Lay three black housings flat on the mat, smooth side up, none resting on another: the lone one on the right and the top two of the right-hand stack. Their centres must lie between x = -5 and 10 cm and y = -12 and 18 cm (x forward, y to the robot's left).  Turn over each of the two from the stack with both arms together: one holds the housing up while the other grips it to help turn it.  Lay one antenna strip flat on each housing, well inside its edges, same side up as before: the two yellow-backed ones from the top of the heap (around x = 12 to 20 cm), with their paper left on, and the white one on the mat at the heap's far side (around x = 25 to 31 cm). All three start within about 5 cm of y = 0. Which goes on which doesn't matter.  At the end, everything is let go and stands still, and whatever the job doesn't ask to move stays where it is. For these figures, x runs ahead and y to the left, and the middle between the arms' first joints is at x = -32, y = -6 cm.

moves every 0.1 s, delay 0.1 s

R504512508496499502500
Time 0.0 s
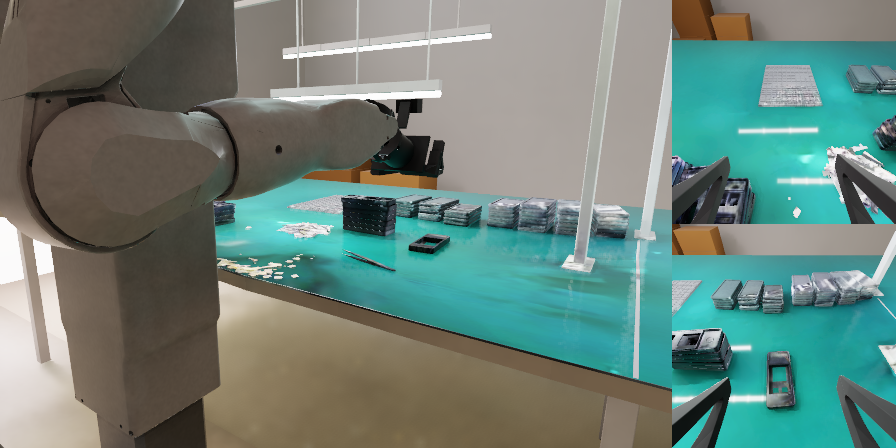C512 R538522471553537576582500443089e444511344 L435518540553534578583501444089e350510405

R510525516493499505500
R512528520492499505500
R514525521493499505500
R513526521492498505500
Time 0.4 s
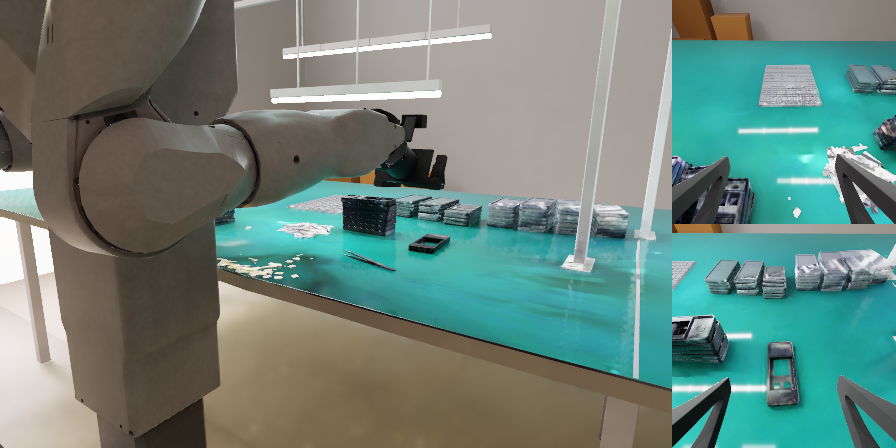C512 R540531476549547574583500444089e449514350 L435518540553534578583501444089e350510405

R513526519492498505500e527509520
R514525520493498504493
R514526519493499505493
R513525518493499505500
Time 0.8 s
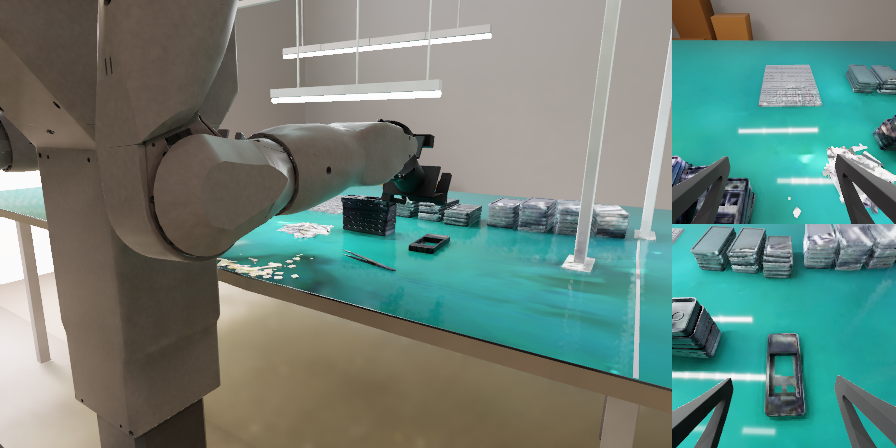C512 R544542484543558569585500447084e458517357 L435518540553534578583501444089e350510405

R508514513496499503500
R507511510496499502500
R507513508496500502500
R507514509496500503500
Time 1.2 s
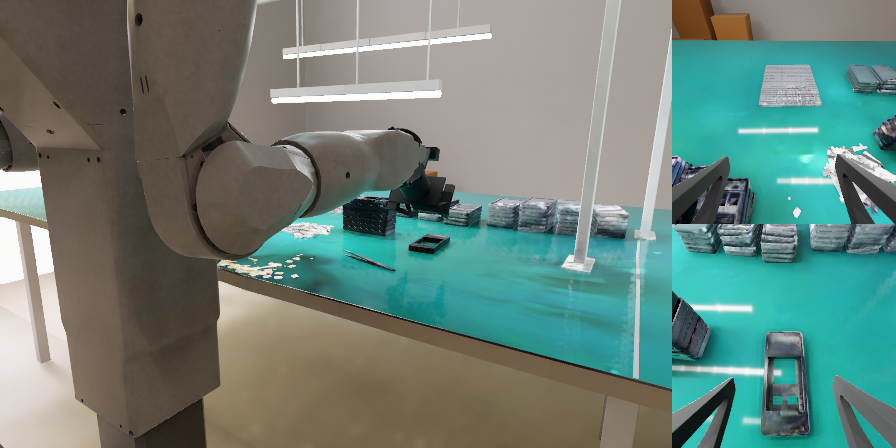C512 R547548488540564566586500448082e463519364 L435518540553534578583501444089e350510405

R506509509497500502500
R505507508498499502500
R504507506498499501500e512500504
R505507503498500501500
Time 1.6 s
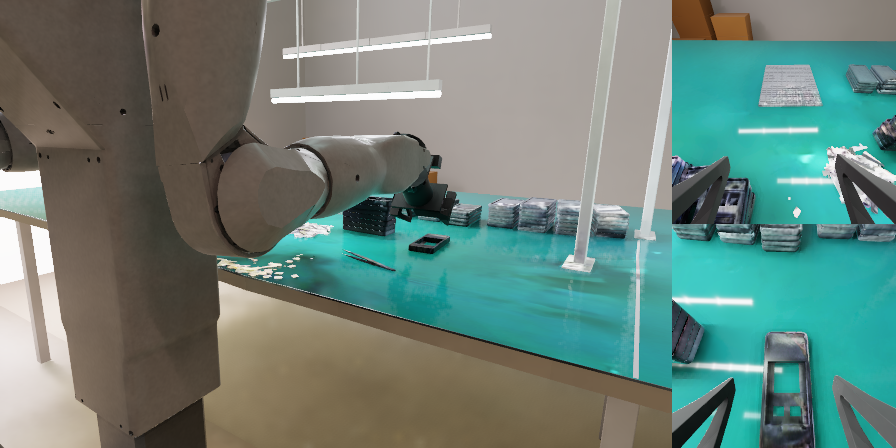C512 R548552492537568564586501449082e467519368 L435518540553534578583501444089e350510405

R505507503497500501500
R504507504497500501500
R504505504
R503502502
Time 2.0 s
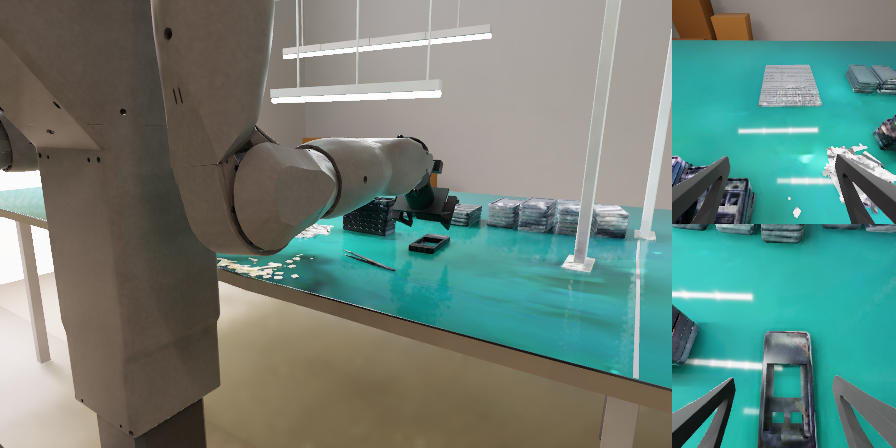C512 R549555493535570562587500450082e469520369 L435518540553534578583501444089e350510405

R503501500
R502501500
R502501500
R502501500
R502500500
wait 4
R500512498500501501494
R500522496500501501494
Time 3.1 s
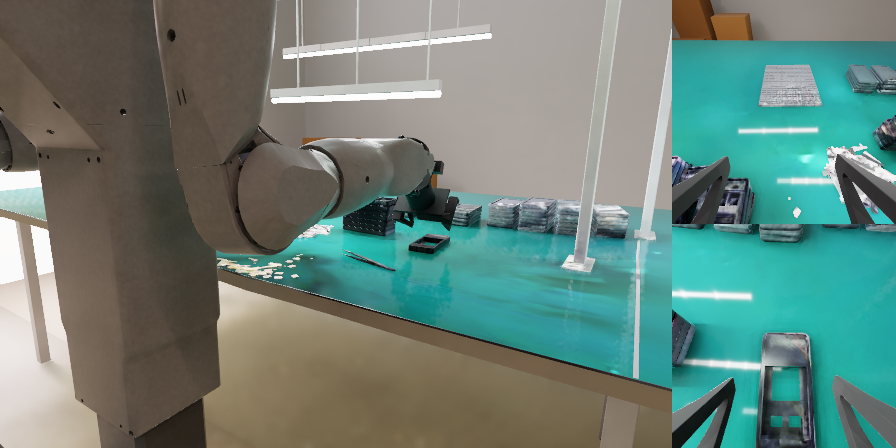C512 R550556493536570562587500450081e470520369 L435518540553534578583501444089e350510405

R498525496
R499516498
R500510501
R501504503501501499483
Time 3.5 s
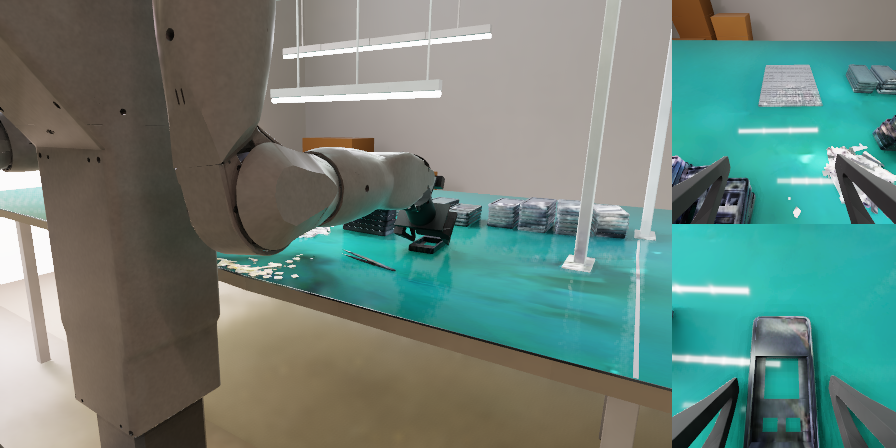C512 R550564492536571561586500449076e470520369 L435518540553534578583501444089e350510405

R500501502501501500483
R499499502500500500493
hold
hold
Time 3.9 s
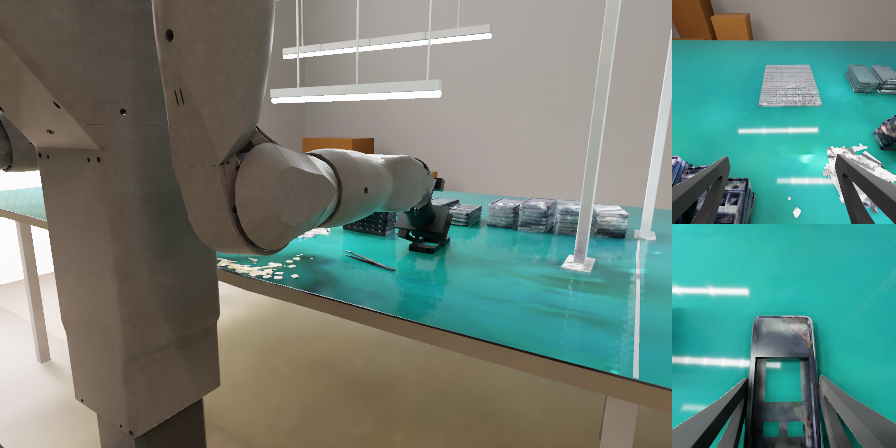C512 R550564492536571561586500449058e469520370 L435518540553534578583501444089e350510405

hold
R500500500500500500483
R500500500500500500483
R500500500500500500488
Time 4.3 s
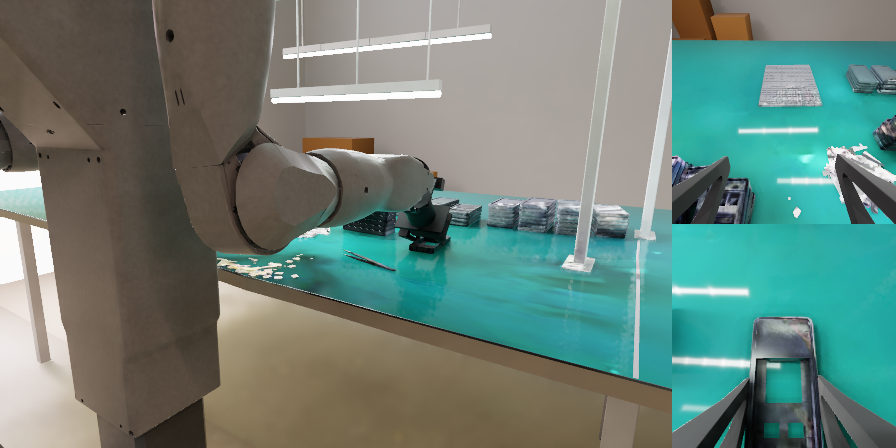C512 R550564492536571561586500449054e469520370 L435518540553534578583501444089e350510405

R500500500500500500489
R500500500500500500489
R499487498
R498475496
R499478498
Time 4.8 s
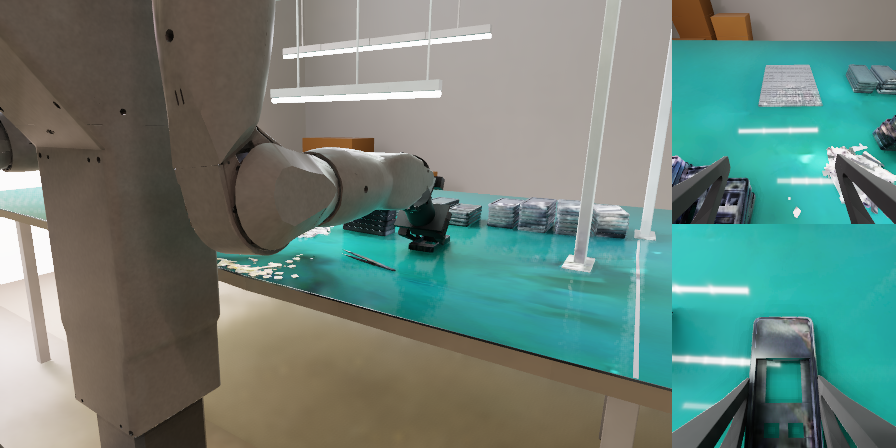C512 R550562492536571560586500449054e469520370 L435518540553534578583501444089e350510405

R500492499
R499502498
R499502498
R499502499
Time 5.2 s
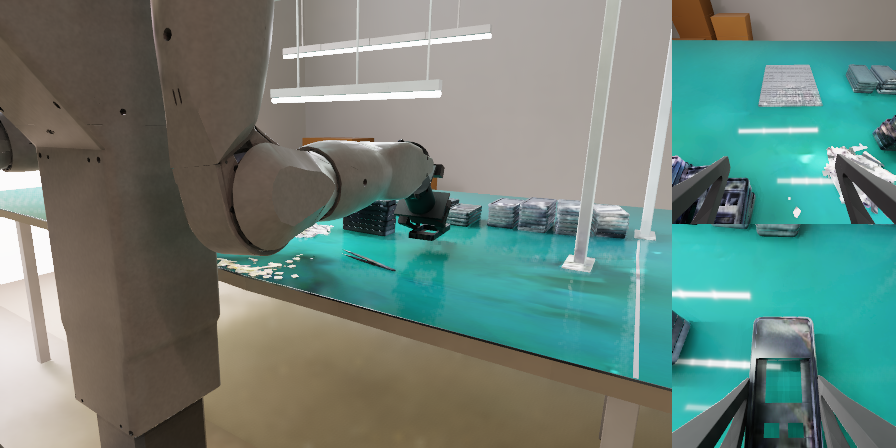C512 R550557492536570561586500449054e469520368 L435518540553534578583501444089e350510405

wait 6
R487500499500492500490
R475500499500484500490
R471500496500480499490
R476498494500481498490
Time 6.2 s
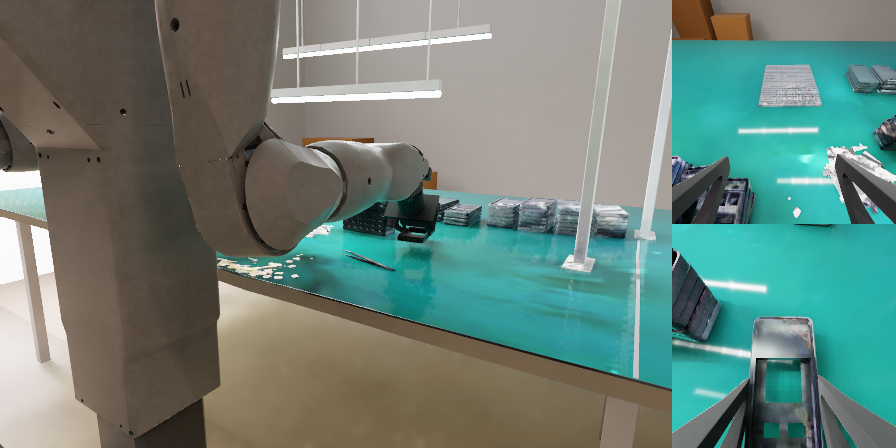C512 R541559492525571566593502462054e473519363 L435518540553534578583501444089e350510405

R476497495500481498490
R472497497500481498490
R472497497501481498490
R473497497501480499490
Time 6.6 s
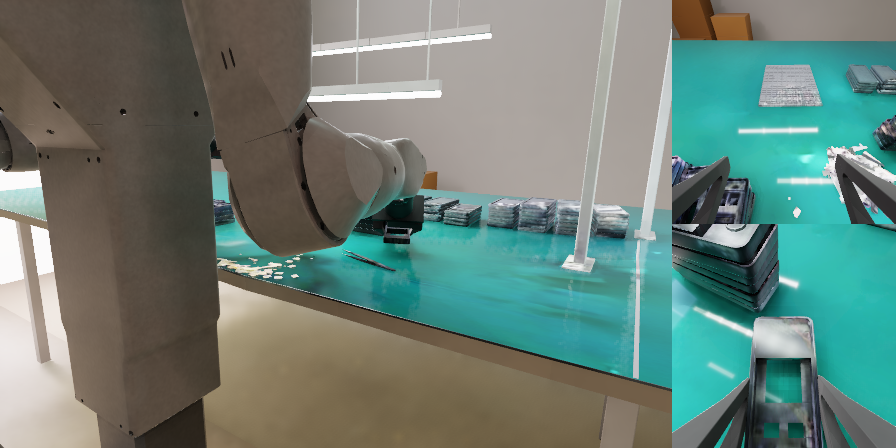C512 R529559491507571570599502488054e485515352 L435518540553534578583501444089e350510405

R474497496500480499490
R475497497500481498490
R475494500501481498490
R474495500501481498490
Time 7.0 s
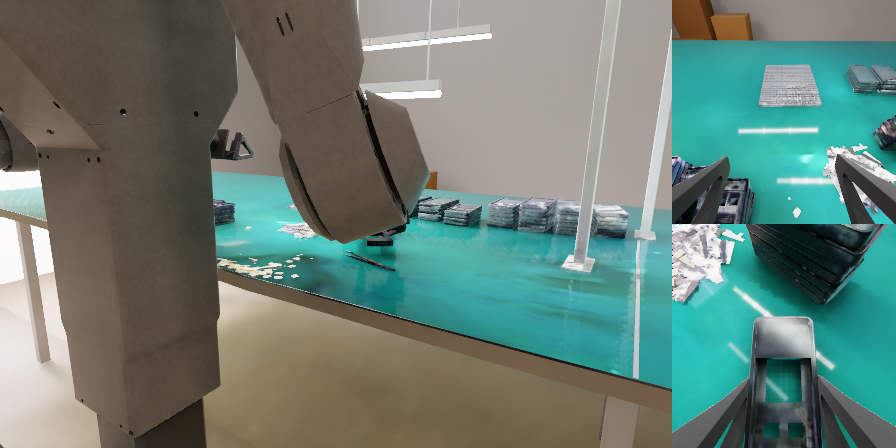C512 R516559488487571569599503517054e496511347 L435518540553534578583501444089e350510405

R474495499501480498490
R475495499501480499490e531489502
R476495500501481499490
R477495501502481498490
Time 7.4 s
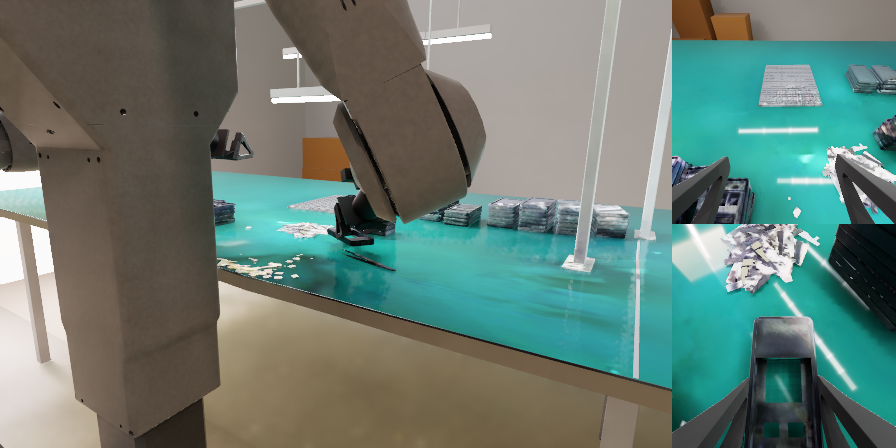C512 R502559487467571562590503544054e507507346 L435518540553534578583501444089e350510405

R475496501502481498490
R474497500501481499490
R476497500501482499490
R481497502501484499490
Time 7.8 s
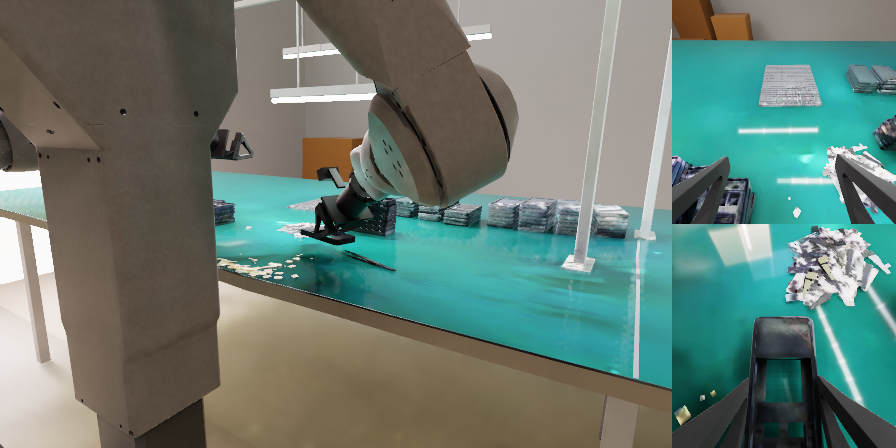C512 R490559486451570552574502567054e514505350 L435518540553534578583501444089e350510405

R487497502501488499490
R491501503501492499490
R492506501501494499490
R493508500500494500490
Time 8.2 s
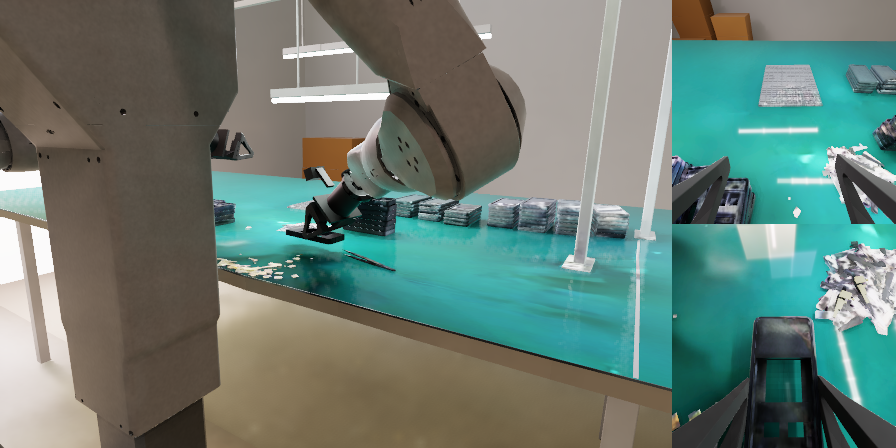C512 R484559486445571544563501578054e518504355 L435518540553534578583501444089e350510405

R494505501500495500490
R496503503501496500490
R495502503502496500490
R496503502501497500490
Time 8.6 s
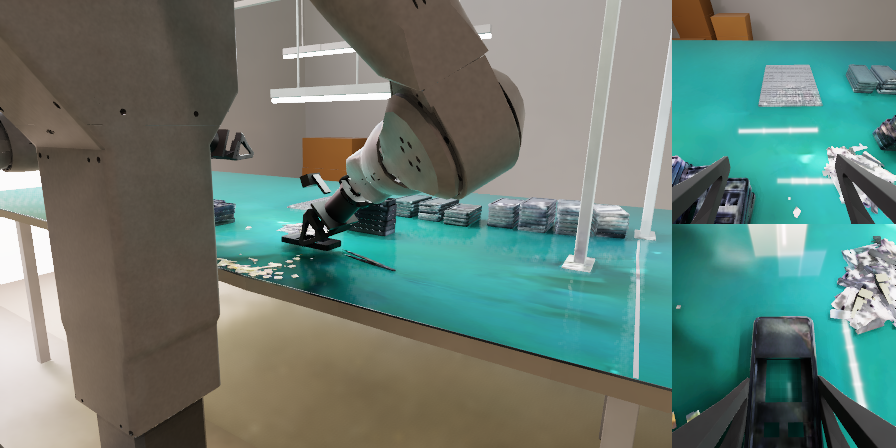C512 R482562485442571540558501582054e518504356 L435518540553534578583501444089e350510405

R496504501
R498504501
R499502501501499500514
R499500501501499500505
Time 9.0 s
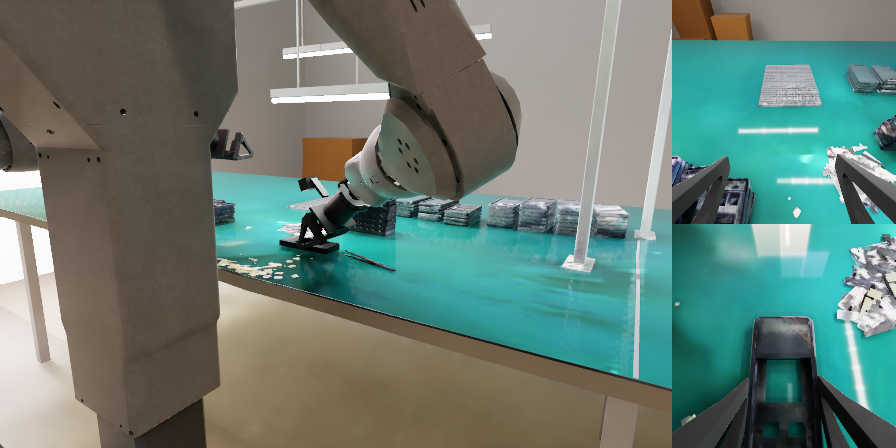C512 R481564485441571539556501583055e518505357 L435518540553534578583501444089e350510405

hold
R499499502
hold
hold
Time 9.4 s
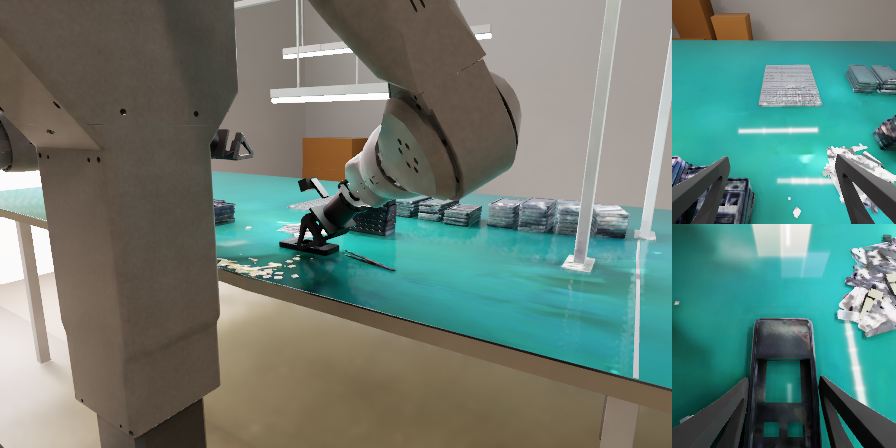C512 R481564485441570539556501583059e518505357 L435518540553534578583501444089e350510405

hold
R500500500500500500516
R500500500500500500516
R500500500500500500508
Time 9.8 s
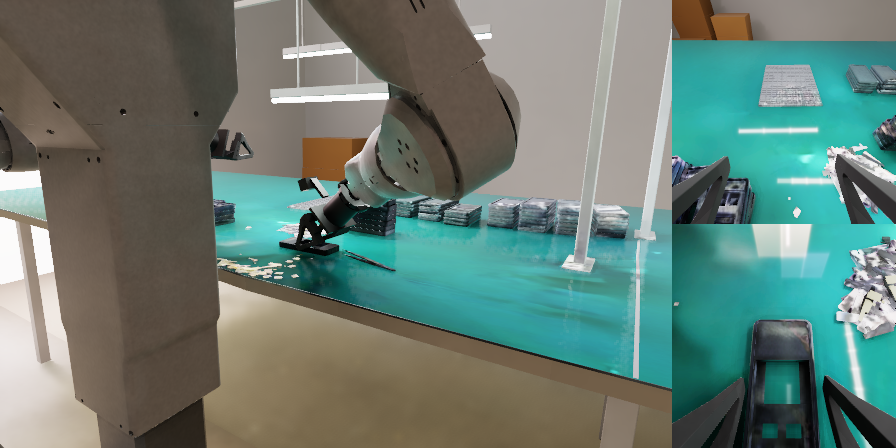C512 R481564485441570539556500583069e518505357 L435518540553534578583501444089e350510405

hold
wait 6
R508479503
R515459506
R530453516502499501505
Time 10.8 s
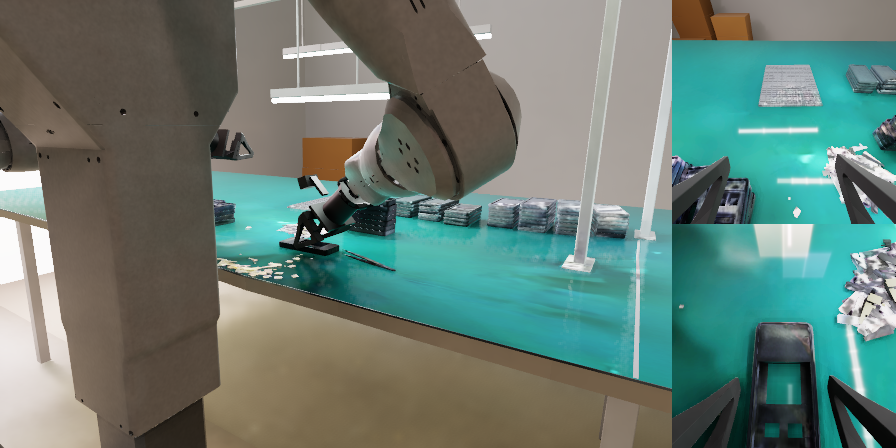C512 R481560485440570538555502584074e519504358 L435518540553534578583501444089e350510405

R545462523503498501505
R543475522502499501506
R535480518501499501500
R530481516501498502500
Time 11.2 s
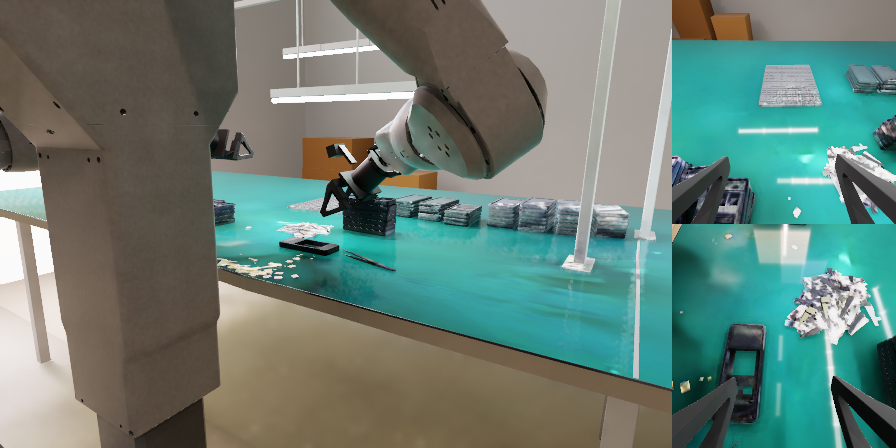C512 R496546493438568539553500585080e527501364 L435518540553534578583501444089e350510405

R518489510
R520491514
R523489518501499501500
R530488522
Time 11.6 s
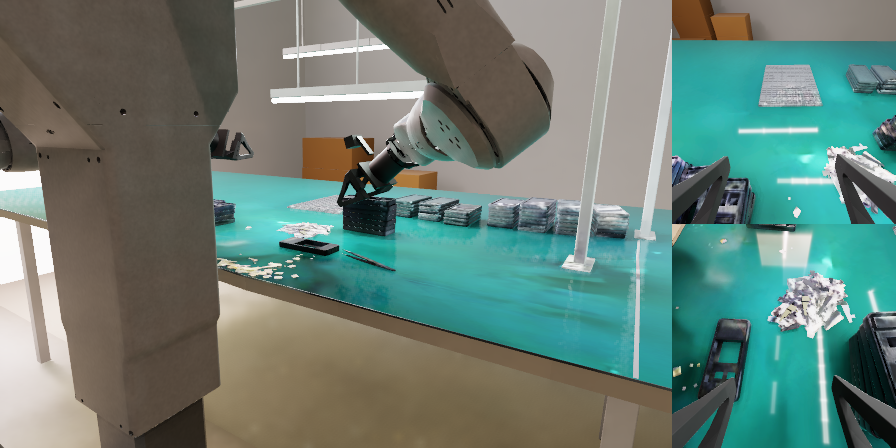C512 R505542497436567537551501586081e530499369 L435518540553534578583501444089e350510405

R520489517
R517493519501500501500
R519498522501499502500
R521500526
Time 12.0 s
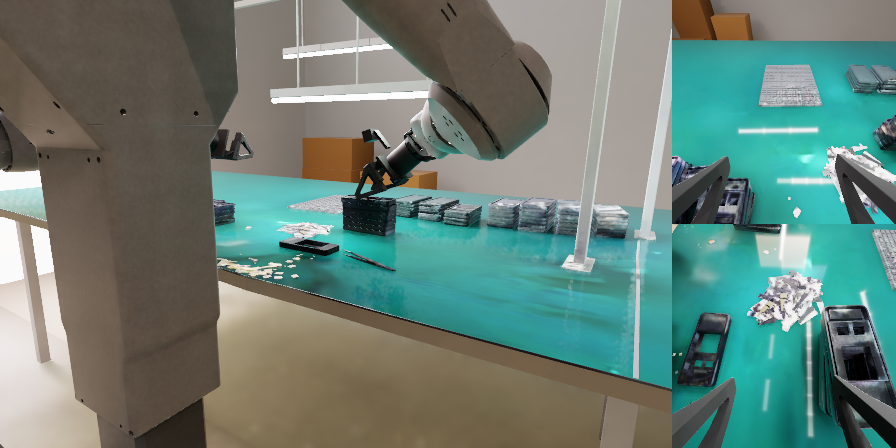C512 R514540504435566538551500586081e533497377 L435518540553534578583501444089e350510405

R515495521
R513495518501499501500
R511499515
R510502514
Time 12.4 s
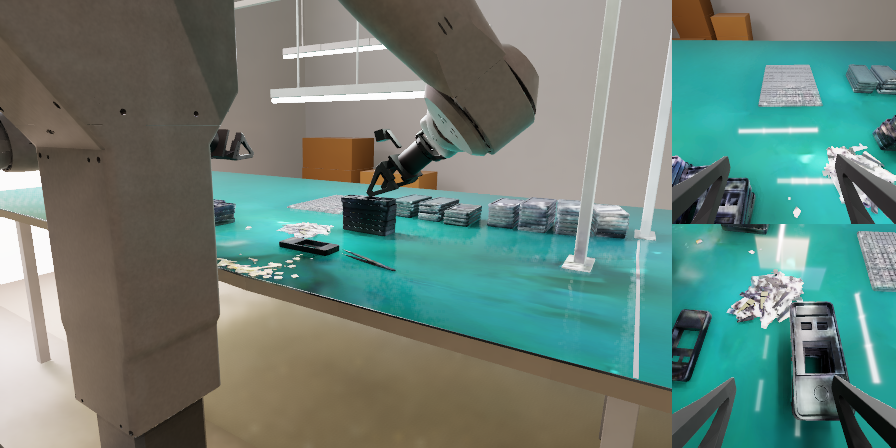C512 R521539512435566538550500587081e534497386 L435518540553534578583501444089e350510405

R507499512
R506498510
R505499508
R504499507
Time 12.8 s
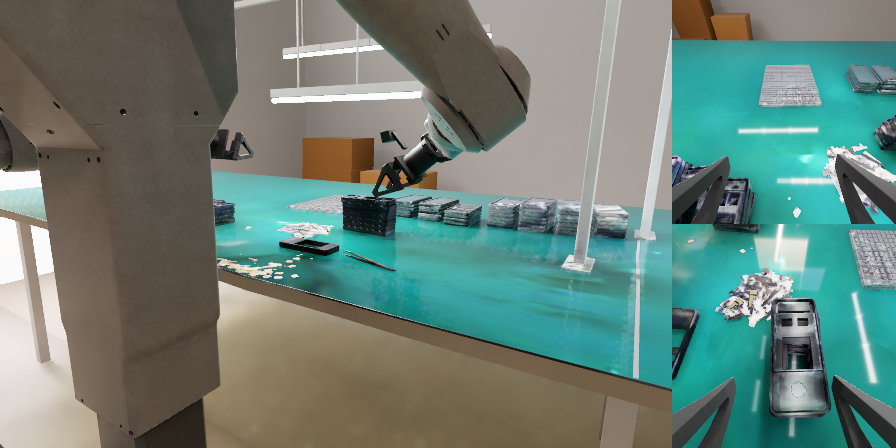C512 R524539517434565538550500587081e534496391 L435518540553534578583501444089e350510405

R504500506
R504499507
R504500507
R502499504
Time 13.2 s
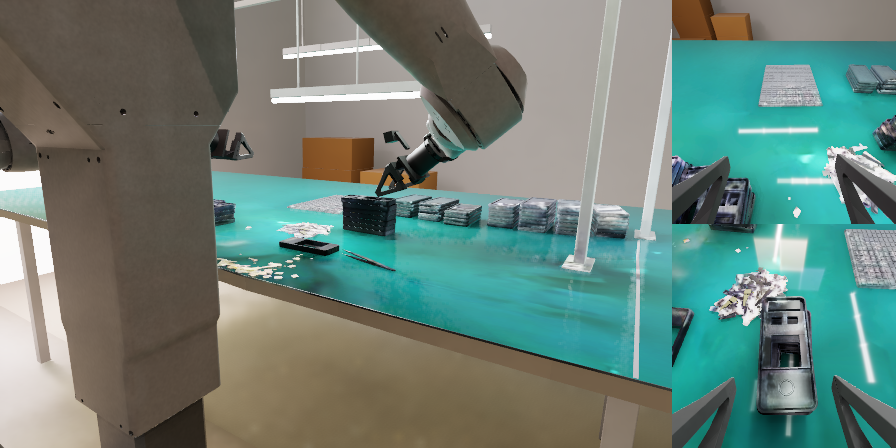C512 R526540519434565538550500587081e534496394 L435518540553534578583501444089e350510405

hold
hold
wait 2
R490507504500499501495
R482512508500498501495
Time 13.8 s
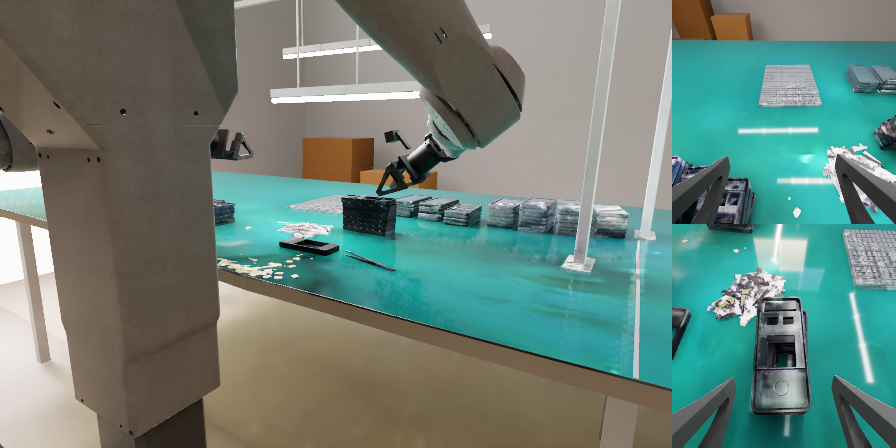C512 R526540520434565538550500587080e534496396 L435518540553534578583501444089e350510405

R478514510
R484508508501498500500
R493506504
R498507503
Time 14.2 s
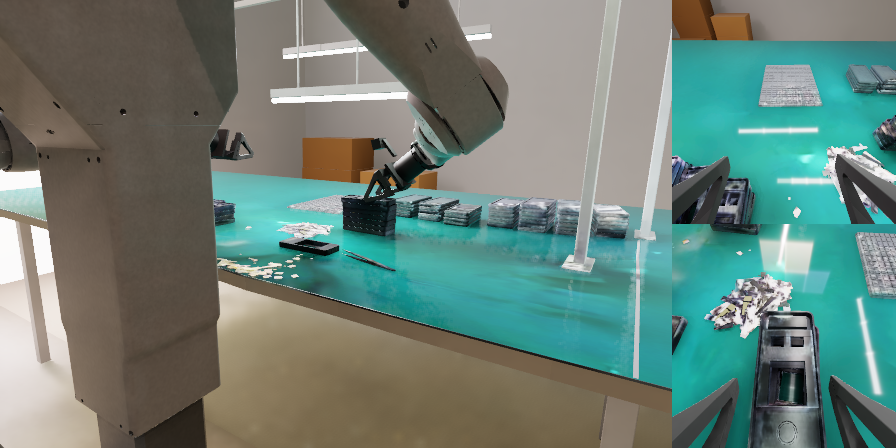C512 R518544523432564535546501589076e530497399 L435518540553534578583501444089e350510405

R502505501500501500483
R501502501500501500483
R501500501500501500493
hold
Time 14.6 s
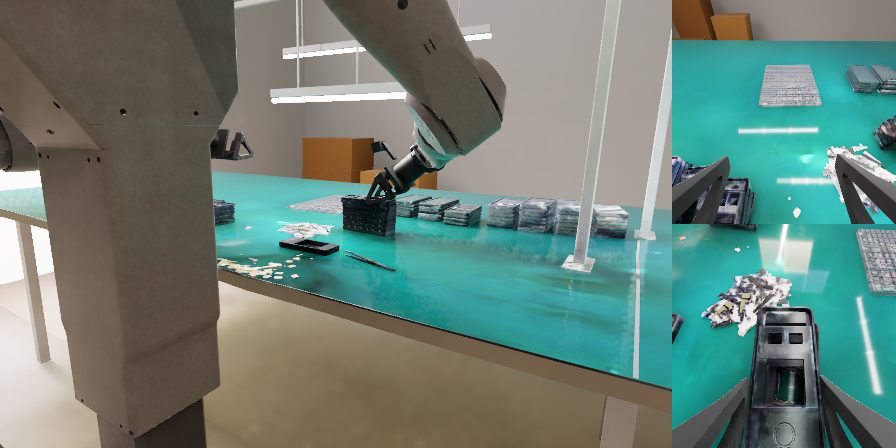C512 R519546523432564536547501588058e530498399 L435518540553534578583501444089e350510405

hold
hold
R500500500500500500484
R500500500500500500484
R500500500500500500488
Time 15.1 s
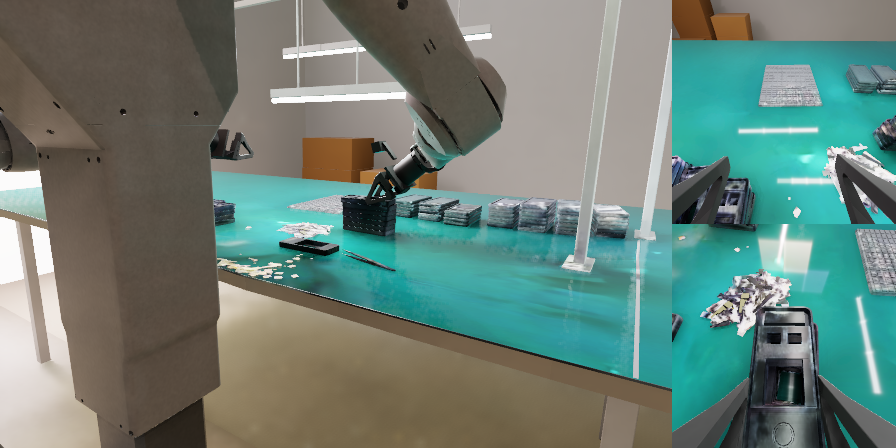C512 R519546523432564536547500588054e530498399 L435518540553534578583501444089e350510405

R500500500500500500489
R500500500500500500489
R502489499
R504478498
R503482498
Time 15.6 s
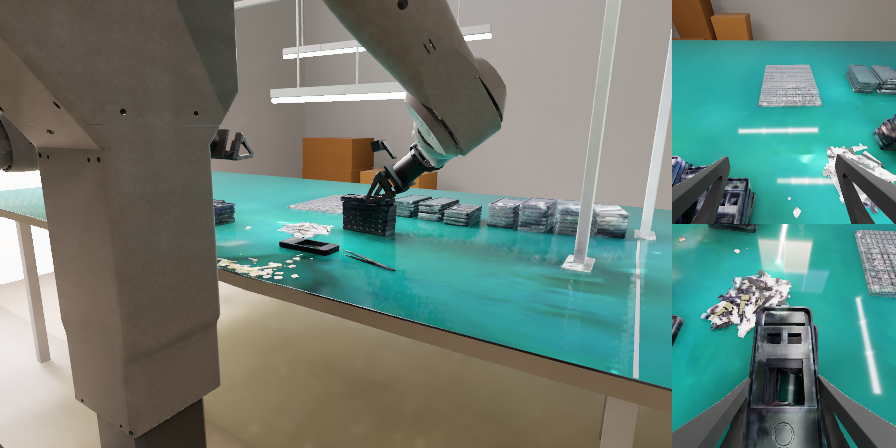C512 R518544523432564536547501588054e530497399 L435518540553534578583501444089e350510405

R504491499
R501499499
hold
hold
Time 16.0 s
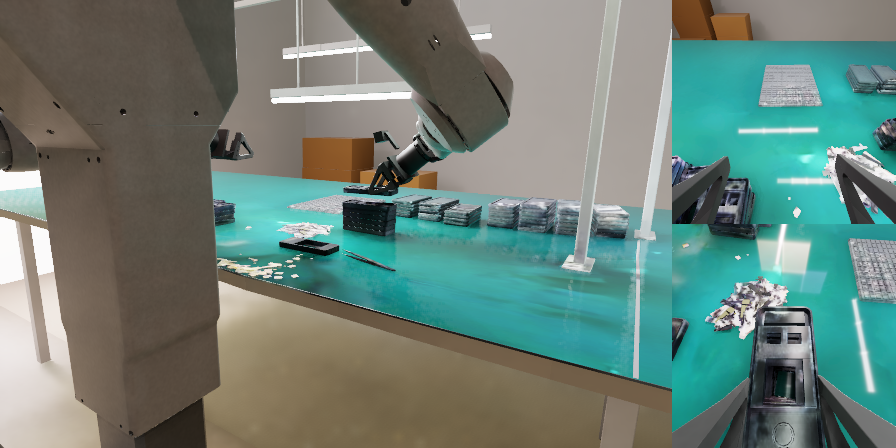C512 R520540523433565537547499588054e531497397 L435518540553534578583501444089e350510405

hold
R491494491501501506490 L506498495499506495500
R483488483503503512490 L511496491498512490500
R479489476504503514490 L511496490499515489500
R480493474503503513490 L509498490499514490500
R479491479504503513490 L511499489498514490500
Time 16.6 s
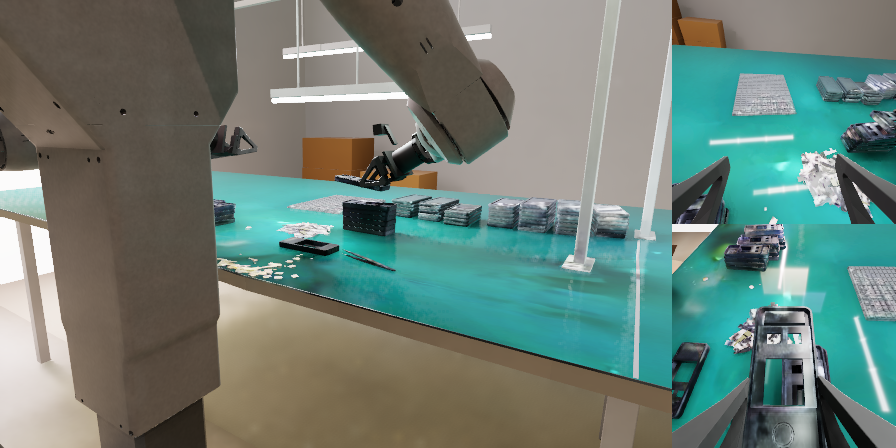C512 R514534517425551542550503587054e529500390 L440516536569526567571489431089e346510407

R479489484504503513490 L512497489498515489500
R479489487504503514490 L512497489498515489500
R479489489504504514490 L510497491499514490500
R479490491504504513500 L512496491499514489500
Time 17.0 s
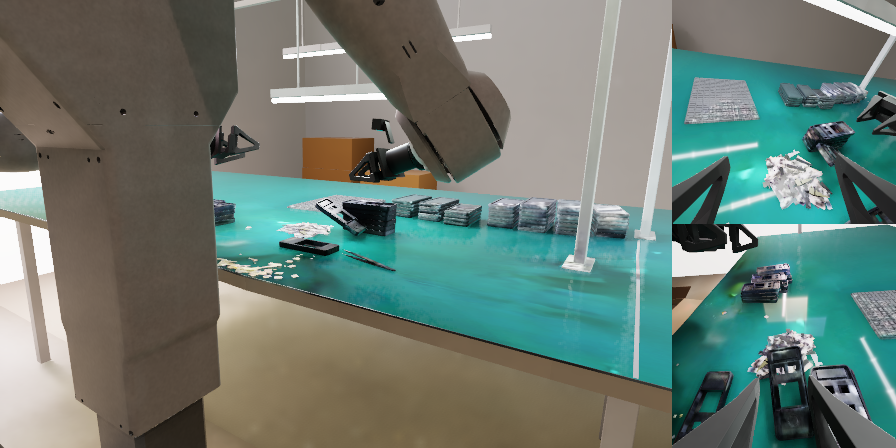C512 R507529511419534548553509584041e523504381 L445515530585516549552476418089e341509411

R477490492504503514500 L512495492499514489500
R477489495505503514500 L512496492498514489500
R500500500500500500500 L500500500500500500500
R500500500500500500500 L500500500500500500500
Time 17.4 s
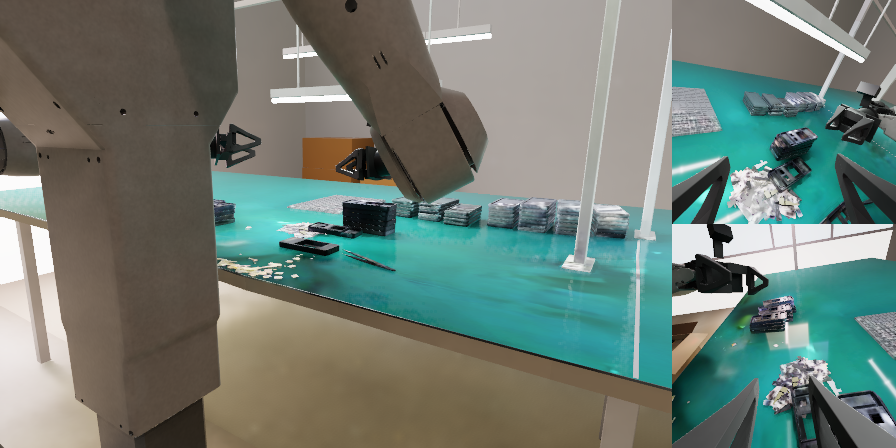C512 R499525508417517552555515582042e516508376 L449514528594504534534468411089e339510417

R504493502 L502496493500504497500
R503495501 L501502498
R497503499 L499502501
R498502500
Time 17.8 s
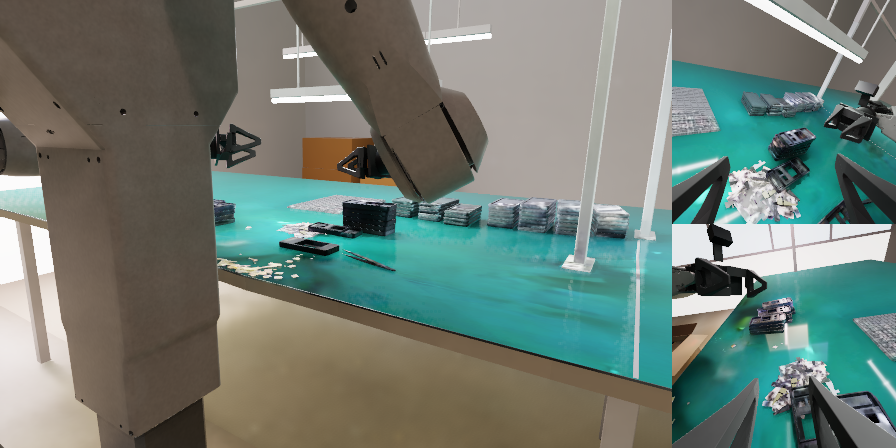C512 R500524509417516553555515582042e516508376 L449513526595503532531467411089e339510417

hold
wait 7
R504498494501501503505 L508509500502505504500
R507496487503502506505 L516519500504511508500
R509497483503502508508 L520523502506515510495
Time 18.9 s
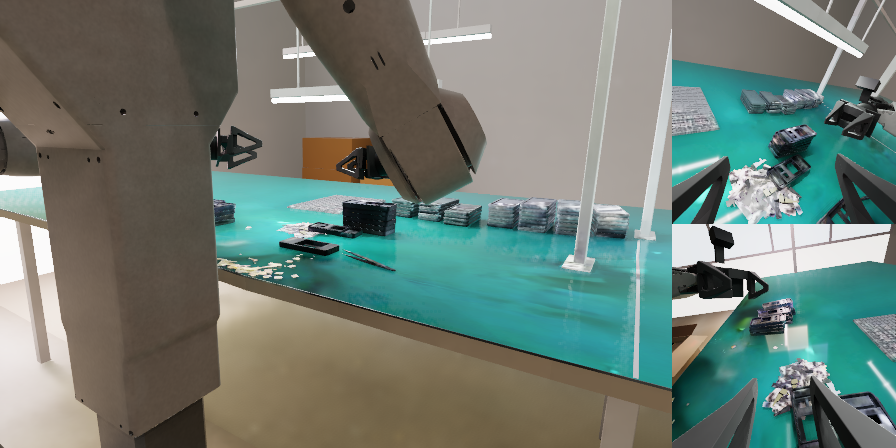C512 R501523508417514554556514582045e516509375 L451516526596506528529470409089e338510421

R506500481502501508506 L518520505507514510495
R508499482502502508507 L518520504507514510500
R509498483502502508505 L519521502506514510500
R509499482502501508508 L519522503506514510500
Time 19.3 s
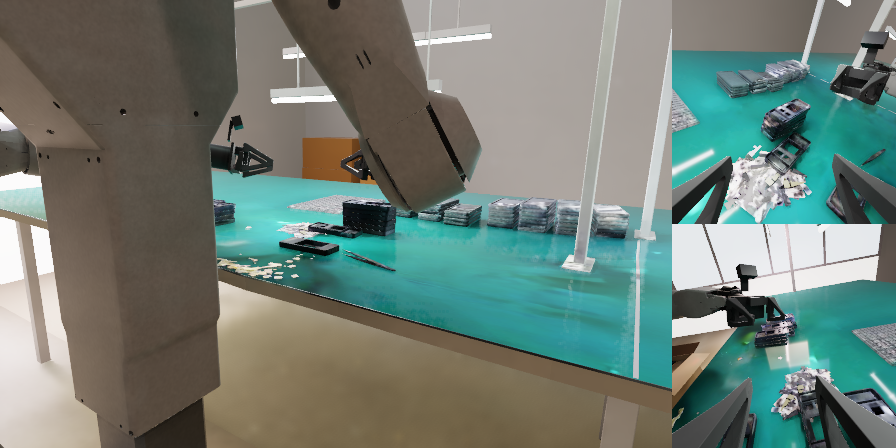C512 R504521502418501557556517581054e513510370 L459525526598518509513481403084e335511438

R508498483503501508506 L518520505506514510500
R509499483503502508508 L518520505506514510500
R509499483502502508505 L518520506507514510500
R508499483502502508507 L518520505506514510500
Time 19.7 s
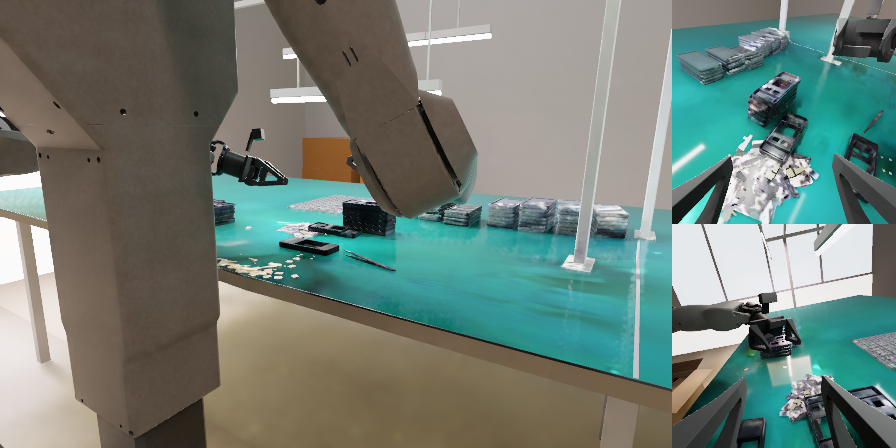C512 R507519496420490559556519580063e510510365 L467535525594532491494490401084e337511455

R508499483502502508506 L518519506506514510500
R508499483502502508508 L518519507506513510500
R509499483503502508506 L519519507507513510500
R508499484503502507508 L518516506506512509500
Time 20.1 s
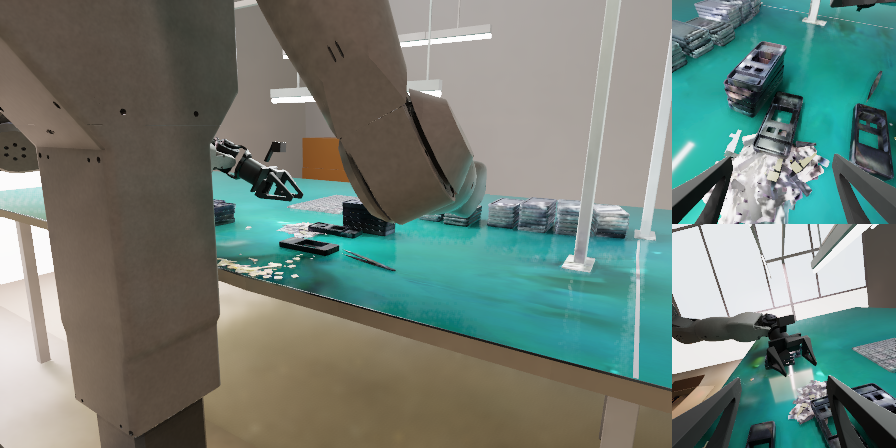C512 R511518489423479560556522580073e508510360 L474545525585547476475496403084e343510470

R506500487502502506505 L515512506505511507500
R504500489501501506500 L512509506504508505500
R502500494501500504500 L507505505502504503500
R502500495501500503505e504497495 L506504502501504503495
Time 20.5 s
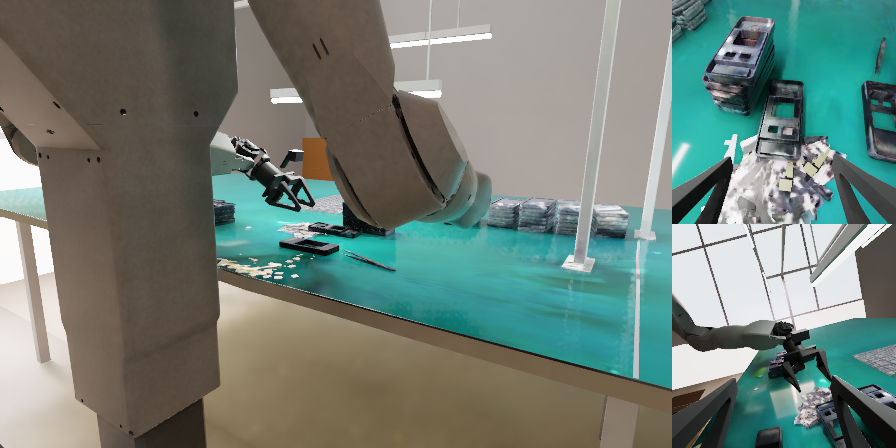C512 R514517485426472561556524579078e505511357 L480550527576557469463500407084e350508480

R503499495501501503505e505496494 L506507498501505503495
R503500494 L506508499501505503500
R506499494500501501500 L507504502501504502500
R505499495501500502500 L507503502502503502500
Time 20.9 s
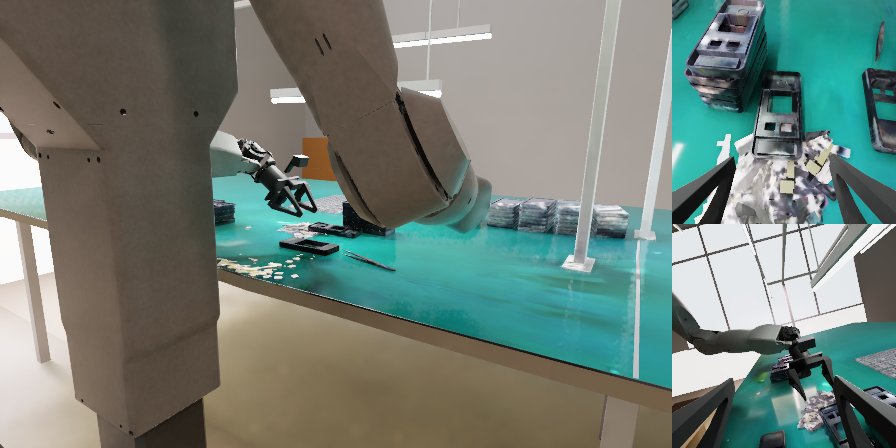C512 R514517483428468561556525579083e505510356 L480554526571561466457499410080e353508484

R503499495501500503500 L507503500502504502500
R503500495 L507504497501504502500
R502500496e505497494 L505503499
R501500497e506497495 L504499500
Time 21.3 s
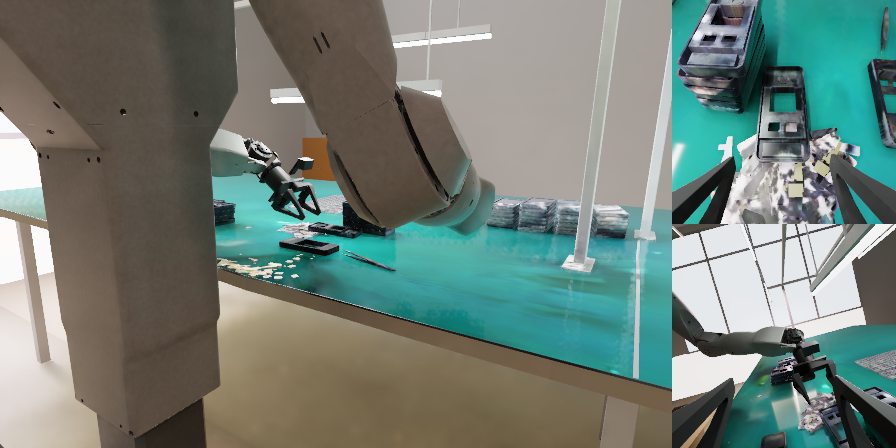C512 R515516482429466561556526579083e505510355 L482556527568564464454500411080e355507486

R501500498 L502499499
R502499499 L501500498
L501499498
L502499498
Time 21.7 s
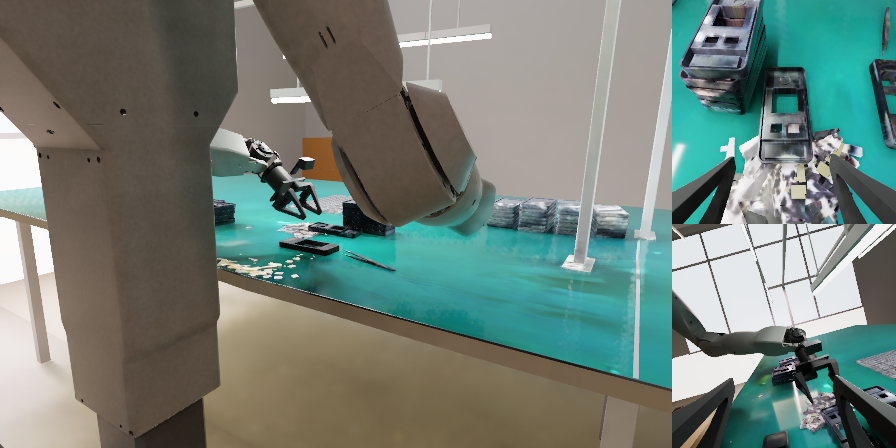C512 R515517481429466561555526579083e506510354 L483556527568564464453500412080e356507486

hold
hold
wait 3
L511507493501500504493
L520512488502500506493
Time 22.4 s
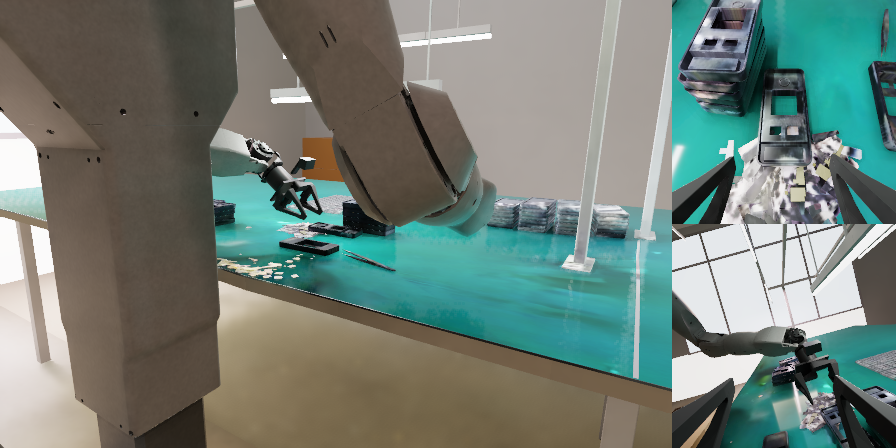C512 R515517481429466561555526579083e506509354 L483557527567565464453500412078e357508486

L526510486503500505500
L517503493
L508503499
L503507502
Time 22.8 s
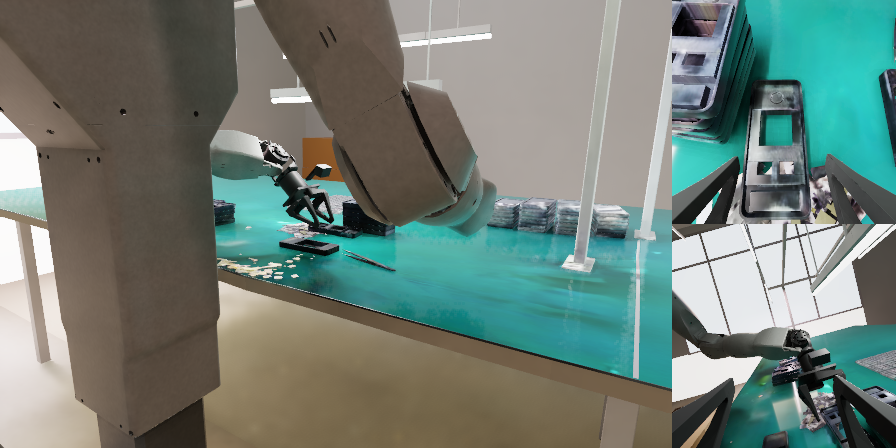C512 R515517481429466561555526579083e506509354 L491560521563569465452499412073e363509486

L501507502500499501485
L500503502500499500485
L501500501501500500492
hold
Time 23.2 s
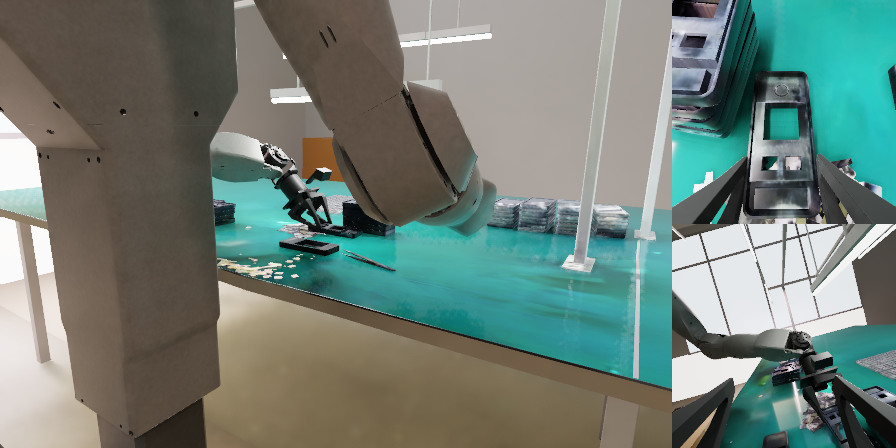C512 R515517481429466561555526579083e506509354 L491562522562570466453498412057e364509486

hold
hold
L500500501500499500485
L500500501500500500485
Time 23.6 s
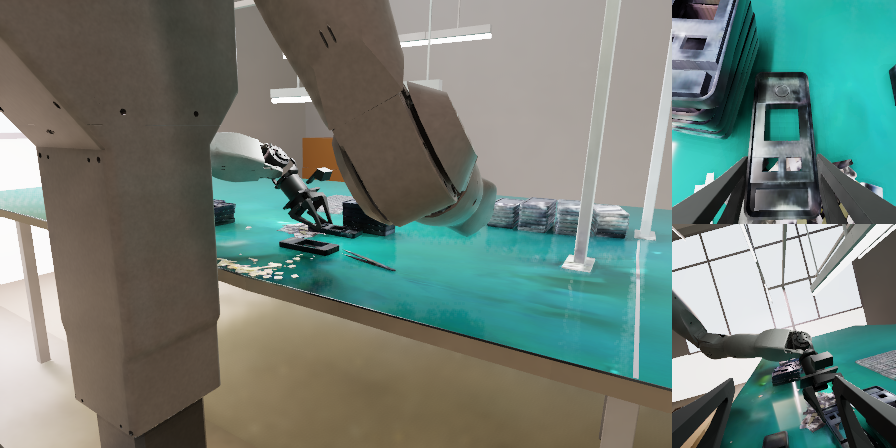C512 R515517481429466561555526579083e506509354 L491562522562570466453499412056e364509486

L500500500500500500488
L500500500500500500488
L500500500500500500488
L497486499
L495472498
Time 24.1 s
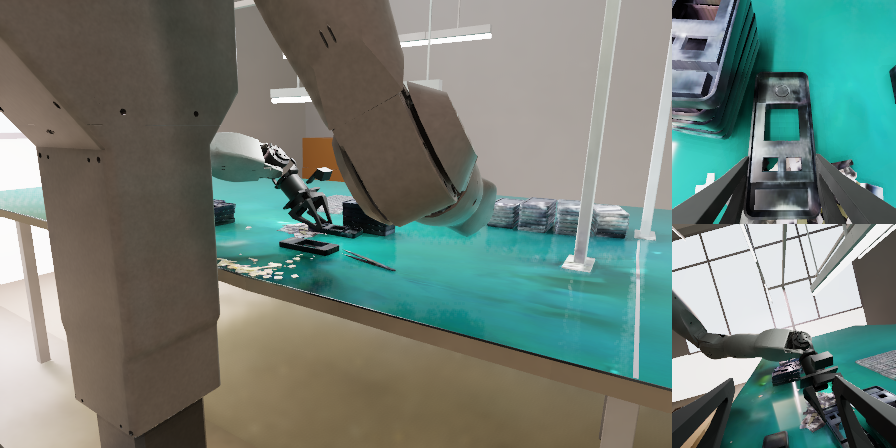C512 R515517481429466561555526579083e506509354 L491562522563570466453499412054e364509486

L496478499
L496493503
L497502500
L498502499
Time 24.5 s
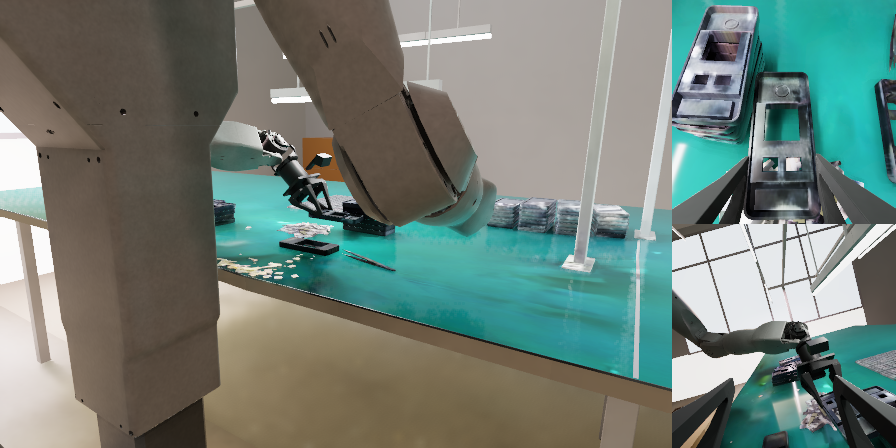C512 R515517481429466561555526579083e506509354 L491554522563570467453501412054e362508487

L498502498
L498501499
hold
hold
hold
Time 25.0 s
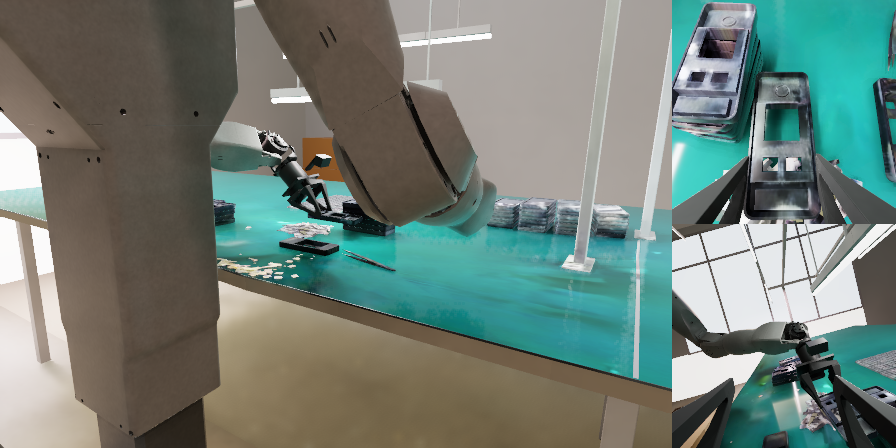C512 R515517481429466561555526579083e506510354 L491554522563570467453500412054e361508486

hold
R495498503501501503500 L494489492495499494490
R490496505502502505500 L487478485489498489490
R486495505503501505500 L482477481487498487490
R482496505503501506500 L483481480488499488490
R484496505503501506500 L489480481488499488490
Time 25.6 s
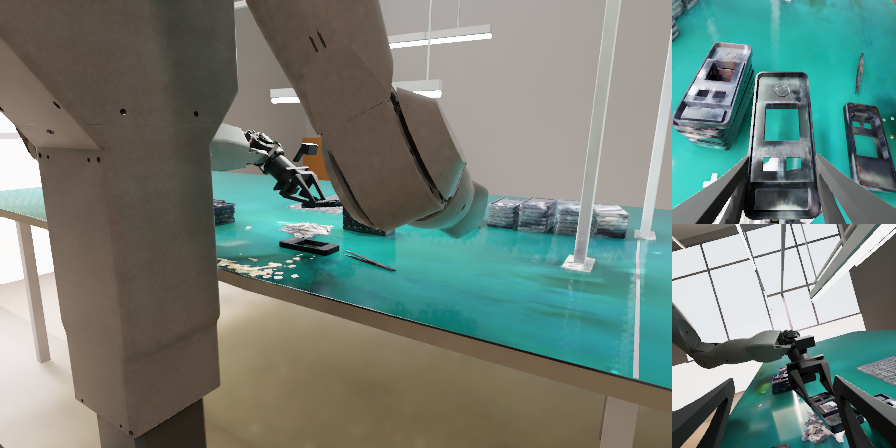C512 R513515483432461562556527578083e503511355 L486545517573554459455494411054e355510481

R485495505503502506500 L492479483488499487490
R485495505503502505500 L495478486488498487490
R485495505503501506500e489504501 L498478486487498487490
R485495506502501506500e489504502 L500478485487498487490
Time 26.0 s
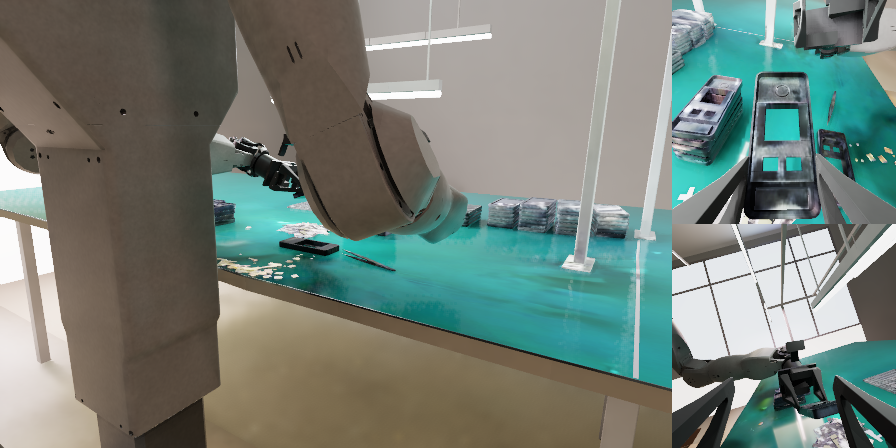C512 R507513485437453562555529578083e498513356 L482537512582533454455486412054e351511473

R486495506502501505500 L500479487487498487490
R486494505503502505500 L500479487487498486490
R486495505503502506500 L501479488488498486490
R485495505503501506500 L502480488488498487490
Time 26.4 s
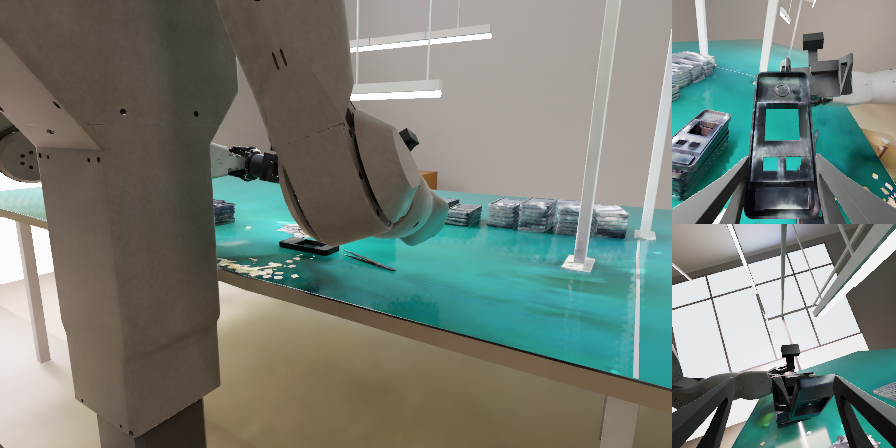C512 R503511487442447561555531578083e493515357 L482527508587507452454479414054e352514464

R484495506503501506500 L502479489487498487490
R485494506503502505500 L501478490487498487490
R485494505503502505500 L501479490487498487490
R486495504502501505500 L501481490489498488490
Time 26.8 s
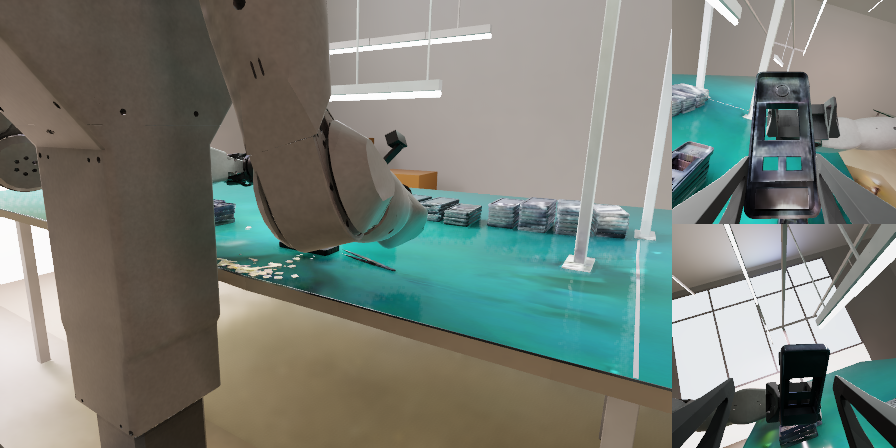C512 R497509489447440561554532578083e487516358 L482518504587482455452472417054e355517455

R488496504502501505500 L501484491491498489490
R491497503502501504500 L501487493492498491490
R494498502 L501492497495499495490
R495498502501501502500 L501494498497499496490
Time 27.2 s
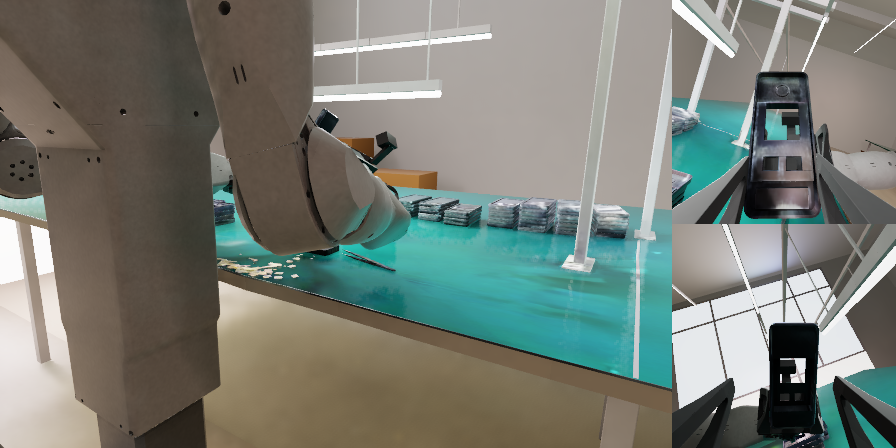C512 R493507491452436560553533578083e482517360 L482512501585465460449468420054e358518447

R495498502 L501492499497499496490
R494498502501501502500 L500491499496498495490
R494498502 L501492496495499495490
R494498502501500502500 L501493495495499495490
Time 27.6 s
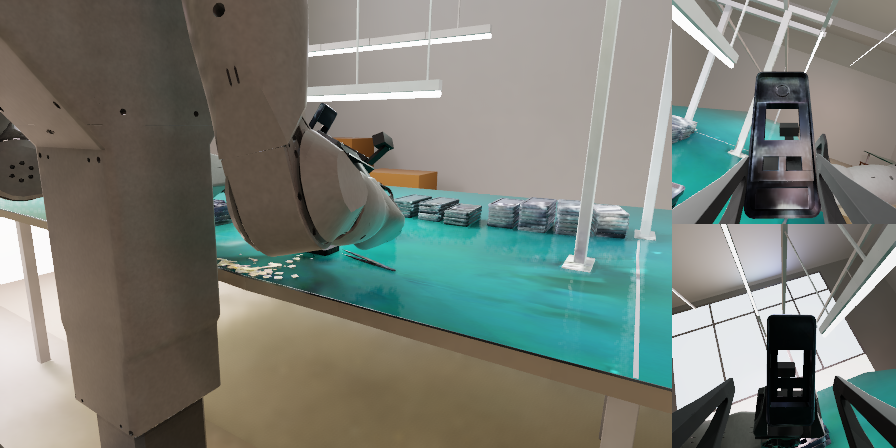C512 R492507491454434560553534578083e480518360 L482510500583459463448467421054e360519444

R495498502501500502500 L501493497496499496490
R496498501 L500495499498499497490
R498499500 L500497500
hold
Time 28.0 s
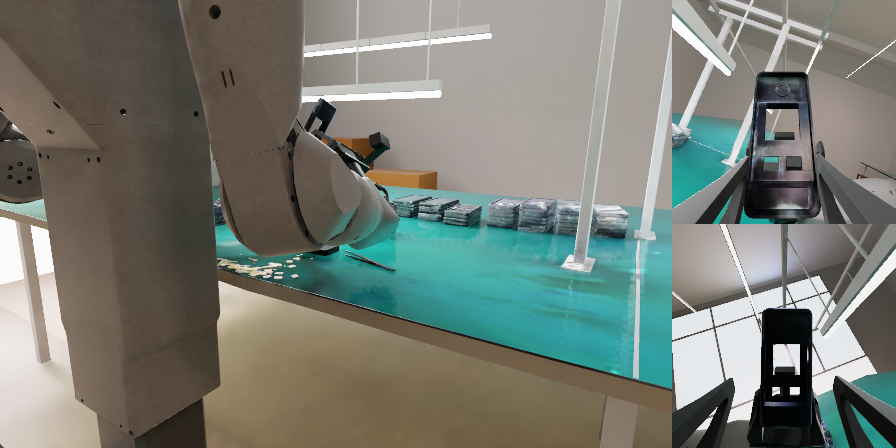C512 R490506492455433559552534578083e479518361 L482508499582454466447465422054e361519441

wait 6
R495494508500501500494
R490488514500500500494
R487485515
R492489511
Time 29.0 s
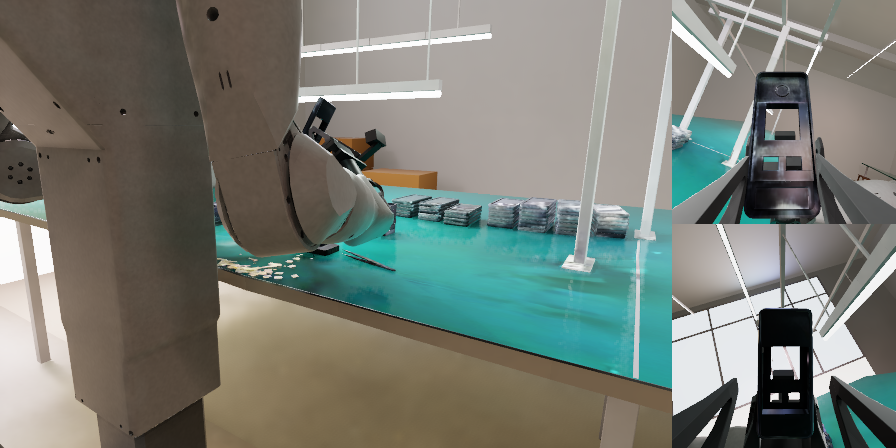C512 R488504495456433560553535578077e478518362 L482508499581453466448466422054e361519441

R496492508
R496494508
R495493507
R495494506
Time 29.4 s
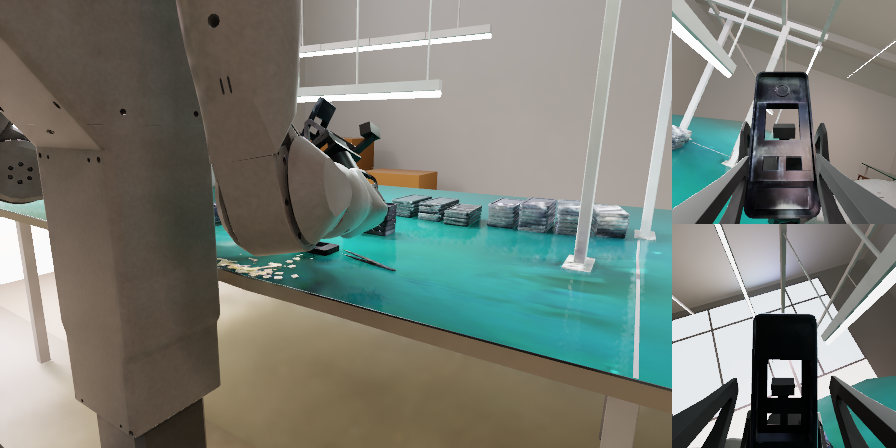C512 R486501498456432560553534578077e477519364 L482508499581453466448466422054e361519441

R496496504
R498499502500500500482
R499500501500500500482
R500500501500500500493
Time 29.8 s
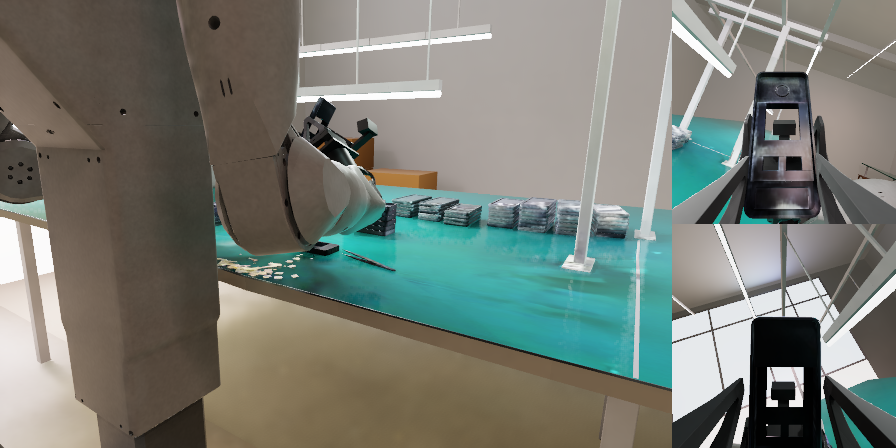C512 R485499499457432559553534578062e477519365 L482508499581453466448466422054e361519441

hold
hold
hold
R500500500500500499483
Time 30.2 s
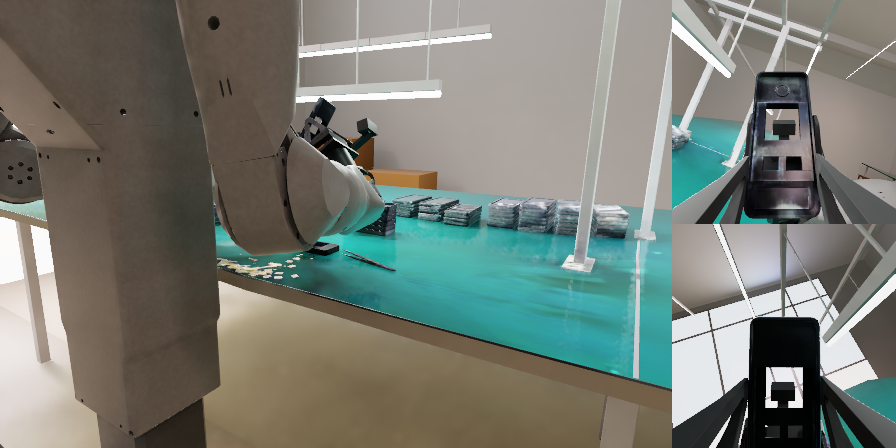C512 R485499499457432559553534578059e476519365 L482508499581453466447466422054e361519441

R499500500500500499483
R500500500500499500488
R500500500500499500489
R500500500500500500489
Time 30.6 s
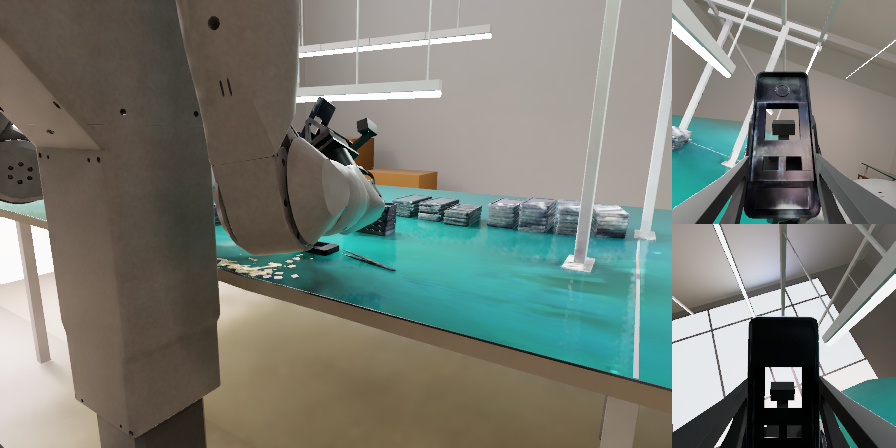C512 R485499500456432559553534578054e477519365 L482508499581453466447466422054e362519441

R499500500496497494490 L501502498496498494490
R499500501491494488490 L503502497492495488490
R499500500489492484490 L505502496489493485490
R501500498489493484490 L507502494489493485490
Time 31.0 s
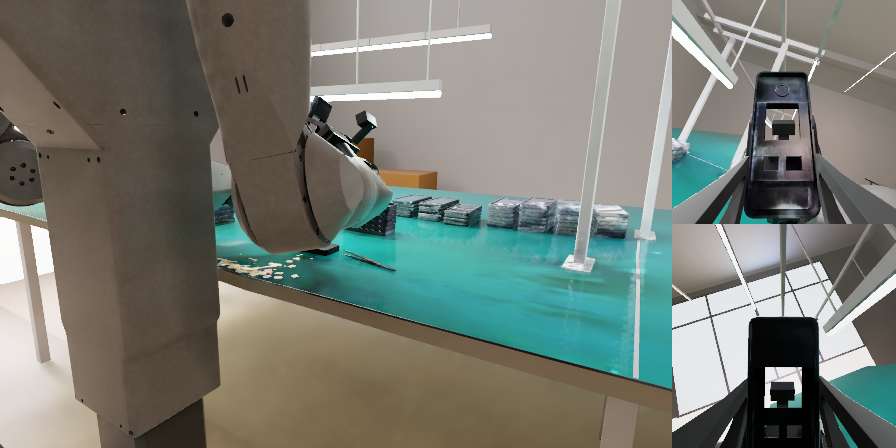C512 R484499500447442562553534578054e482518364 L482508499577442473447466422054e366519437

R500500499494496491490 L504502495494496491490
R500500499498498497490 L502501497498499497490
hold
hold
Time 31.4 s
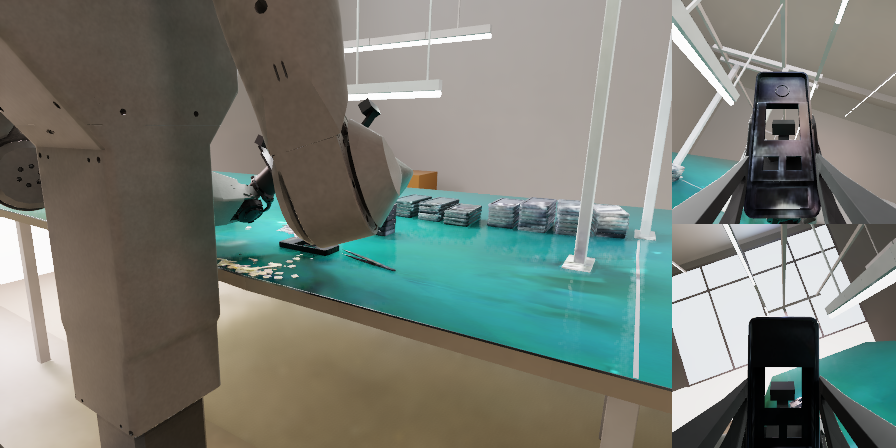C512 R485499500437454563553534578054e491516361 L484508498571432482448466422054e373520430

hold
hold
L500501499500501501518
L500501499500501501518
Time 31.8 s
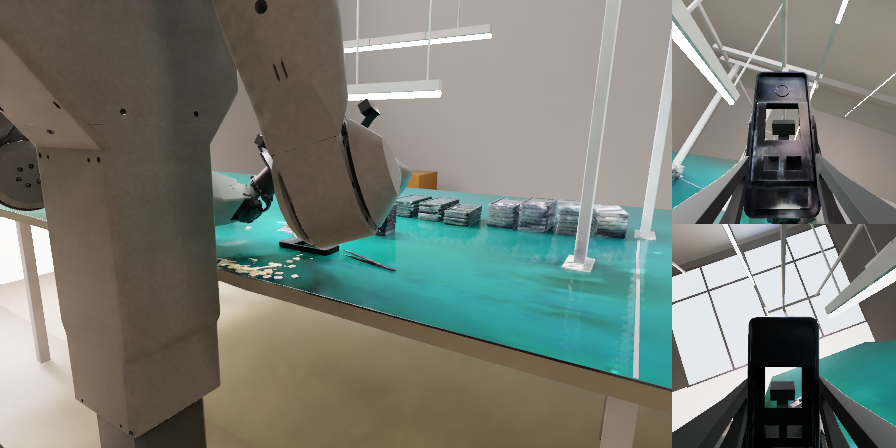C512 R485499500437454563553534578054e491516361 L484508498571432482448466422056e372520430

L500500500500500500514
hold
hold
hold
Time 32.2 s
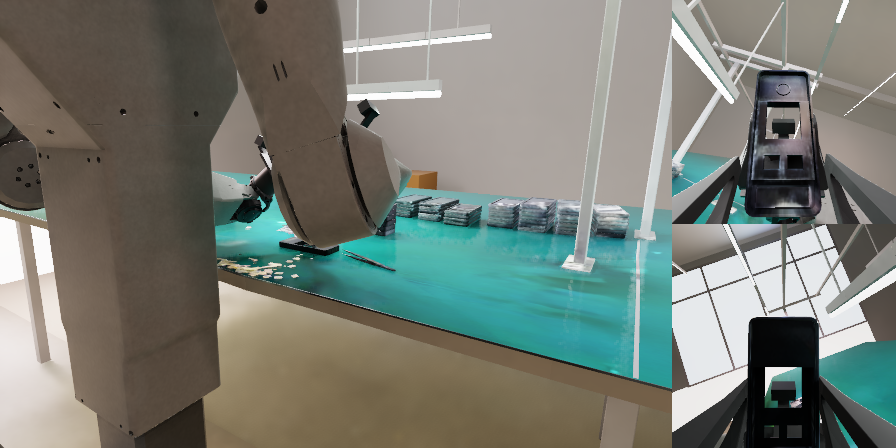C512 R484499500437454563553534578054e492516361 L483508498571432482447465422071e372520431

hold
R501503495497499493490 L495500505503500504500
R502507491494497486490 L490501510507499508500
R502509487492496482490 L485502514509499510500
R505510487491497481490 L483503515508499510500
R499511489491497481490 L484502513508500509500
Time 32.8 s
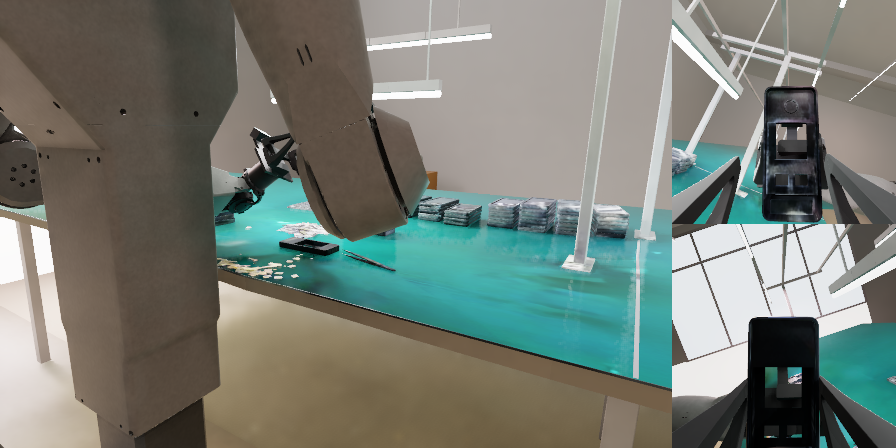C512 R484503497428471563556531577054e499513357 L480508502577441477451468419071e366519435

R495513490492496482490 L484502512508500509500
R490517491492496482490 L480502516508499510500
R488521493492497482490 L475501519508499510500
R483523494492496482490 L472500520507499509500
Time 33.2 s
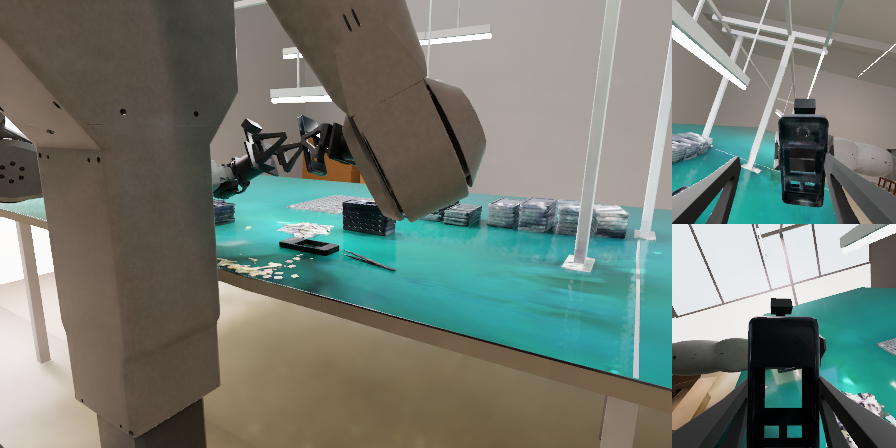C512 R482510493421499562559525577054e509508352 L473508507584454471455472415071e357518441

R481525495491496482490 L472501520506499508500
R480525497492496482490 L472500520505499507506
R480524497493497482490 L472501519505500507506
R481525497492497482490 L471500519505500506506
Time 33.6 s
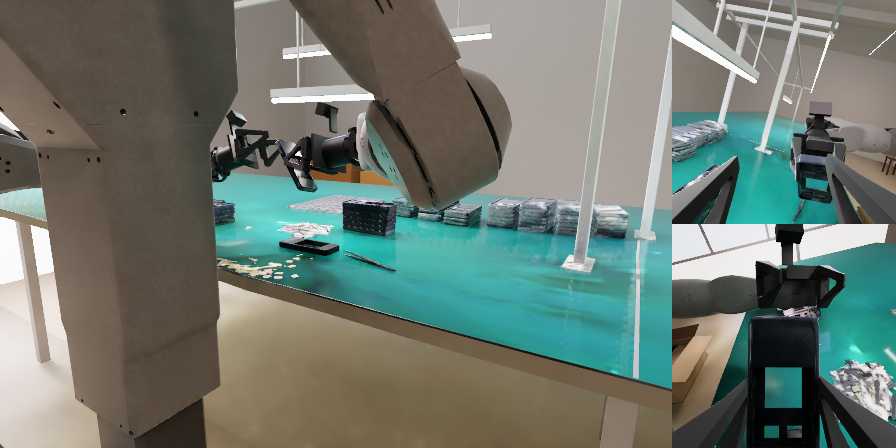C512 R473522491421526556561519577054e514506353 L462507516589465469459474412075e347515447

R481525497492497483490 L471500519505500506500
R481525498493497483490 L471500519505500507500
R481525499493497482490 L471500518505500507500
R481524499492496482490 L471499519505500506505
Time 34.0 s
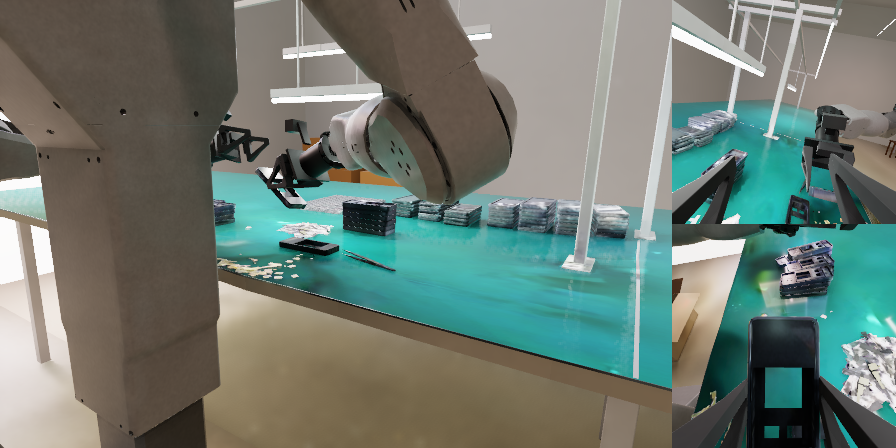C512 R464534489429552547561512578054e516505356 L450507524591475467462477410078e339512452

R482523500493497482490 L471500519505500506505
R482522502494497482490e499505522 L483501511503500504500
R479522500493497483490 L494502503
R478523500492497484490 L500502498
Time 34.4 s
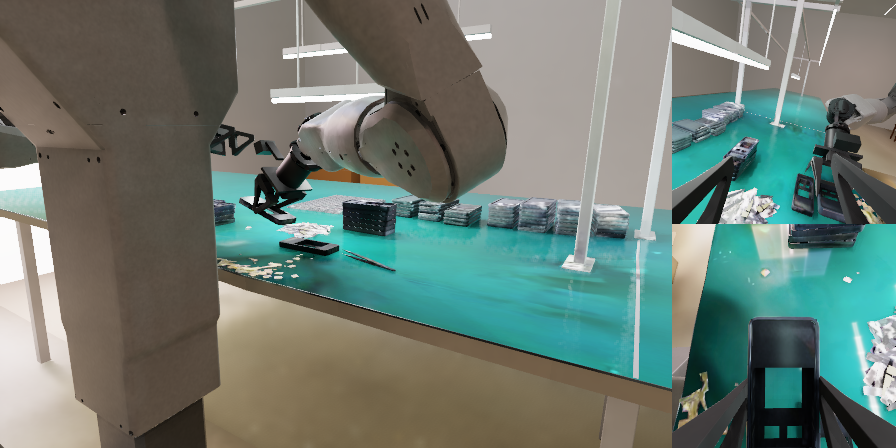C512 R456546487444574536559506580054e518506363 L441505530593483466463481409082e332509457

R482522502493497484490 L501503498
R491513504496498490490
R496511505499499494490
R499515503499500495490
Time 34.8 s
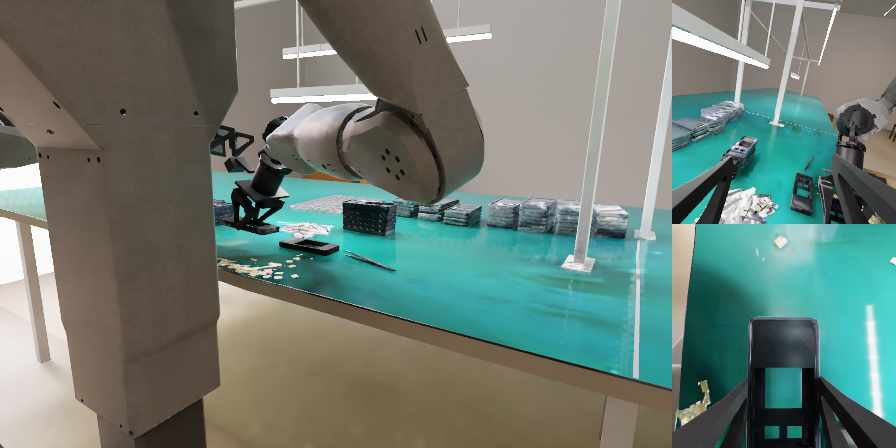C512 R448554486456586527556502583054e516508372 L441506530593483466463480409082e332509456

R499519500498500496490e489506502
R498515500498500497490e488506500
R494510500499500498490
R494508498
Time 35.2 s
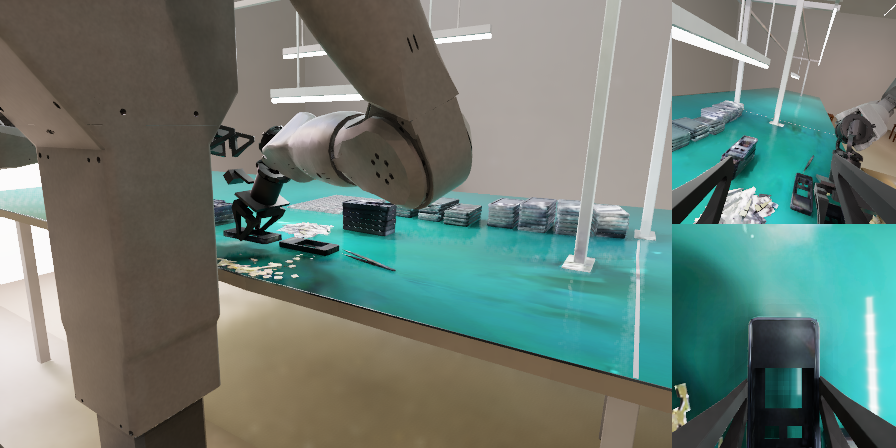C512 R448560486461588526556500583054e513510374 L441506530593483466463480409082e332509456

R499508500499500498490
R500509500
R500506500e490504499
R500504501e488505497
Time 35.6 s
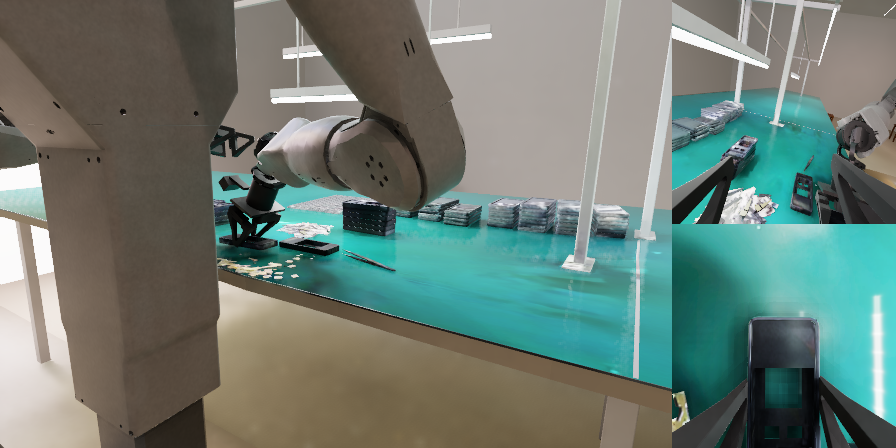C512 R447563486463589524556501583054e512510374 L441506530593483466463480409082e332509456

R498506499
R497506497499500500514
R499503498499500499505
hold
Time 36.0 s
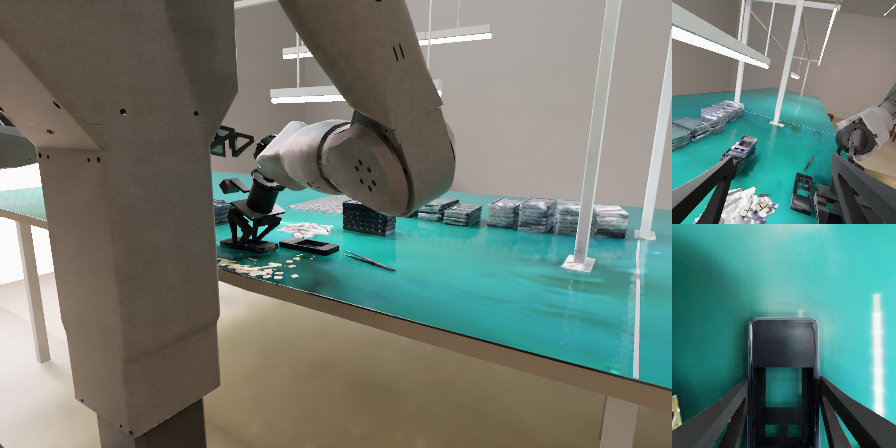C512 R447565486463590524556501583059e509511373 L441506530593483466463480409082e332509456

hold
hold
hold
hold
R501500501500500500515
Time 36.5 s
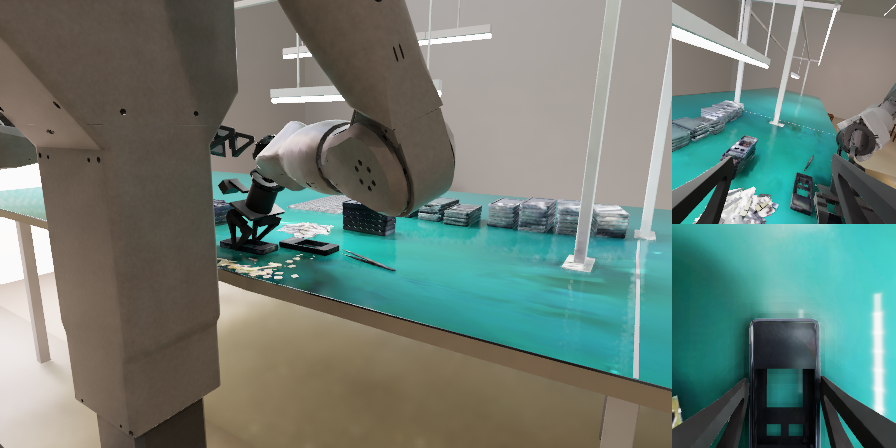C512 R447565486463590524556501583059e509511373 L441506530593483466463480409082e332509456

R500500501500500500515
R500500500500500500509
hold
hold
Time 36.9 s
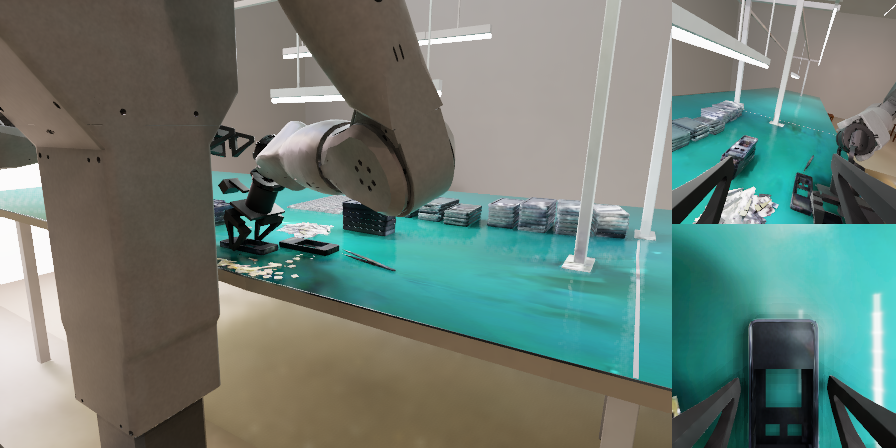C512 R447565486463590524556500583073e510511374 L441506530593483466463480409082e332509456

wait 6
R507480500
R515460501501500501500
R527462507504499502500
R539479510504500503500
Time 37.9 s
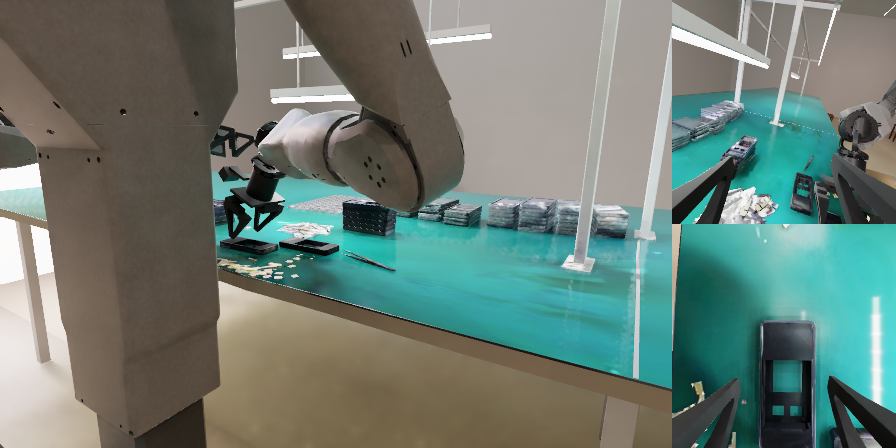C512 R449556486461589524555502583074e512510373 L441506530593483466463480409082e332509456

R538492506502500503500e508495489
R534495503502500503500e505497489
R531496502502499504500
R530495502502498505500
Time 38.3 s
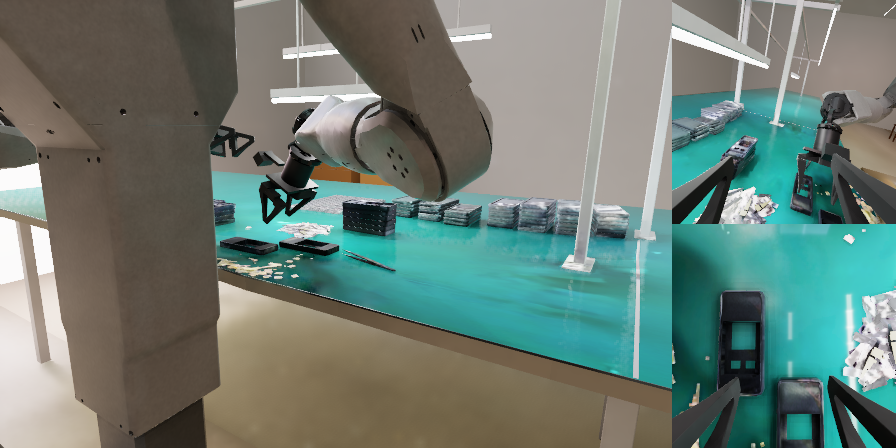C512 R465550490458586528555500583074e518507371 L441506530593483466463480409082e332509456

R537495505502500504506
R540495507502501503506
R535494506502499504500
R534492506503499504500
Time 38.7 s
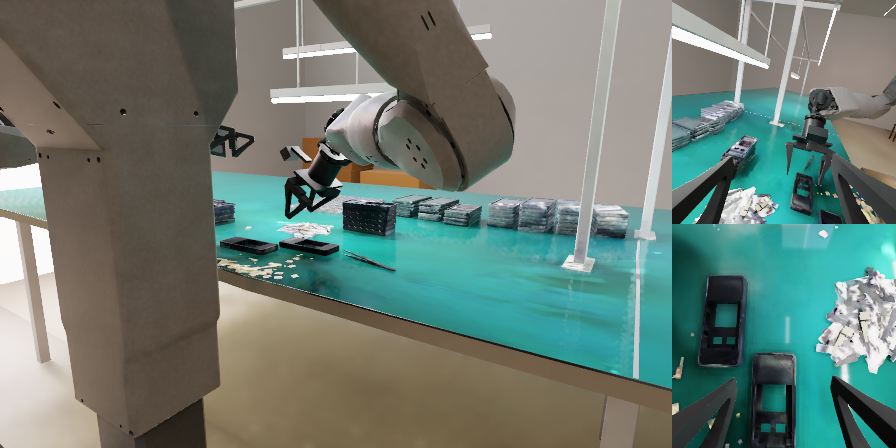C512 R478548492451582530554501584079e523504369 L441506530593483466463480409082e332509456

R537493507503500504500e508495498
R537494506503500504500e507495499
R535494507503500504500
R534495507502499504500
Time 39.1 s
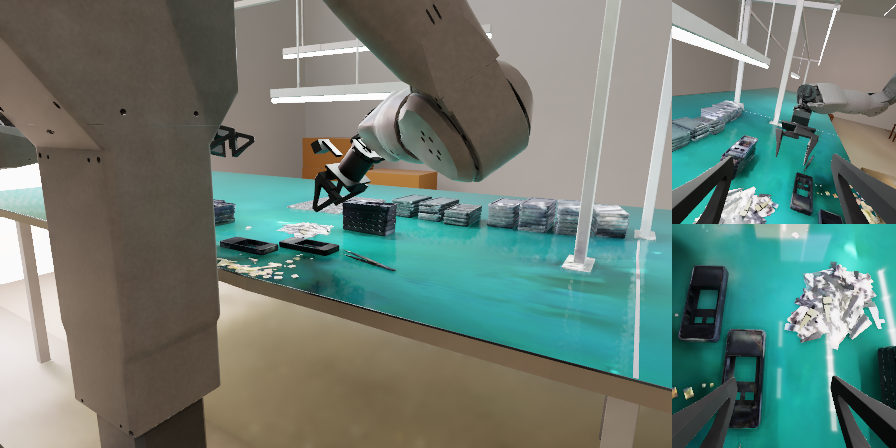C512 R492545495446577534554500584079e526502369 L441506530593483466463480409082e332509456

R535494509502499503500
R536493514503500503505
R535494516503500504505
R534495517503500504500
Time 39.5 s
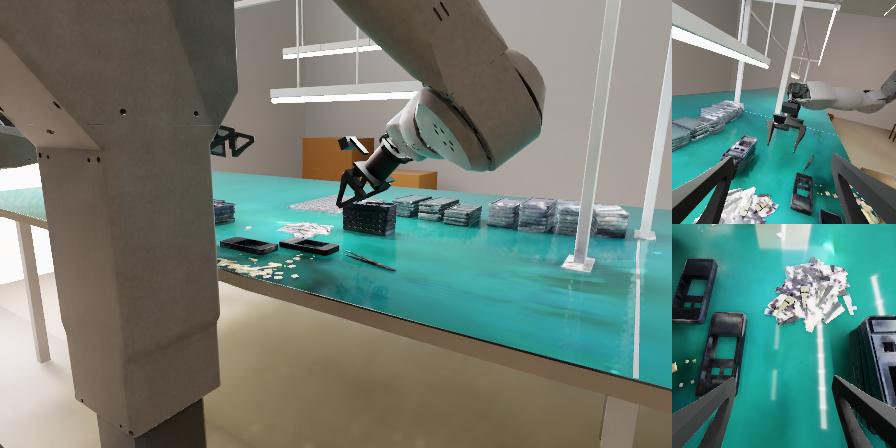C512 R505543498442574535552501585082e530500372 L441506530593483466463480409082e332509456

R531497521503500504500
R527497526503499504500
R523497526503500503500
R515496519502500502500
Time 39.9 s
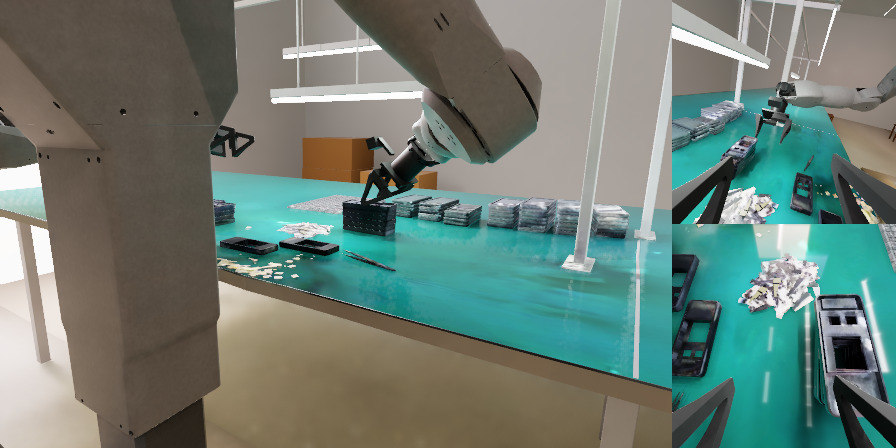C512 R518543506438570537552501585083e532498379 L441506530593483466463480409082e332509456

R511498514502500502500
R511499514502500503500
R510501514
R509499513
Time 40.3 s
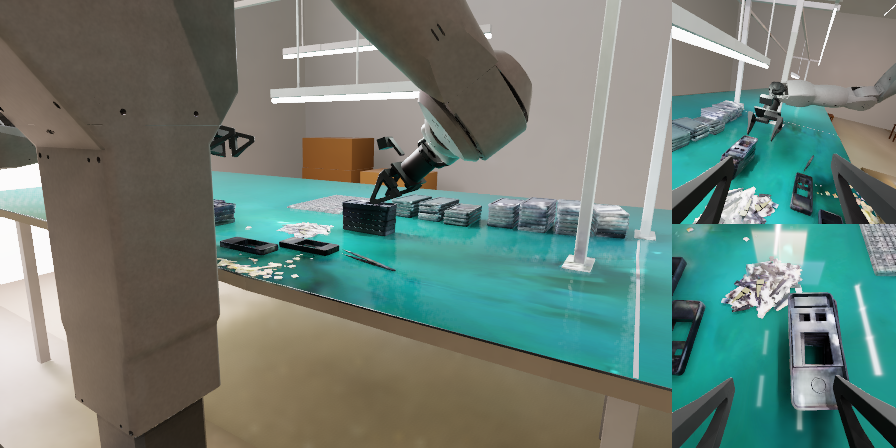C512 R523543511436567538552501585083e532498386 L441506530593483466463480409082e332509456

R507496511502499501500
R505497509
R505499507
R504499507501500501500
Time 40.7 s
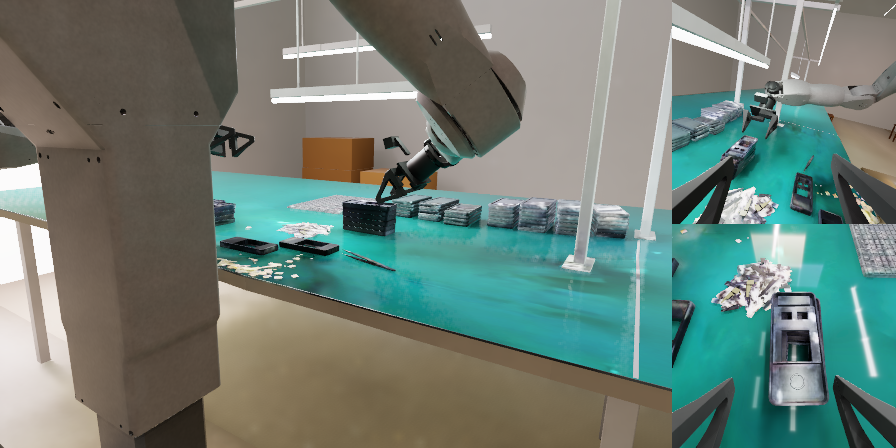C512 R526543515436566538552500586083e532498390 L441506530593483466463480409082e332509456

R504499507
R504499506
R502499504
R500498503
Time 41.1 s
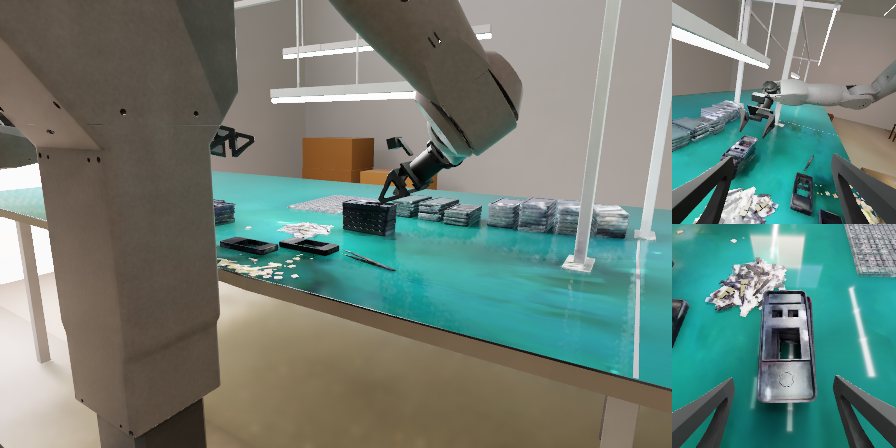C512 R528543517436566539552500585083e532497393 L441506530593483466463480409082e332509456

R499499501
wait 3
R489506507500500501493
R481511512500499501493
R477513513
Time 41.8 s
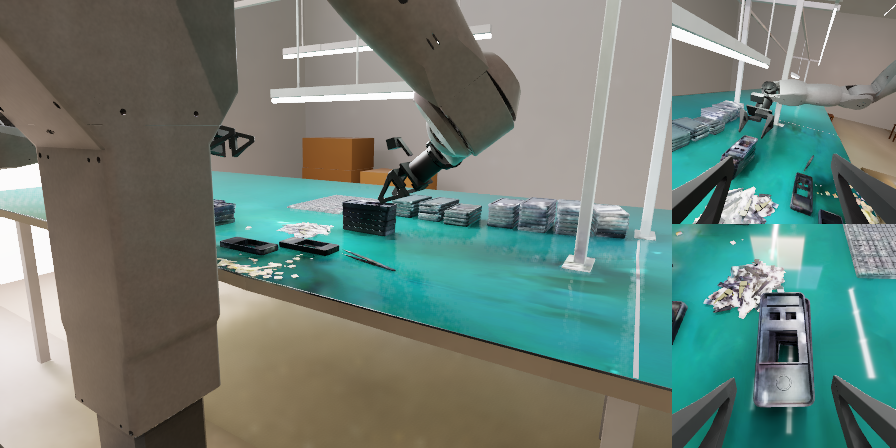C512 R526544518435565539552501586078e531498394 L441506530593483466463480409082e332509456

R481509511
R492506507
R498506504
R503505501500501499483
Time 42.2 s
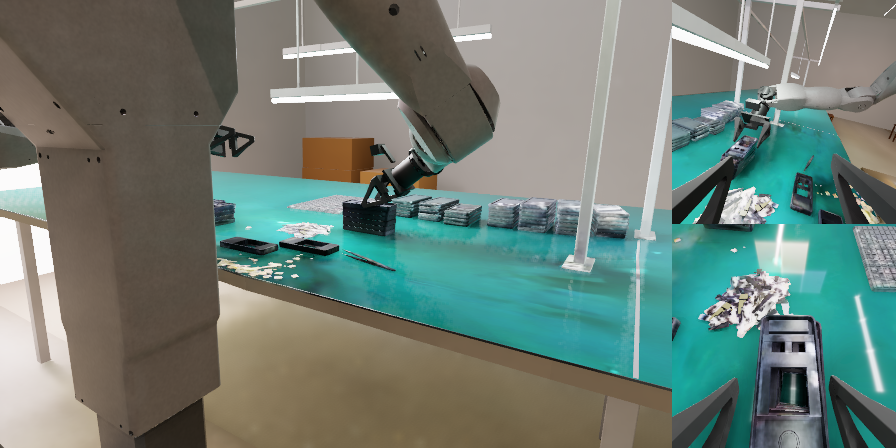C512 R518548523433564538550501587076e527500398 L441506530593483466463480409082e332509456

R502503500500501499483
R501501500501500499493
hold
hold
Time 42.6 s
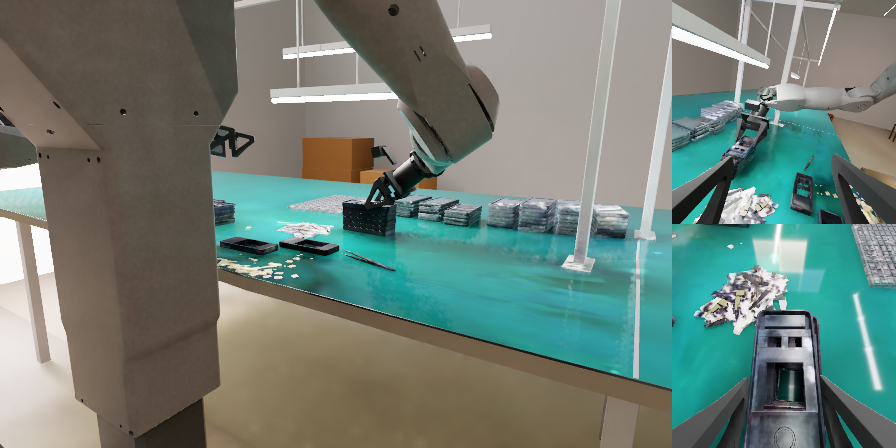C512 R519548523433564538550501586058e527500398 L441506530593483466463480409082e332509456

hold
R501500500500501500484
R501500500500501500484
R500500499500500500488
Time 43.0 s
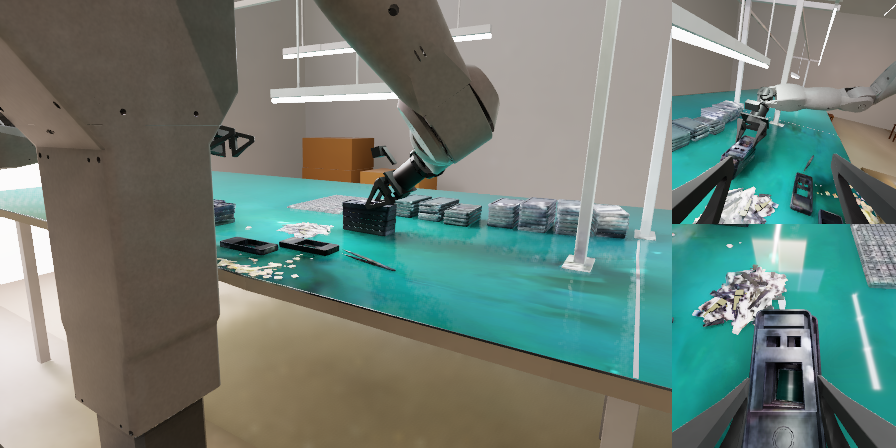C512 R519548523434564539551500586054e527500398 L441506530593483466463480409082e332509456

R500500499500500500489
R500500500500500500489
R502489498
R504478497
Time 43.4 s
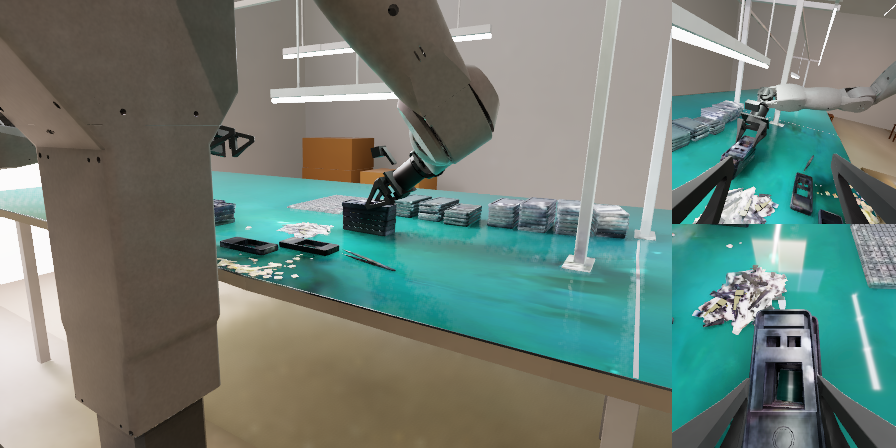C512 R519548523434564539551500586054e527500398 L441506530593483466463480409082e332509456

R505482498
R504493500
hold
hold
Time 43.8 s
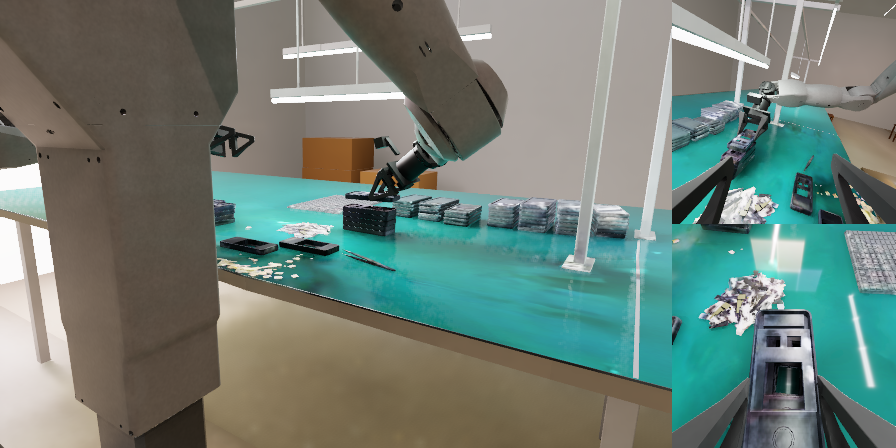C512 R521543522435565539551499586054e529499396 L441506530593483466463480409082e332509456

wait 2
R490493490501501507490 L505499496498500499500
R481486480504503513490 L510499493496501498500
R481491479503502511490 L510500493497501497500
R480495477502502512490 L511499493497501496500
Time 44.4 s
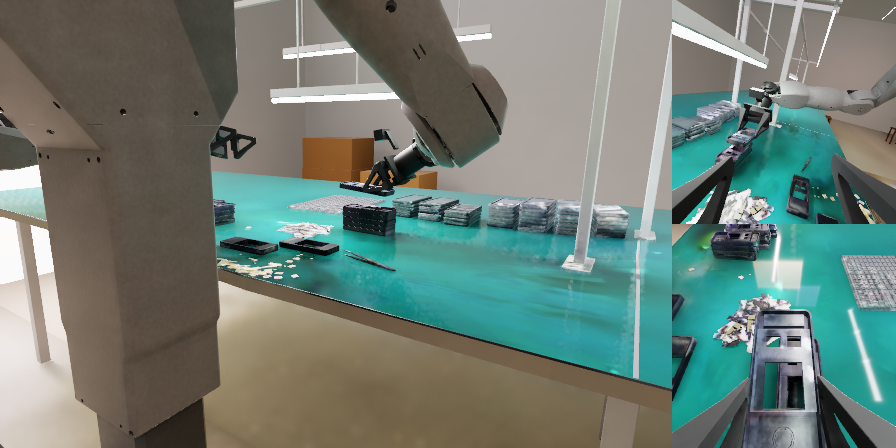C512 R516538519429555543553502585054e527501391 L443507527592481465462478410082e334509455

R477487479504503515490 L512498494496501496500
R482487486505502511490 L509497496497501497500
R481492488504502511490 L510498494497501497500
R477486489505504515490 L511498492496501496500
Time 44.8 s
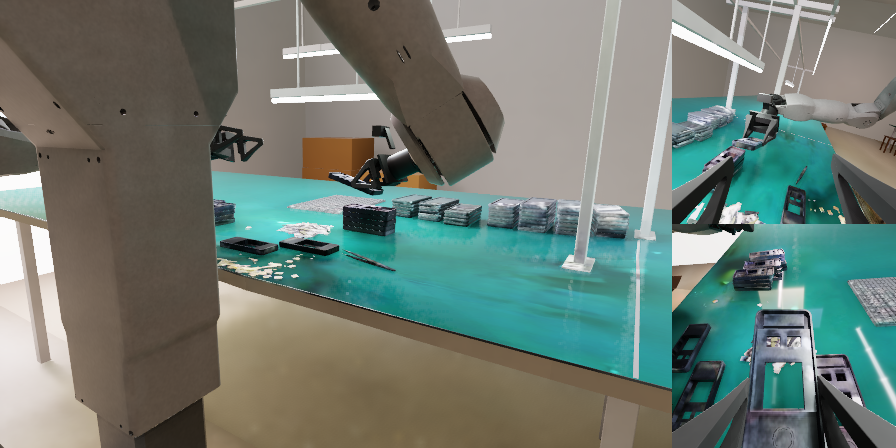C512 R509534512422540548555508583054e522505382 L447507525591476465460476412082e337511454

R473480490507504518490 L514498491495501495500
R468484490506503518490 L516499490494502495500
R468484493506503519490 L515498491495502496500
R470482495507504519490 L514497492495501496500
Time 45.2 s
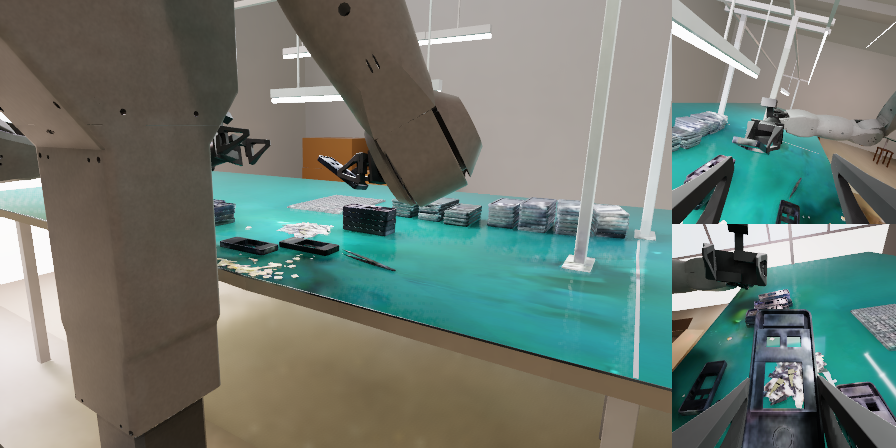C512 R500527508418517555557515581054e513510375 L452507521588469465457472414082e342513451

R472481496507504518490 L514497492495501495500
R471480496507504518490 L515498491495501495500
R471481496507504518490 L515499490495501495500
R472482496506504518490 L515497491495502495500
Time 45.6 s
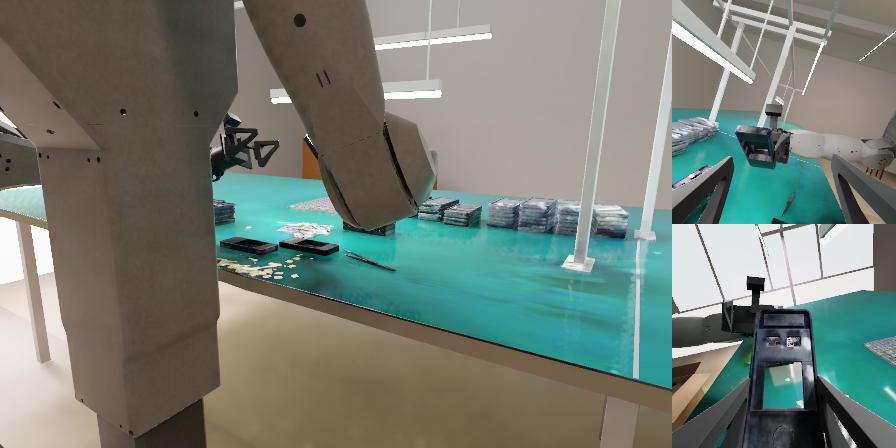C512 R490518506420490560557523579054e500515371 L458507517586462466453469417082e347515449

R475483497506504517490 L514498492495502496500
R479484497506504515490 L512498494496501496500
R483487498504503512490 L508498496497500497500
R490492499502502506490 L505499498
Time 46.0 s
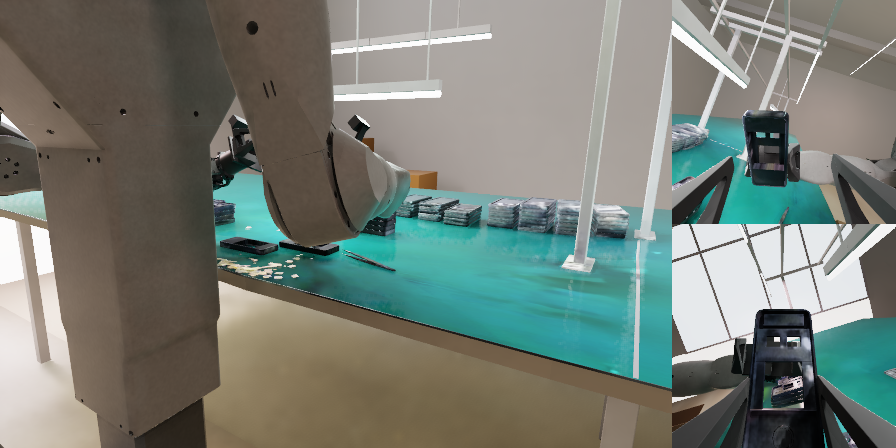C512 R480512505428468562554530579054e487518369 L463507513583455467450467420082e352517447

R493493499502502505490 L504498498499500498500
R494491499503502505490 L504498498498501498500
R494492499503502505490 L505498498
R492494499502501505490 L504498498
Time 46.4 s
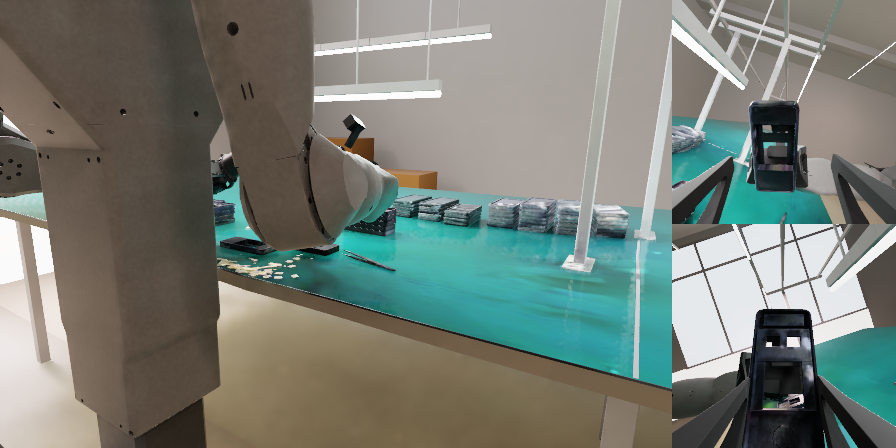C512 R478510505432461562554532578054e481519368 L465507512582453467449466421082e353517446

R493493500502501505490 L503499499499500498500
R493493500502502505490 L504499498
R494493499502502504490 L505499498498500498500
R495495499502501503490 L503498499
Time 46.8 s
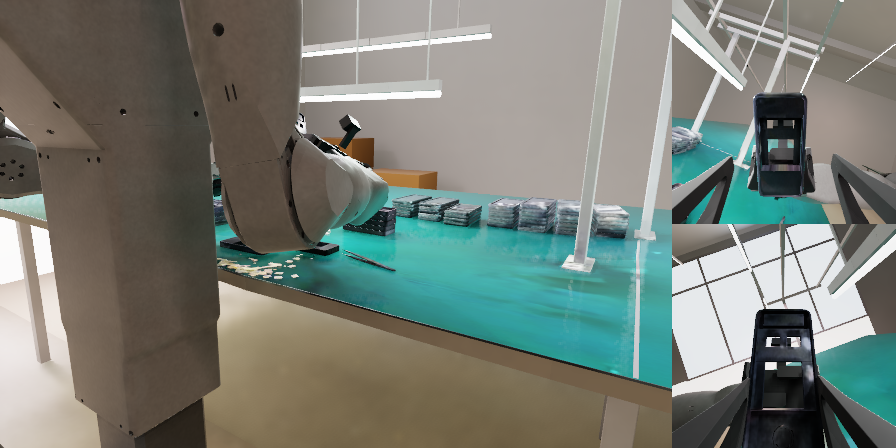C512 R475508504436456563553534578054e477519368 L466507511581451467448466422082e355518445

R498497500 L501498500e497499504
R500498500 Le496499505
hold
L499499504
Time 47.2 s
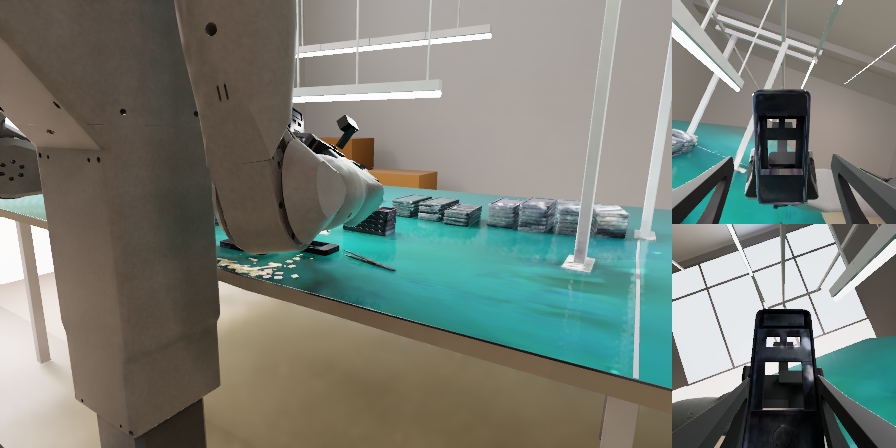C512 R474507504437454563552534578054e475519368 L467506510580450467447466423082e355518445

L499499503
hold
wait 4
L508496497500500500494
L514492494500500500494
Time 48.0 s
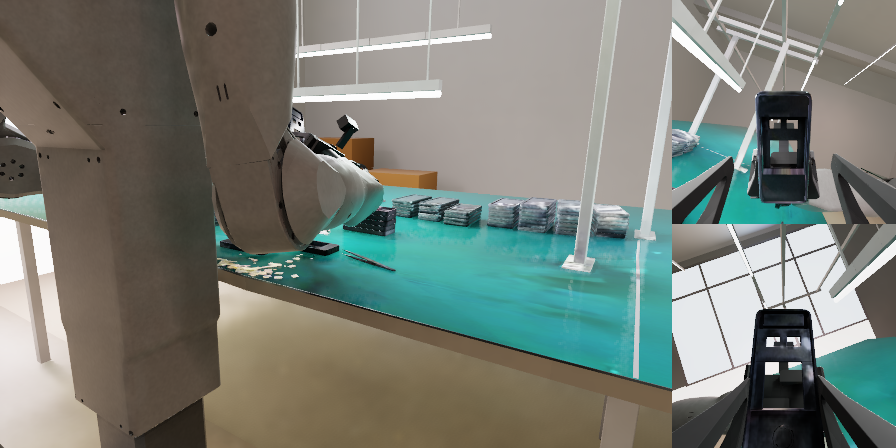C512 R474507504437454563553534578054e475519368 L467506511581450468448465422081e355518445

L516490492
L514491492
L508496495
L506497496
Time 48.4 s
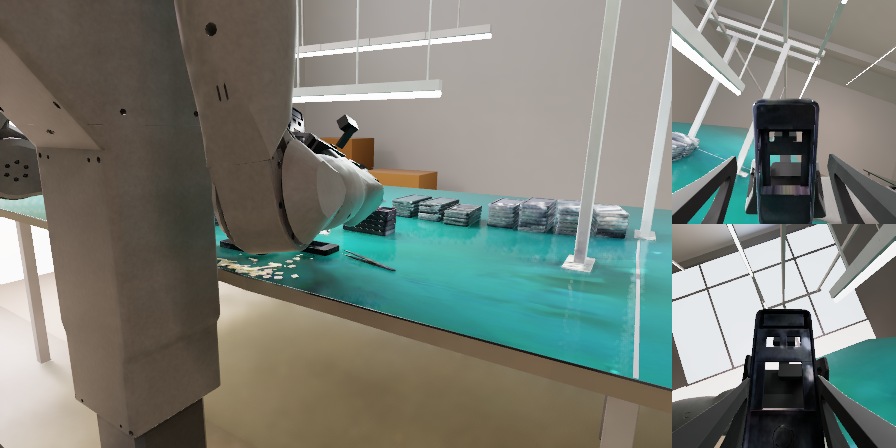C512 R474507504437454563553534578054e475519368 L472503509580450468448466422077e357518445

L507497496
L509496495
L509496495
L507496496
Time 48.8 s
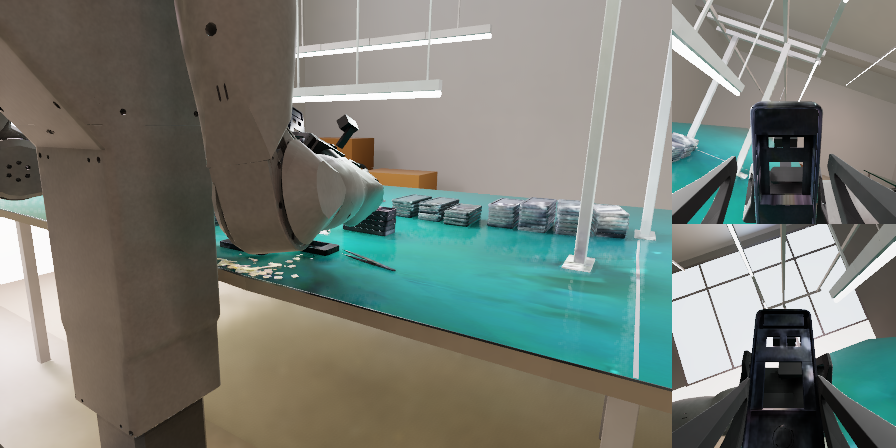C512 R474507504437454563553534578054e475519368 L474502508581450468448466422077e358518445

L504498497500501500482
L502499498500501500482
L502500498500501501492
L502500498
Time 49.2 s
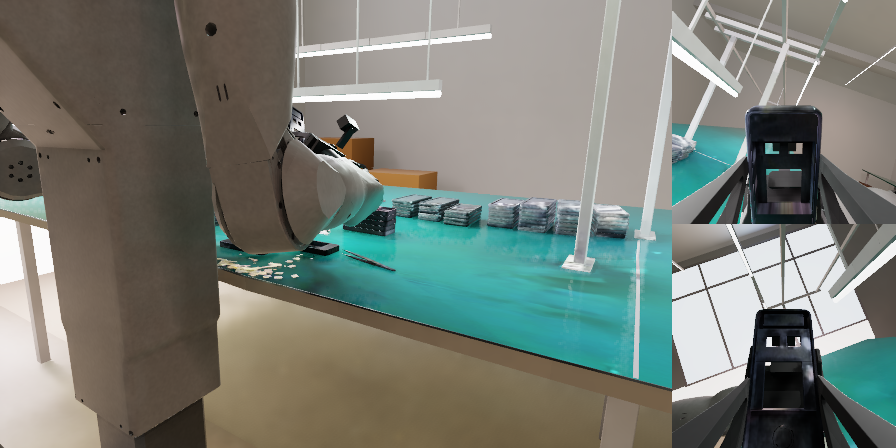C512 R474507504437454563553534578054e475519368 L475501508580450468447466422058e359518445

L502501499
L501501499
L501500499500500500484
L500500499500500500484
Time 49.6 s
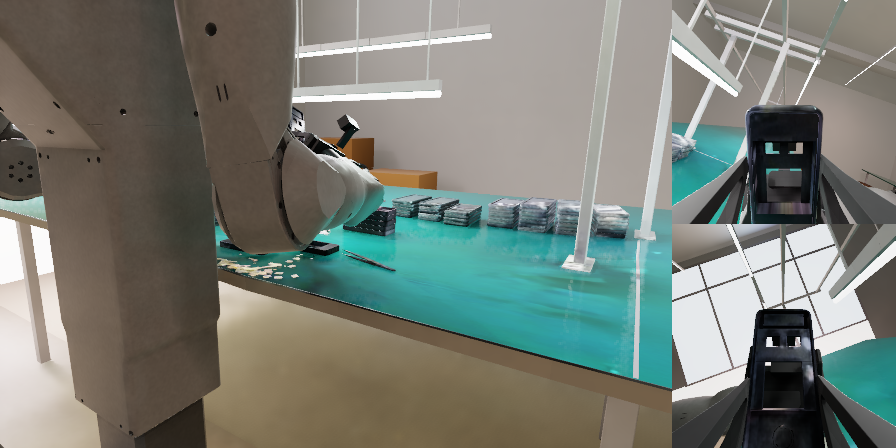C512 R474507504438454563553534578054e475519368 L475501508580450468447466422056e359518445

L500501500500500500488
L500501500500500500488
L500500500500500500488
R499500500504503506490 L502500499504502506490
R498501500509505513490 L503501498509505512490
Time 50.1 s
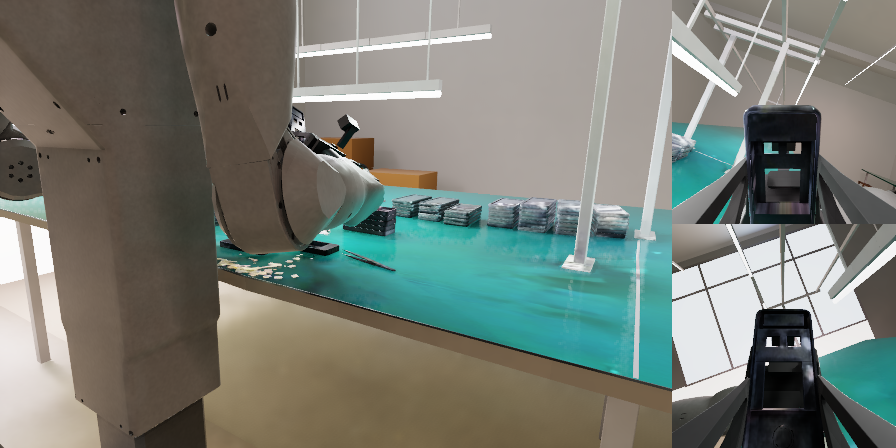C512 R475507504438453563553534578054e474519368 L476501507581451467447466422054e358518446

R496500502511507516490 L502502499511507516490
R494501504510507516490 L499500501510507516490
R496500502506504509490 L500500500506504509490
R497500501502501503490 L500500501502501503490
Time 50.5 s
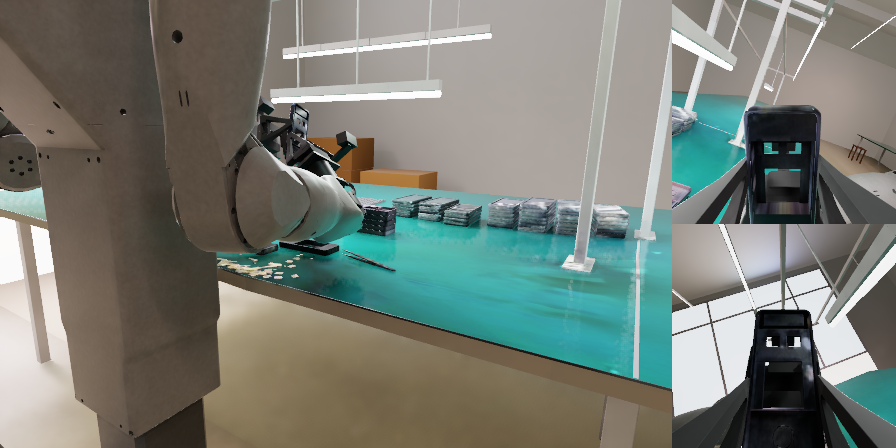C512 R474507504455434560553534578054e464520372 L476501507585473455447466422054e352516455

hold
hold
hold
hold
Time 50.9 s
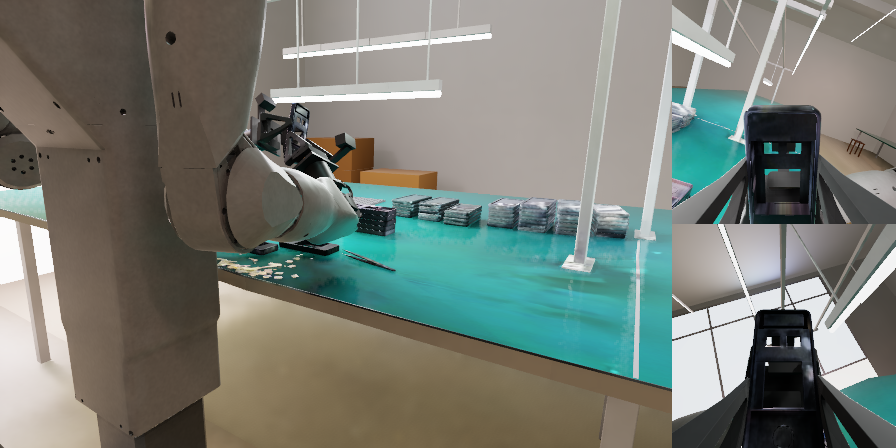C512 R474506504457432559553534578054e462520373 L477501507585474453447466422054e352516457

hold
R499501500499500500519
R499501500500500500519
R499500500500500500513
R503500501 L498499498
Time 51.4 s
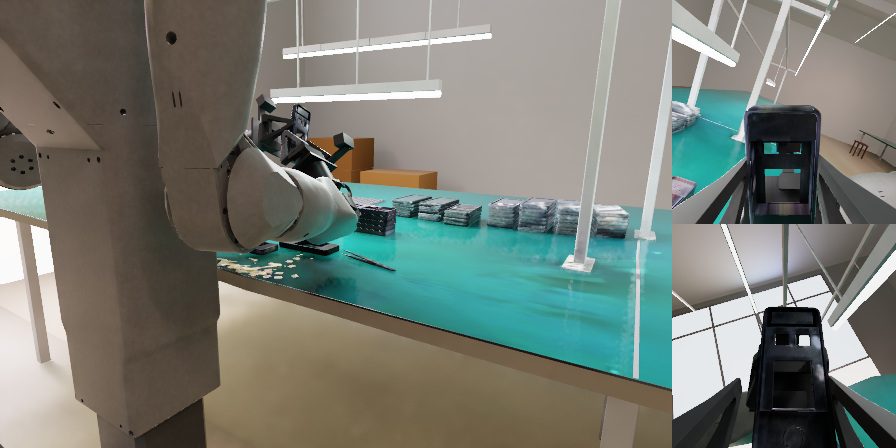C512 R473506504455432558552533579071e462520373 L477501507586474455449466421054e352516457

R504501501 L498499498
R503500501 L499499499
R509504498497499493500 L491502504504502504490
R516509495494497486500 L483504508508503508490
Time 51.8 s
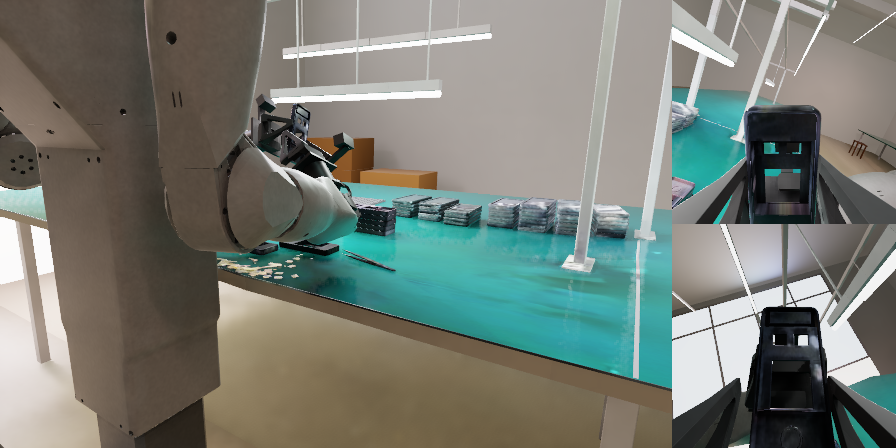C512 R473507504455433559553533578072e463520372 L477501507585475454448466422054e351515457

R522510493492496482500 L479507511511503511490
R525510494492496481500 L479506512511502511490
R517510497493496481500 L484508508510503510490
R512512501493496482500 L486511506510503510490
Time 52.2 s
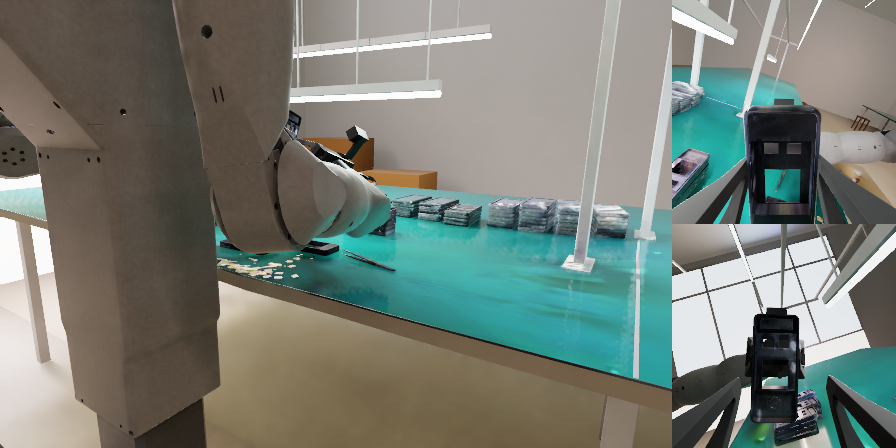C512 R481512502438453562556529578072e476519369 L470504510586493449450469420054e343511464

R508513504493495483500 L489514505510502511490
R506513507493495483500 L490515503510502511490
R506513510493496482494 L492516502510503510490
R505514511493496482494 L492517503510503510490
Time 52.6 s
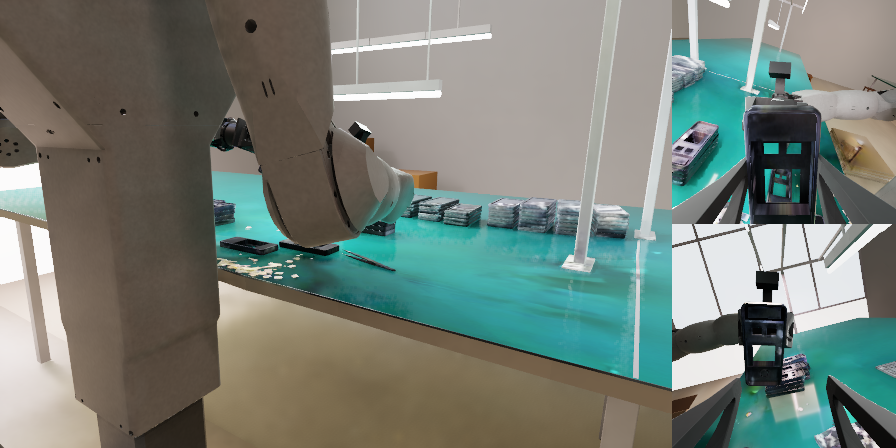C512 R483518504425476562557523579070e489517369 L465511511583512446451473418054e337507470

R504514511493496482493 L493517503510502510490
R504515512493496483500 L493517503510502510490
R503515512493495483500 L493518502510502510490
R504515513493496483500 L494517503510502511490
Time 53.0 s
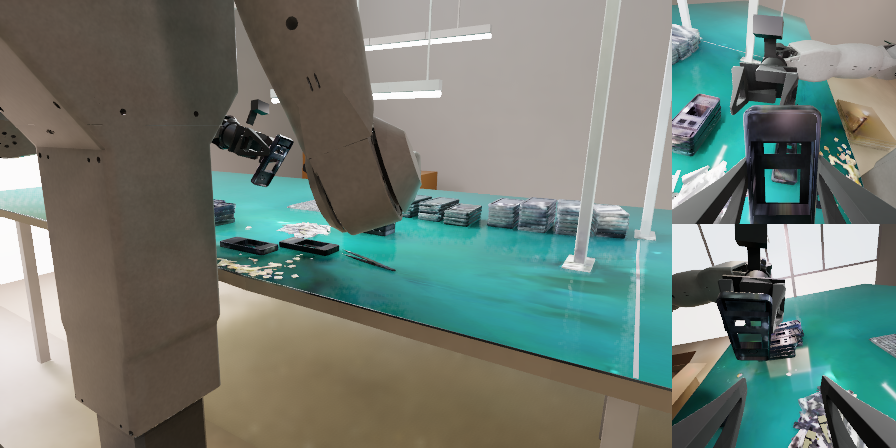C512 R483525508418502558557517580062e499515373 L463518511578531446451477416054e333503476

R505515513493496482494 L494517503510502511490
R505516513493496482494 L494516503511502510490
R505515513493496483495 L493516504511502509490
R505514514493497483500 L493517503510503510490
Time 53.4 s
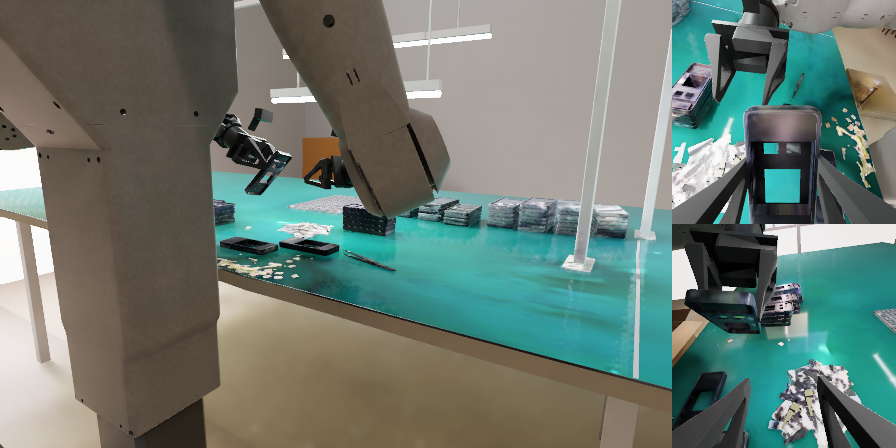C512 R483533513419529551555511583055e508512379 L460526511570549449451481415054e330500481

R505515514493496483495 L494517503510502510490
R505515514493496483500 L495516504510502510490
R506515514493496482500 L494516504510502510490
R506514514493496482500 L493516504510502510490
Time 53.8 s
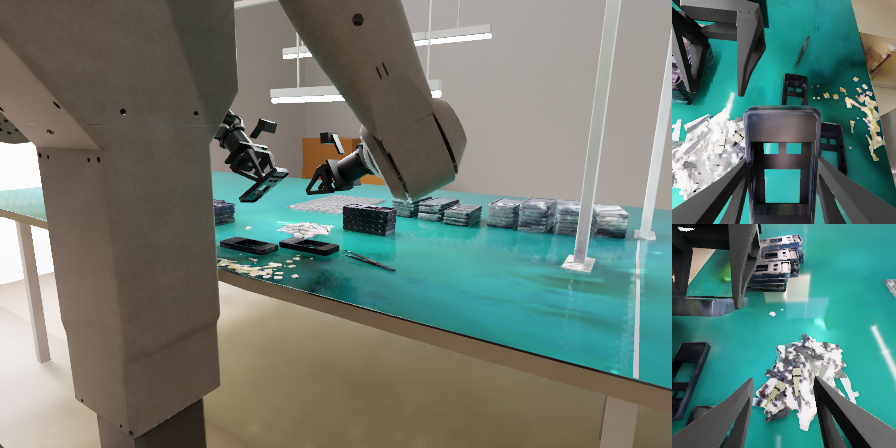C512 R483540517426553542553506585050e515509387 L458534511560566454450485414054e329497485

R506513514493496483494 L494515504510502509490
R506512514493497483494 L494516504510502509490
R506512515493497483495 L494516504511502510490
R505511516493496483500 L494515505511502510490
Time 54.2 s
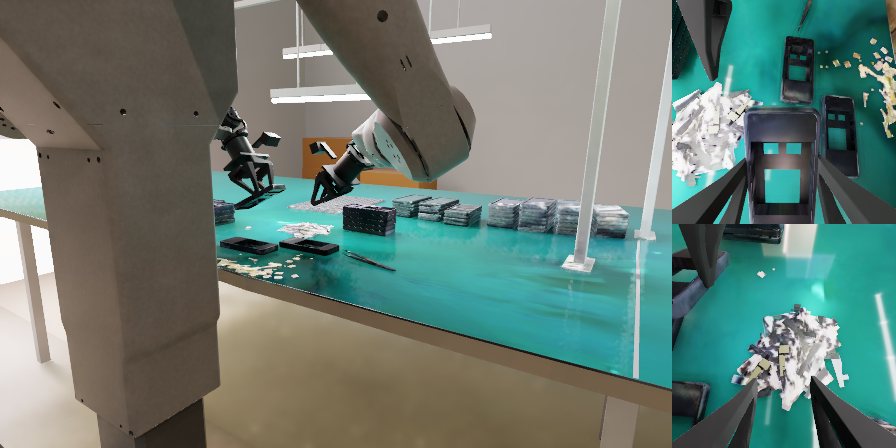C512 R485548521441574531549503587044e520505397 L455542511548579462449490415054e329495489

R505509517494495483495 L495514505510503509490
R507508517494496483500 L495514506510502509490
R509507518494497483500 L495515505510502510490
R509508517493496483500 L494516504510502510490
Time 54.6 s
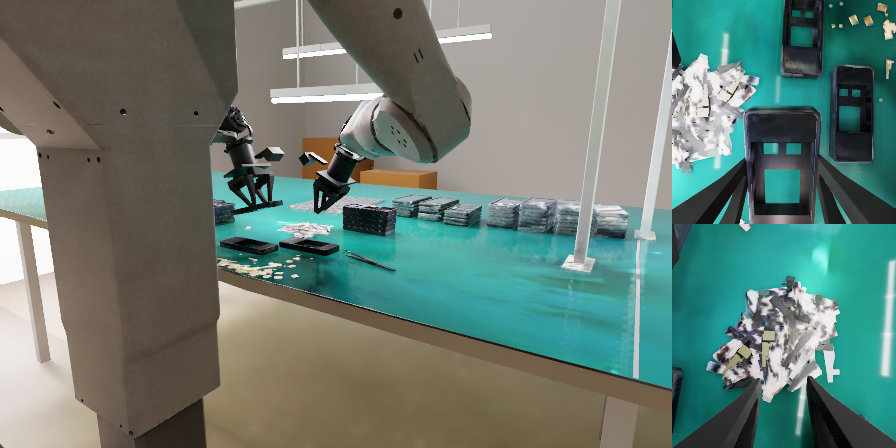C512 R487554526460590519544500590038e523500409 L453549511535590472447494415054e331493493

R508506518493496483495 L495516504510502509490
R509504519493496483495 L495517505510502509490
R509502517495497486494 L496518504507502507490
R507500515497498490500 L498517505504501504490
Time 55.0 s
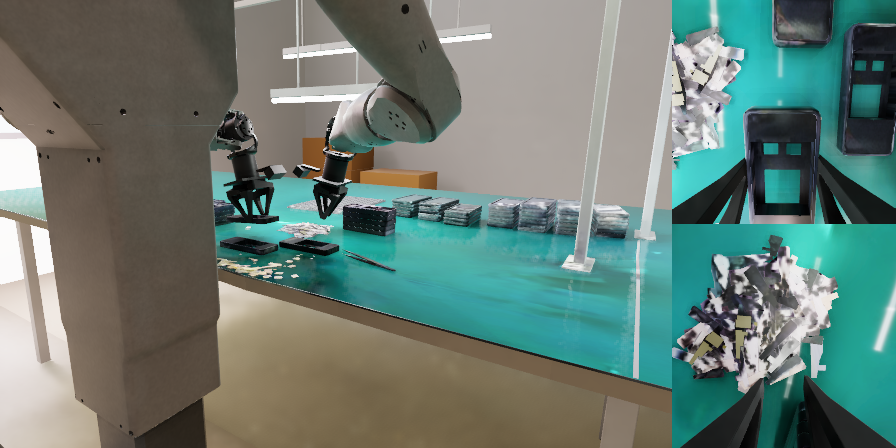C512 R490558531482598507538500593032e523494422 L450557511521596484444498417054e333493496

R506500510497499493500 L500515504503500502490e506510491
R504502506497499494500 L500513502e506510489
R504503505498499494500 L501512496500500501490
R504503505497499494500e492498511 L499510494
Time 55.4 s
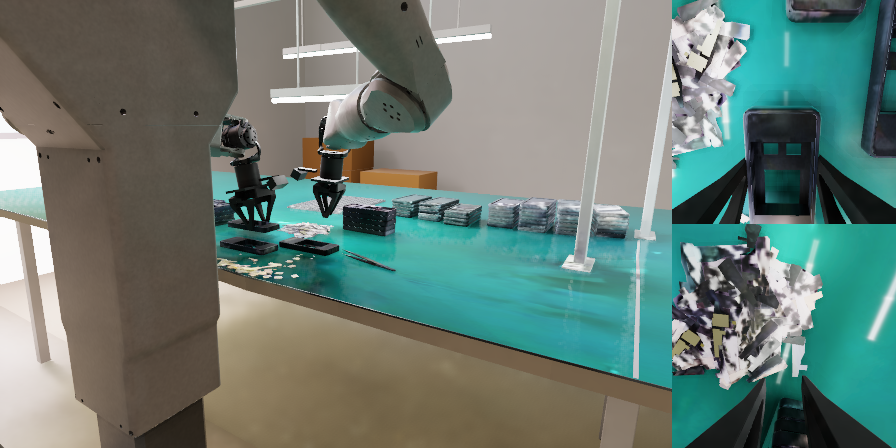C512 R492558535492600504535499594030e521491429 L450562514518598489444501417054e335495495

R505502506497499494500e492497513 L500505499
R500502508497498494500 L500502501
R501501508497498493500 L500502501e502506492
R504501509498499493500 L501502501e502507491
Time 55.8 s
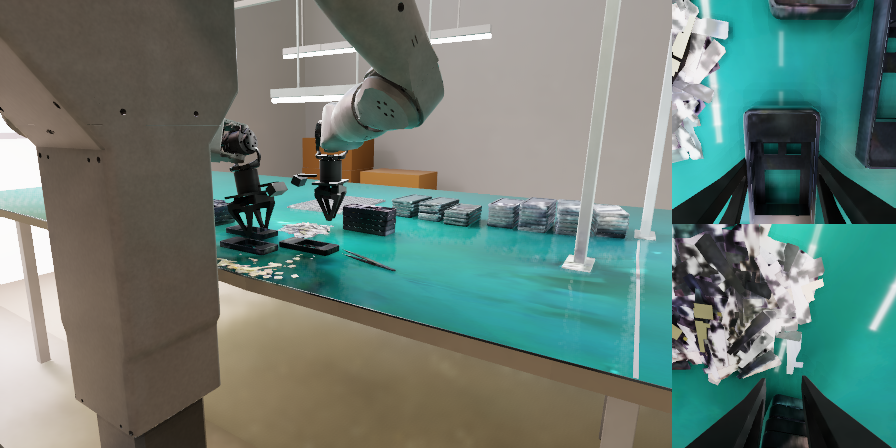C512 R494560536501600499533501594030e519490433 L450564513517598488444499417054e336496493

R503499506499500496500 L500504497
R502499502 L499503495499501500514
L499501499
hold
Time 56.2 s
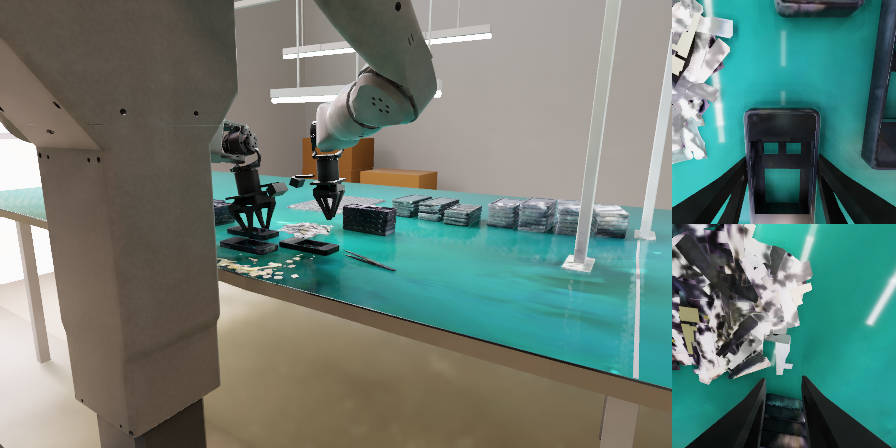C512 R494560538506600498532500595030e518488437 L450565513518598488444500417061e336498491

L499501500500500501492
L499500500500500501491
L500500500500500500495
hold
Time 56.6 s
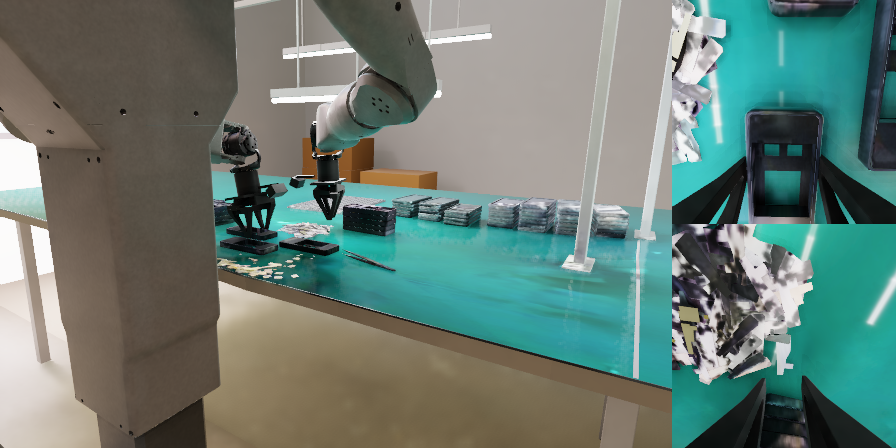C512 R494560538506600498532500595030e518488437 L450565512517598487443499418057e336498491

hold
hold
L500500500500500500516
L500500500500500500516
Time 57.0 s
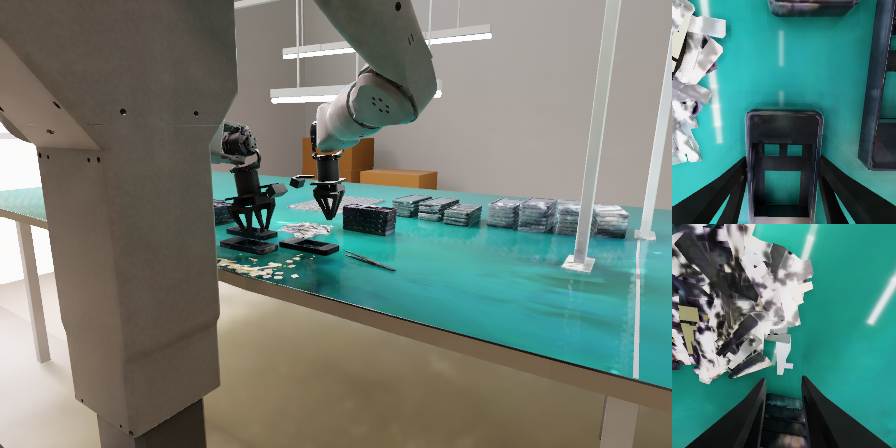C512 R494560538506600498532500595030e518488437 L450565512517598487443499418061e336498491

L500500500500500500509
hold
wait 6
R507508498499501497500 L500493500
R515516496498502494500 L500486500
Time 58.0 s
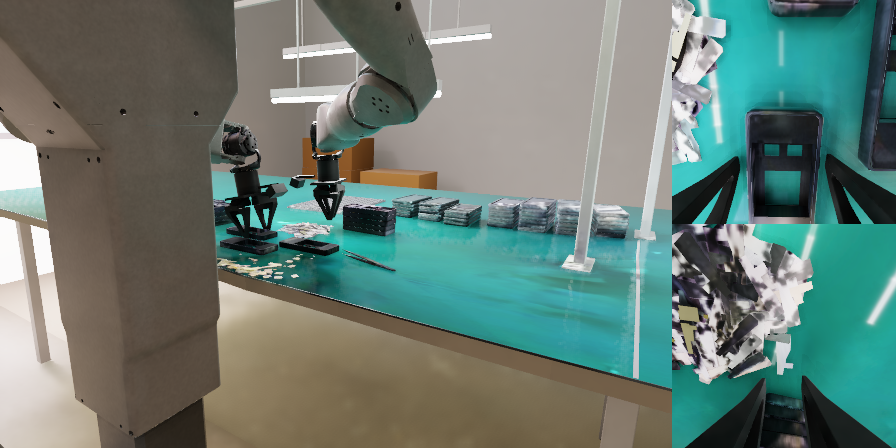C512 R495561538507600497533500594030e518488437 L450565512517598487443499418072e336497492

R511516497498501496500 L500482501
R503511500 L499481505
R496505504500499501492 L495483508e495498499
R493503506501499501492 L491485509e493498497
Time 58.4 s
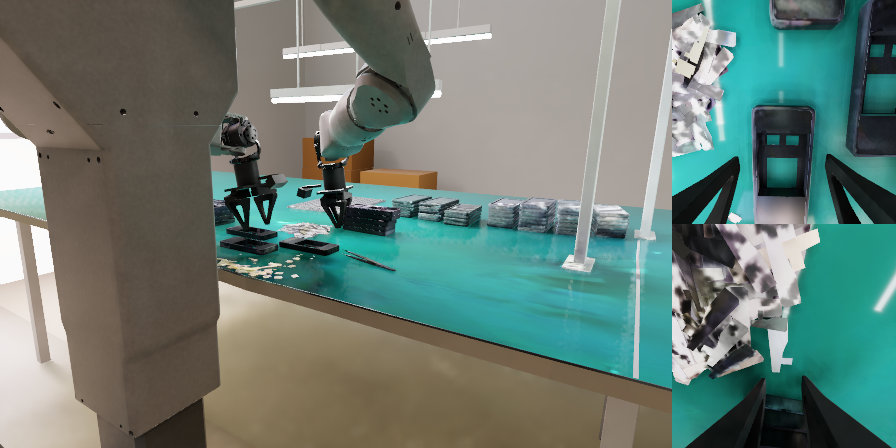C512 R500565537512599495535501594028e517488438 L450559513517598487443499418072e335496493

R488504506 L489490509
R483505506 L486496504
R484505505500499501487 L485495508
R486505502500499501487 L486493512
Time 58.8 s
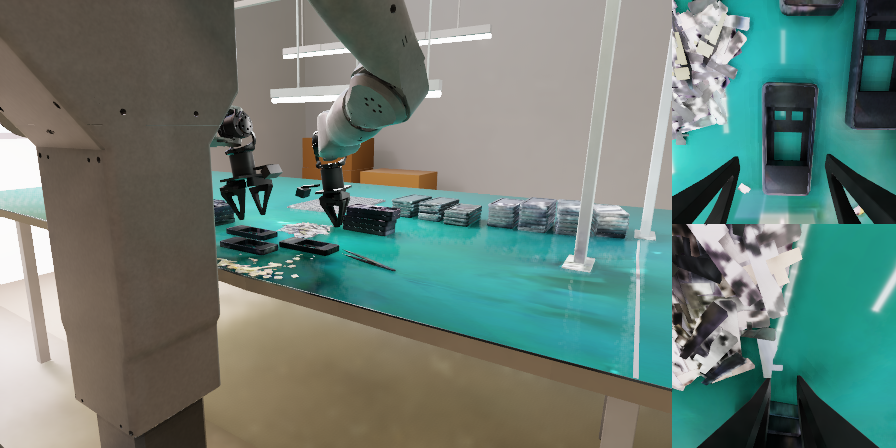C512 R498565539513599495535500594018e515488439 L446554517517598488444500417072e333495493

R500500500500500500495 L500500500
R500500500 L500500500
L501499498
R498501501 L499498502
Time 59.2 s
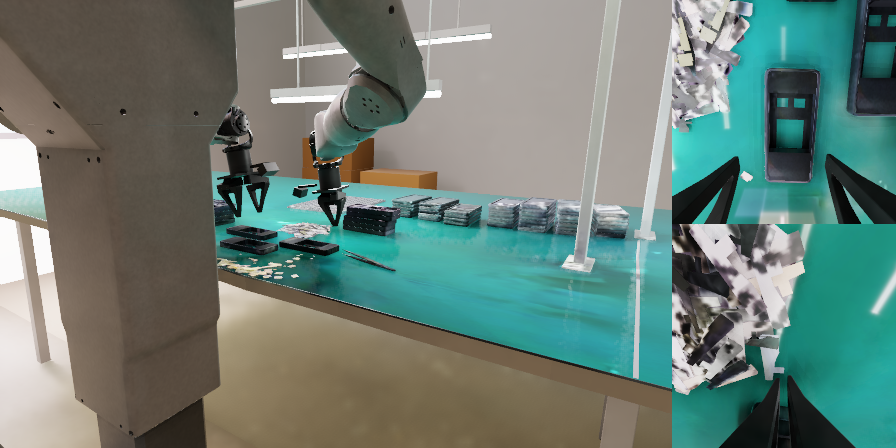C512 R497565539513599495535501594006e514488440 L444554518517598488444499417072e331493494

L499499502
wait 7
R499497500
R498493500
R493494500501499501509
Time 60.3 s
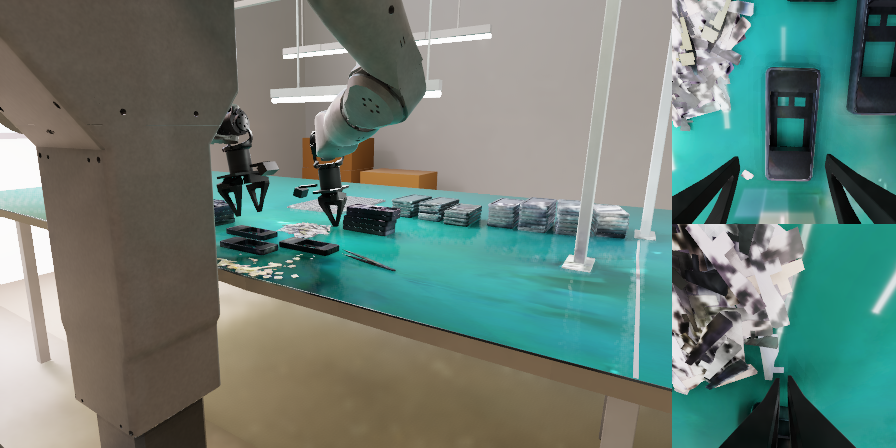C512 R497565539513599494535501594007e514488440 L444553519517598488444499417072e331493494

R489495502501498501509
R490498501501498501505
R493498501
R492498501500499500507
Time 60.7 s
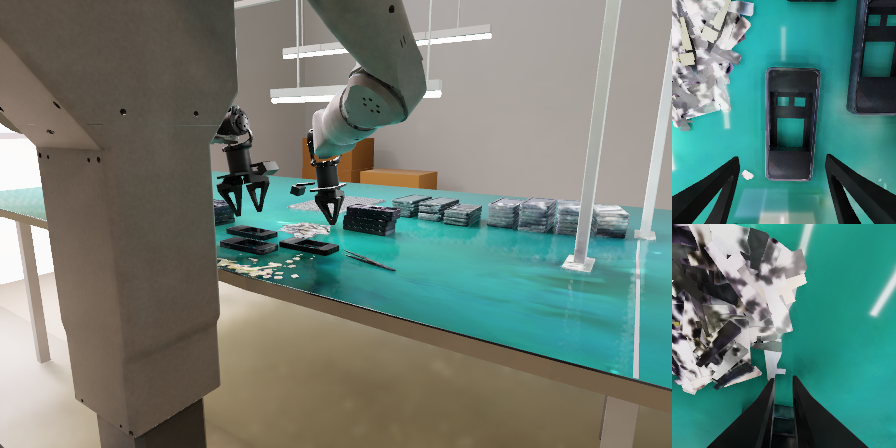C512 R495564540512599495534500594015e514488440 L444553519517598488444499417072e331493494

R491499500500498500507
R490499500
R490498501
R492499501
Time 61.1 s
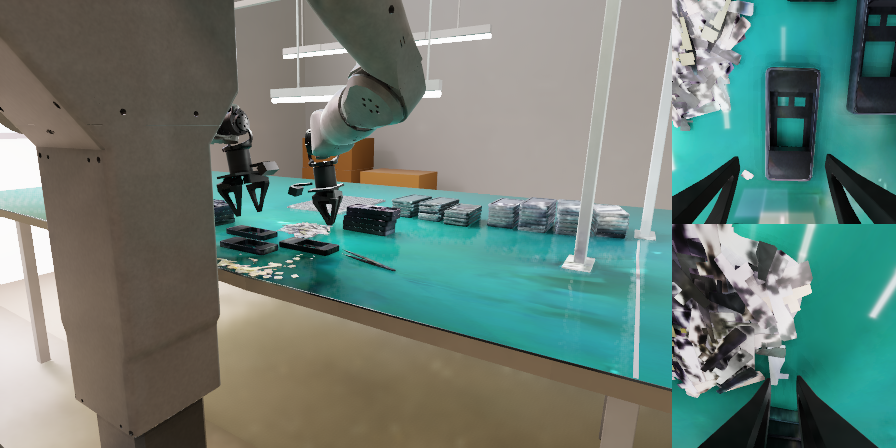C512 R494564539512599495533500594021e514488440 L444553519517598488444499417072e331493494

R494499501
R496499500
R497499500
R497499500
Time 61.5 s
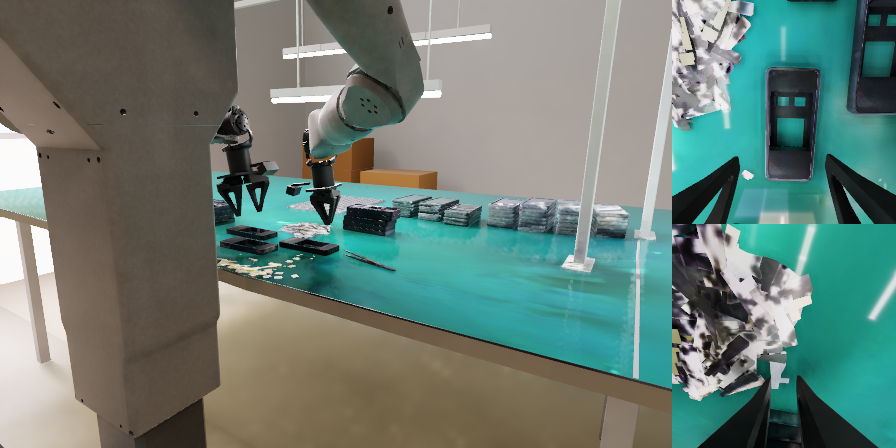C512 R492564540512599496533500595021e513488440 L444553519517598488444499417072e331493494

R498499500
R498499500
R498499500
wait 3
R497501499
R495502499
R496505499
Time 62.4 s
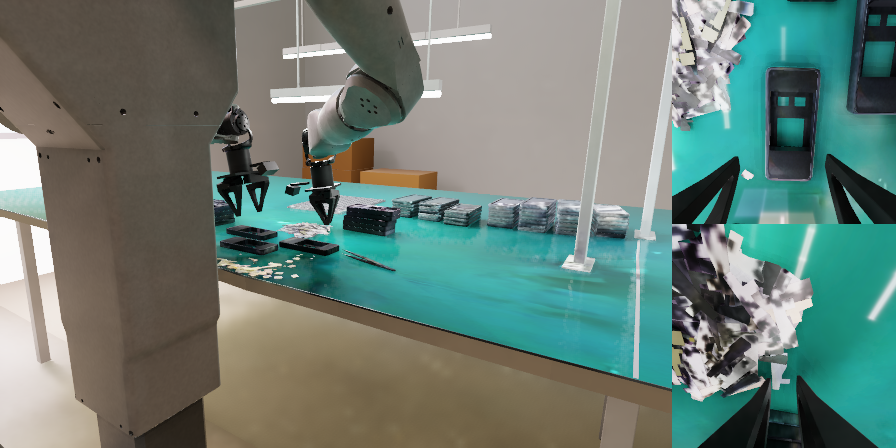C512 R492564540512599496533500595021e513488440 L444553519517598488444499417072e331493494

R498506500
R500507500
R502508500
R502506500500500501488
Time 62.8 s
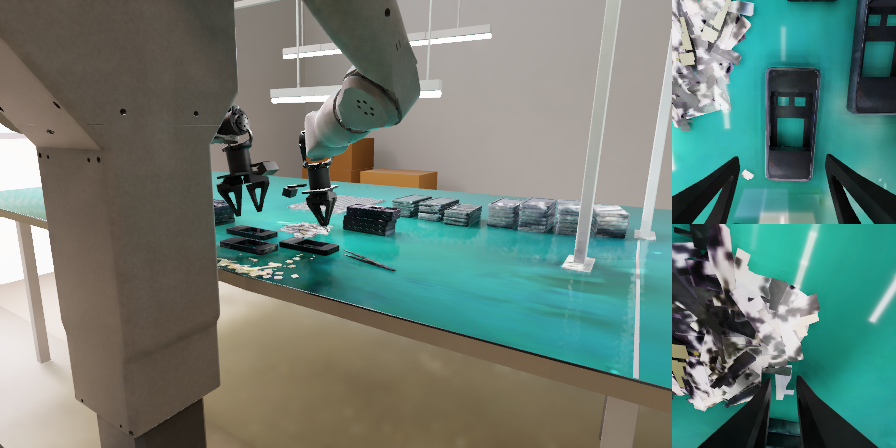C512 R490566540512599496533500595022e512489440 L444553519517598488444499417072e331493494

R502505499500500501487
R502504499501500500494
R502504499501499500495
R502504499501499500495
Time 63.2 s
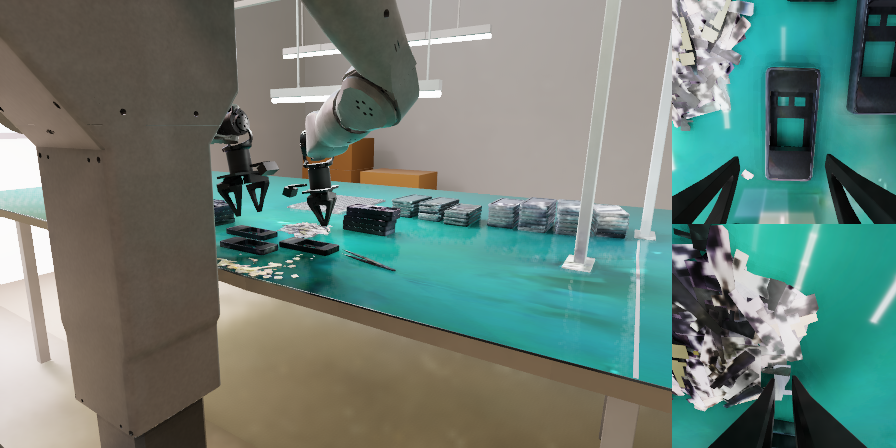C512 R490566540511599495533501594014e512489440 L444553519517598488444499417072e331493494

R501504499500499500495
R504503499500500500505
R508501498
R510499498
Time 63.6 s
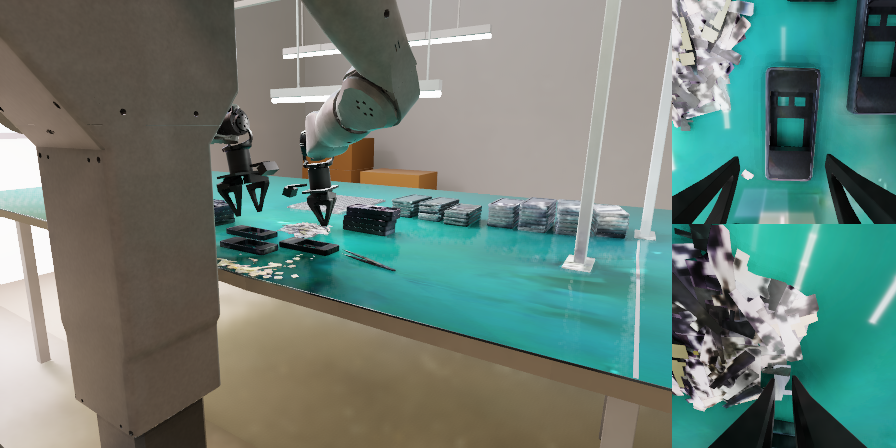C512 R490566540511599496532500595014e512489440 L444553519517598488444499417072e331493494

R511498498
R508486496
R503474496
R502479499
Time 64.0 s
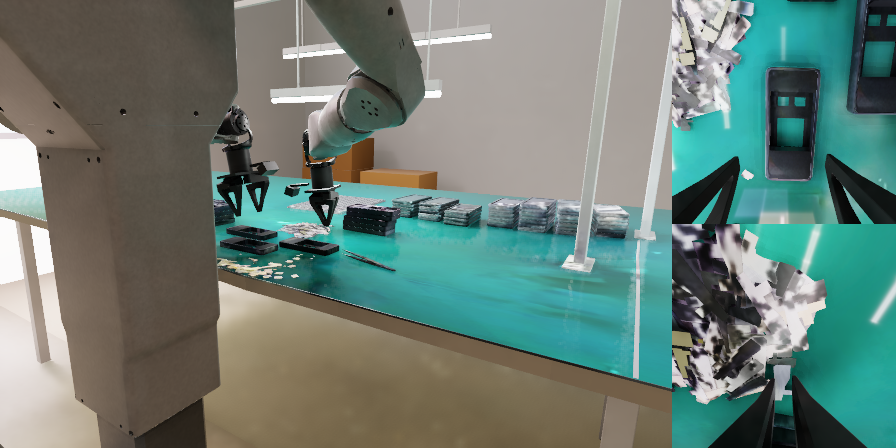C512 R491564537510599495532502595014e514489439 L444553519517598488444499417072e331493494

R504489503
R504496502
R502498500
R502499500
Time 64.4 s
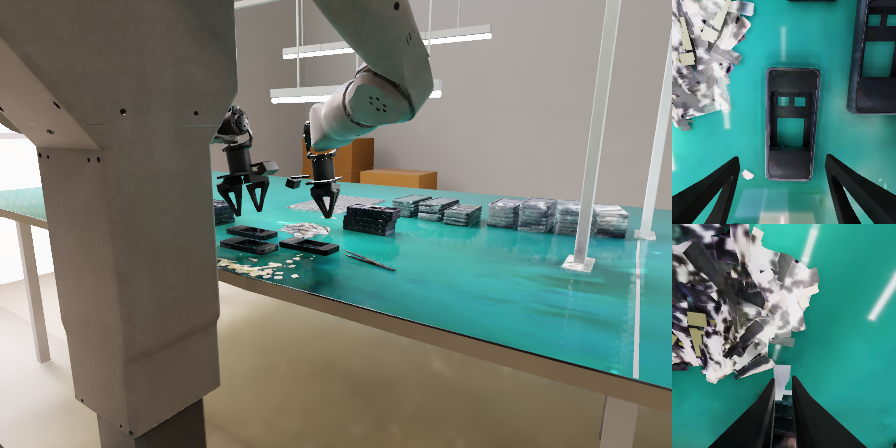C512 R492560538511599496532501595014e517488438 L444553519517598488444499417072e331493494

R502499500
hold
R492498488501501500500 L491495506
R482498476501502501500 L482490512501500499500
R479500469500502503500 L477489516
R485504466500503503500 L484497508
R489503464501504503500 L495501501
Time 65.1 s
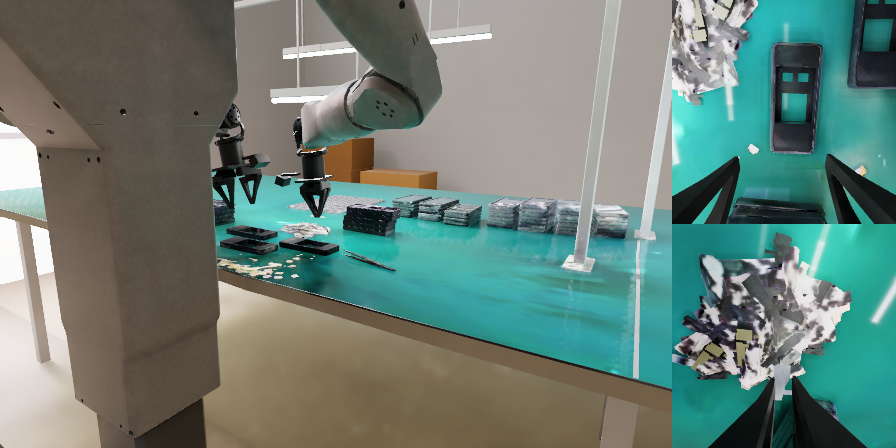C512 R485558530509600497535499594014e520490432 L438549524518598489444501417072e326489495

R490502465501504503500 L502501497
R492503464501505503500 L502500497e503506494
R493502463501505503500e504516463 L502500498e503507493
R495502464501504503500e502516462 L502502496
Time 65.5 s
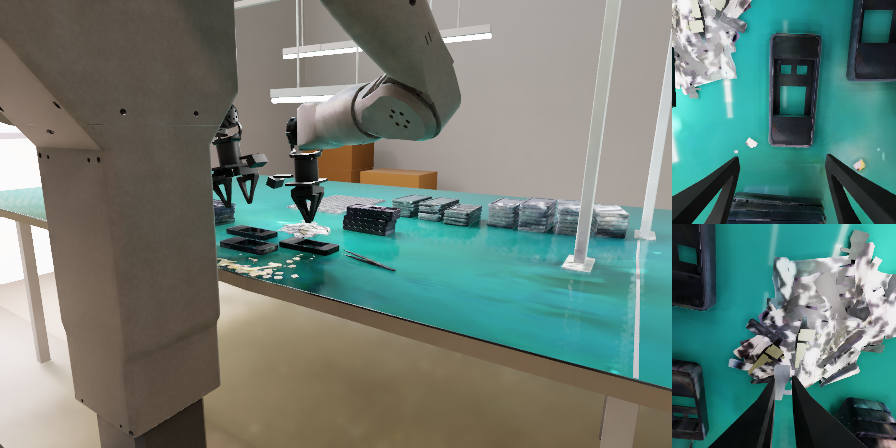C512 R481558517505600499541499591014e523495420 L437549524518598489444501417072e325489494

R493506461500504504500 L500501497
R492506460500505504500 L499500501
R494504464501505503500
R496504475501503502500e487517468
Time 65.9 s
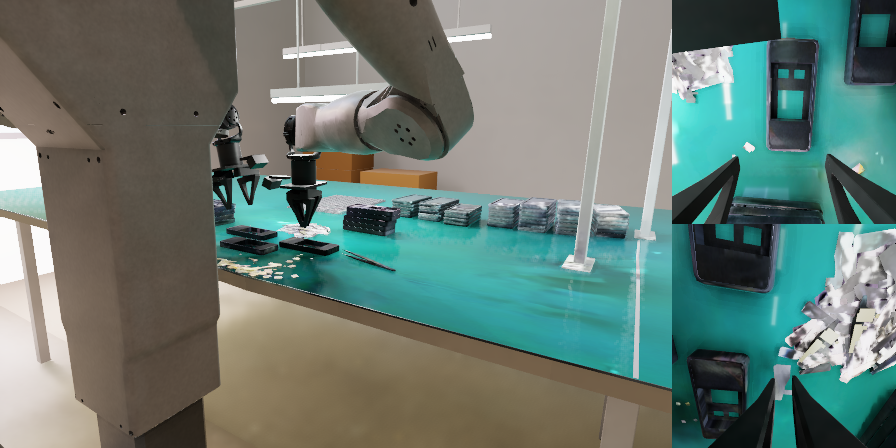C512 R479558504501600501546499589014e523500406 L438550523518598488444500417072e326490493

R492505475499502503500
R493504478499502503500
R497501483501502502500 Le503506494
R498502485500502501500 Le503506494
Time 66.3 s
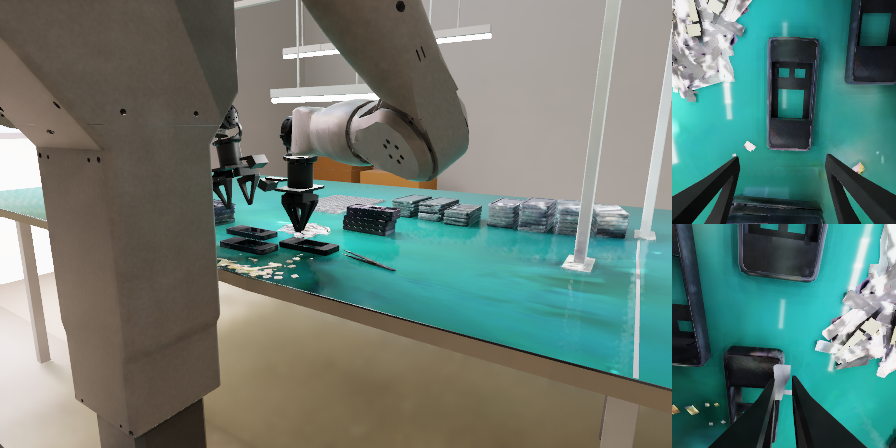C512 R477559496497600502549500587014e519506395 L437549524518598489444500417072e326490493

R498502487500502501500 L501501498
R497502489 L500501498
R497501490
R499501491500501501500e489507487
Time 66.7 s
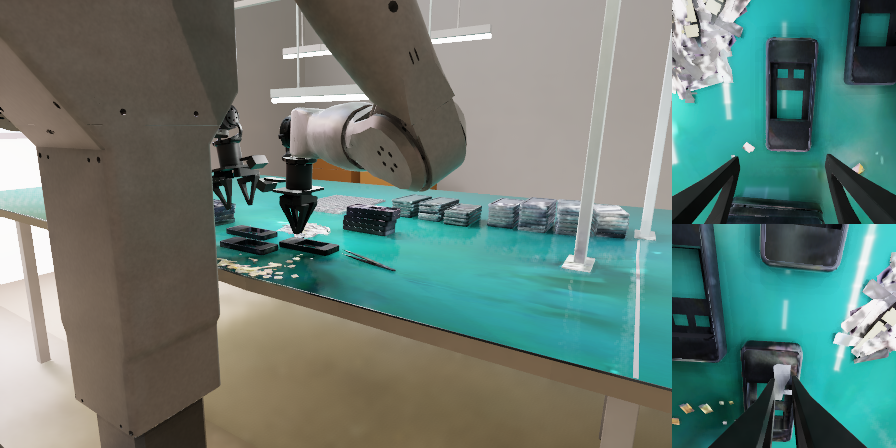C512 R476559491496600502551500586014e516508390 L438550523517598488444500417072e326491492

R500500492e487508486
R496502491500501502500
R494502493 Le503504496
R497501498 Le503504496
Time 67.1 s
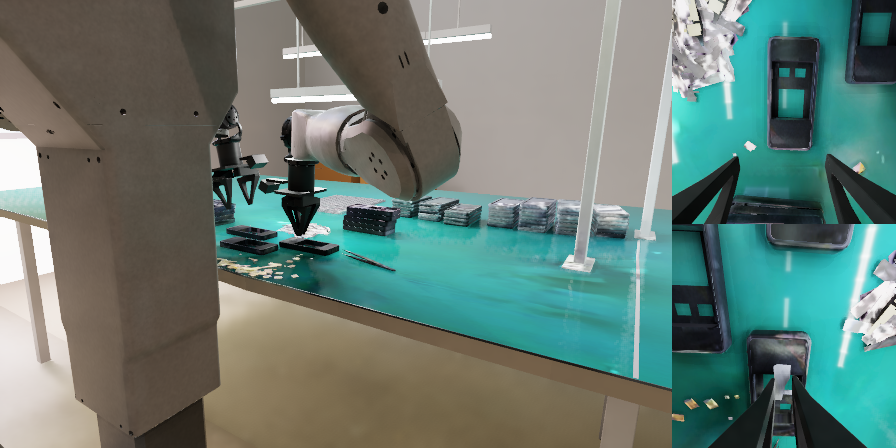C512 R477560488496600503553500585014e514509385 L437549524518598489444500417072e326491492

L501501498
hold
hold
hold
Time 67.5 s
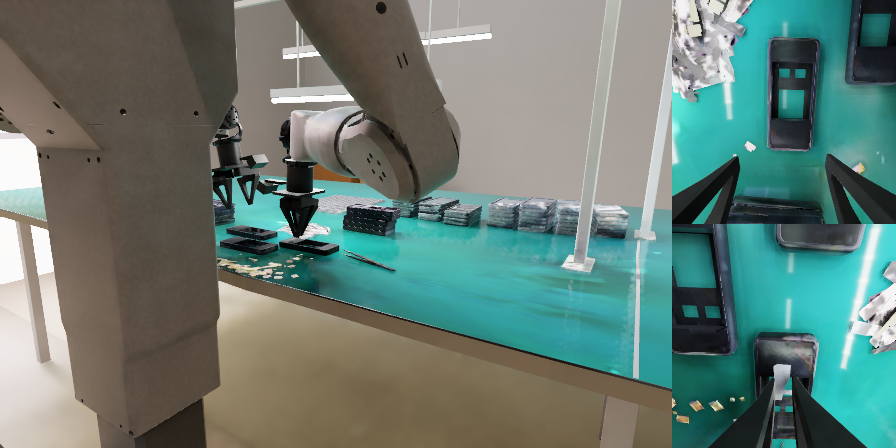C512 R476560488495600502553500585014e513510384 L438550523518598488444500417072e327492491

R502504500500499500500
R504509499500498500500
R503510498
R501509497e485507494
R499505498499500500516e486507495
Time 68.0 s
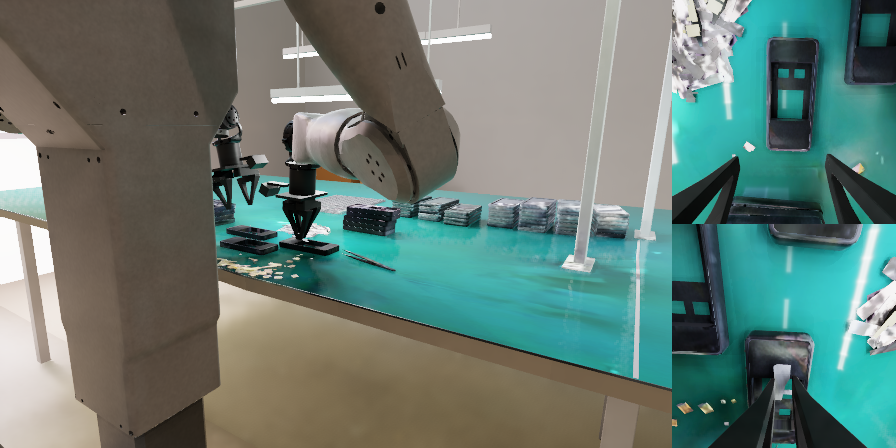C512 R478561488496600503552499586014e512510384 L438550523518598488444500417072e327492491

R495504497499500500516
R495503496499499501511
hold
hold
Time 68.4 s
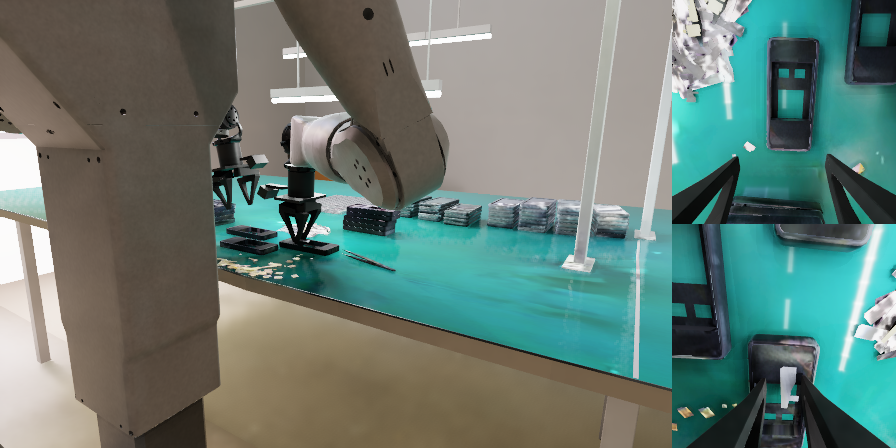C512 R477562488495600503551500586029e509512383 L438550523518598488444500417072e327492491

hold
hold
R505487496500501501500
R510473492501501502500
R513468492502501502500
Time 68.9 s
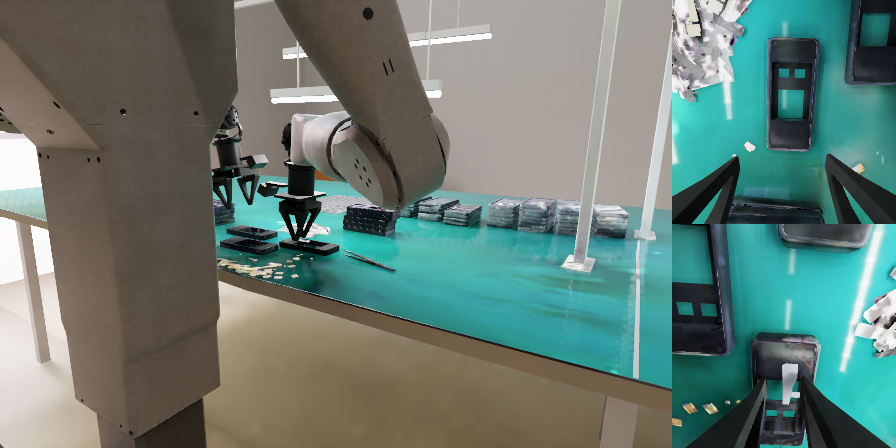C512 R477560487494600503551501586029e510511382 L438550523518598488444500417072e327493491

R523479488503501503500e507497477 L513503497501505501489
R527487482504501505500e502498468 L526507494502510502489
R527493474503501505500 L538506493502512501494
R512501478500500503500 L527498500502506499500
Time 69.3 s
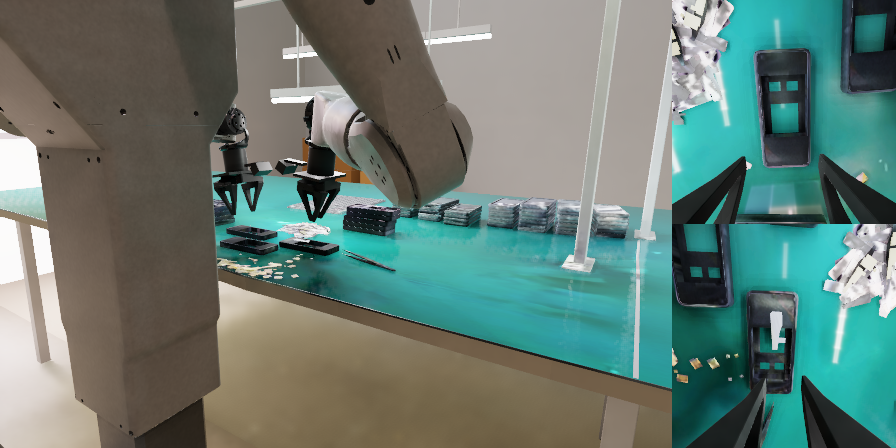C512 R487550483488599509553499585029e513510374 L442553520513598487436499423061e331494492

R515497483502501503500 L525498501502506499488
R521491484504501505500 L526505498502510501488
R527489479504501506500 L533509493502512502493
R519498482 L527501496501507499500
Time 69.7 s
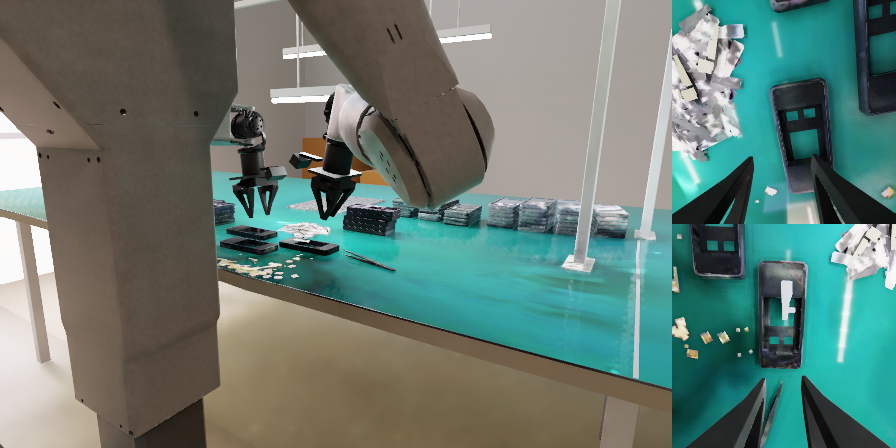C512 R494547477481597513554499584029e515508364 L452556518510599488427499432049e341497495

R516498483501500503500 L526499499501507499488e522499514
R517492483503500506500 L525504499502509501488e525497516
R525490480503501505500 L529505498502510501494
R519497482501501502500e513486479 L526499501502506499500
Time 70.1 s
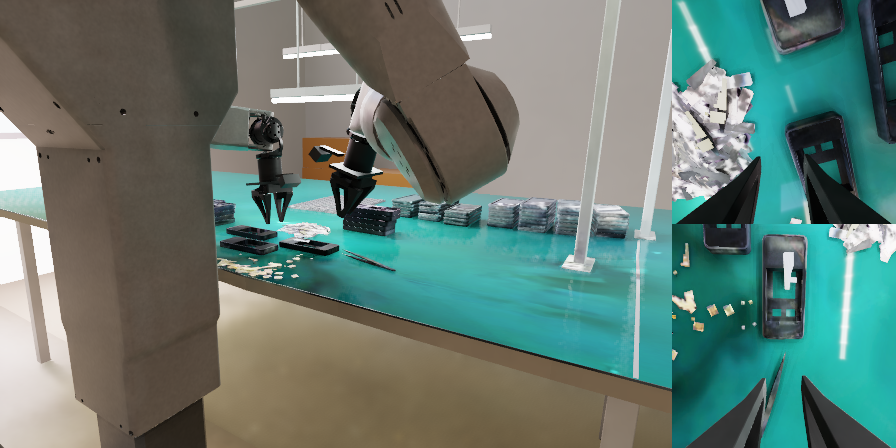C512 R503544470475595517555500583029e517505355 L462558515507599488419499442036e351498499

R505501491e511490489 L522500498502506500488
R499500497 L518503497501506501488
R500498501 L515504498501505501493e517496511
L514501498501504500500e514494512
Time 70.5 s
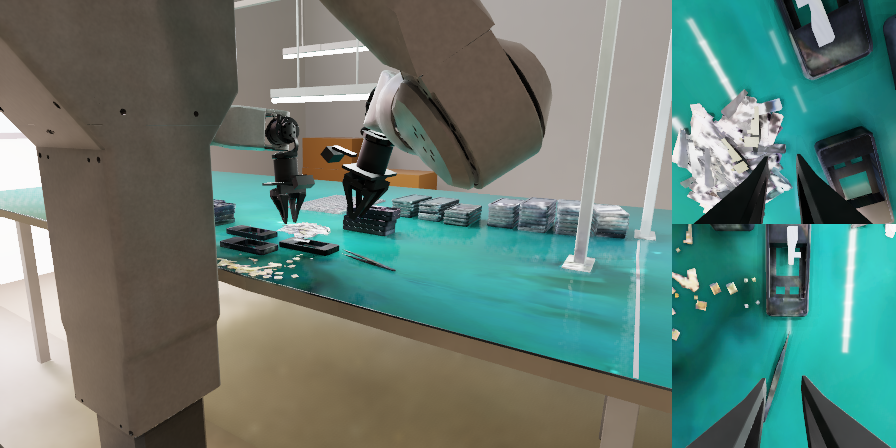C512 R507545466474595516555501583029e520501350 L470559514506599490414500449024e360499501

L513498502501503500500
L512497506501502499500
L510500501501503500500
Re507496500 L508501497500503500500
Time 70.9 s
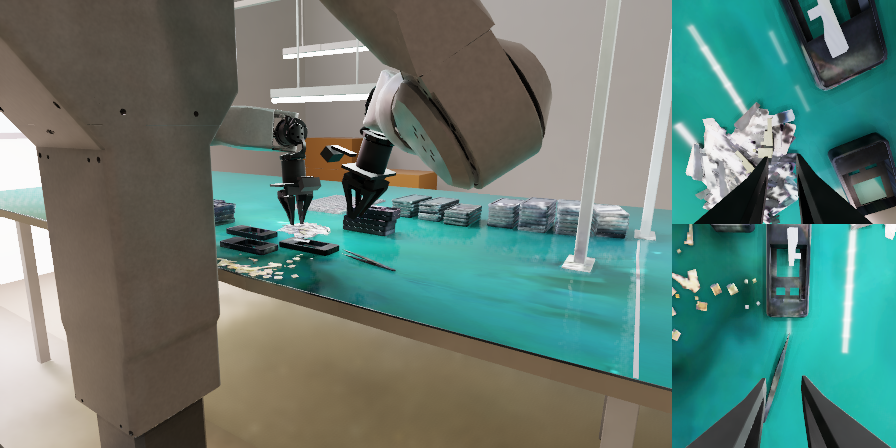C512 R506544466474595517555500583029e520501350 L474559514505599490412500453024e364498504

Re507495500 L508502498500503500500
L507501499e507494509
R503500500 L504501499e504494509
L503497504
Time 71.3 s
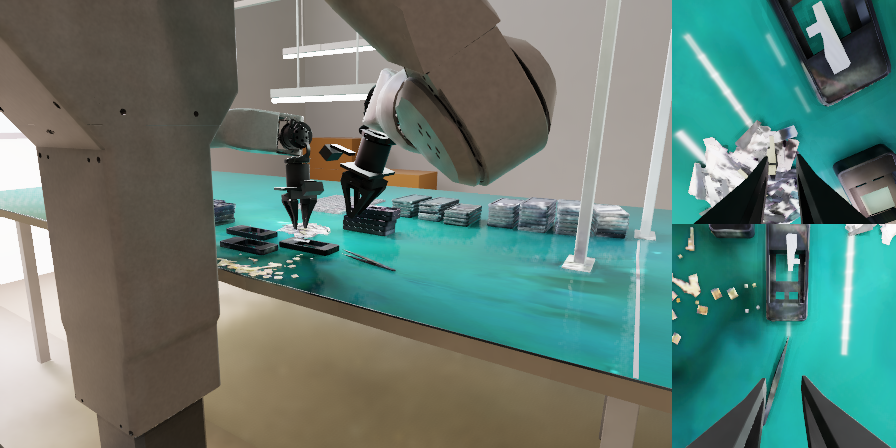C512 R506544467474595517555500583029e521501350 L476561511503599489410499457024e366498504

L502497506
L500499504
L500499503
L500499502
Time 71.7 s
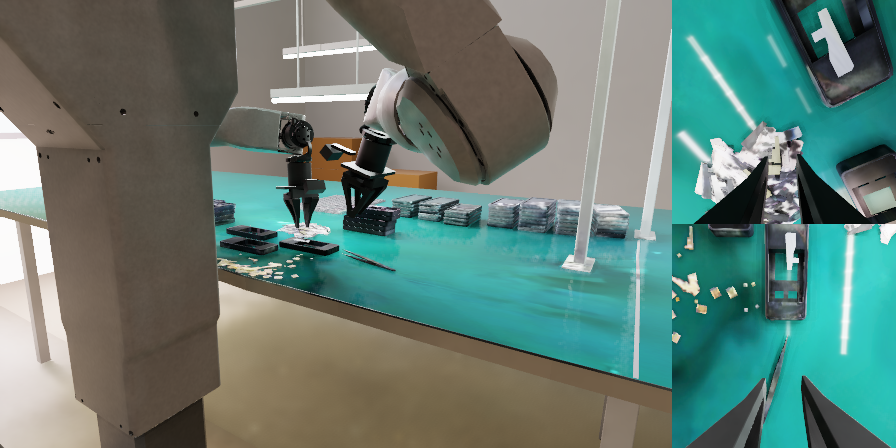C512 R506544467474595517555500583029e522500350 L477560512504599490410499457024e367497506

hold
hold
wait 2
L503508499
L505516498501498500500
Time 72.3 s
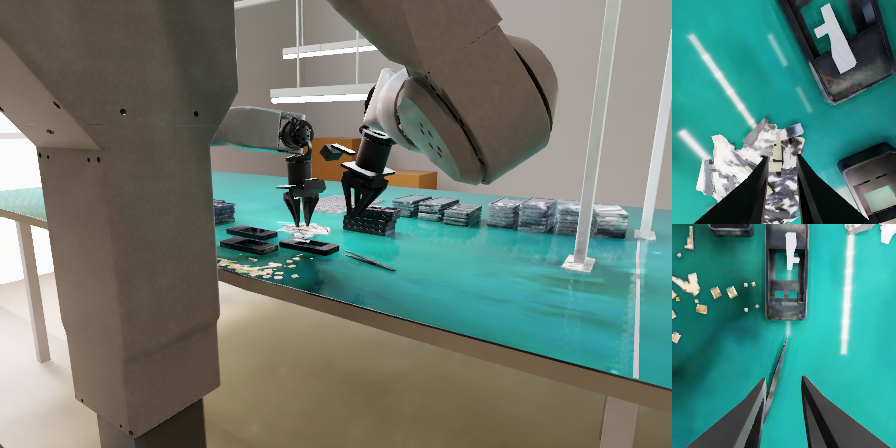C512 R506544467474595517555500583029e522500350 L477560513505599490410500456024e367497506

L503517497
L503513494
L501508495499501500483
L500504497499501500483
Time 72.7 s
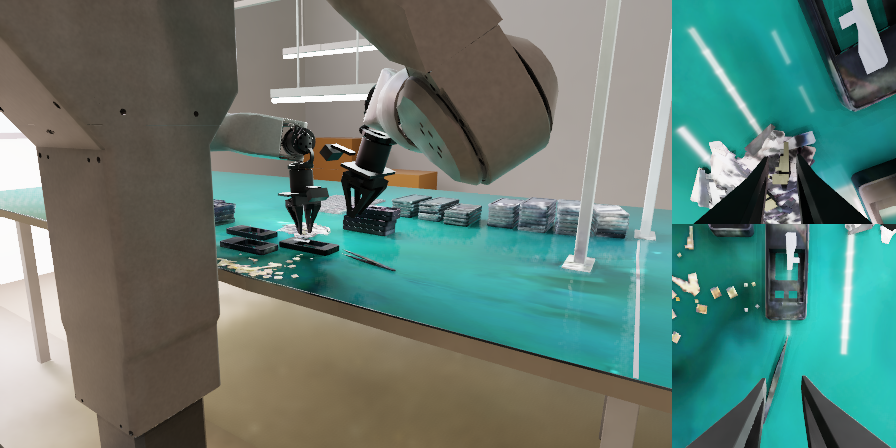C512 R506544467474595517555500583029e522500350 L479565514505600492411501454018e368498505

L499503497499501501494
L498503497
L498502497
L498502497
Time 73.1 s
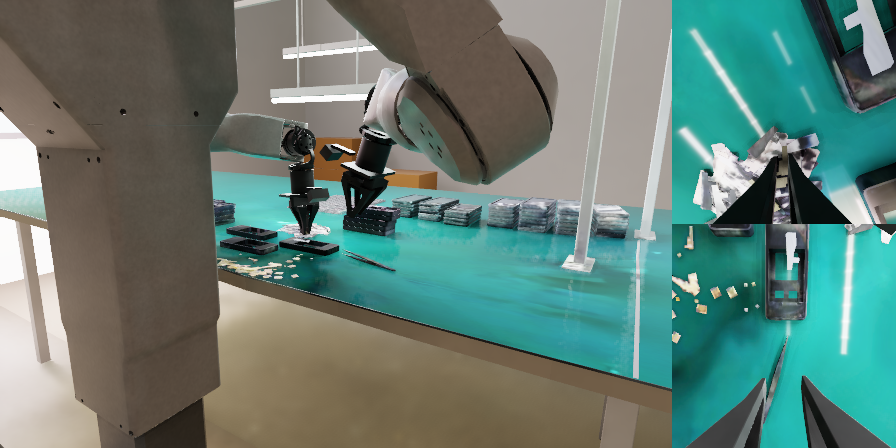C512 R506544467474595517555500583029e522500350 L479565514506599492411501455010e369498505

L498488497
L498475497
L502479500
L503490504e499494508
L502496505e499495506
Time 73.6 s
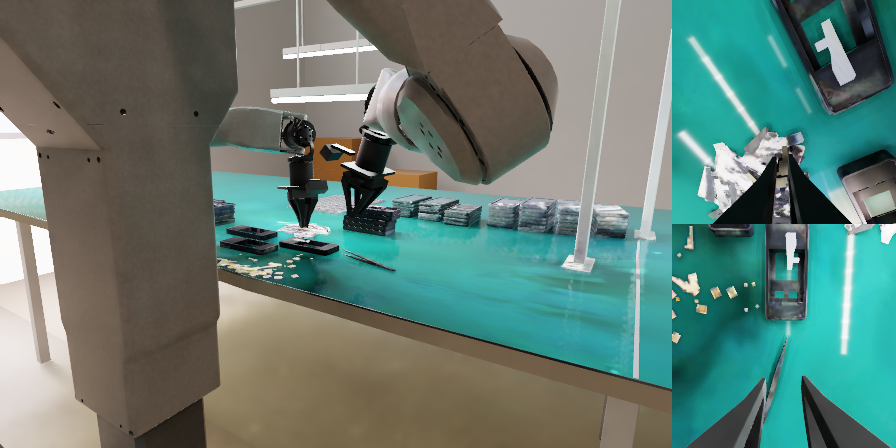C512 R506544467474595517555500583029e522500350 L478560511504599490410499456010e368498505

L500497504
L501498503
L501498502
L501498502
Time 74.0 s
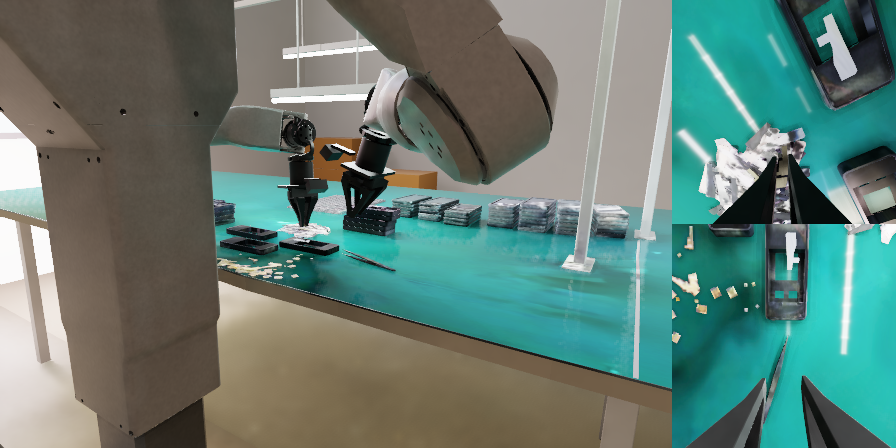C512 R506544467474595517555500583029e522500350 L478560512504599490410499456010e368497507

hold
hold
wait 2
L489500491500494500500
L477500481500489500500
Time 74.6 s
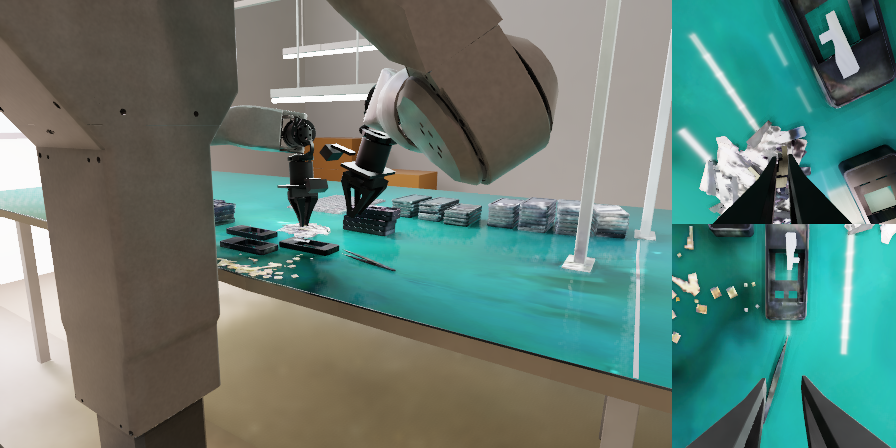C512 R506544467474595517555500583029e522500350 L478559512505599491411500454010e367497506

L472502477500489500500
L467508473499490501500
L469505474499489501500
L472502479500489501500
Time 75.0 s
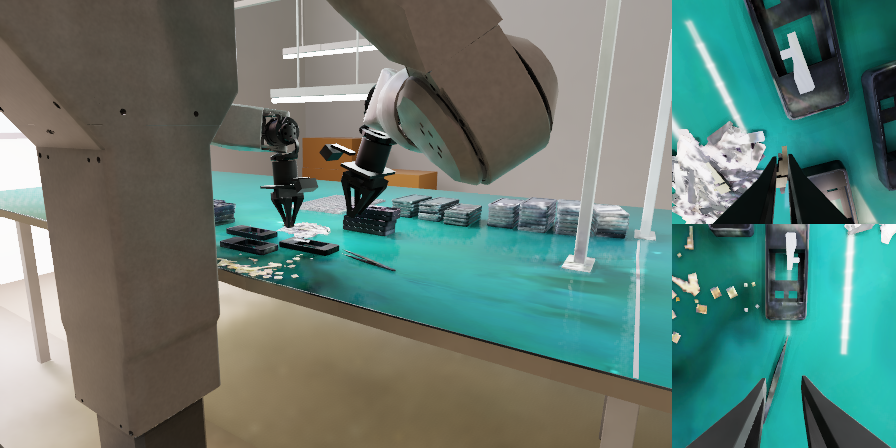C512 R506544467474595517555500583029e522500350 L469559504507599492420500440010e357498503

L472502478500489500500
L472502477500489500500
L472503477499491501500
L482503484499495501500e484508477
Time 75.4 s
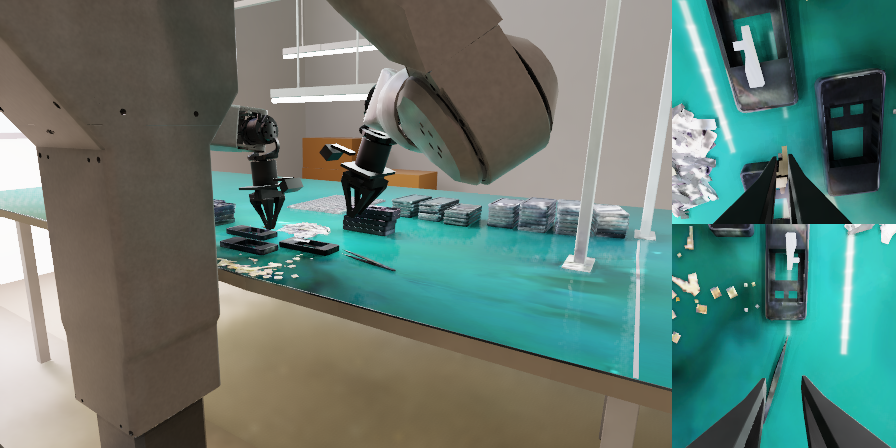C512 R506544467474595517555500583029e522500350 L459558496508599493431501427010e346498497

L487502489500495500500e487510475
L488502486500495500500
L487503478498496501500
L489502485499496501500e490508477
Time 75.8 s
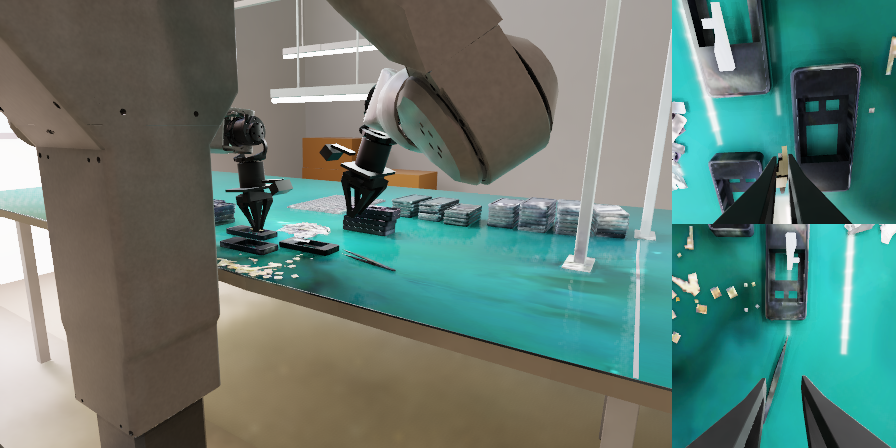C512 R506544467474595517555500583029e522500350 L453559493509599494437501422010e340500490

L490502492500497500500e491509475
L492503490499498500500
L493503482497499500500
L495500489499498500500e496508479
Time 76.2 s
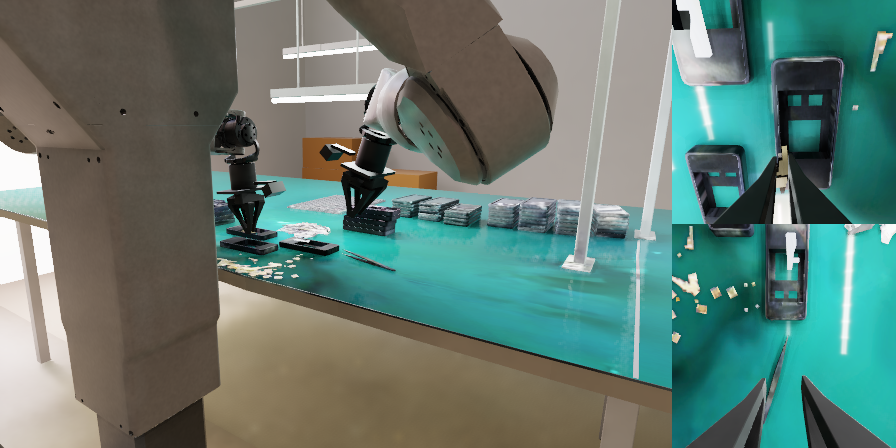C512 R506544467474595517555500583029e522500350 L449559490508600495441501419010e337502483

L494500492499497500500e496509475
L497502490
L497504485
L499501494e500503493
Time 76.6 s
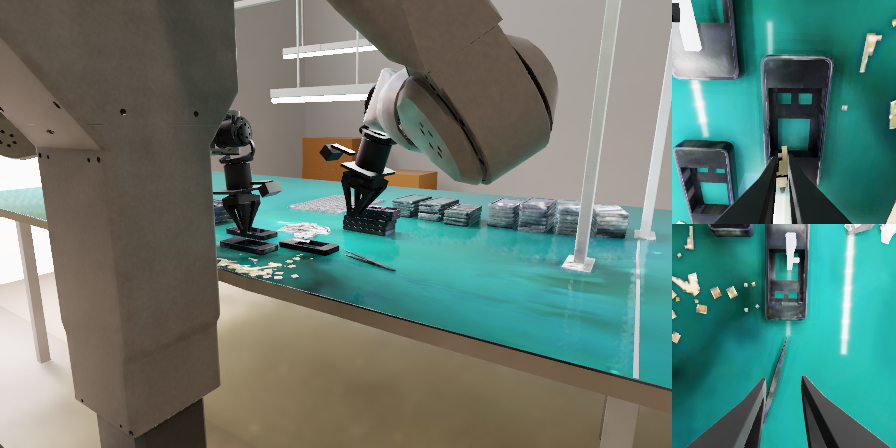C512 R506544467474595517555500583029e522500350 L447559489509600495444501417010e335504477

L501499498e502503495
L501500498
L500500497
L500500498
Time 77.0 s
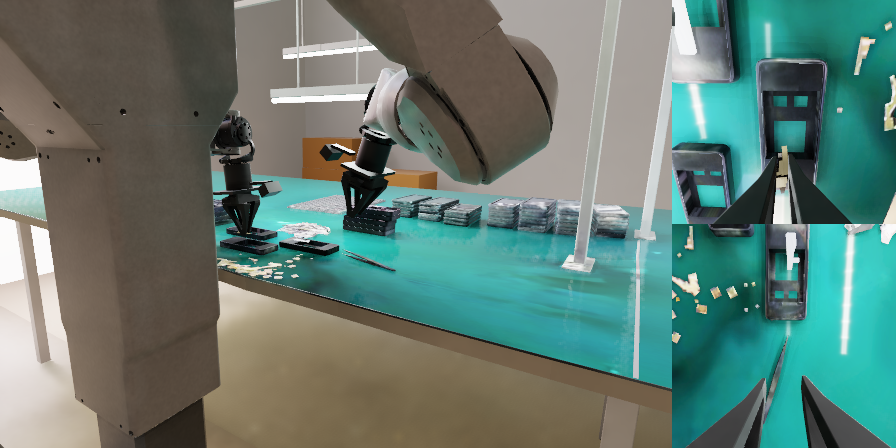C512 R506544467474595517555500583029e522500350 L447559488509599494444500417010e335505476

hold
hold
hold
hold
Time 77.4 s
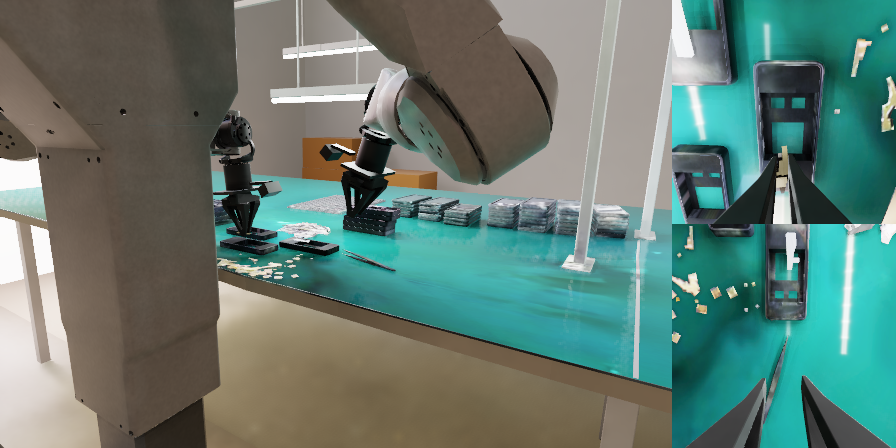C512 R506544467474595517555500583029e522500350 L447559488509599494444500417010e335505475

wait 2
L497506498
L495511496
L496511496
L498508498e502509477
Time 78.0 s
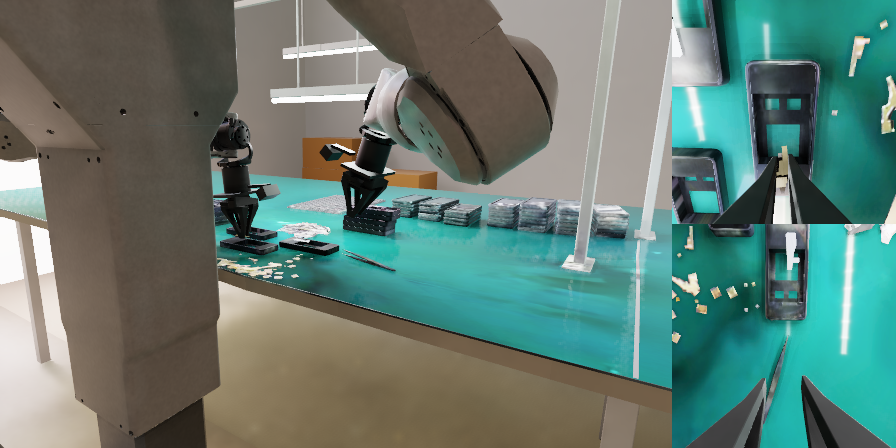C512 R506544467474595517555500583029e522500350 L446561487509599494443500418010e335505473

L500503501501500500517e503508480
L501502496500499500517
L500502491498500500511
hold
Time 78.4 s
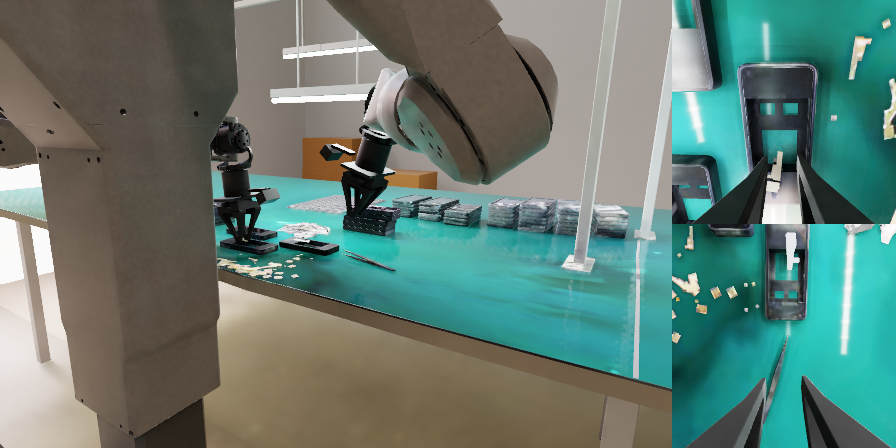C512 R506544467474595517555500583029e522500350 L447562486509599495443501418025e335507468

hold
hold
L508489511
L517478520500499500500
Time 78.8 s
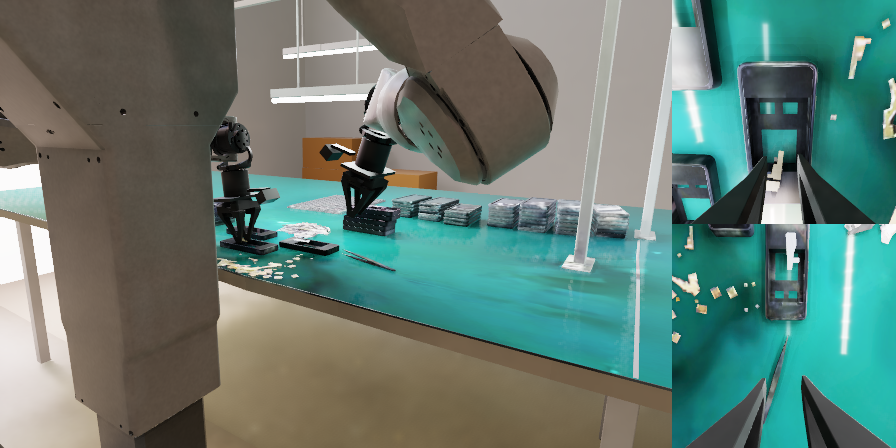C512 R506544467474595517555500583029e522500350 L447562486509599494443500418025e336507469

L526482530
L531492535502498499500e534510508
L529501529500498500500e535512500
L529503522499498499500
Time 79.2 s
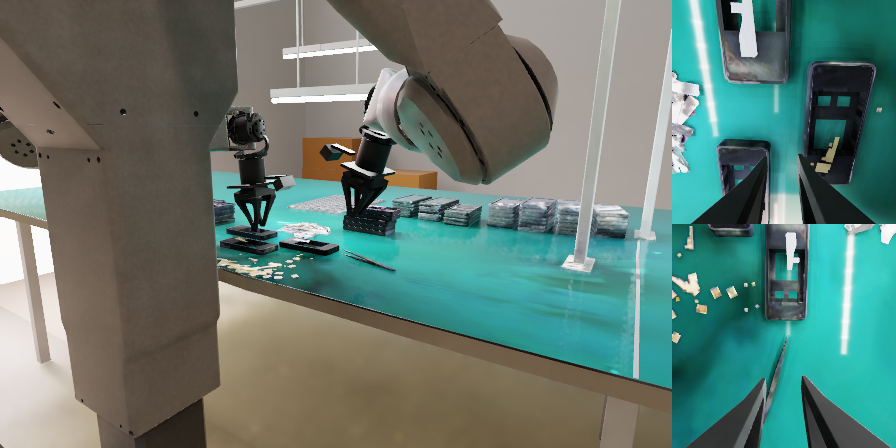C512 R506544467474595517555500583029e522500350 L455557499508600496446501416025e345509475

L528502521
L527501526500498500500
L528499530
L529499528500498499500
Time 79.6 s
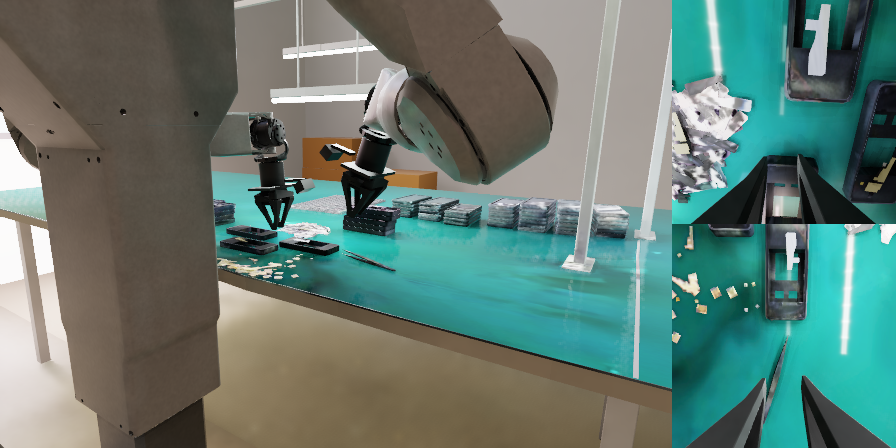C512 R506544467474595517555500583029e522500350 L464559507508600495448500415025e356511477

L526500525
L518499516
L515499513500499499500
L514499513
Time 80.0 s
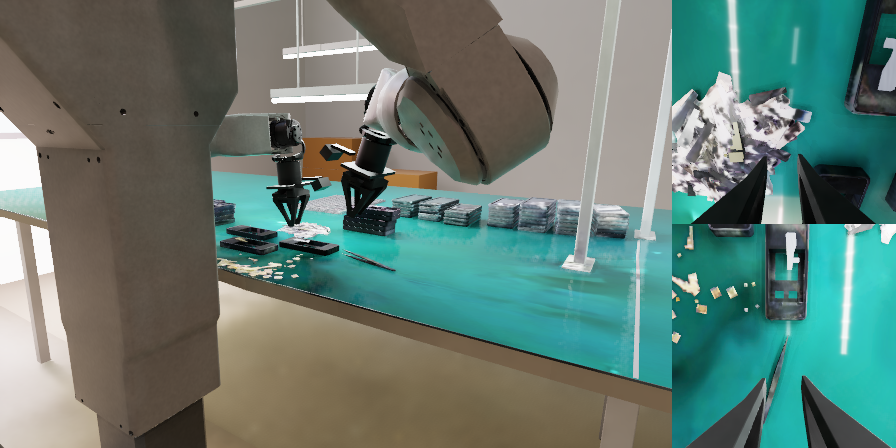C512 R506544467474595517555500583029e522500350 L472559516509599495449500414025e366512481

L514500511
L513500509
L511499508501499500500
L509499506
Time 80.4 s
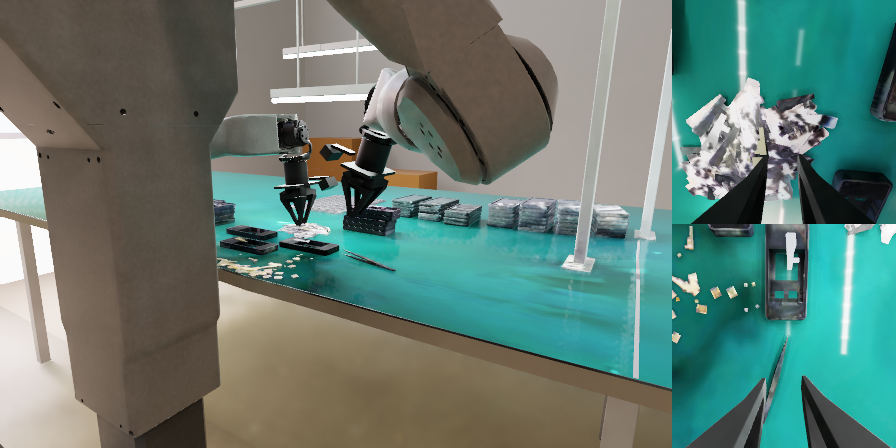C512 R506544467474595517555500583029e522500350 L476560520509599495450500413025e371511482

L508499505
L507500505
L507500506
L507499505
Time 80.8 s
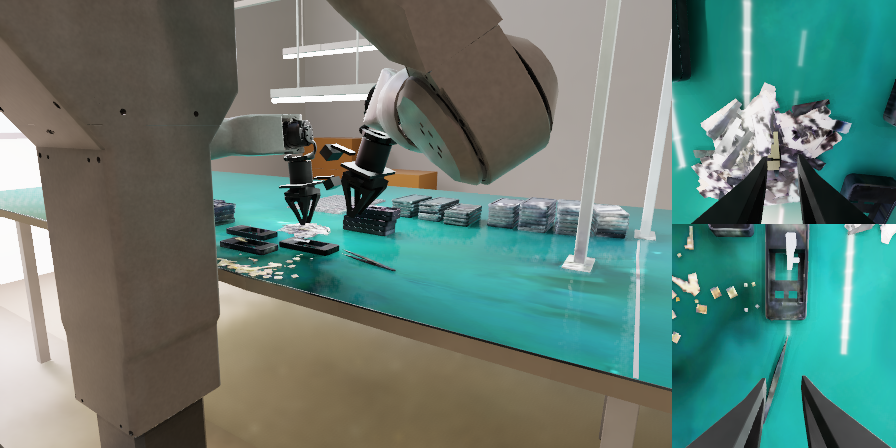C512 R506544467474595517555500583029e522500350 L478560523508600495451500413025e374511483

L505499503
L504499501
L502499500
hold
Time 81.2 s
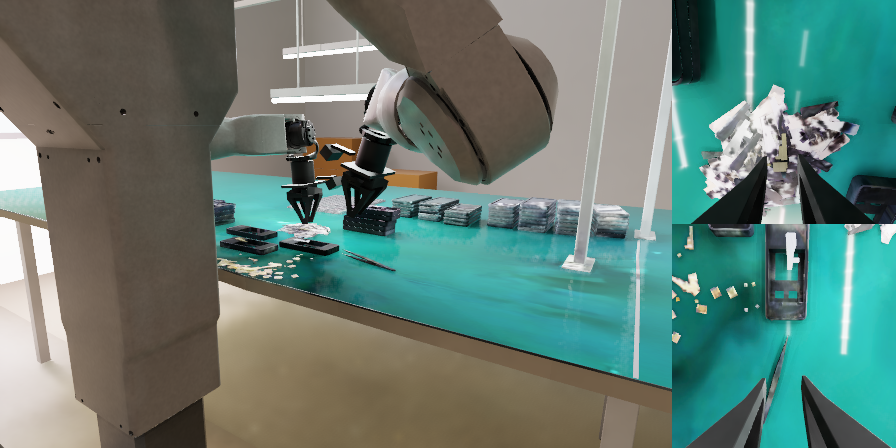C512 R506544467474595517555500583029e522500350 L480560524508600495451500413025e375511484

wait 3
L502508498
L502516497
L500517496
L499514496
L499509497499500500481
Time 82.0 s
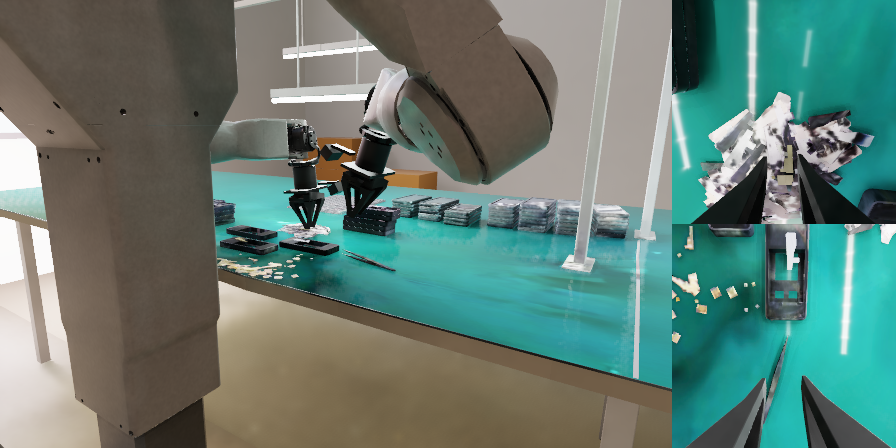C512 R506544467474595517555500583029e522500350 L481564524509600496451501413025e376511483

L499504498499500500481
L498503498499499500491
L498503498
L498503497
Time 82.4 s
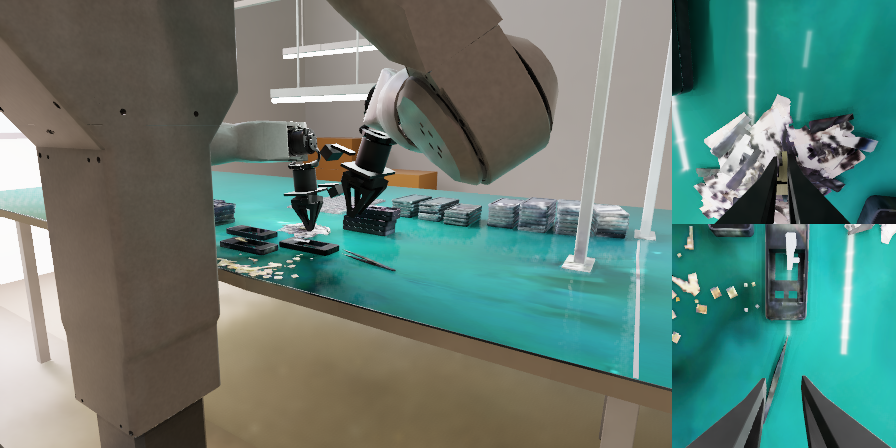C512 R506544467474595517555500583029e522500350 L481565524510599496451501413009e377512482

L498503497
L498489498
L499474498
L500479501
L500490506
L500497506
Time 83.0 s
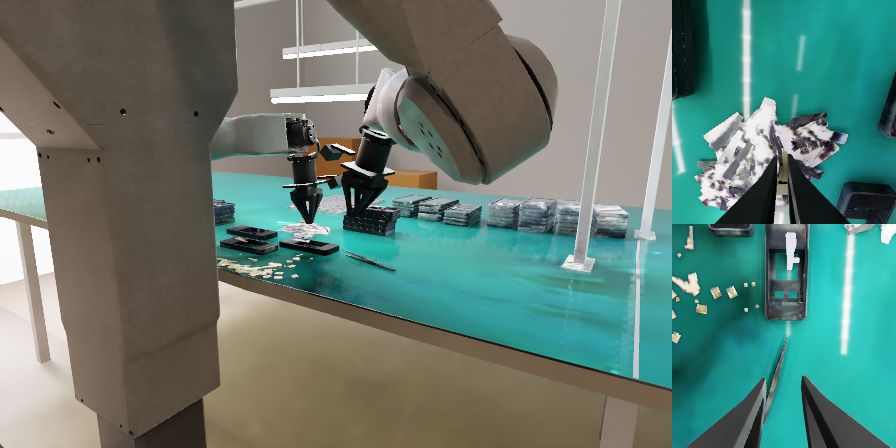C512 R506544467474595517555500583029e522500350 L481560521510599493451499413009e376511483

L499499505
L499499504
L499499504
L500499503
L500499502
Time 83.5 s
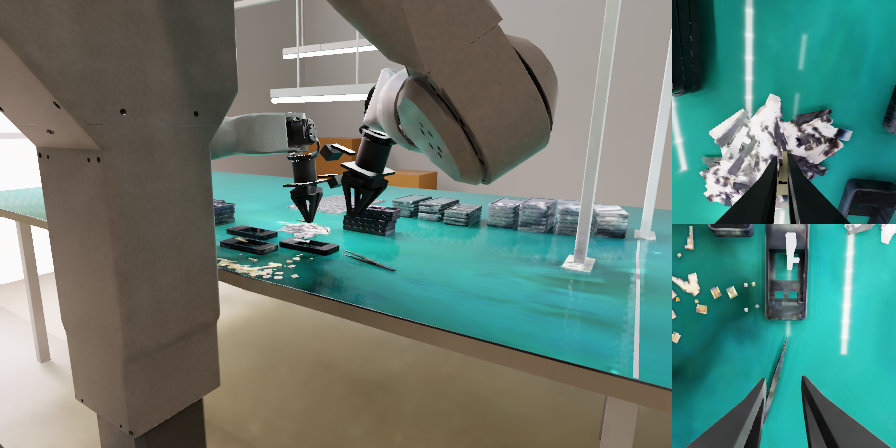C512 R506544467474595517555500583029e522500350 L481559522509599494451500413009e375511483

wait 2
L485499498500502500500
L471499494
L468501495500502501500
L465505491499503501500
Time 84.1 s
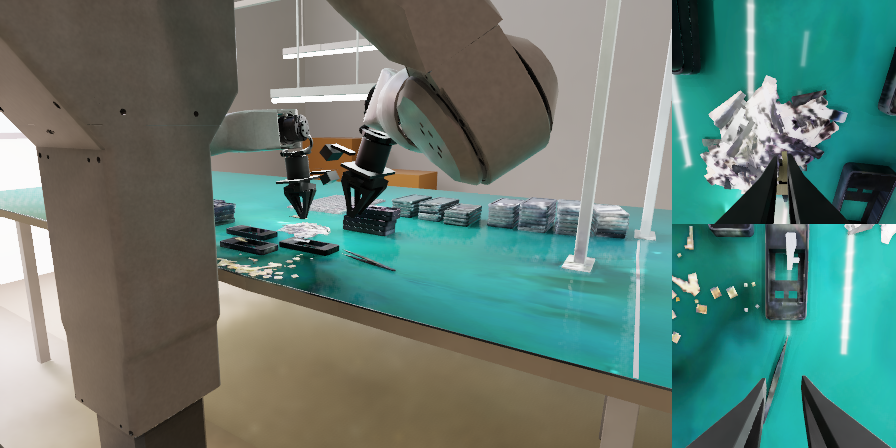C512 R506544467474595517555500583029e522500350 L475557523510599496450502413009e370511483

L464503490499504500500
L470501489499503500500
L468503492499502501500
L469502492499503500500
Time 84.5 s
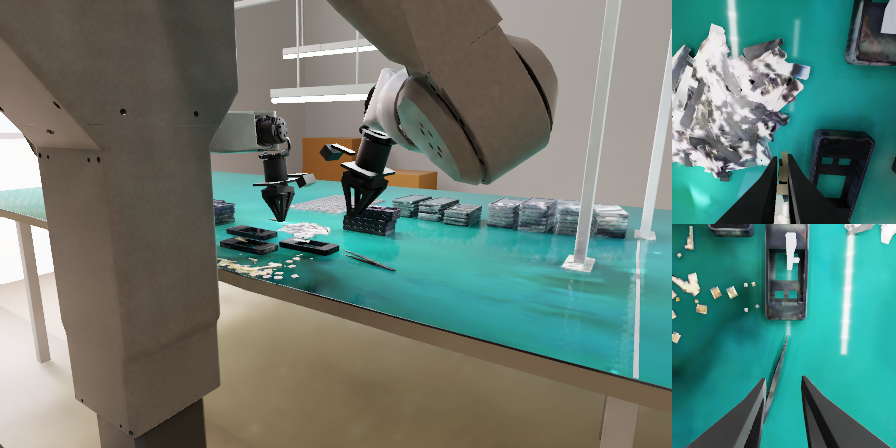C512 R506544467474595517555500583029e522500350 L462559520509599495447501415009e357510481

L472500492500503500500e468490502
L480503494e478492505
L483502496
L487499497499501500500
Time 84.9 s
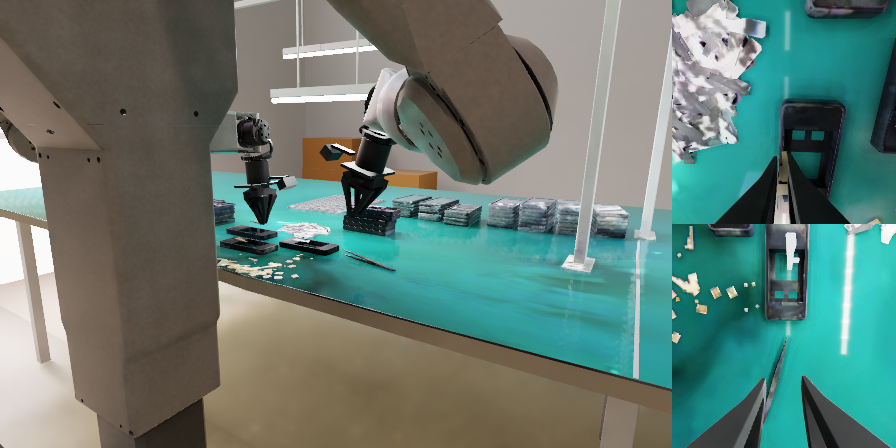C512 R506544467474595517555500583029e522500350 L452559518508600495444500417009e346507481

L487499495
L487502494
L489502495499502500500
L492501495e489494503
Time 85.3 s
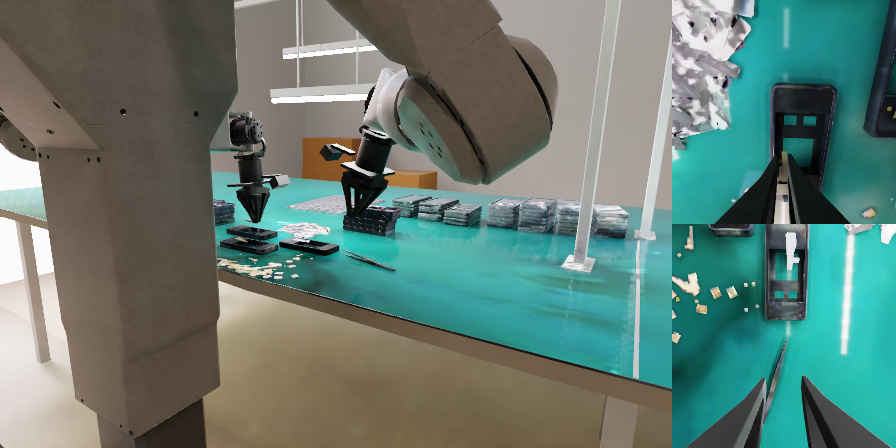C512 R506544467474595517555500583029e522500350 L448559518508600495444500417009e342506481

L493499496e489494504
L491500498
L492500498
L495500496
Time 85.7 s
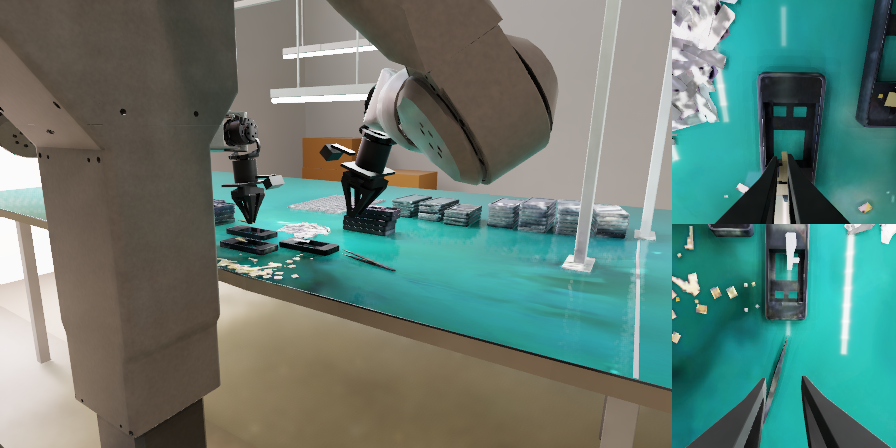C512 R506544467474595517555500583030e522500350 L445559517509599495443500418009e339504482

L497501496
L500501497
L501500498
L501500498
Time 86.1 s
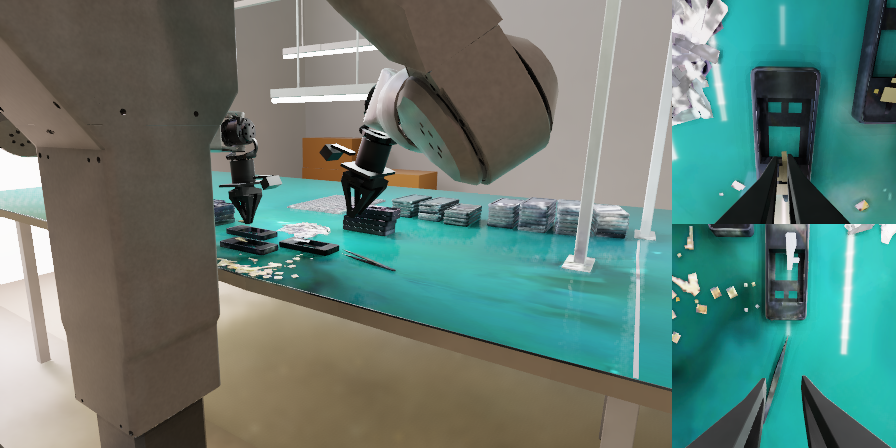C512 R506544467474595517555500583030e522500350 L444559517508599494443500418009e338504481

L501500498
hold
L500505498500501500500
L500509498
L499509497
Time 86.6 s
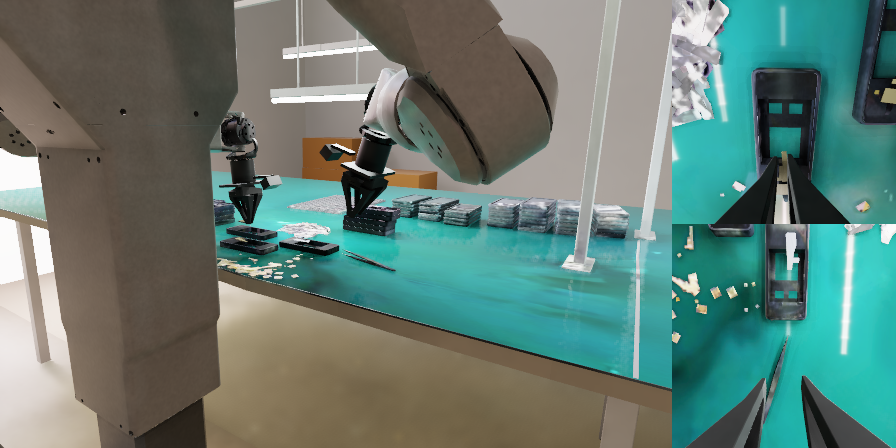C512 R506544467474595517555500583030e522500350 L444559517509599495442501418009e338504481

L499508497
L500504498500501500518
L501502499500501500518
L501501499500501500512
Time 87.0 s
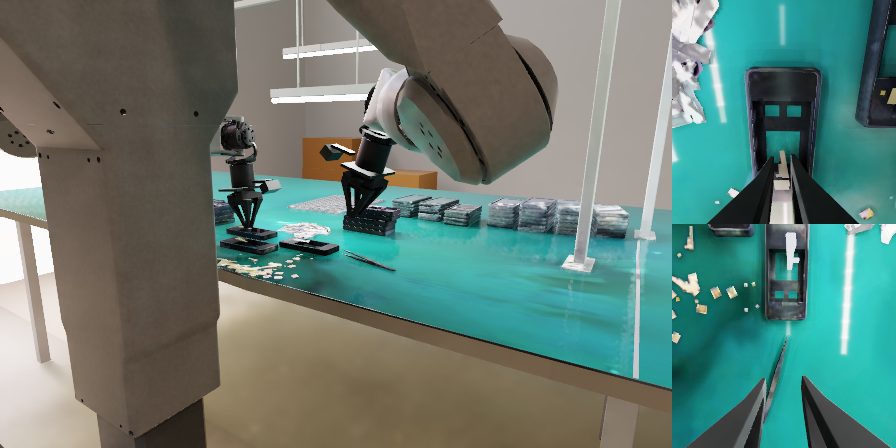C512 R506544467474595517555500583030e522500350 L444561516509599495442501419019e338504480

hold
hold
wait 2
L496478501498499497500
L492455503496499494500
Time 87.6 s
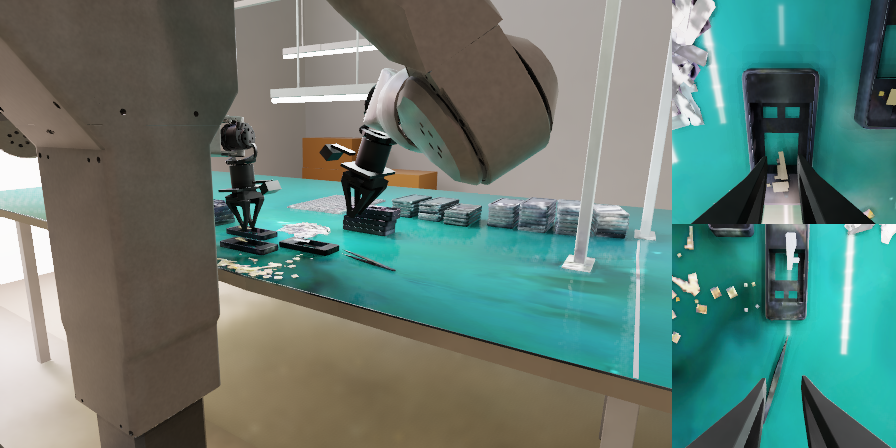C512 R506544467474595517555500583030e522500350 L444561516509599494442500419025e337503481

L483449508492499489500e468480507
L475460511490498486500e461479500
L478483508495498493500
L487502496
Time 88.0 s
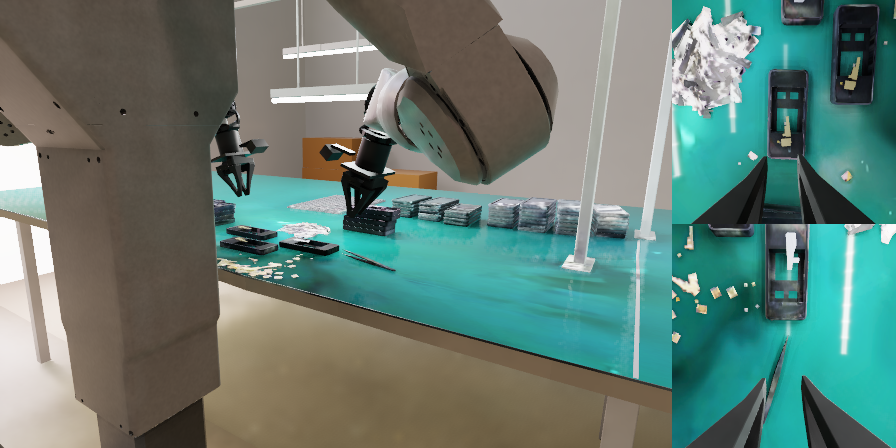C512 R506544467474595517555500583030e522500350 L439542520526595484444502417025e328498482

L500504491
L502499498
hold
hold
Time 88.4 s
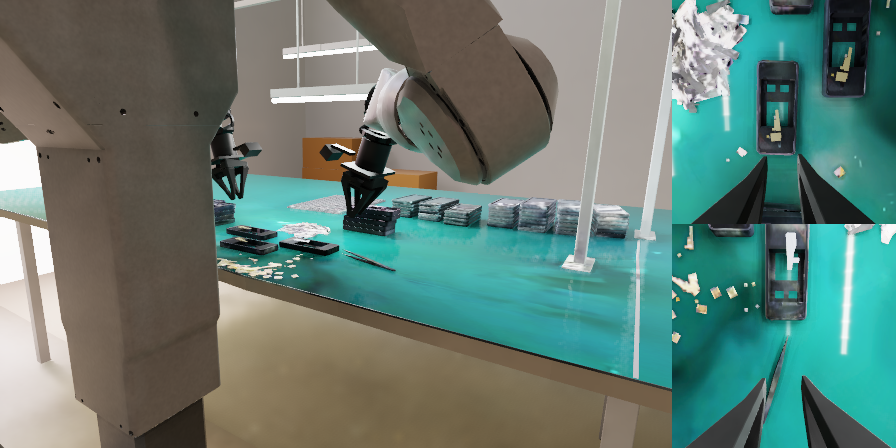C512 R506544467474595517555500583030e522500350 L437544518525595483443500418025e325497481

hold
hold
hold
hold
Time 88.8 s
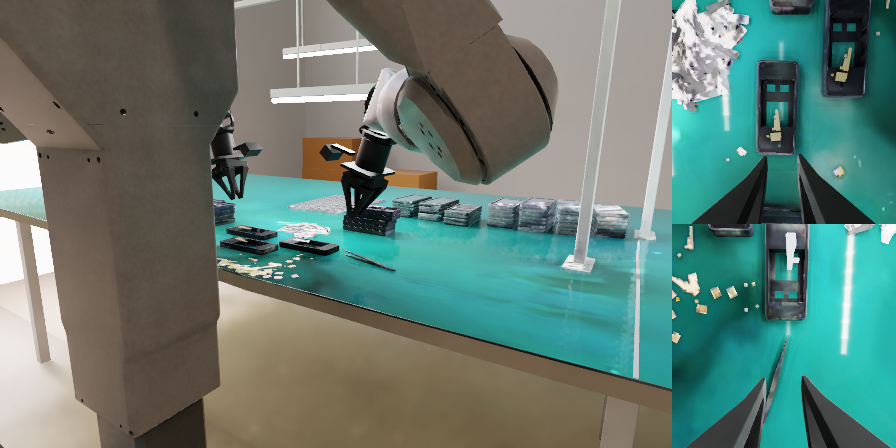C512 R506544467474595517555500583030e522500350 L437544518525595483444500417025e325497481

hold
hold
hold
hold
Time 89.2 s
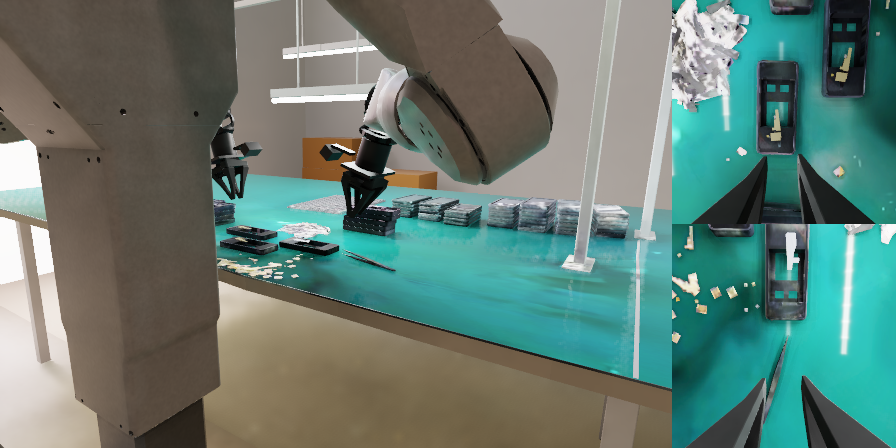C512 R506544467474595517555500583030e522500350 L437544518525595483444500417025e325497481

hold
hold
hold
hold
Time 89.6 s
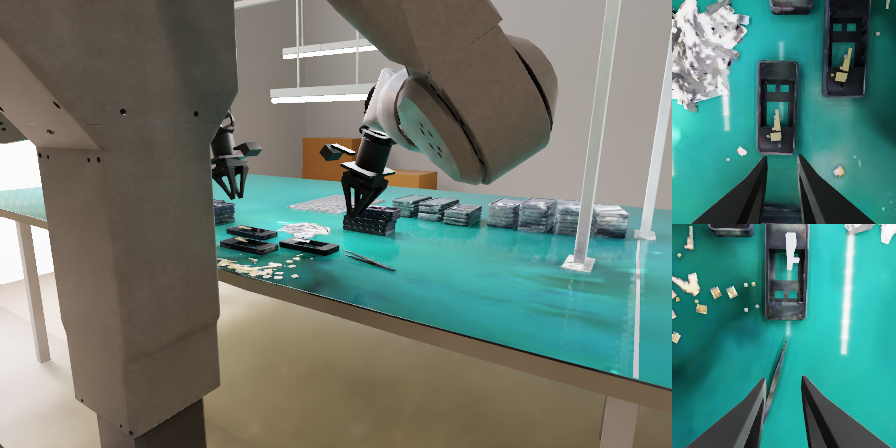C512 R506544467474595517555500583030e522500350 L437544518525595483444500417025e325497481

done
